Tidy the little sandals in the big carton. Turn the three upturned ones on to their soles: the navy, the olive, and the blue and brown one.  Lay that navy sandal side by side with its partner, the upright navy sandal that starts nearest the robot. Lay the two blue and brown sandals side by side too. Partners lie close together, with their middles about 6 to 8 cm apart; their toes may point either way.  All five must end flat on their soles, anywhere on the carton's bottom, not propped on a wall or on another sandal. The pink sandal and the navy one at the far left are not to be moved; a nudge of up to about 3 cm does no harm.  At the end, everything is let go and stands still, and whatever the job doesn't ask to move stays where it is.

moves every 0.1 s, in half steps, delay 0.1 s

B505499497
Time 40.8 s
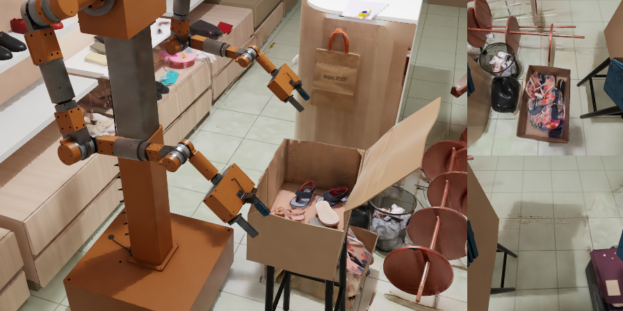C534 R518750535569566470462498407088e393714581 L572765731570567476466502406088e448717781 E500560

R508496505 L501496497 B510499499
R508496505 L501496497 B515499499
R505496502 L501496497 B518498499
R503496501 B519498500
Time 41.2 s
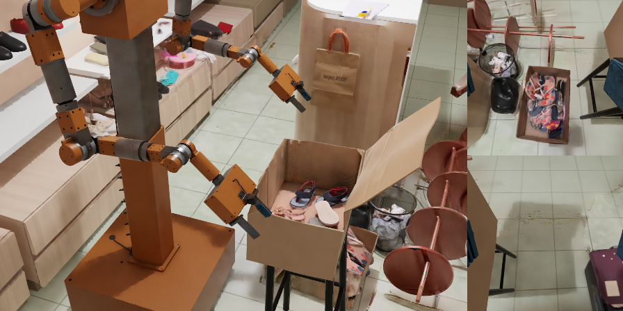C534 R520750533569566470462498408088e395714580 L574765730570567476465502406088e450717780 E500560

B519498500
B519498500
B519498500
B519498500
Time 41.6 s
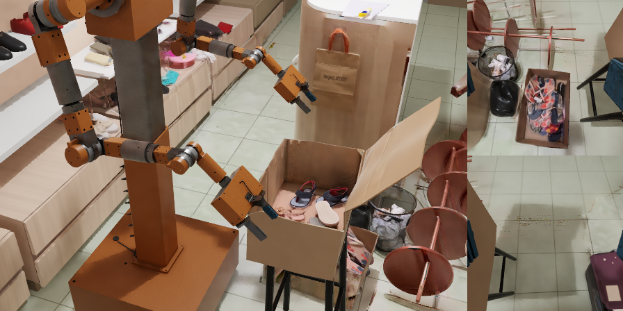C534 R524750531569566470462498408088e399714578 L578765728570567476465502406088e455717778 E500560

B518498500
B518498500
B518498500
B519498500
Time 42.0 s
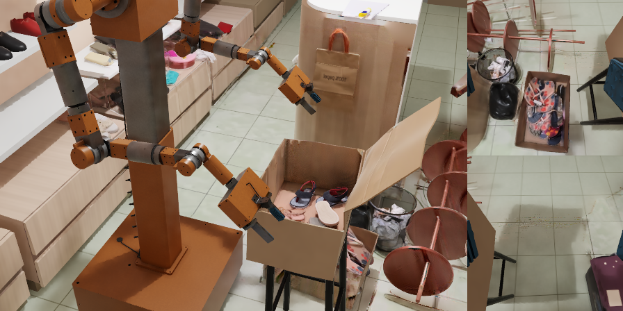C534 R529750529569566470462498408088e404714576 L583765726570567476465502406088e459717776 E500560

B519497500
B519497500
B519497500
B519498500
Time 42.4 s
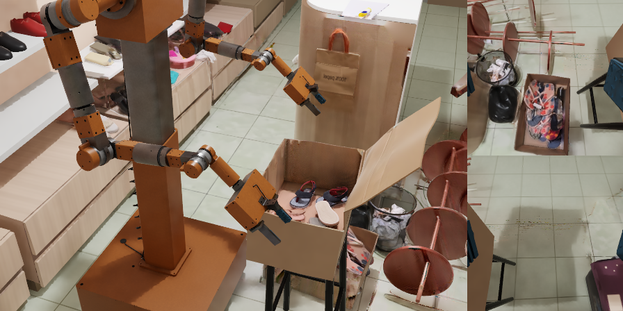C534 R533750527569566470462498408088e408714574 L587765723570567476465502406088e464717773 E500560

B519498500
B519498500
B518498500
B518498500
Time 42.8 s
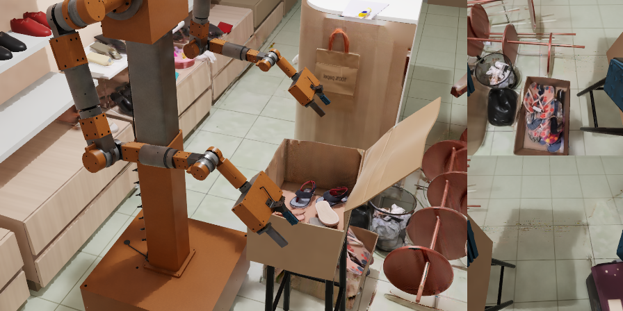C534 R537750525569566470462498408088e412714572 L591765722570567476465502406088e468717772 E500560

B518498500
B519498500
B519498500
B519498500
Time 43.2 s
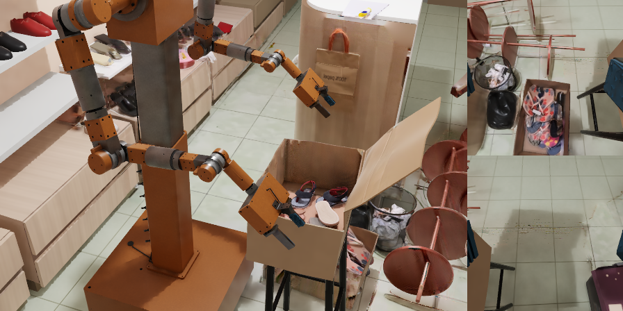C534 R542750523569566470462498408088e417714570 L596765719570567476465502406088e472717769 E500560

B519498500
B519498500
B519497500
B519497500
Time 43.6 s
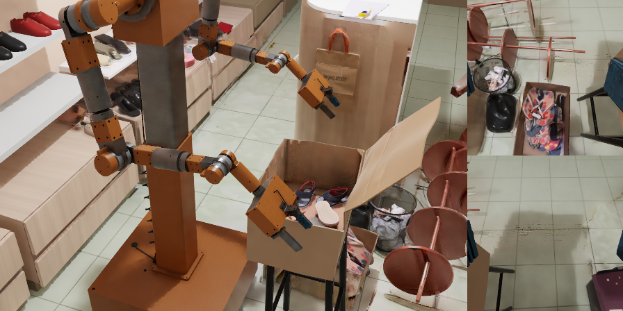C534 R547750521569566470462498408088e422714567 L601765717570567476465502406088e477717767 E500560

B518497500
B518498500
B518498500
B519498500
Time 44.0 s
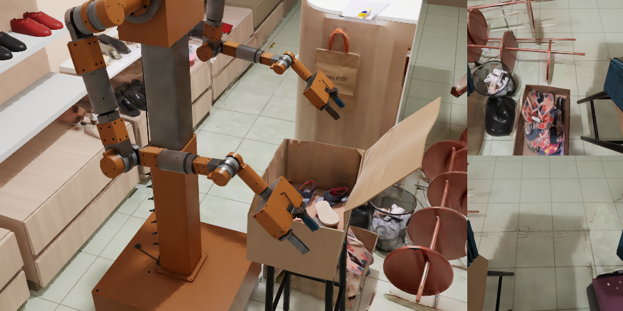C534 R551750519569566470462498408088e426714566 L605765715570567476465502406088e481717765 E500560

B519498500
B519498500
B519498500
B519498500
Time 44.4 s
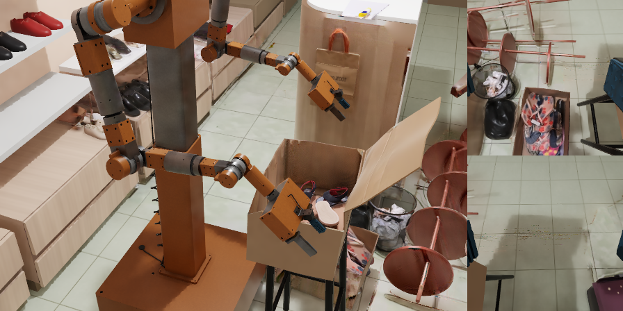C534 R556750517569566470462498408088e431714563 L610765713570567476465502406088e486717763 E500560

B519498500
B519498500
B519498500
B518498500
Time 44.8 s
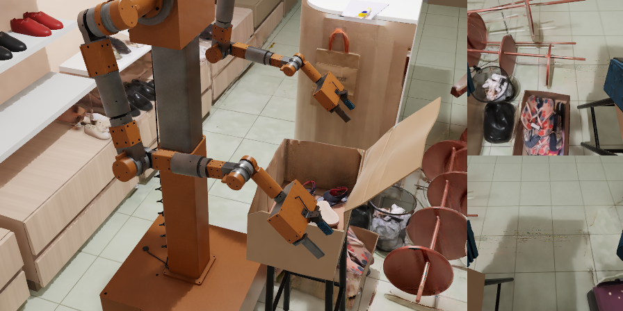C534 R560750515569566470462498408088e435714561 L614765711570567476465502406088e491717761 E500560

B518498500
B518498500
B519497500
B519497500
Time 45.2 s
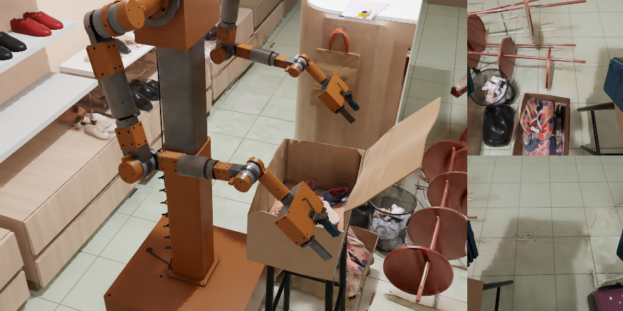C534 R565750513569566470462498408088e440714559 L619765709570567476465502406088e495717759 E500560

B519497500
B519498500
B519498500
B519498500
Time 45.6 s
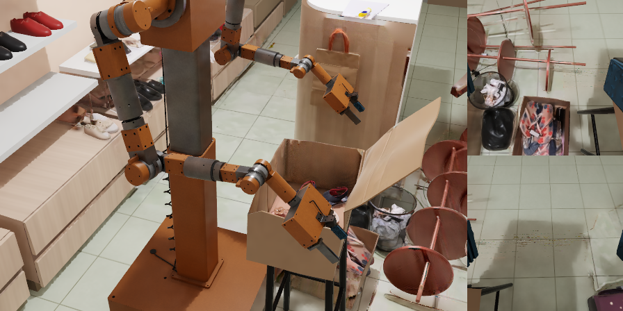C534 R569750510569566470462498407088e444714557 L623765707570567476465502406088e499717757 E500560

B519498500
B518498500
B513498500
B508499500
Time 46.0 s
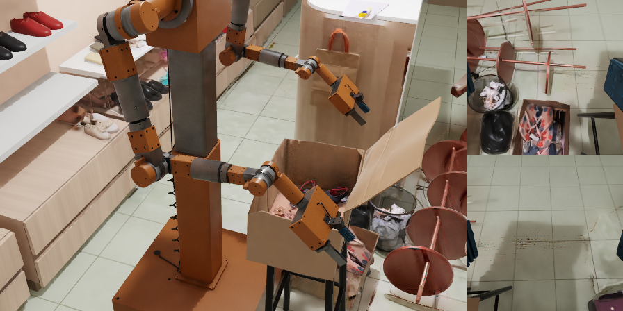C534 R574750508569566470462498407088e448714555 L628765705570567476465502406088e504717755 E500560

hold
hold
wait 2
R493492522501496502500 L484486485501506504500
R487484544500490506500 L467474470504510505500
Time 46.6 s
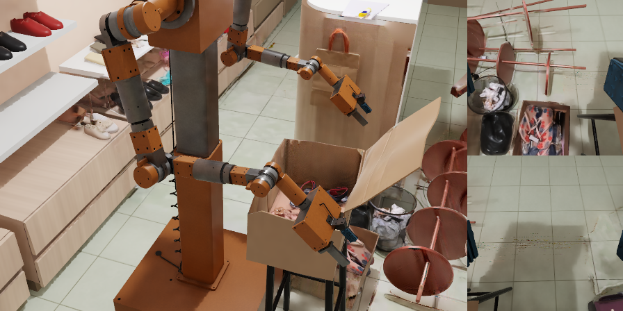C534 R575750508569566470462498407088e450714554 L628764703569568476465502406088e505717754 E500560

R480472570500484511500 L446454448507518506500
R472466590501480513500 L427442432507522512500
R471462599502478512500 L422434425507524512500
R471462599501478513500 L424434424506524510500
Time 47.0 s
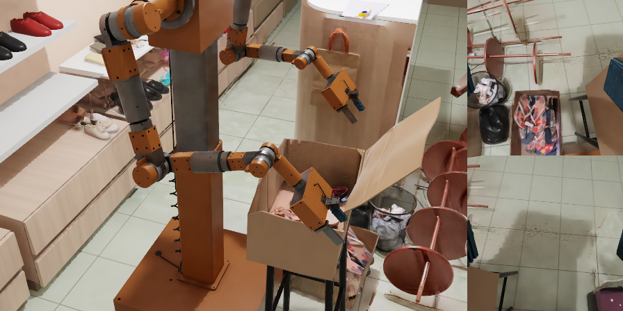C534 R570744524566572479474496403088e448715556 L615755692560574471452504412088e506717754 E500560

R473460596501478513500 L424434424506524510500
R473460598502478512500 L424432424508526510500
R473460596500478511500 L424432424508526510500
R473458598500478511500 L426432423506524510500
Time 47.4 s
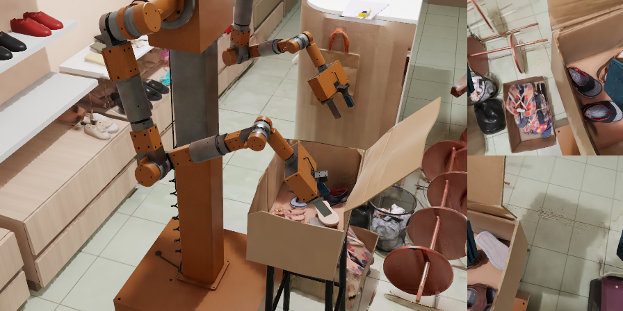C534 R563737545561579491490496401088e449715559 L598742677547581466437504423088e511717748 E500560

R471460599501478513500 L425432422507524512500
R473458598502478512500 L425432422507524512500
R473458598502478512500 L432436428505522509500
R473458598501478513500 L436440433504522509500
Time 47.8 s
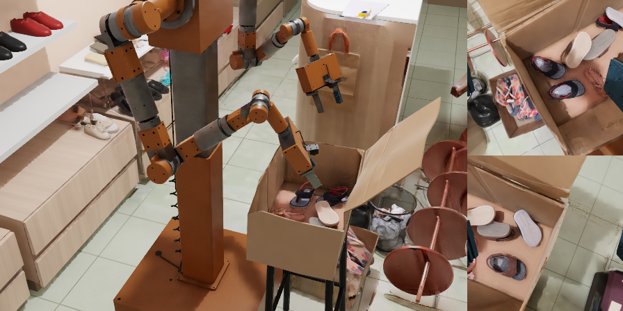C534 R556729566553585501507497400088e456715562 L582728662533587464424502435088e519716733 E500560

R477462592500480511500 L453454450503516507500
R479464585501482508500 L469468465501510504500
R484472564502486506500 L485486482
R491480544501490504500 L498494494
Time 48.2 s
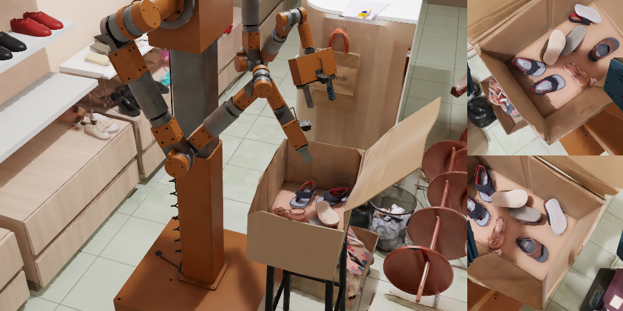C534 R551722585545589509521499402088e465713568 L573720653525589463418500443088e523713721 E500560

R495490521
R500496506
hold
hold
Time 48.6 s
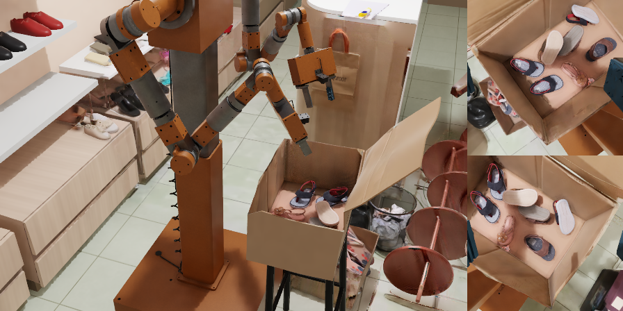C534 R550720589544589511524500403088e467713570 L573720652525589462417500444088e523713720 E500560

R500514500e502514499 L500514500e499514498
R500528500e502528499 L500528500e500528500
R500536500e500534500 L499536498e500536500
R500536500e501534502 L500536500e500534500
R500536500e503534501 L500536500e500536500
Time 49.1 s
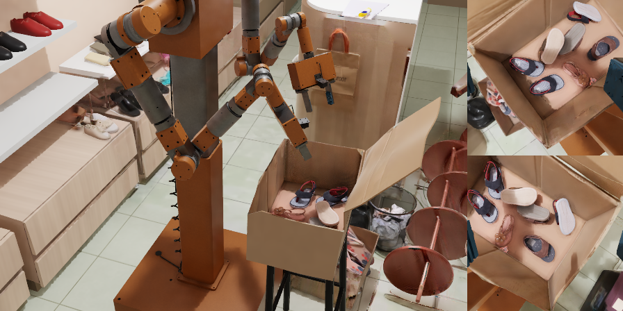C534 R550725589544589511524500403088e468717570 L573725652525589463417500444088e523718720 E500560

R500536500e502534499 L500536500e500536500
R500536500e502534499 L500536500e500536500
R500536500e503534501 L500536500e500536500
R500536500e503534501 L500536500e500536500
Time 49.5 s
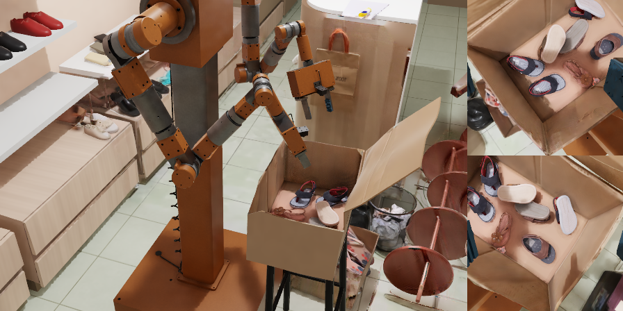C534 R550732589544589511524500403088e467724570 L573732652525589463417500444088e523725720 E500560

R500536500e501534502 L500536500e500534500
R500536500e502534499 L500536500e500534500
R499534498e509538501 L498536501e504540494
R502536499e509542501 L500536500e506542493
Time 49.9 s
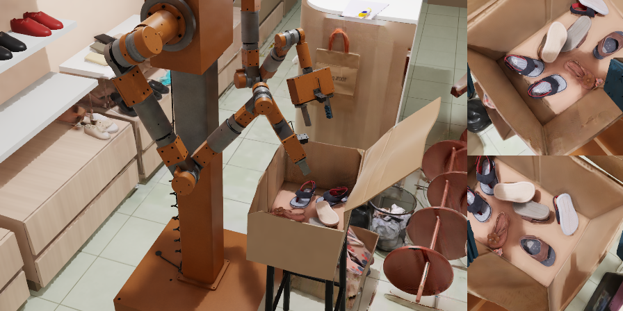C534 R550739589544589511524500403088e467730570 L573739652525589463417500444088e523731720 E500560

R500536500e504538500 L500536500e503538497
R500534500e502536499 L500536500e502536499
R500536500e502534499 L500536500e500536500
R500536500e500534500 L500536500e499534498
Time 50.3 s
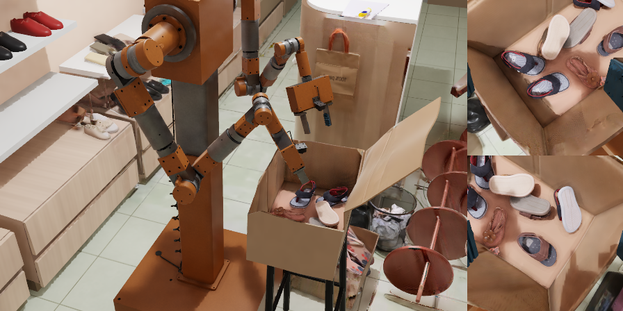C534 R550746589543589511524500403088e467738570 L573746652525589463417500444088e523739720 E500560

R500536500e501534502 L500536500e500534500
R500524500e503522501 L500524500e502522499
R500512500e502512499 L500512500e502512499
R500506500e503506501 L500506500e501506497
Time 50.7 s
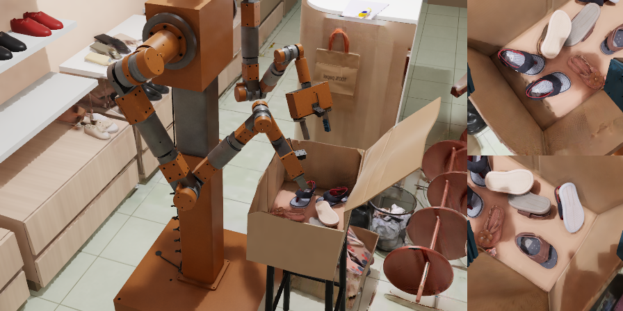C534 R550751589544589511524500403088e467744570 L573751652525589463417500444088e523744720 E500560

R500506500e504508500 L500506500e503508497
R500506500e506508500 L500506500e505508496
R500506500e509510501 L500506500e504510494
R500506500e509512501 L501506502e506512493
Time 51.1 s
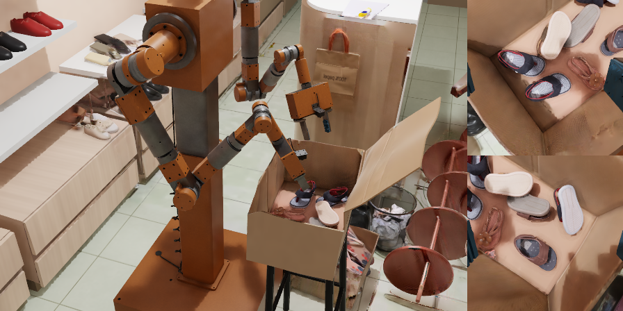C534 R551751589545589511524500403088e467744570 L573752652525589462417500444088e523745720 E500560

R500506500e511512502 L501506502e506514493
R502506499e506510500 L500508500e503510497
R500504500e503506501 L499506498e501506497
R500506500e504506500 L500506500e501506497
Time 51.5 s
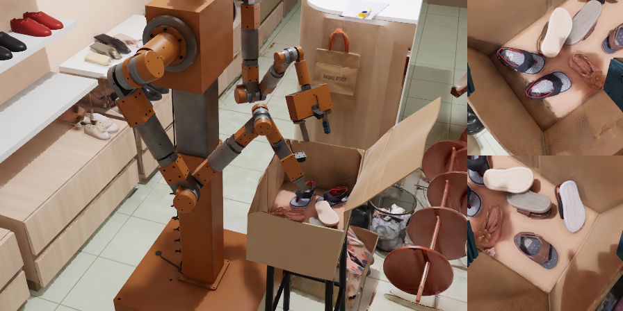C534 R550754589544589511524500403088e467746570 L573753652525589463417500444088e523746720 E500560

R500506500e504508500 L500506500e503508497
R500506500e506510500 L500506500e505510496
R500506500e509510501 L500506500e506512493
Re511510500 Le505510492
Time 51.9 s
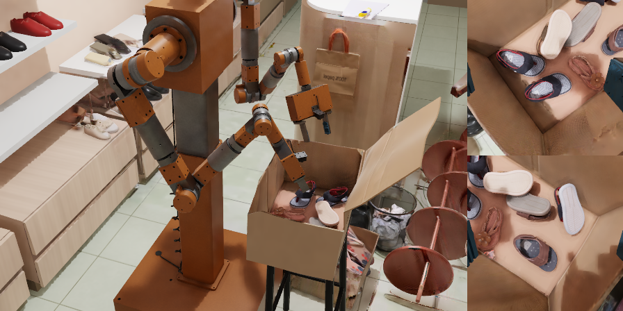C534 R551754589544589511524500403088e467746570 L573754652525589463417500444088e523746720 E500560

Re504506500 Le501506497
Re503500501 Le500500500
Re500500500 Le500500500
Re500500500 Le500500500
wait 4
L506508493501488504494
L514516486501474508494
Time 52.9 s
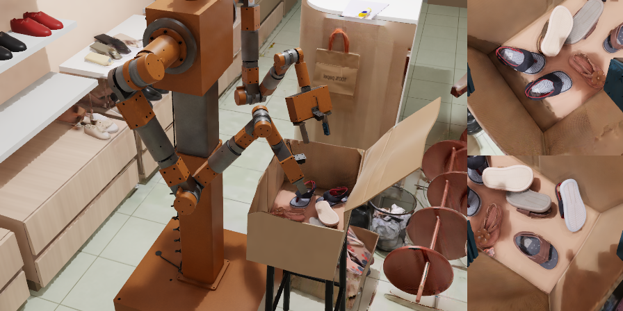C534 R550755589543590511524500403088e467747570 L573755652525590464418499442087e522748719 E500560

L514534480501458513500
L511550479499446515500
L498558484500444517500
L491560488501444519500
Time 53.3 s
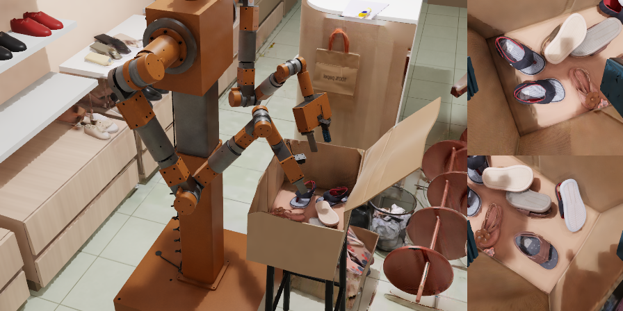C534 R550755589543590511524500403088e467747570 L576761649528591471438494422083e517747712 E500560

L485562493501444519500
L481562496500444517500
L480560497500442517500
L478560500501442519500e478492481
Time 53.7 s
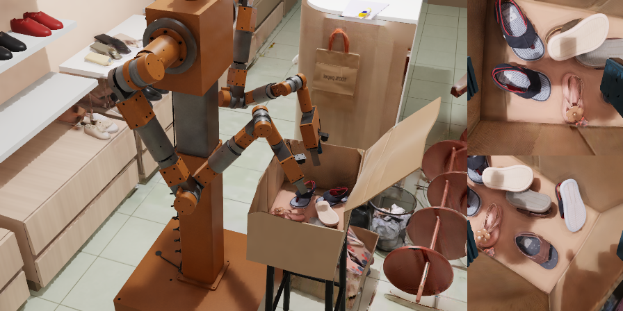C534 R550755589543590511524500403088e467747570 L574775647526595485483489402083e505745703 E500560

L477560500501444519500e489496489
L482558505500444517500
L480558503500444517500
L477560502500444517500e495494487
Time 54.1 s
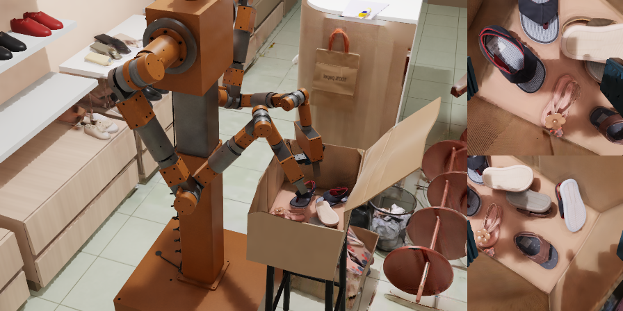C534 R550755589543590511524500403088e467747570 L570787648518598494528489405083e501742698 E500560

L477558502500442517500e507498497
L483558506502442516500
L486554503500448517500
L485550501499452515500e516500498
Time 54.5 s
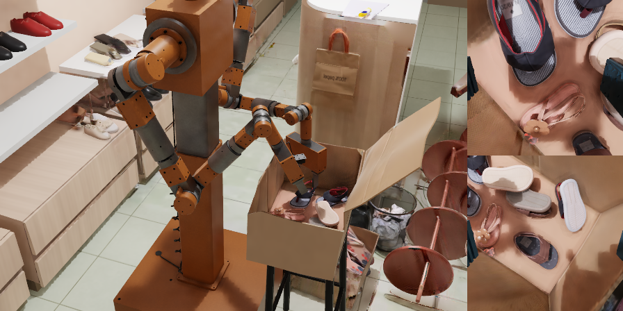C534 R550755589543590511524500403088e467747570 L565800649506600500567496426083e500741696 E500560

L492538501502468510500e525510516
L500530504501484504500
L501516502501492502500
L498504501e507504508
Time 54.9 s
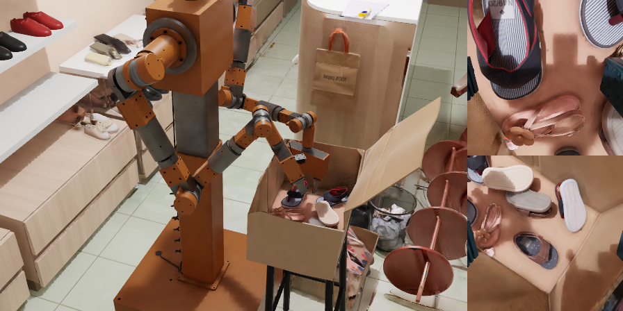C534 R550755589543590511524500403088e467747570 L564807649500600501581501441083e503741696 E500560

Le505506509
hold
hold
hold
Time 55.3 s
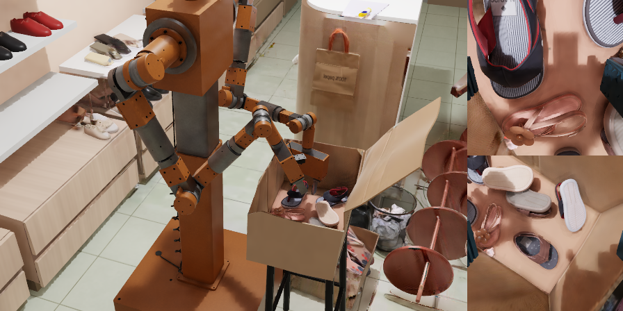C534 R550755589543590511524500403088e467747570 L563808649499600501581501442083e503742697 E500560

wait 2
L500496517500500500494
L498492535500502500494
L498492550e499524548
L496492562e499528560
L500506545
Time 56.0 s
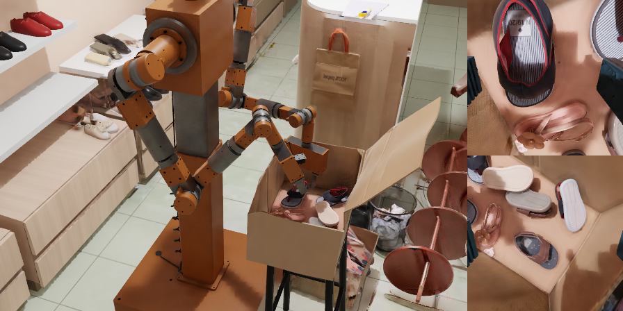C534 R550755589543590511524500403088e467747570 L563805656499600501581501441078e503744702 E500560

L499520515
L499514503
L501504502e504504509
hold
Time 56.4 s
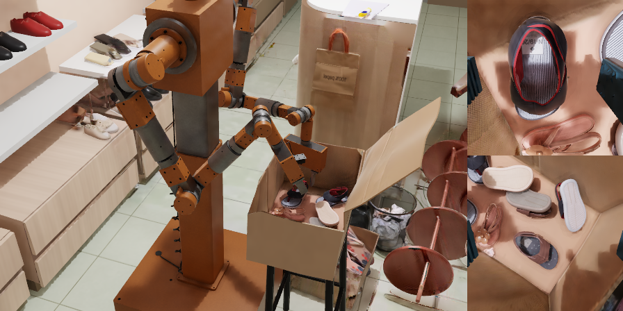C534 R550755589543590511524500403088e467747570 L563807660499600501581501441078e503746707 E500560

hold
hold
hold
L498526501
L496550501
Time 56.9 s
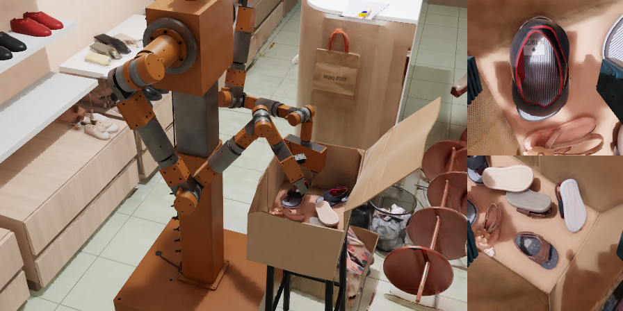C534 R550755589543590511524500403088e467747570 L563808660500600501581501441078e503746708 E500560

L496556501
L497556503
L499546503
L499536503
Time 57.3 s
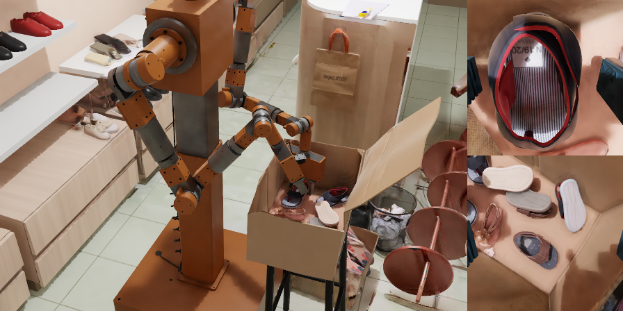C534 R550755589543590511524500403088e467747570 L563819660500600501581501441078e504747710 E500560

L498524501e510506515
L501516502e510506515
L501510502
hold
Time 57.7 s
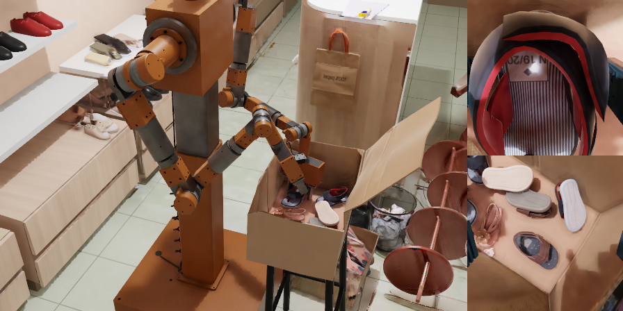C534 R550755589543590511524500403088e467747570 L563824660499600501581501441078e505748712 E500560

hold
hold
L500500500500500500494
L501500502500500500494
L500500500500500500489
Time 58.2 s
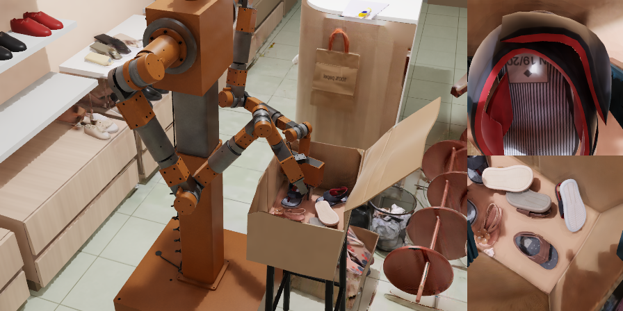C534 R550755589543590511524500403088e467747570 L563824661499600501581501441074e505748712 E500560

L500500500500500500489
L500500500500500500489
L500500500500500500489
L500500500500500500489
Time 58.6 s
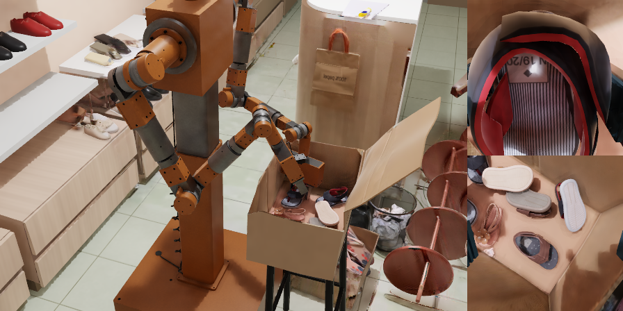C534 R550755589543590511524500403088e467747570 L563824660499600501581501441060e505748712 E500560

L500500500500500500489
L500500500500500500489
L500502500500500500489
L500502500500500500494
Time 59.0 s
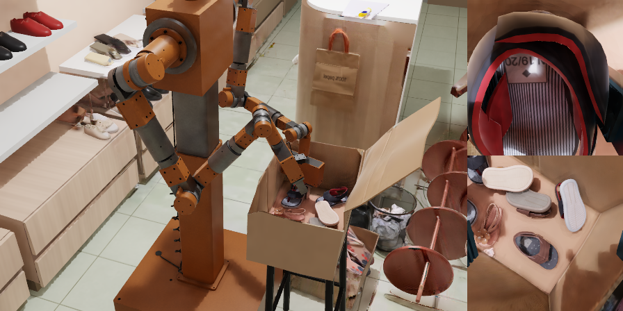C534 R550755589543590511524500403088e467747570 L563824661499600501581501441055e505748712 E500560

L500500500500500500494
L500482500500500500494
L500464500500502500504
L504470499504526500500
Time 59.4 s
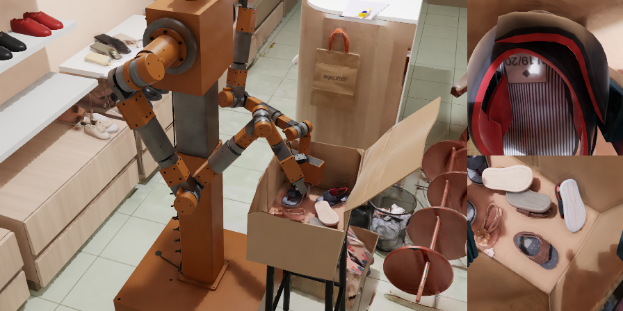C534 R550755589543590511524500403088e467747570 L563822661499600501581502441054e506748712 E500560

L506482498510550503500
L512486498512558504500
L516488496514558503500
L518490495513558501500
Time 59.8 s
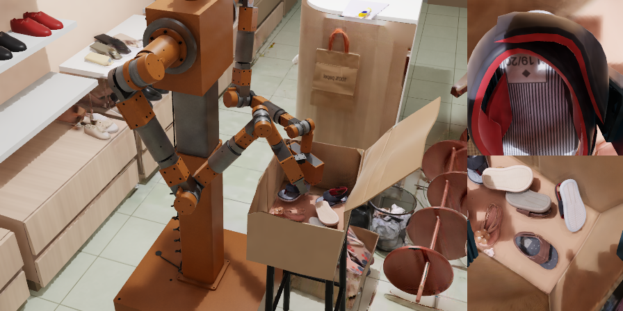C534 R550755589543590511524500403088e467747570 L563817660498600509555508417054e513747712 E500560

L518490495511556502500
L518492497514556503500
L519492495514558503500
L521494494511558502500
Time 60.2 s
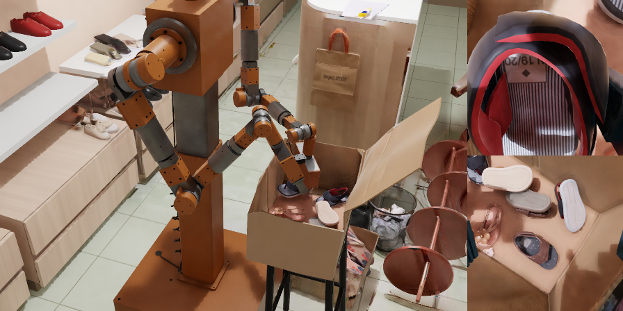C534 R550755589543590511524500403088e467747570 L566816659501598518515518403054e523745711 E500560

L519496495511558502500
L516502498513554501500
L514506497511548502500
L506520500507526502500
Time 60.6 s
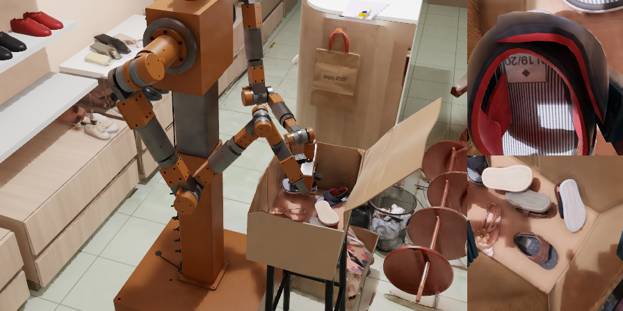C534 R550755589543590511524500403088e467747570 L569815659508596525474527407054e530743710 E500560

L503530501502506499500
L501524502
L500514500
L500508500
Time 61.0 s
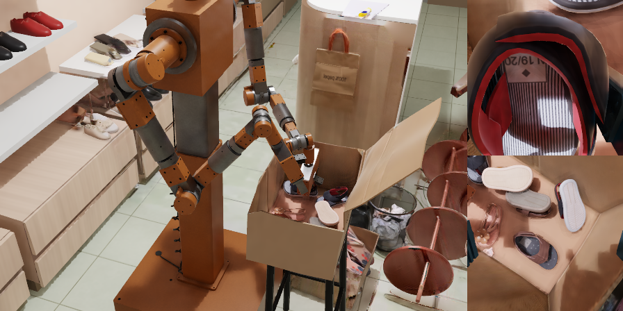C534 R550755589543590511524500403088e467747570 L570820659510596526467528410054e531742710 E500560

hold
hold
hold
R500500500500500500460 L500500500500500500514
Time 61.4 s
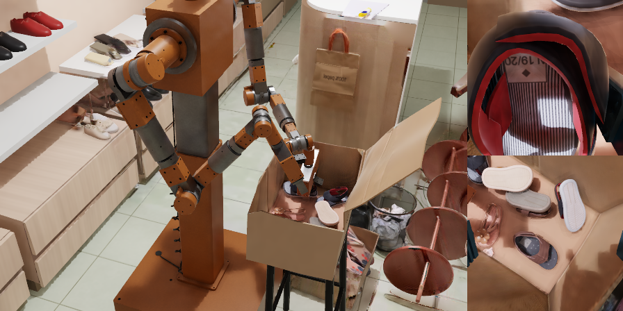C534 R550755589543590511524500403088e467747570 L570821659510596527467528410054e531742710 E500560

R500500500500500500460 L500500500500500500514
R500500500500500500460 L500500500500500500508
R500500500500500500464
R500500500500500500476
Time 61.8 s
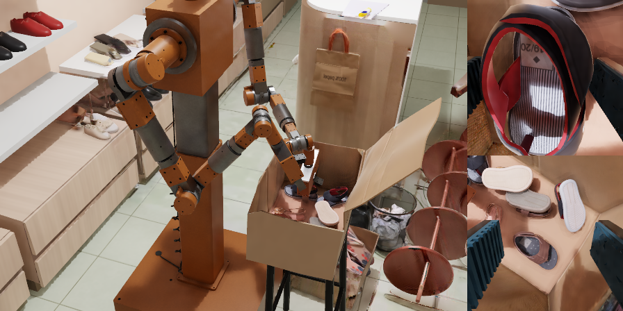C534 R550755589543589511524500403048e467747570 L570821659510596527467528410068e531742710 E500560

R500500500500500500488
R500502500500500500495
hold
hold
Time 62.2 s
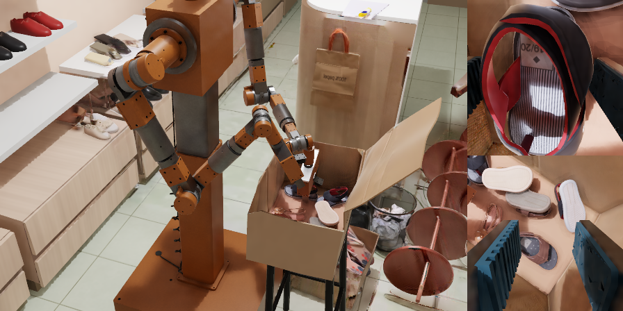C534 R550755589543589511524500403032e468747570 L570821659510596527467528410068e531742710 E500560

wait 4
R490476502494502500500 L499482496
R480454503487506501500 L497464493
R471420509481508496500 L496438489
R462398512475510497500 L495416487
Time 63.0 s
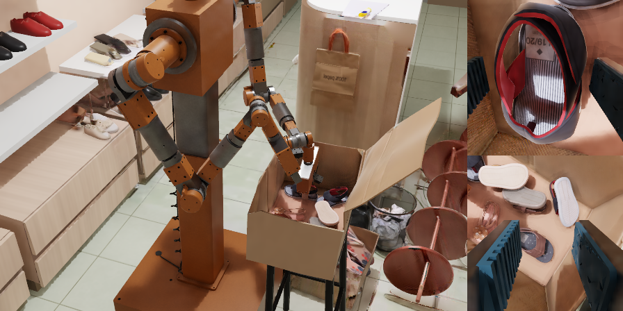C534 R546748589543590503521494402032e473745571 L569815658509596527467529410068e531742709 E500560

R489450528473512495500 L493400488
R516512541474510493500 L491390493
R527570532473510497500 L489390494489502498500e486502492
R541598518472510500500 L488394492478502498500e479508502
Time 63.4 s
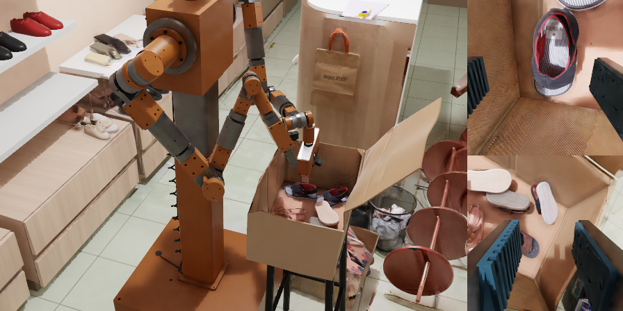C534 R547742594546587482512474404032e482741575 L568793656510596526467528410068e531741708 E500560

R545610511473510502500 L486404492461502498500
R547610506474512499500 L491410493447504497500
R548608501472512500500 L492412501443504496500
R549606500472512500500 L493410503443502496500
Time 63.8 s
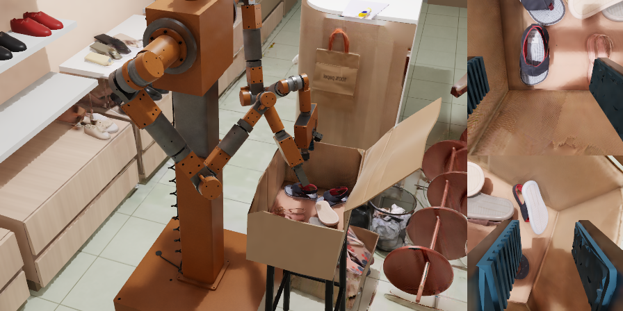C534 R557764595544580460503454411032e477744578 L566772654513599494465499406068e527745713 E500560

R554604496474510499500 L502414516445502495500
R557602491475510501500 L510416526445504495500
R556590485485506501500 L527450543449502496500
R556578485 L541480557451502495500
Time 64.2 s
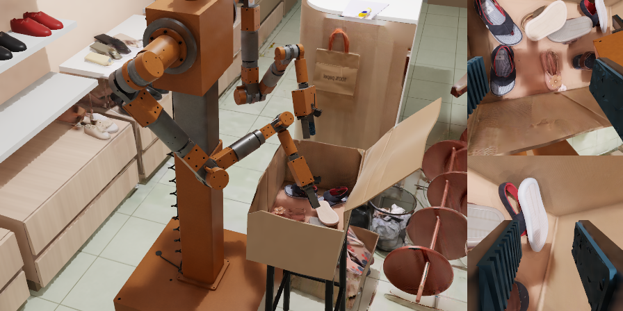C534 R568787594540572444497440420032e480742584 L567754657515587453462462416068e521749726 E500560

R540554482 L533502554467500498500
R525534482 L524512540480498499500e458508559
R512516491 L511510517489500500500e475504524
R503504497 L503506507
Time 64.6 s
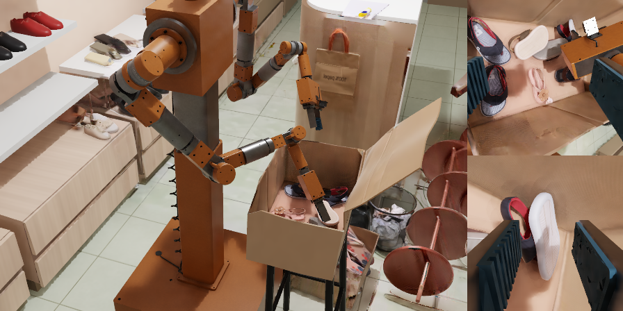C534 R576797591540571443497438421032e484740586 L573753665516574434460444427068e513752742 E500560

hold
hold
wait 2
R507520491
R514540480502500499500
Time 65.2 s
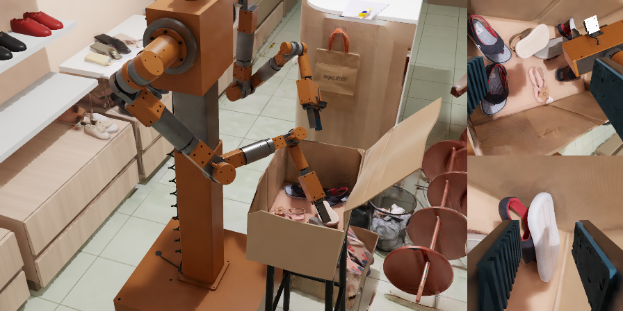C534 R577798591540571443497439421032e484740585 L573753666516574434460444428068e512752743 E500560

R518542474
R520540469
R518532474
R514524480
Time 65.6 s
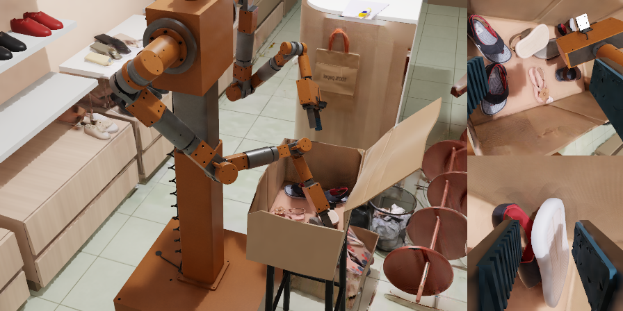C534 R581806586541572444497439421032e486739584 L573753666516574434460444428068e512752743 E500560

R510516486
R506510489
R502506495
hold
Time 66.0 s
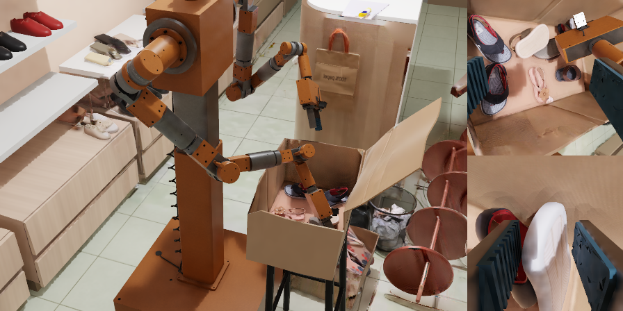C534 R582809583541572443497439421032e487738584 L573753666516574434460444428068e512752743 E500560

hold
hold
R500500500500500500494
R500500500500500500494
R500500500500500500489
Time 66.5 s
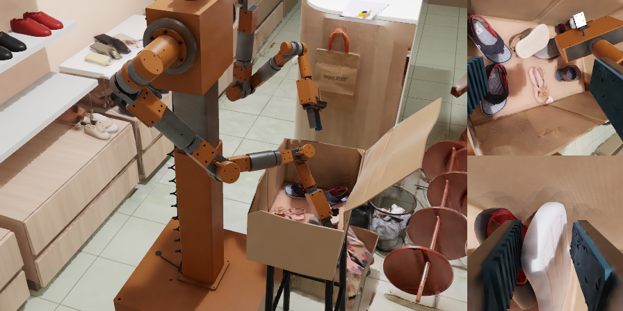C534 R582809583541572443497439421028e488738584 L573753666516574434460444428068e512752743 E500560

R500500500500500500489
R500502500500500500489
R501500502500500500490
R500500500500500500492
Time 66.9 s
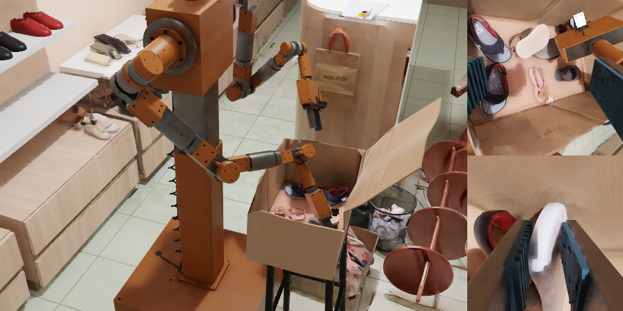C534 R582809583541572443497439421016e488738584 L573753666516574434460444428068e512752743 E500560

R500502500500500500492
R500500500500500500493
R501500502502500499494
R500500500502500499494
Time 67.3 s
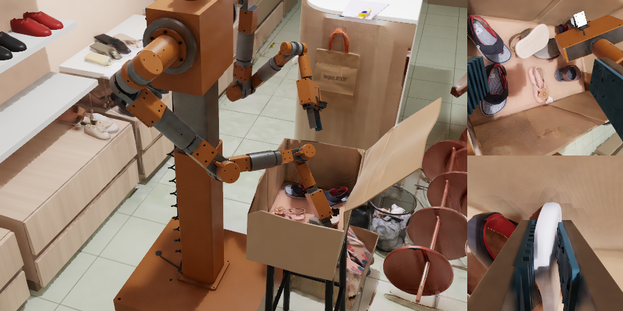C534 R582809582540572443497439421011e488738584 L573753666516574434460444428068e512752743 E500560

R500502500500500500495
R500502500500500500495
R501500502500500500495
R501500502500500500495
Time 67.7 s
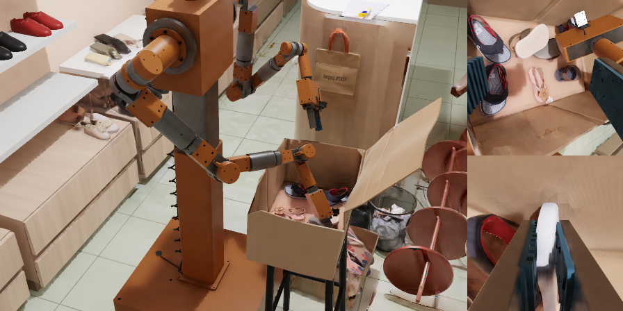C534 R582809582540572443497439421009e488738583 L573753666516574434460444428068e512752743 E500560

R503500501500500500504
R500482504 L497504493500500500512
R500464511 L495508487500500500512
R499444515509500501500 L490512478500500500505
R498432518516500502500 L487516473
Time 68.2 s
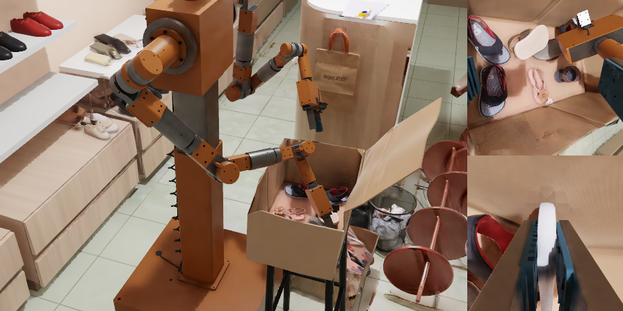C534 R582804584540573444497441420008e487738582 L573754664516574434460444427080e511752742 E500560

R497438520534498506500 L486518469
R495450526549498511500 L486518469
R493458531554500513500 L486516469
R491466542554498513500 L486516469
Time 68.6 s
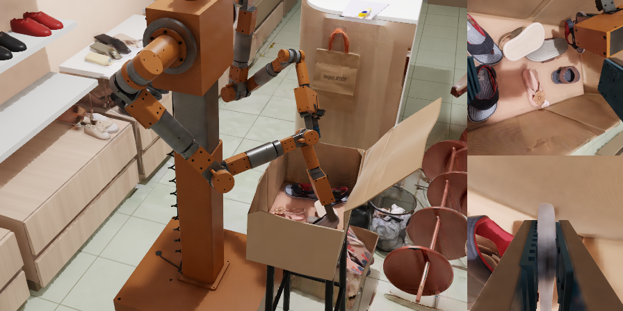C534 R580793589534588468501465406008e486739577 L571758658516574434460444427080e507753738 E500560

R488472547554498511500 L488518468
R487478550554500511500 L488518468
R486482553554500511500 L486518469
R486486553554498513500 L486516469
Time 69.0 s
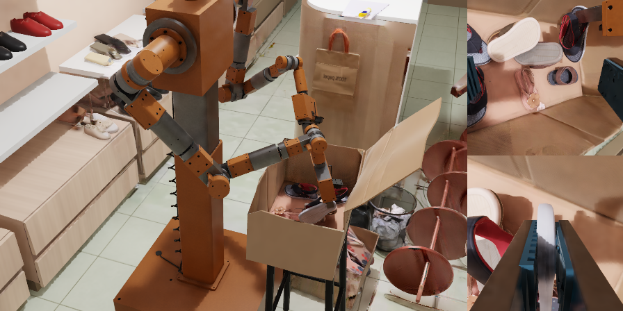C534 R579786600527596507503506400008e487738574 L568761651516574434460444427080e504753735 E500560

R484488553554498513500 L486516469
R484486553554498513500 L486516469
R485486555554498513500 L487518471
R485486555554498513500 L489518470
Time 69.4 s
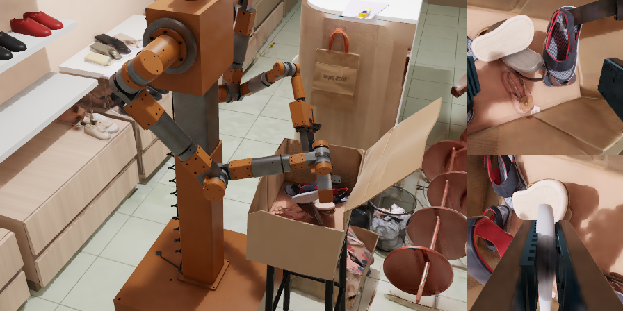C534 R575782612517587546502546411008e487738574 L566765645516573434460444427080e500753732 E500560

R485486551550498513500 L487516471
R487484546547500510500 L487514473
R491486533535500508500 L491510482
R493492522524498506500 L495508487
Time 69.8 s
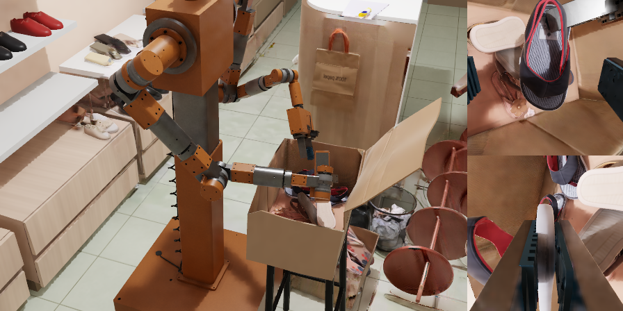C534 R572779622510567574498574433008e487738576 L564768639516574434460444428080e498752729 E500560

R498496511511498502500 L497504493
hold
hold
hold
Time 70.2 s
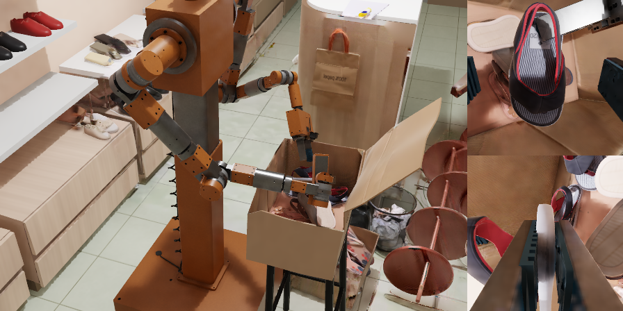C534 R571780625508561579496579439008e488737576 L563768638516574434460444428080e497752728 E500560

hold
L499522487500504500500
L500544477498508501500
L504548471
L507542467
L506532470
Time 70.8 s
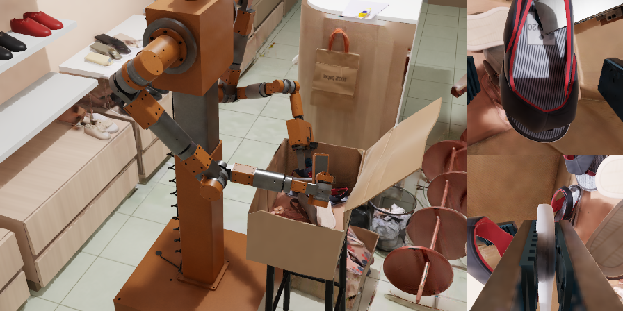C534 R571780625508561579496579439008e488737576 L563776632513573433458443430080e498752729 E500560

L504526477
L505518485
L503512490
L502506495
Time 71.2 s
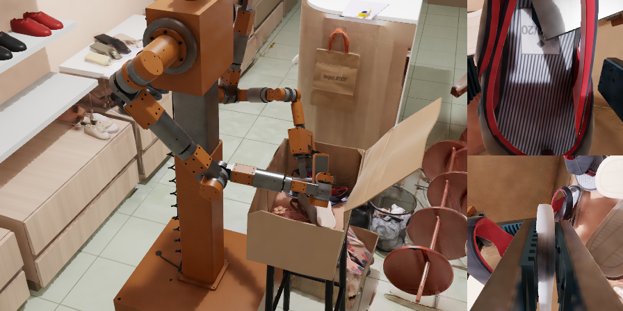C534 R571780625508561579496579439008e488737576 L564781628513573433458443429080e498752727 E500560

hold
hold
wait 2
L500500500500500500494
L500500500500500500494
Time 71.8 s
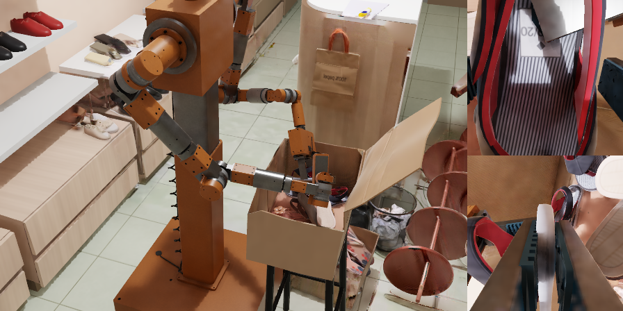C534 R571780625508561579496579439008e488737576 L564782628513573433458443429079e498752727 E500560

L500500500500500500489
L500500500500500500489
L500500500500500500489
L500500500500500500489
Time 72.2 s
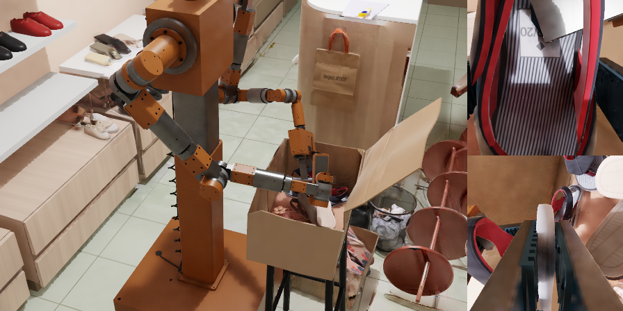C534 R571780625508561579496579439008e488737576 L564782628513573433458443429065e498752727 E500560

L500500500500500500489
L500500500500500500489
L500500500500500500489
L498502501500500500489
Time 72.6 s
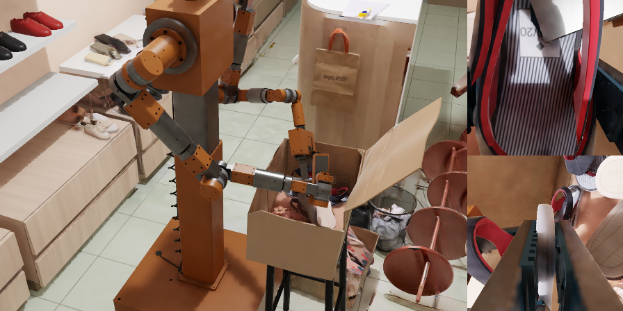C534 R571779625508561579496579439008e488737576 L564782628513573433458443429057e498752726 E500560

L500500500500500500494
R499500498500500500520 L500500500500500500494
R500500500500500500520 L500500500500500500494
R498492490498500501513 L500502500500500500504
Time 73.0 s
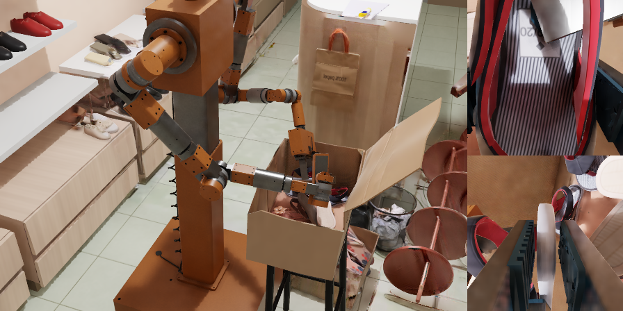C534 R571779625508561579497579439021e488737576 L564782628513573433458443429056e498752726 E500560

R496484478
R498470462 L503490514508498499500
R495464448 L508478527515498499500
R496454450 L504522537532496499500
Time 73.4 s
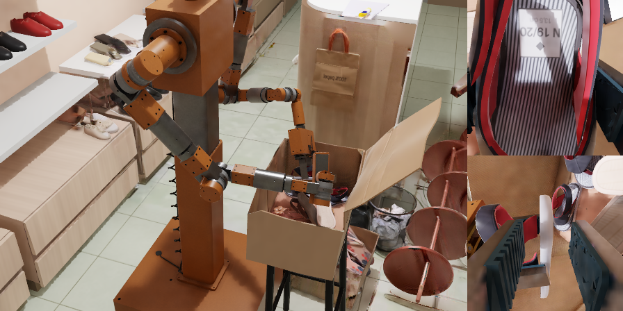C534 R570774620507561579497579439027e488737574 L564781630514576437458447427056e499752725 E500560

R497446458 L499570548549494498500
R500456472 L490588540553494499500
R501468480 L483594534555494498500
R499484492 L481586522551494498500
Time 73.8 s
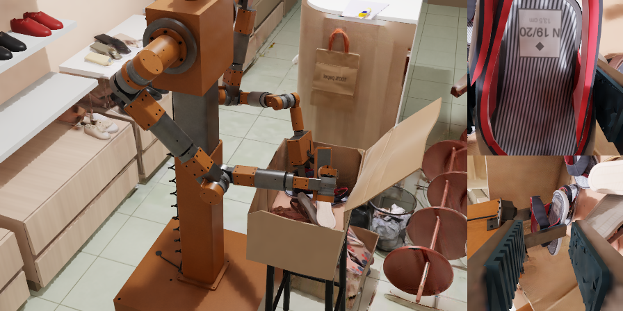C534 R570765612507561579497579439027e489736570 L564795640517593468461476411056e501750719 E500560

L482580515546496497500
L490558506525498499500
L497536499506500500500
L500518500
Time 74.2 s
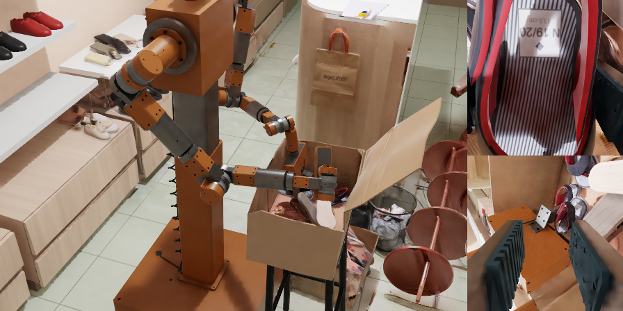C534 R569763611507561579497579439027e490736569 L560809643518598493463500407056e503748712 E500560

L501506502
L500500500
hold
L500520500
L500538500
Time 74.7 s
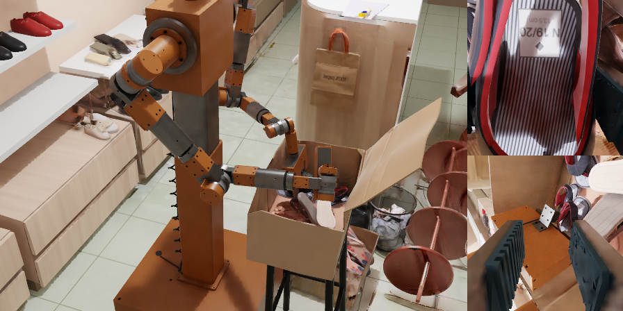C534 R569763611507561579497579439027e490736569 L560811643519598493463501407056e503748712 E500560

L499542503
L501542502
L500534500
L498528501
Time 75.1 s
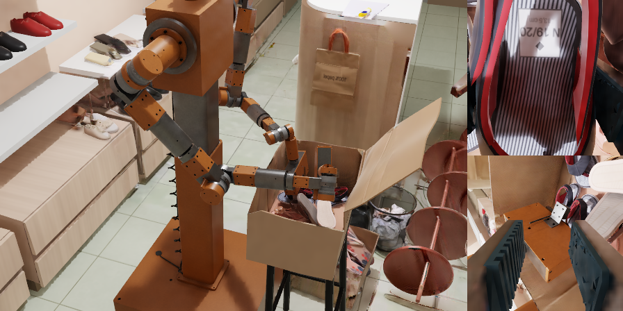C534 R570763612507561579497579439027e490736569 L561817643519598493463501407056e504749713 E500560

L500500500500500500500
L500500500
hold
hold
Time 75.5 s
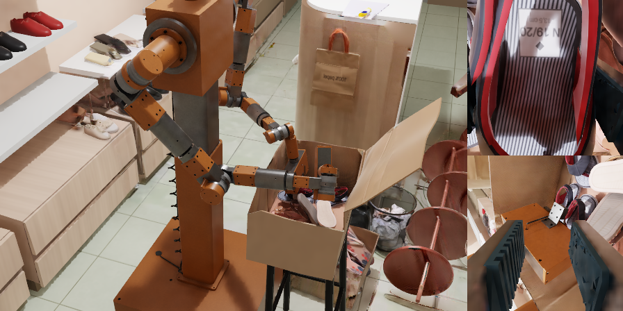C534 R570763612507561579497579439027e490736569 L561816643519598493463501407056e503749713 E500560

hold
L499502498488508492500
L499502498477516485500
L494510507486510492500
L496510506
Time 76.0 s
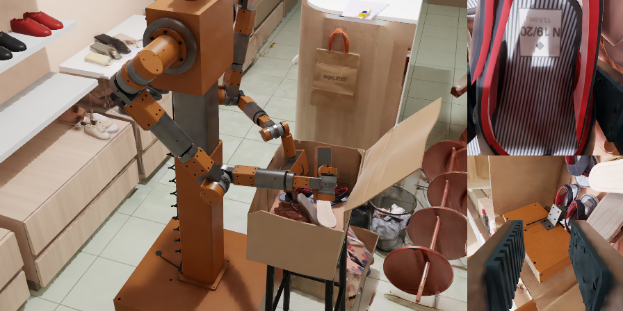C534 R569763611507561579497579439027e490736569 L561817642524596483457495410056e501751720 E500560

L498508501
L500508500
L500508500
L500508500
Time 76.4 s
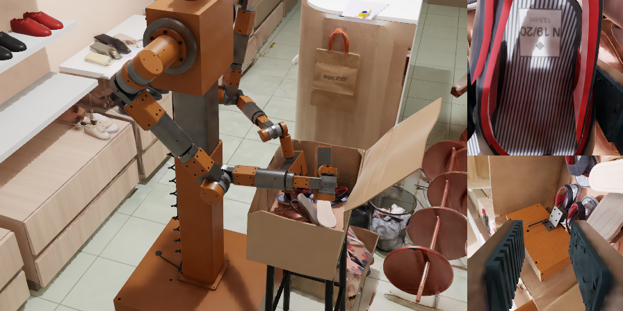C534 R570763612507561579497579439027e490736569 L560818643524595482456494410056e500751722 E500560

L500500500
L500500500
L499502503
L499498503
L499498503
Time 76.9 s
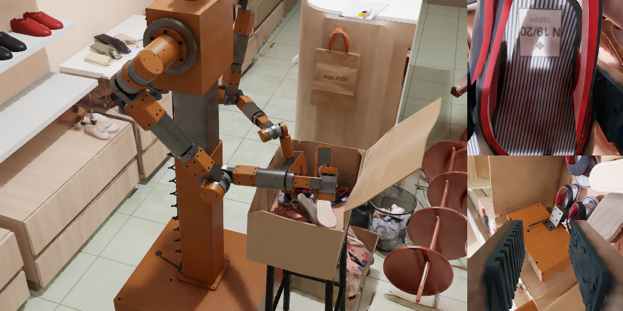C534 R570763612507561579497579439027e490736569 L560818643524595482456494410056e500751722 E500560

hold
hold
hold
R494498489491500493533 L499500498500500500514
R486494480481500488533 L500500500500500500510
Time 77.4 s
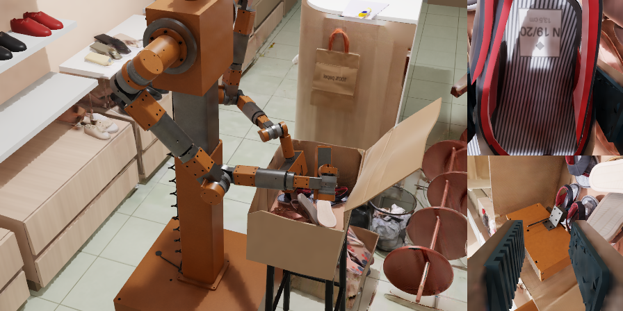C534 R570763611508562578498578438032e489736569 L561818643524595482456494410059e500751722 E500560

R473490468465498481523 L500500500500500500505
R465486458454496475511
R463484454453494471500 L497482503
R463484454453494471500 L494462507
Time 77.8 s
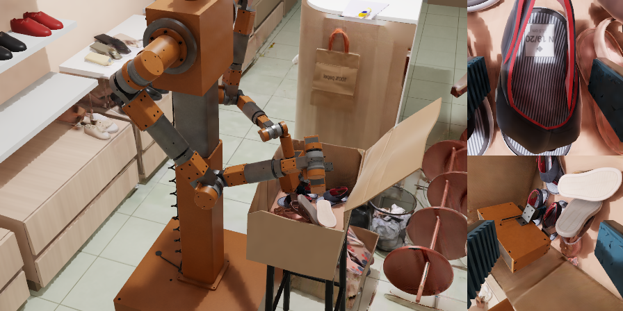C534 R565759604518579559510558419060e484740567 L561817643524595482457494410066e500751722 E500560

R463486454451496472500 L488436509
R463484454451496474500 L483418511
R467484457456496474500 L500400506497514497500
R470484460458496475500 L519390499495526491500
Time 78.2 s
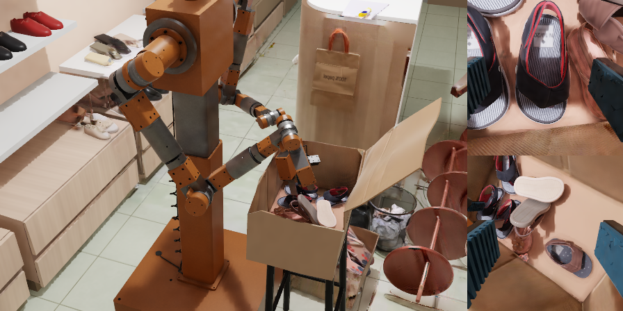C534 R557756594534589529521522405060e476743561 L558803645524595482455494411066e499751722 E500560

R475490473470496484500 L539388502495530487500
R483494483481498488500 L547388506496532489500
R492498490490500495500 L551388510496532489500
R497500497 L552388512495534487500e574488491
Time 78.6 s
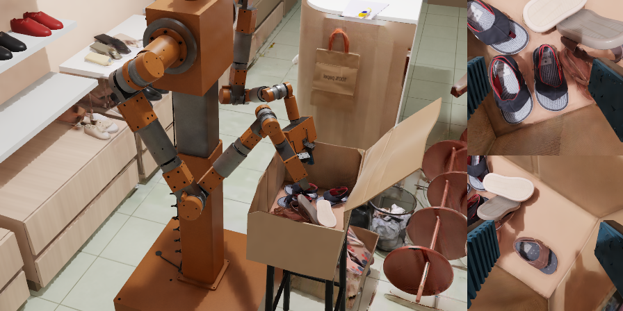C534 R553754588544589512524501403060e471744557 L565780646525593473435496424066e510751722 E500560

L547394516495530487500e570486493
L539402519496526489500
L524428517497520493500
L510450515498514494500
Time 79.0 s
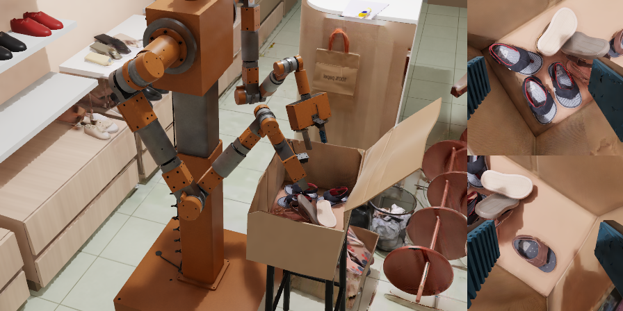C534 R552754588544589511524500403060e471745556 L573759650525590465420499440066e524748721 E500560

L503476507499508496500
L503494501
hold
hold
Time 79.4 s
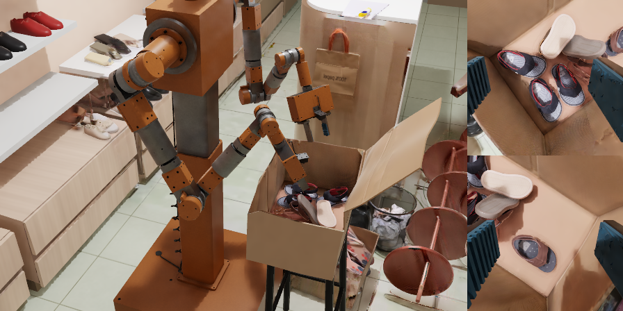C534 R552754588544589511524500403060e471745556 L574754652525589463417500444066e528747722 E500560

hold
L503520492504506500505
L505542485509514501505
L509568473515524501500
L512588463519532499500
L515594462522534500500
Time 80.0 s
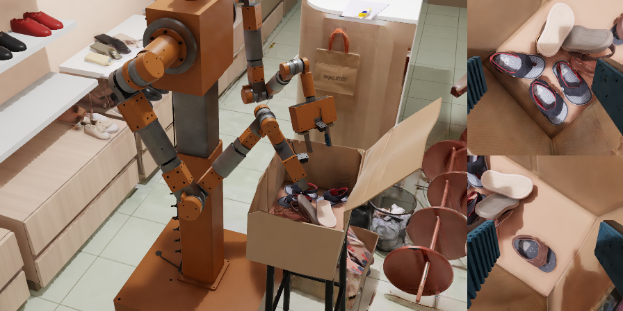C534 R552754588544589511524500403060e471745556 L575765647520592467410504456071e530746723 E500560

L514594465522534500500
L516594464521532498500
L515594466521532498500
L513588473521532498500
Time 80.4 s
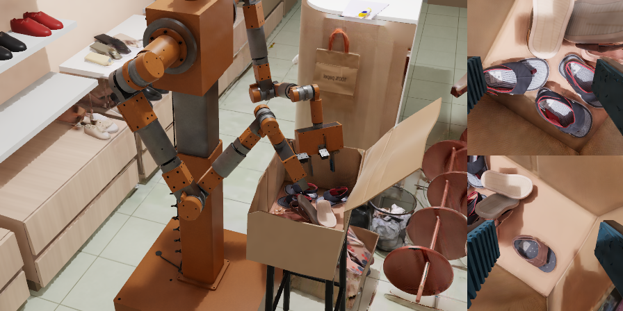C534 R552754588544589511524500403060e471745556 L578786639513597477402509481071e538743722 E500560

L511584479519528499500
L508560486511518500500
L504538494506510500500
L502518499
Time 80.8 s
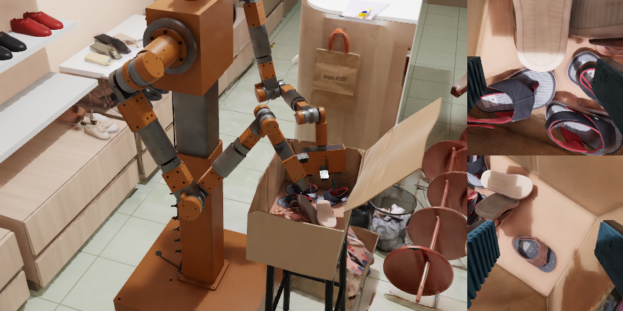C534 R552754588544589511524500403060e471745556 L580801635510599486400510500071e543740717 E500560

L500504500
L501500497
hold
hold
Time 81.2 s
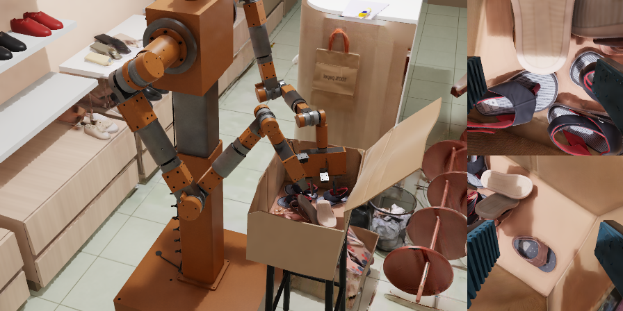C534 R552754588544589511524500403060e471745556 L580802635510599487401510501071e543739716 E500560

hold
hold
L500504500500500500494
L500506500500500500494
L500508500500500500492
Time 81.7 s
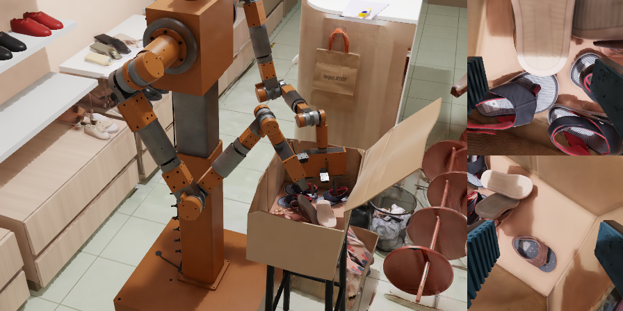C534 R552754588544589511524500403060e471745556 L580802635510599487401510501068e543739716 E500560

L501508497500500500495
L501508497
L502508499
L502508499e486504492
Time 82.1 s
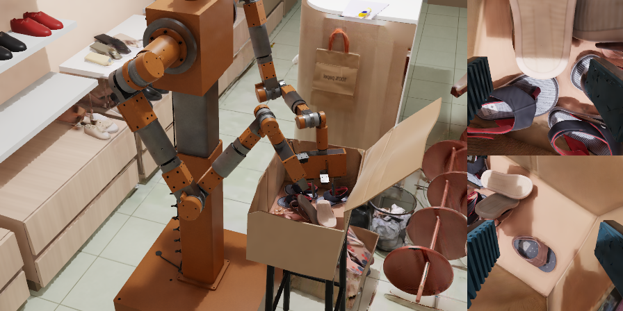C534 R552754588544589511524500403060e471745556 L580804634510599487401510501062e543739716 E500560

L501508497e486504490
L497508497
L499506498
L499506498
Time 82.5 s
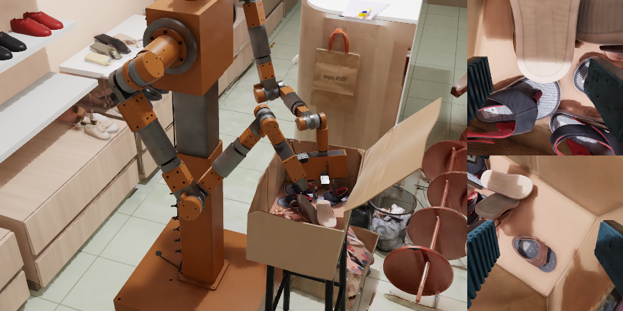C534 R552754588544589511524500403060e471745556 L581805634510599486401511501062e541740715 E500560

L502508499
L502508499
L501508497
L499508498
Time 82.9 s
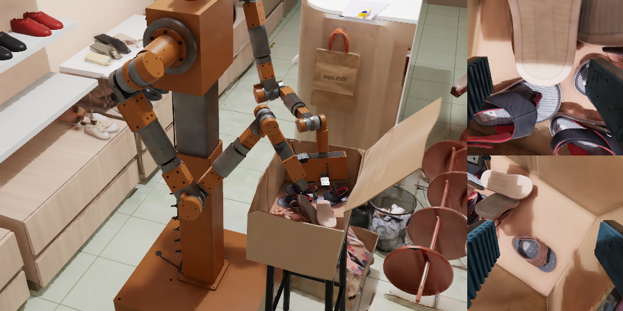C534 R552754588544589511524500403060e471745556 L581806634510599486401510501062e541740715 E500560

L500508500
L502508499
L501508497
L501508497
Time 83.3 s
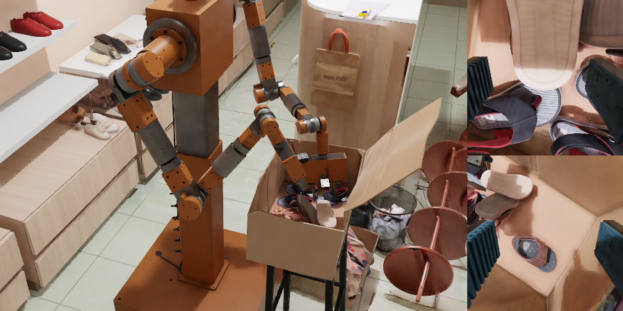C534 R552754588544589511524500403060e471745556 L581808633510599486401510501062e541740714 E500560

L500506500
L500506500
L501508497
L501510497
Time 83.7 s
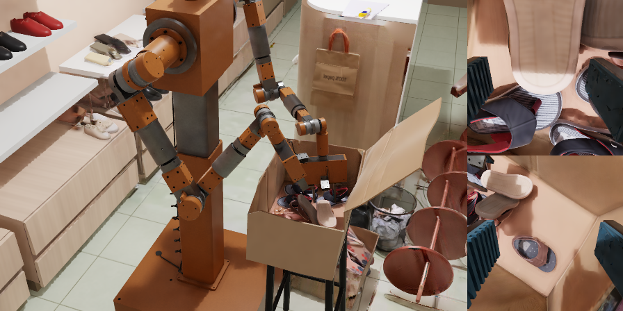C534 R552754588544589511524500403060e471745556 L581809633510599486401510501062e541740714 E500560

L502508499
L500506500501500502500
L501506497
L501508497
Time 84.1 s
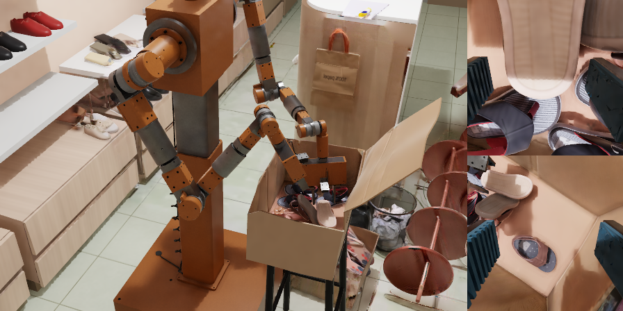C534 R552754588544589511524500403060e471745556 L581811633509599487400510501062e541740714 E500560

L502508499
L500508500
L500508500
L501508497
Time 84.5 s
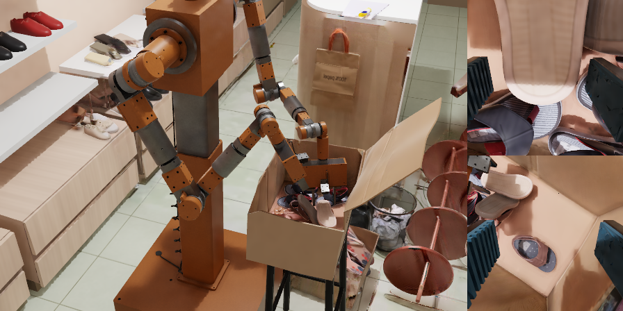C534 R552754588544589511524500403060e471745556 L581813633509599487400509501062e541739713 E500560

L501508497
L502508499
L500506500
L500508500
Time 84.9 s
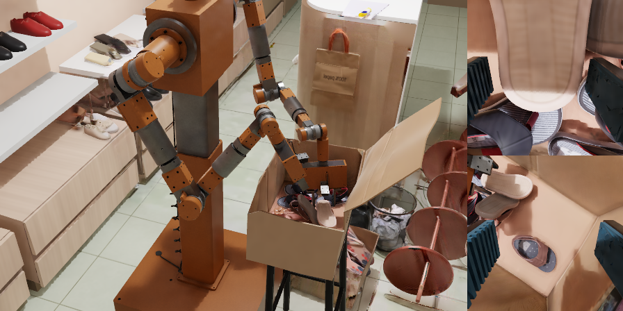C534 R552754588544589511524500403060e471745556 L581814632509599487400509501062e541739713 E500560

L502508499
L501508497
L499508498
L500508500
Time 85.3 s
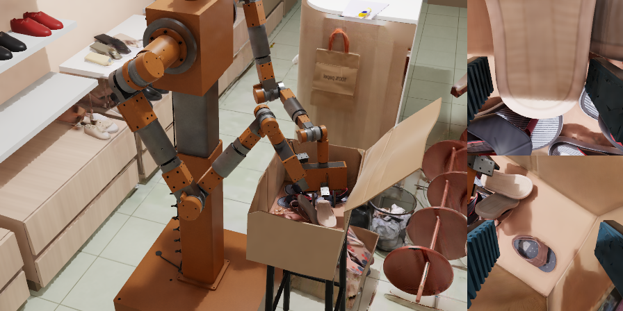C534 R552754588544589511524500403060e471745556 L581816632509599487400509501062e541739712 E500560

L502508499
L502508499
L500506500
L500504500
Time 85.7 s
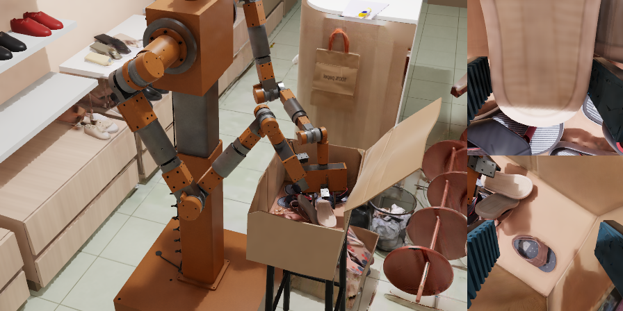C534 R552754588544589511524500403060e471745556 L581817632509599487400509501062e541739712 E500560

hold
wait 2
L500500500500502500494
L500500500500502500494
L502500499500500500489
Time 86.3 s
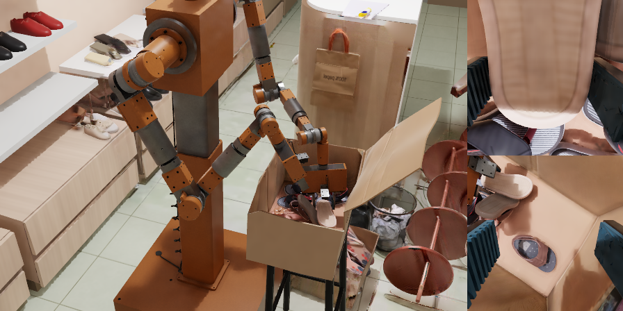C534 R552754588544589511524500403060e471745556 L581818632509599487400509502059e541739712 E500560

L502500499500500500489
L500500500500500500489
L500500500500500500489
L500500500500500500489
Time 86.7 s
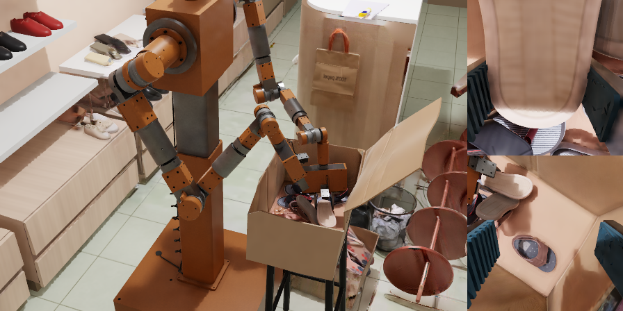C534 R552754588544589511524500403060e471745556 L582818632509599487400509502049e541739712 E500560

L500500500500500500489
L500502500500500500494
R503500501506504500528 L503482501500500500494
R507500502515508501528 L503462503500500500494
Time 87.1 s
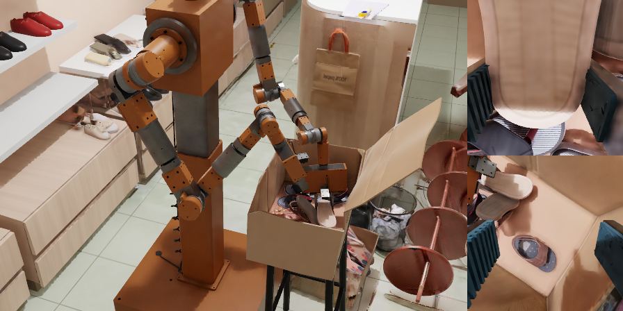C534 R552754588544589511523501403065e471745557 L582817632509599487400509502047e541739712 E500560

R510500503525514503519 L508436503500500500504
R511500502532518505507 L508420505
R513500501534520504500 L498404507
R513500501534520504500 L485396512
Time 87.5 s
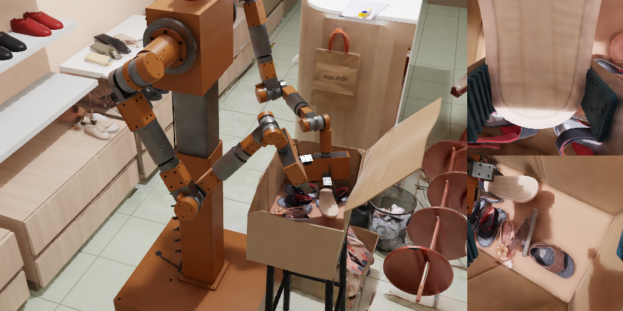C534 R555753588545587523513519403088e469746560 L582803633509599488400509502047e543738713 E500560

R512500504534518504500 L477410507493490515500
R512500504534520504500 L472424504489480532500
R512500504536520505500 L475432503488474541500
R514500503536518505500 L476436499486472546500
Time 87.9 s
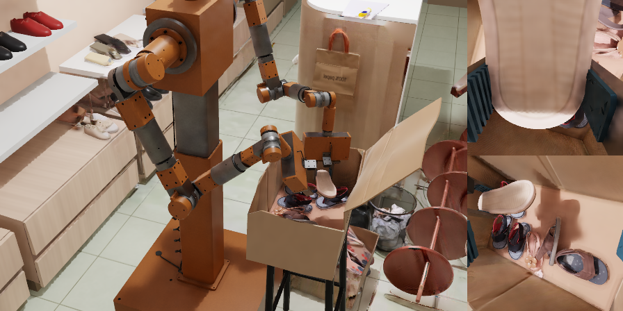C534 R558753589547580538499543410088e466747565 L577785636494598483401493492047e544737712 E500560

R514500503534520504500 L475438497486470548500
R514500503534520504500 L474438495488470547500
R512500504534518504500 L474438493486472546500
R514500503534520504500 L474438493486472546500
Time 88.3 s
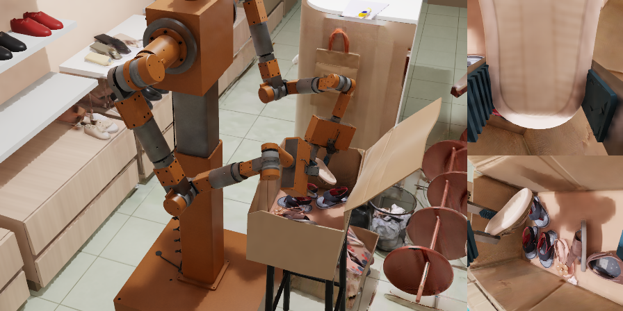C534 R560753590550571549487562423088e464748570 L572773635468591472411461475047e544735708 E500560

R512500504534520506500 L475440490488470547500
R512500504534518506500 L475438486486470548500
R514498503536520504500 L476438481486472548500
R514498503536520504500 L479440478488472547500
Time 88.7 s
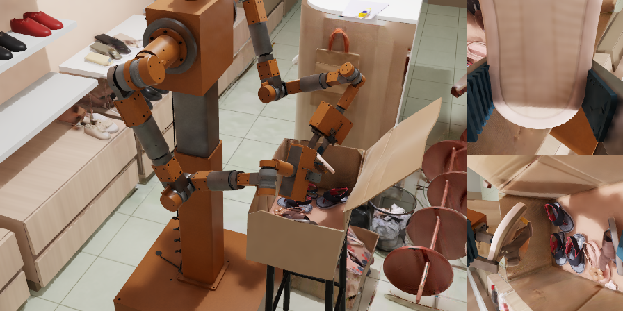C534 R564752590557558559474580447088e462749578 L565758633445569452442428463047e541734702 E500560

R512500504534518504500 L483444468486472546500
R514500503534518504500 L488448462486472546500
R514500503534520506500 L500460451486472548500
R514500503534520506500 L510472443486470548500
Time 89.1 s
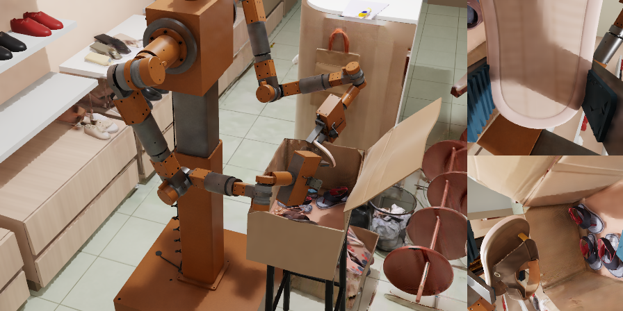C534 R567751591564544563466590473088e460748586 L563746626438542434478410463047e536733696 E500560

R514498503536518504500 L521488443488472547500
R514498503536518504500 L529502442488472547500e497502503
R511500502532518505500 L532510449487474545500e500506511
R510500503529516504500 L530518461490476542500
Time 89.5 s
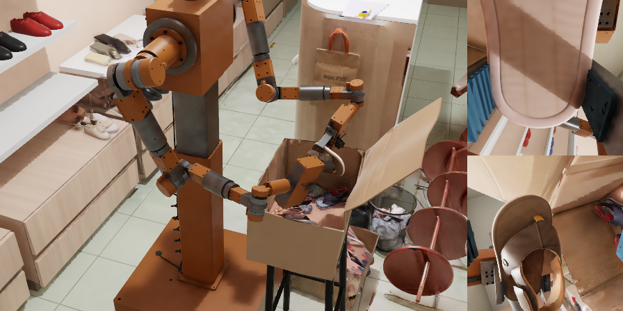C534 R570751591572529563461592501088e459747594 L567744613444513418519406472047e533732694 E500560

R508500503522512502500 L523514472492482531500
R507500502514508503500 L514508482494488519500
R503500501507504502500 L507504491497494510500
Le503504507
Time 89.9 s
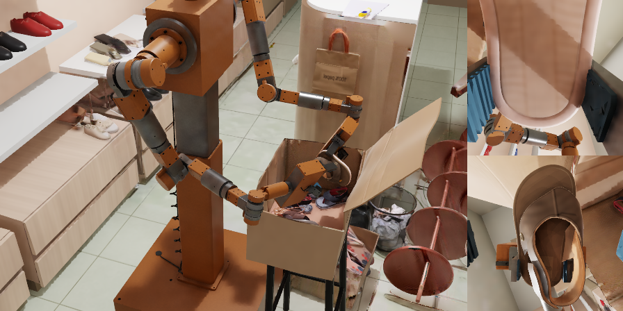C534 R572751591576522561460590517088e459746599 L572747608453499412541411479047e533732694 E500560

Le504504509
hold
hold
hold
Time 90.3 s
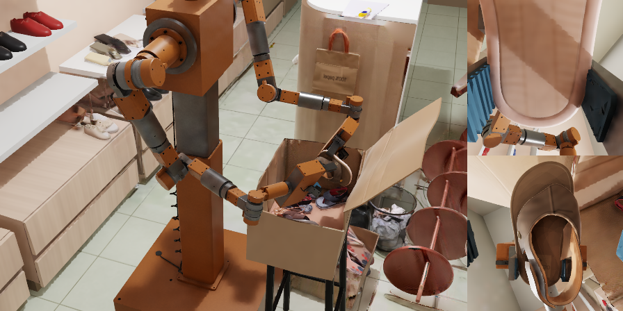C534 R572751591576522561460590518088e459746600 L572746607454498411541411480047e533733694 E500560

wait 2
R518500514493498503500
R537500529487496505500
R541502534493496503500
R538508533
R529510525
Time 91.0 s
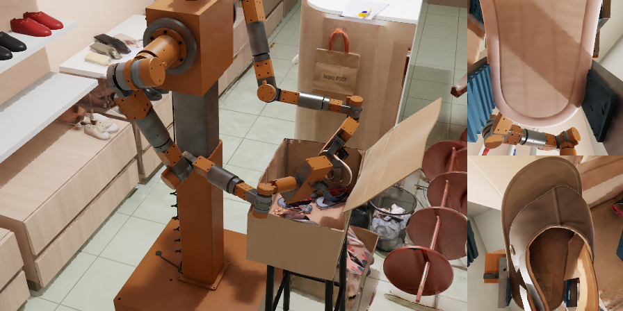C534 R578752596575527561458590512088e462745600 L572746607454498411541411480047e533733694 E500560

R523508521
R516504515
R512502510
R506502504
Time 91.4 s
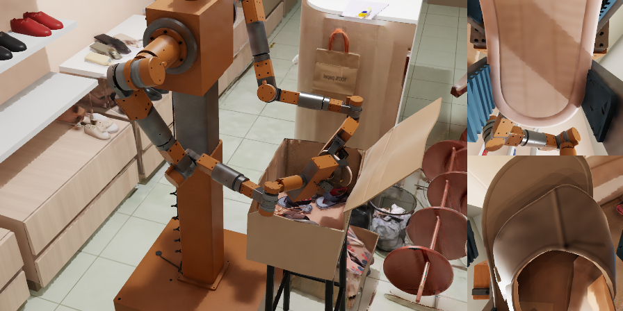C534 R582754600575527561457589513088e464744602 L572746607454498411541411480047e533733694 E500560

hold
hold
hold
R500500500500500500494
R500500500500500500494
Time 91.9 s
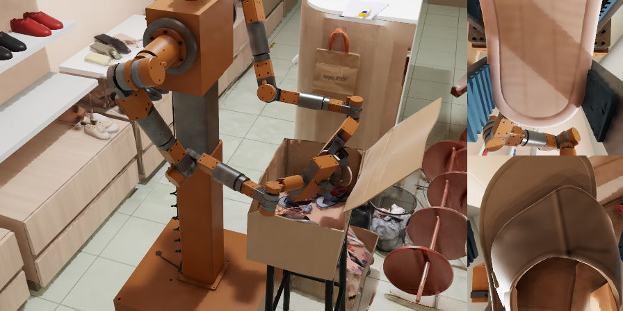C534 R583754601575527561457589513087e465743602 L572746607454498411541411480047e533733694 E500560

R500500500500500500489
R500500500500500500489
R500502500500500500489
R500500500500500500489
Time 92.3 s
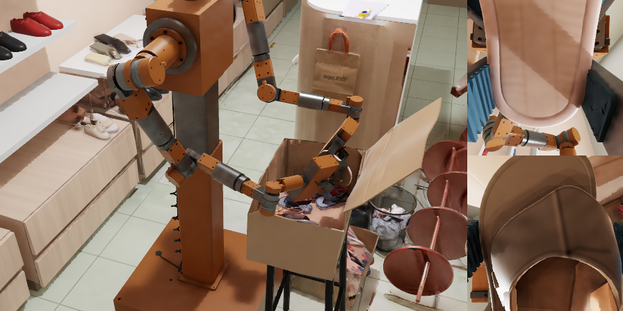C534 R583754601575527561457589513075e465743602 L572746607454498411541411480047e533733694 E500560

R500500500500500500489
R500500500500500500489
R500502500500500500489
R500502500500500500489
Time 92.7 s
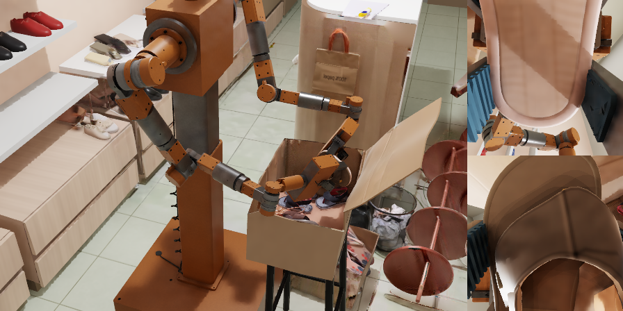C534 R583754601575527561457590512064e465743602 L572746607453498411542411480047e533733694 E500560

R500500500500500500489
R500500500500500500494
R500500500500500500494 L500500500500500500533
R500500500500500500494 L500500500500500500533
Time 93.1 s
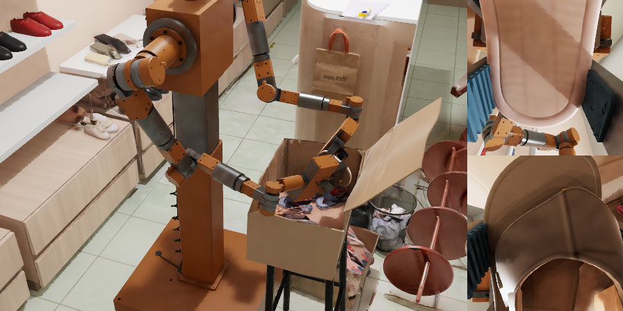C534 R583754601575527561457590512064e465743602 L572746607453498411542411480051e533733695 E500560

R500500500500500500504 L508500516500500500524
L517502534500500500512
R483496494492496501500 L534504560e527512543
R465492486486494503500 L543504578e535514553
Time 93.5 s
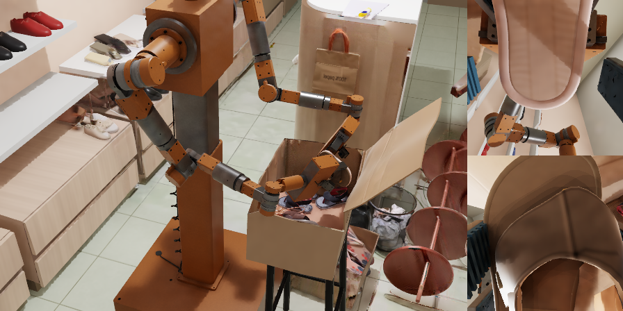C534 R582754601574528561457590511064e465744601 L574747612453498412542411480080e535733697 E500560

R460524502469486508500 L531508565512506476500
R462558523453476512500 L519506544521510454500
R487574533449472511500 L509504535522510446500
R511582534449474511500 L504508537524510446500
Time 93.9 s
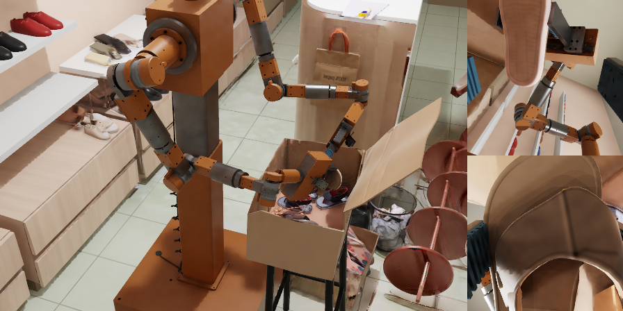C534 R575761603563549560451586482064e463745597 L580748624451517414520407470080e540735705 E500560

R522586534449474511500 L497508536524512446500
R524584536450472510500 L495508536523512448500
R523584532449472513500 L492510535523512448500
R524584529449472513500 L490510536524512446500
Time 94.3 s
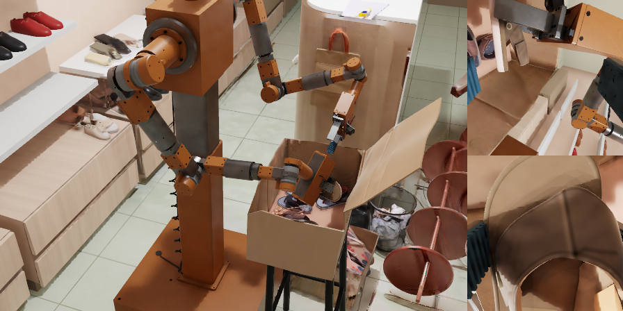C534 R578781610546575547452566443064e470744593 L580749632458551425480414453080e540737708 E500560

R523586527449472511500 L486510535524512446500
R523588526449472511500 L485510534522512446500
R519588523449472511500 L485510534523512448500
R515588518449474511500 L485510534523512448500
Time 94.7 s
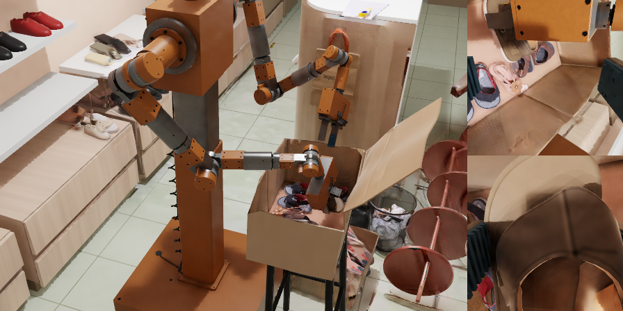C534 R583800615531592523462534414063e481739593 L578751639478576439445439443080e537740713 E500560

R509582512469484508500 L487510533522512446500
R505574507486492503500 L486508535522512446500
R500558500494496502500 L487508533522512451500
R500540500 L488508530521510455500
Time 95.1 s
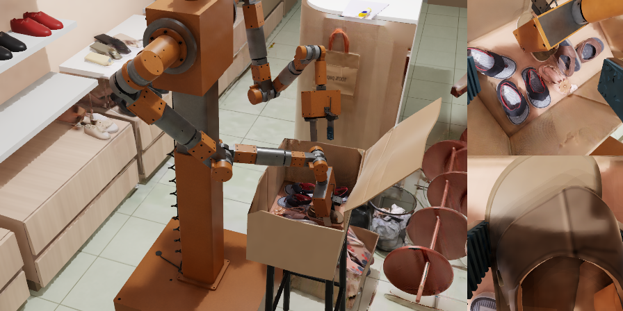C534 R584817617525597506471514405063e490734595 L576753647508589454423476441080e535744721 E500560

R502522499 L491506523516508468500
R500514500 L493506515511506479500
R500506500 L498504507505502490500
hold
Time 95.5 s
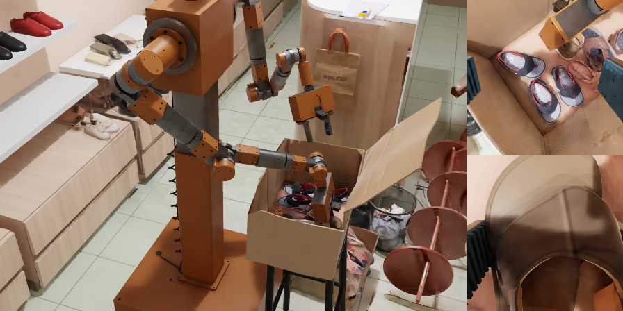C534 R584822617524597506472513405063e491733594 L575754651525589463418499443080e535745726 E500560

hold
hold
hold
R500502500500500500514
R500502500500500500513
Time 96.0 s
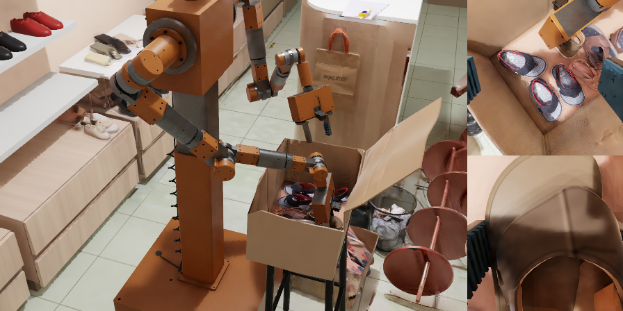C534 R584822617525597506472513405066e491733594 L574754651525590463417500444080e535746727 E500560

R500500500500500500507
hold
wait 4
R497482499
R495464498
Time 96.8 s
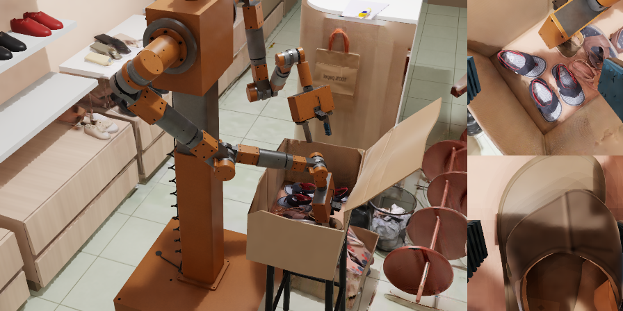C534 R584821617525597506471513405076e491733594 L574754651525590463417500444080e535746727 E500560

R492438497501500497500
R487420494
R460422479510496494500
R440426467518490487500
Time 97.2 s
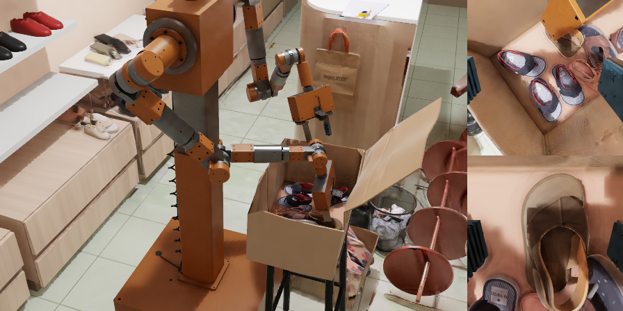C534 R583805616527596509473516405076e485737594 L574754651525590463417500444080e535746727 E500560

R418448452518490487500
R408460449517490487500
R409484451515492488500
R416502455515492490500
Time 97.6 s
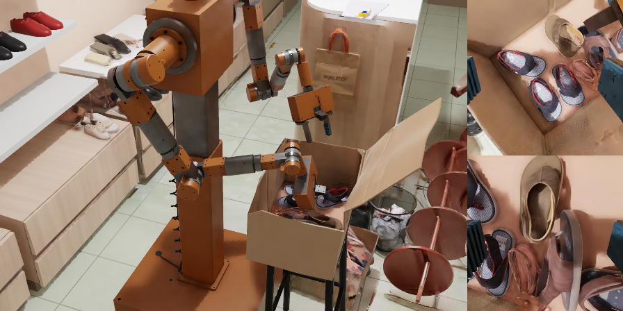C534 R566794607535591524483531407076e466747588 L574754651525590463417500444080e535746727 E500560

R452522475510494494500
R490534495
R500522506
R499506503
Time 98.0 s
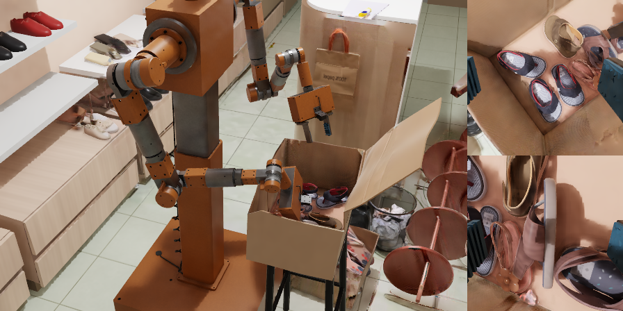C534 R557799603537588530486537408076e453751584 L574754651525590463417500444080e535746726 E500560

hold
hold
R504506505500500500494
R507512508501500502494
R506514510501500502489
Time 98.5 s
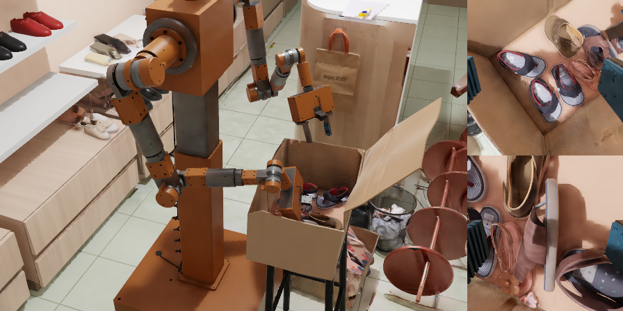C534 R558800604537588530486538408073e453751584 L574754651525590463417500444080e535746726 E500560

R508514510501500502489
R509516512499500503489
R509514512499500503489
R512528515501500502489
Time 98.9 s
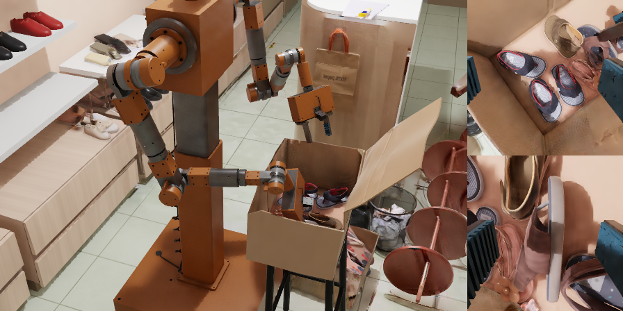C534 R559803606536588530486537408059e455750585 L574754651525590463417500444080e535746726 E500560

R518542514500500500491
R514540514500500500494
R511530513
R507520508
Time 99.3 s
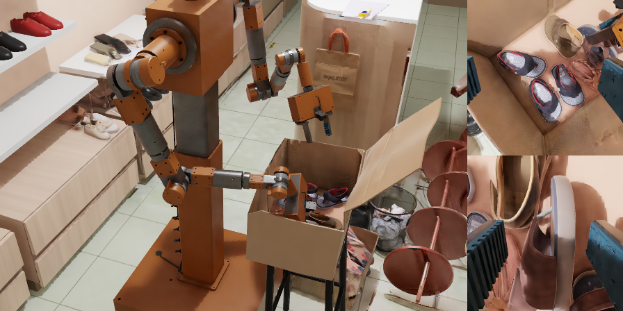C534 R562810609536588530485537408049e457749586 L574754651525590463417500444080e535746726 E500560

R507514506
R503508503
hold
hold
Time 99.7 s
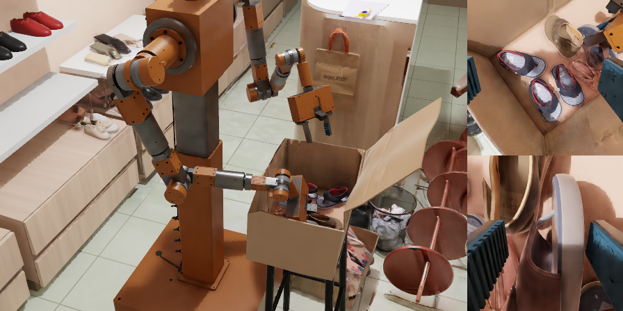C534 R563813610535589530485537408049e458749587 L574754651525590463417500444080e535746726 E500560

hold
R500500500500500500494
R500500500500500500494
R500500500500500500489
R500500500500500500489
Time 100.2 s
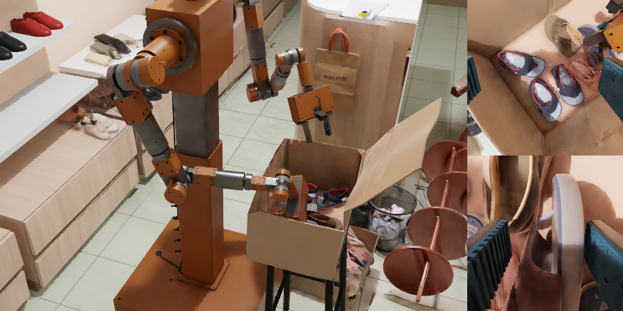C534 R563813610535589530485537408042e458749587 L574754651525590463417500444080e535746726 E500560

R500500500500500500489
R500500500500500500489
R500500500500500500489
R500500500500500500489
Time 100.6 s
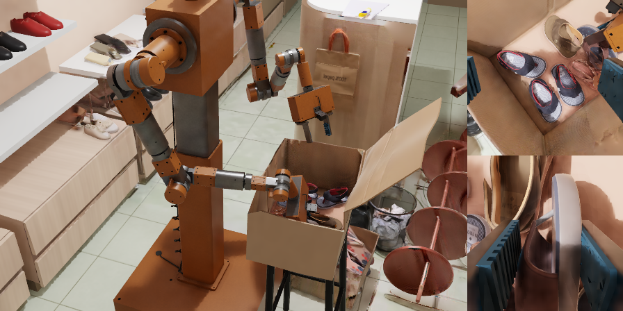C534 R563813610535588530485537408031e458749587 L574754651525590463417500444080e535746726 E500560

R500502500500500500489
R500502500500500500494
R497482497500500500494 L502504493495502504500
R493462494500500500494 L503510486490504508500
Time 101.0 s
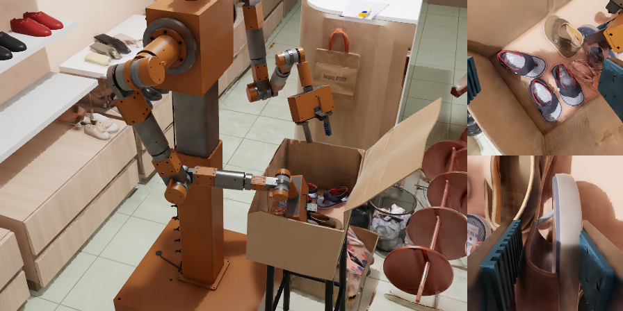C534 R563812610535589530485537408030e458749587 L574754651524589462417499444080e535746727 E500560

R493438492500502500504 L506518476484504515500
R490420491 L507524469478506521500
R503416492510522488500 L509524469477506524500
R517420494519542476500 L511524468479504523500
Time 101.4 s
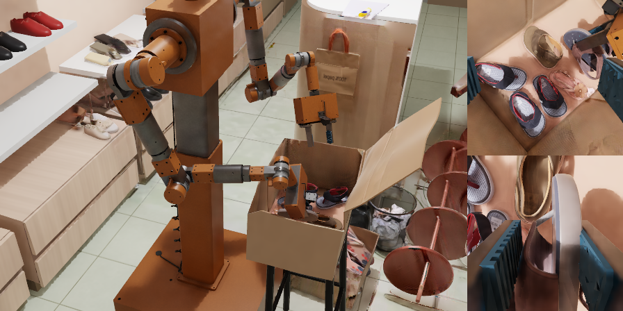C534 R563798608538587530483538409030e457749588 L575757644511585449416481449080e533747729 E500560

R525432493523546476500 L511524466479504523500
R540436491523546476500 L509526467476506522500
R550442485523546476500 L511524468476506522500
R554446486523546476500 L511524468479506523500
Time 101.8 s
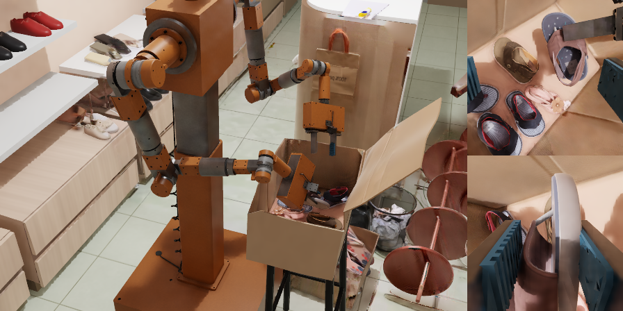C534 R570783606563574525464556426030e448749598 L577762637495575435419458459080e532747731 E500560

R553452486521544477500 L510522470480506521500
R548456490520540480500 L509520473481504518500
R532466494514528486500 L507516480486504514500
R521474498511518489500 L505510485491502510500
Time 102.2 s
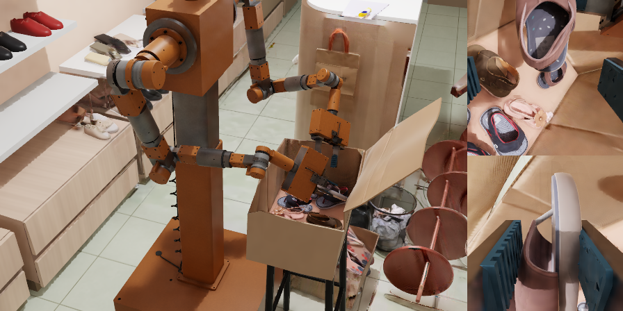C534 R581772602580559512456572447030e447745610 L578767631481564425425442469080e533747731 E500560

R510488498507510495500 L503504492496500506500
hold
hold
hold
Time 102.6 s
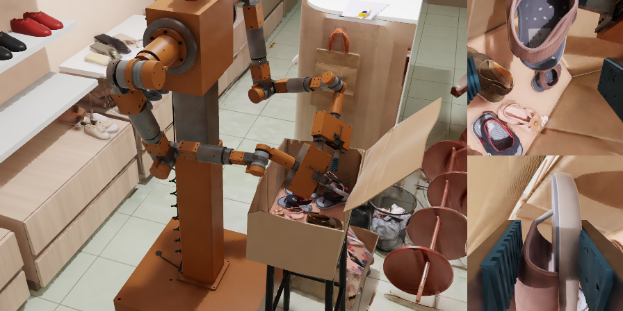C534 R583769602583556509455575452030e447743614 L578768630479561423427438471080e534746730 E500560

hold
L508514476494506507500
L516528453489512515500
L507528450494508511500
L494526455
L485524465
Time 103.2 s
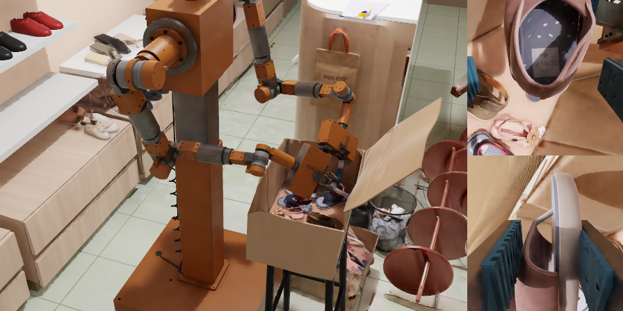C534 R583769602583556509455575452030e447743614 L580773621471555422430432478080e539743725 E500560

L487518473
L492512479
L495510487
L498506494
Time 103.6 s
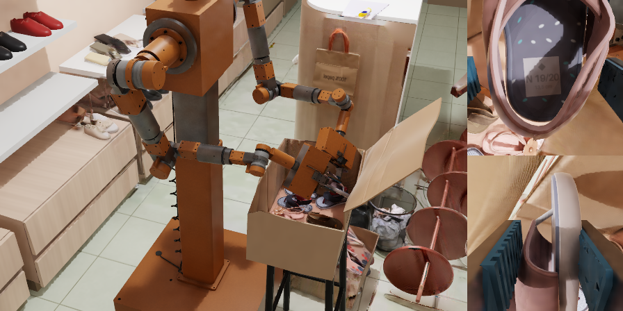C534 R583769602583556509455575452030e447743614 L578776616470555422430432479080e538743721 E500560

L499502498
hold
hold
L498500501500500500494
L500500500500500500494
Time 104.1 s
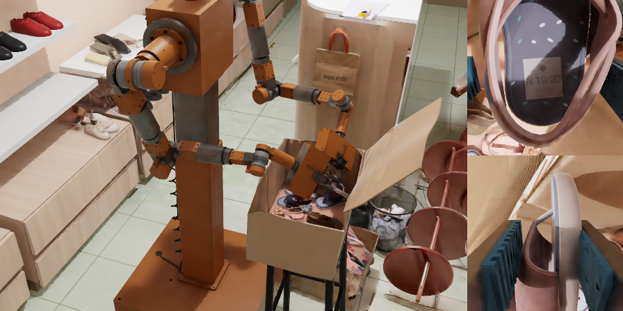C534 R583769602583556509455575452030e447743614 L578777615470555422430432479079e538743720 E500560

L500500500500500500489
L500500500500500500489
L500500500500500500489
L500500500500500500489
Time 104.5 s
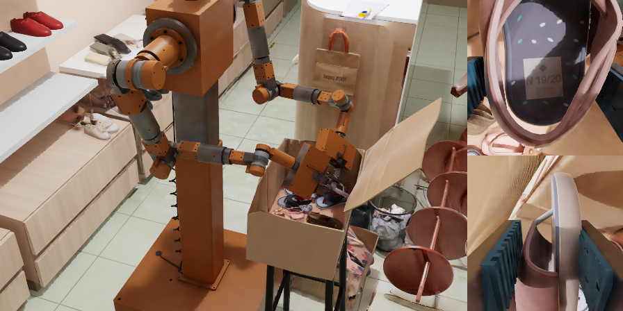C534 R583769602583556509455575452030e447743614 L578777615470555422430432479065e538743720 E500560

L500500500500500500489
L500500500500500500489
L500500500500500500489
L500500500500500500489
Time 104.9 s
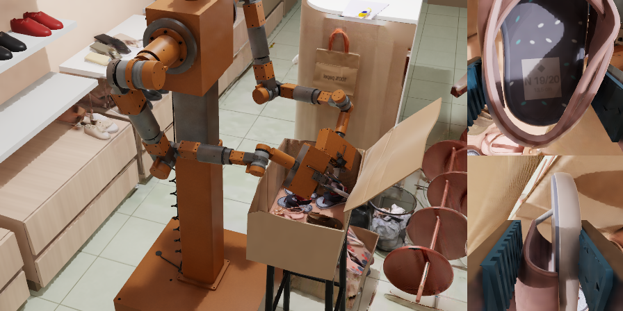C534 R583770602582556510454575453030e447743614 L578777615470555422430432479059e538743720 E500560

L500500500500500500494
R500502500500500500520 L500500500500500500494
R500500500500500500520 L500500500500500500494
R484490498500500500512 L500500500500500500504
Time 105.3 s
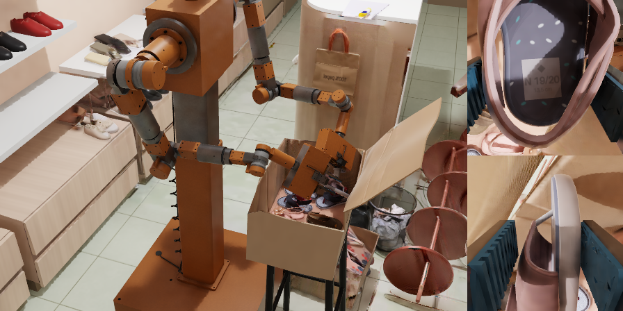C534 R583770602582556509454575453042e447743614 L578777615470555422430432478058e538743720 E500560

R467480498
R458460486 L493502505
R454442475e479508489 L487502511
R454438458e484512476 L475518490504512481500
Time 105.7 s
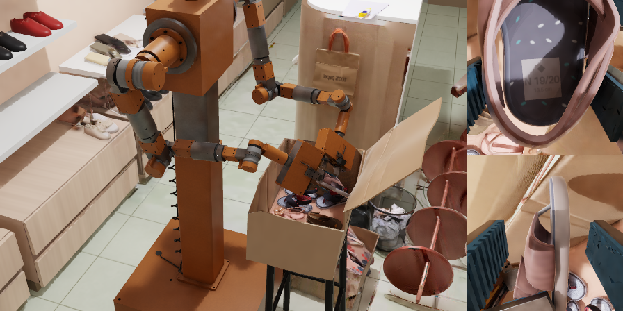C534 R576763600582556510454575453049e443743615 L577777616471555422430432479058e537743720 E500560

R455442444 L464534469509526462500
R458472458 L461534459511534455500
R461500476 L465534460512534453500
R476510492 L470536460511534451500
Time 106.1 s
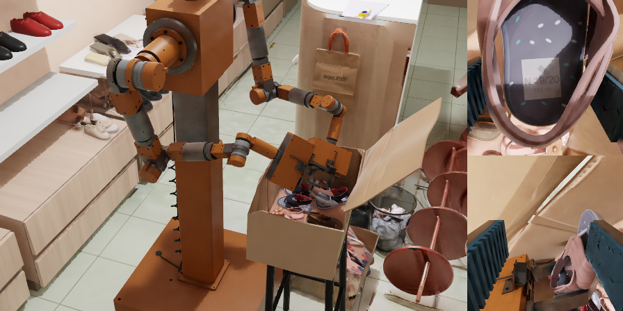C534 R567754592583555509455576453049e440745611 L570784611473568432411455490058e536743718 E500560

R492504497 L472538459511534451500
L476540460512534453500
L477540462512534453500
L484542463512534453500
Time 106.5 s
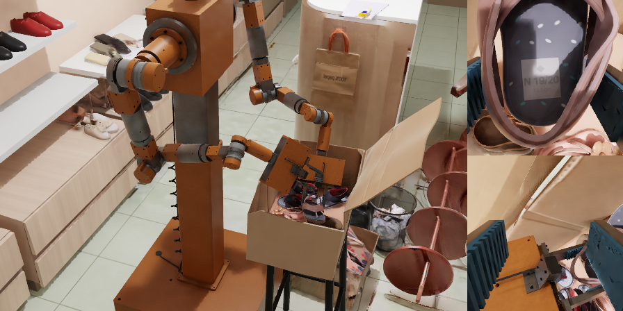C534 R564756591582556509454575453049e436746610 L565792602485581444401490512058e537740711 E500560

L486546463512536453500
L496546467511532455500
L501544474510530460500
L501538487506518476500
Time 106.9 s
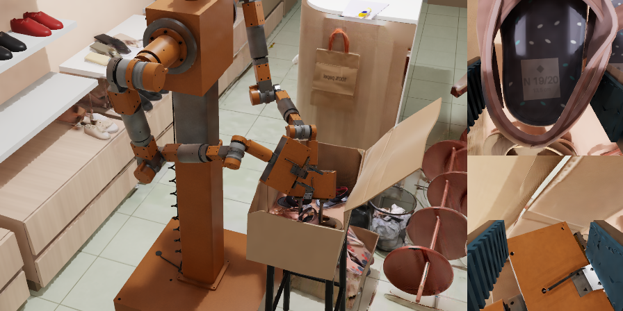C534 R564756591582556509454575453049e436746610 L564802595501588453409521537058e536738705 E500560

L500532496502506493500e466506485
L502518499e468508489
L495506498
L500500500
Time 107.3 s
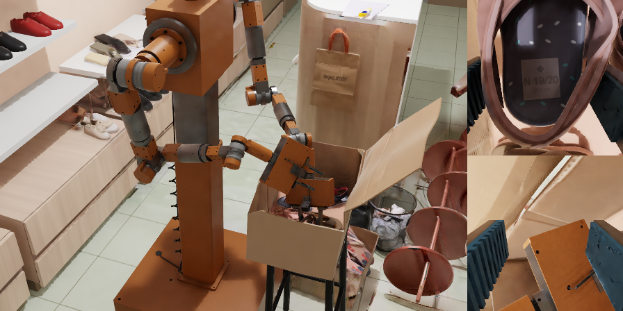C534 R564756591582556509454575453049e436746610 L564808595505589454414526543058e533738702 E500560

hold
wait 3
L500518500
L499536498
L498544501
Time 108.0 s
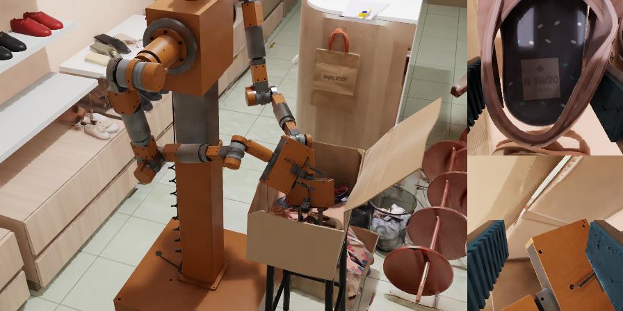C534 R564756591582556509454575453049e436746610 L564810594505588454413527542058e533738701 E500560

L498542501e484502491
L501534502e484502491
L498526501
L498518501
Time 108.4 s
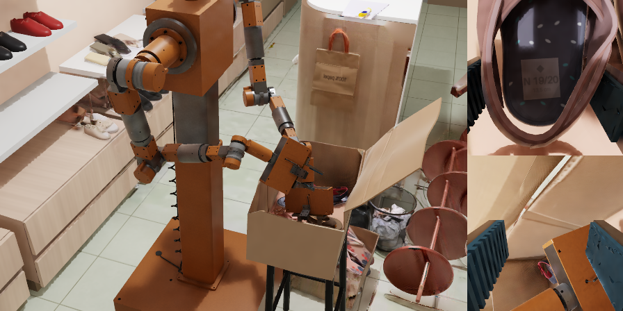C534 R564756591582556509454575453049e436746610 L564817594505589454413527542058e531738700 E500560

L499512498
L500506500
hold
hold
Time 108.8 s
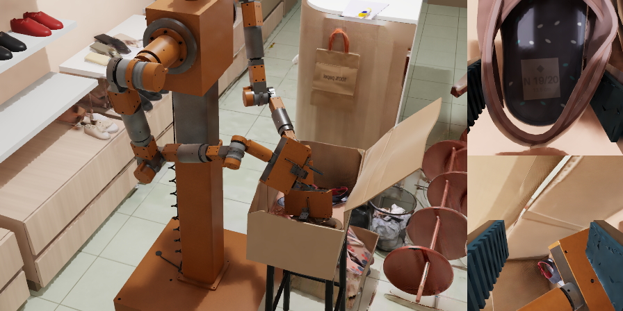C534 R564756591582556509454575453049e436746610 L564820594505589454413526542058e530738699 E500560

hold
L500502500500500500514
L500500500500500500510
hold
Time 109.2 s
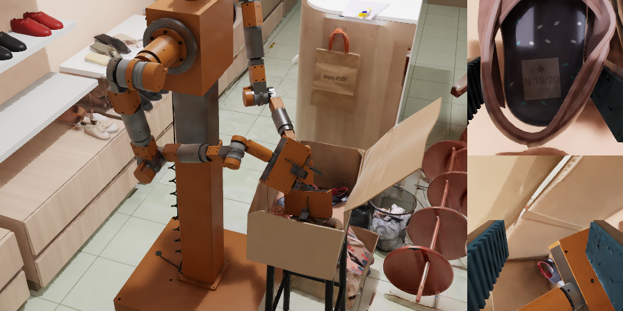C534 R564756591582556509454575453049e436746610 L564820594505589454413526542067e530738699 E500560

hold
hold
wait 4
L500482504
L495462510
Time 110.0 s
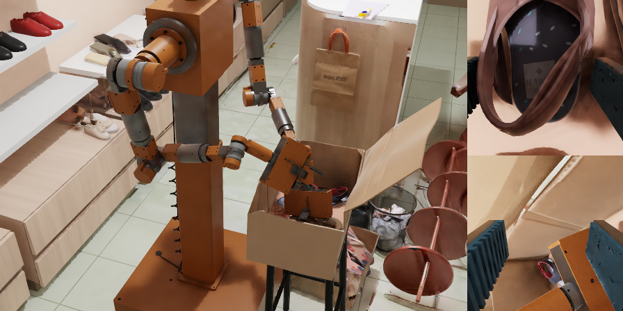C534 R564756591582556509454575453049e436746610 L564819594505589454413527542068e530738700 E500560

L495434519498496501500
L491412527498494501500
L497402544499486503500
L505400558498478505500
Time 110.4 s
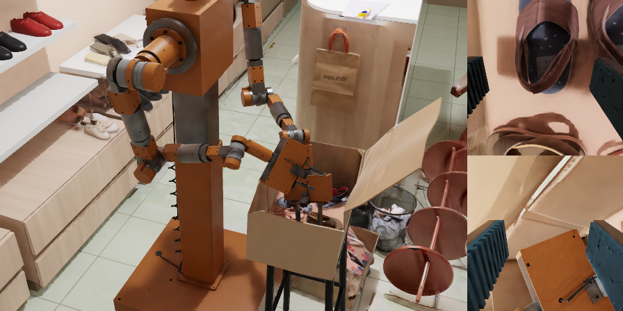C534 R564756591582556509454575453049e436746610 L563803599506589454412526539068e529741706 E500560

L513410574497476508500
L520418586497474508500e478522543
L526428595498474507500e480520542
L526434597497476508500
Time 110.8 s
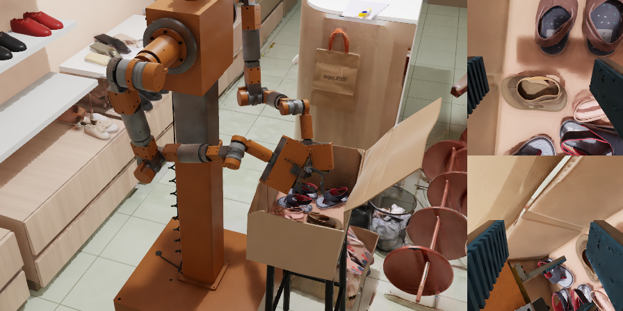C534 R564756591582556509454575453049e436746610 L566784616510588454405522522068e525746715 E500560

L529436598496476506500
L532436599498474505500
L529440592498476507500
L525442582498478505500
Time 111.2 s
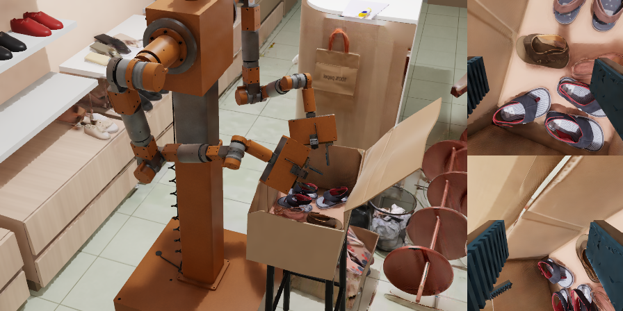C534 R564756591582556509454575453049e436746610 L572770636514588455402517503068e524748722 E500560

L518454557497484503500
L512468538499490503500
L506484517
L503494503
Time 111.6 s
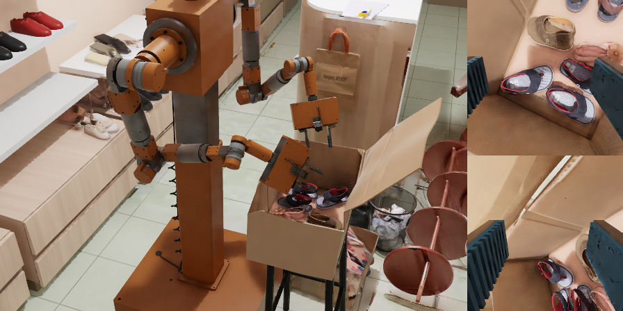C534 R564756591582556509454575453049e437746610 L575762648516588456401514493068e524748724 E500560

hold
hold
R503514497493494509494
R509528495485490516494
R516542485476482526489
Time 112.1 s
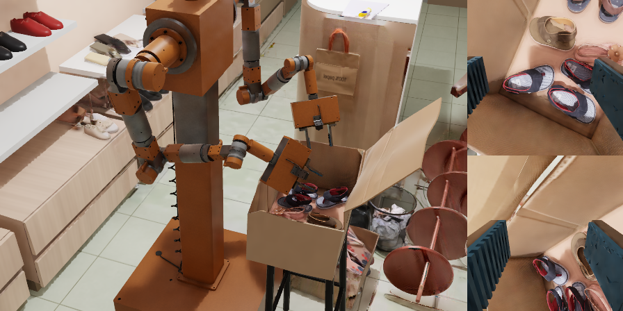C534 R565758591579560510452571449046e440746608 L575762648516588456401514493068e525748724 E500560

R516556479469476537489
R520556475468476538489
R519556478468476538489
R517558478466476539489
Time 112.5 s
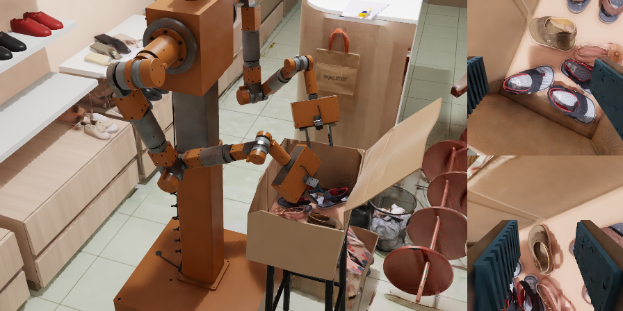C534 R567770587558581506446544428032e457747599 L575762648516588456401515493068e525748724 E500560

R518558480468476538489
R517558483468476538489
R515558483468476538489
R516564485469476537490
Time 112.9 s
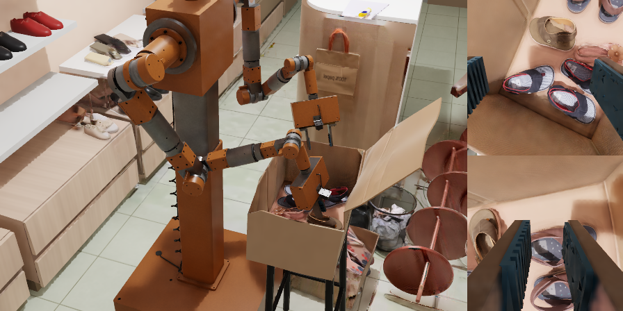C534 R569784583531595492453508412017e473743591 L575762648516588456401514493068e525748724 E500560

R518570485471478535492
R518578487484488519494
R520588490495496504495
R510568492
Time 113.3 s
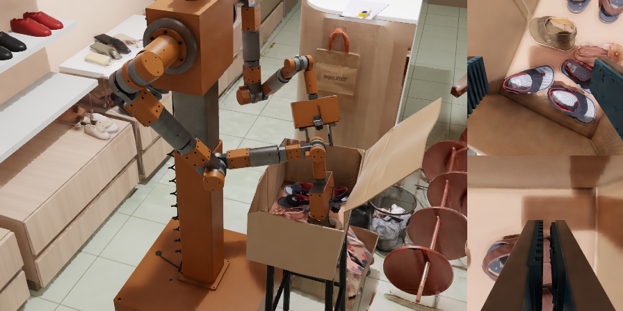C534 R574799580516597480465486407002e485738588 L575762648516588456401514492068e525748724 E500560

R500544496
R500520500
R500506500
hold
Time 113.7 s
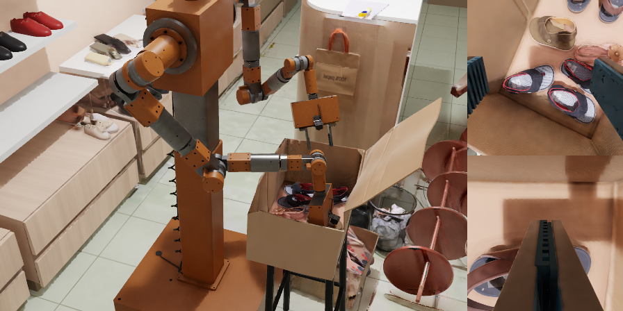C534 R574808580515597480465486407000e485738587 L575762648516588456401514492068e525748724 E500560

hold
R500520500
R499542503
R497550503
R496548501
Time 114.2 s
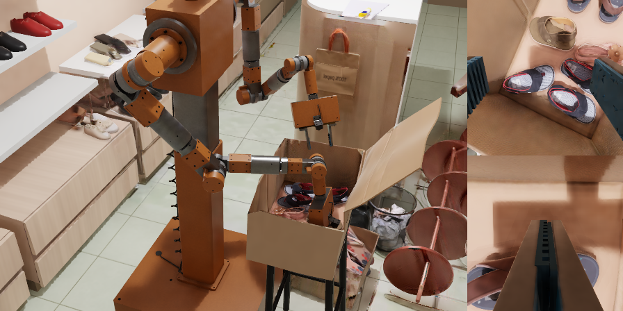C534 R575813580515597479465486407000e485738587 L575762648516588456401514492068e525748724 E500560

R498540501
R498532501
R500520500
R500514500
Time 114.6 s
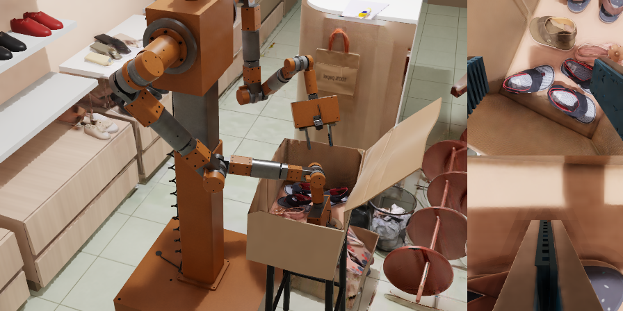C534 R574821580515597480465486407000e486738586 L575762648516588456401514492068e525748724 E500560

R494508502
R487502505
R487500505
R485502506
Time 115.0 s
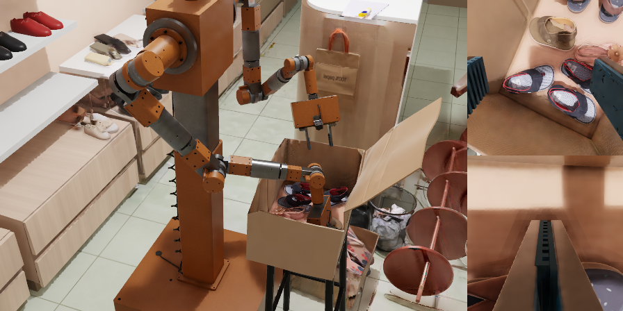C534 R574821581516597479465486407000e485739587 L575762648516588456401514492068e525748724 E500560

R485502506
R485502506
R493502503
hold
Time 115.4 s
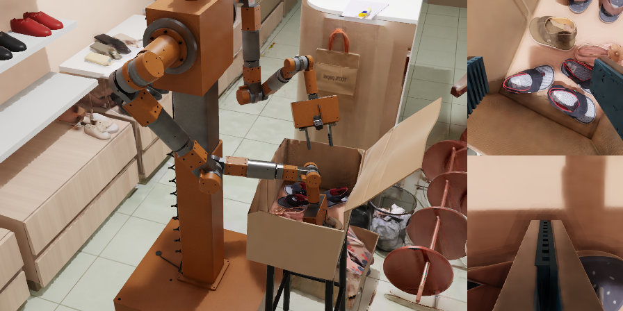C534 R571821582516597479465486407000e482740587 L575762648516588456401514492068e525748724 E500560

R503496497
R509490495
R510466498
R507442502
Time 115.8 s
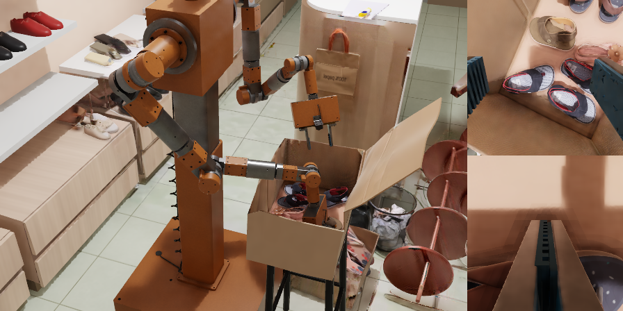C534 R570820581514597479465485408000e482740588 L575762648516588456401514492068e525748724 E500560

R506462500
R503492501
hold
hold
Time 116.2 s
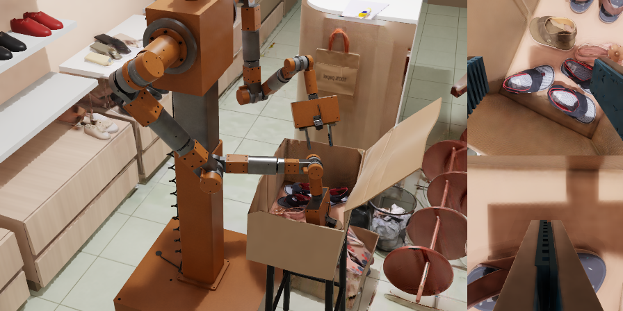C534 R572813581515597479465486408000e483739588 L575762648516588456401514492068e525748724 E500560

hold
R501480502500500500540
R501460502500500500540
R502428506501496497540
R500404506503492497540
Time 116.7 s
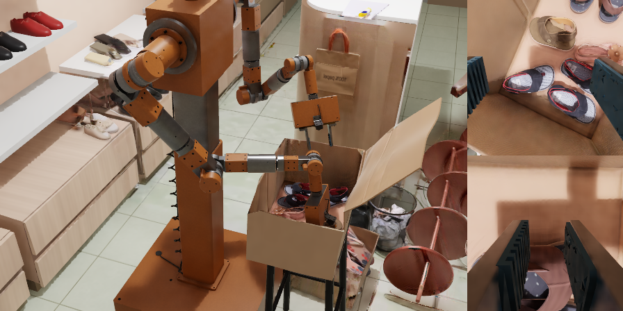C534 R571808582515597479465486407027e482740588 L575762648516588456401514492068e525748724 E500560

R486392509503484492540
R474388510505478490535
R462392512505478490523
R455394511504478488510
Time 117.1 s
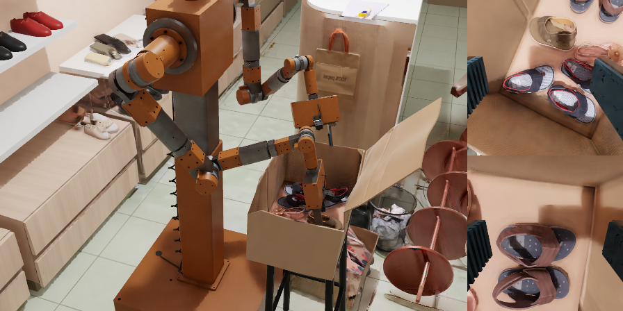C534 R568784584522596485477490403075e479741588 L575762648516588456401514492068e525748724 E500560

R455402511505480490500
R459410509503482490500
R471434507502486493500
R482454503502490495500
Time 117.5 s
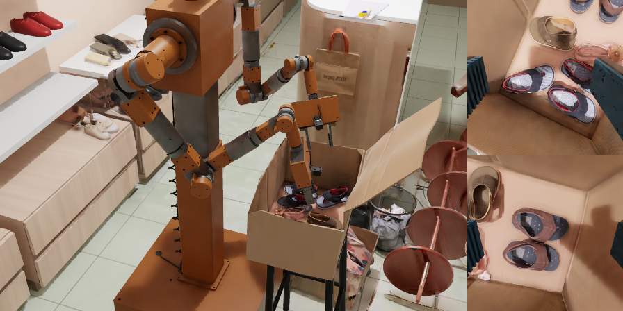C534 R559764587531595491490494401081e476743586 L575762648516588456401514492068e525748724 E500560

R492478501
R500494500
hold
hold
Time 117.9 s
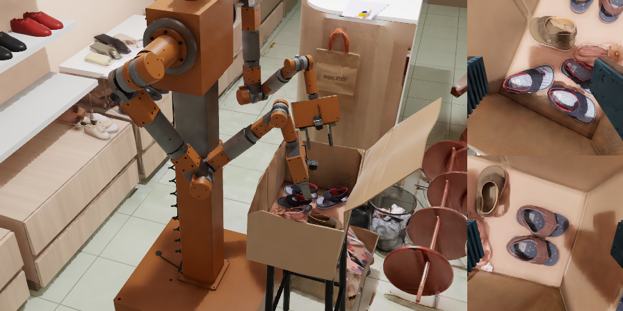C534 R557760587532594494494495400081e476743586 L575762648516588456401514492068e525748724 E500560

hold
hold
hold
hold
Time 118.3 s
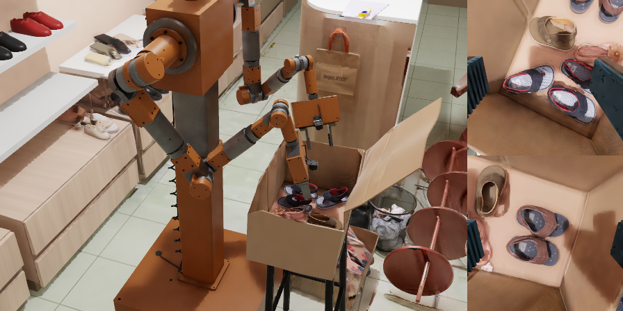C534 R557760587532595494494495400081e476743586 L575762648516588456401514492068e525748724 E500560

hold
hold
hold
hold
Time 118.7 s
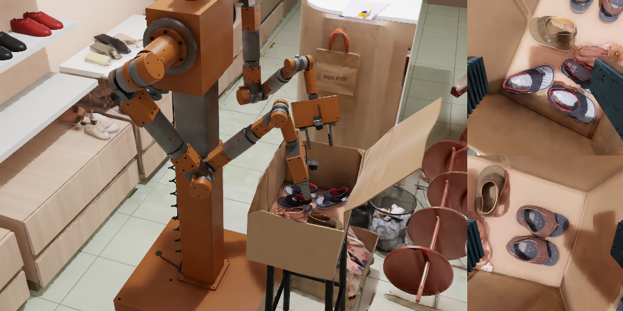C534 R557760587532595494494495400081e476743586 L575762648516588456401514492068e525748724 E500560

hold
hold
hold
hold
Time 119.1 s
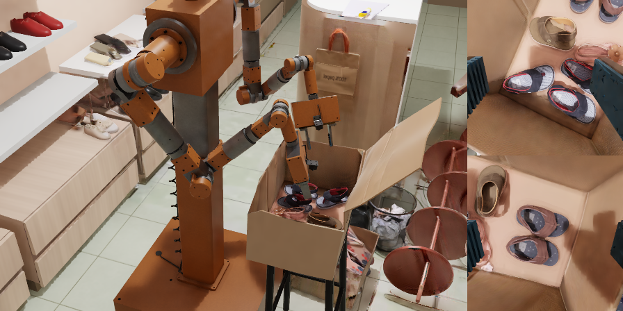C534 R557760587532595494494495400081e476743586 L575762648516588456401514492068e525748724 E500560

done
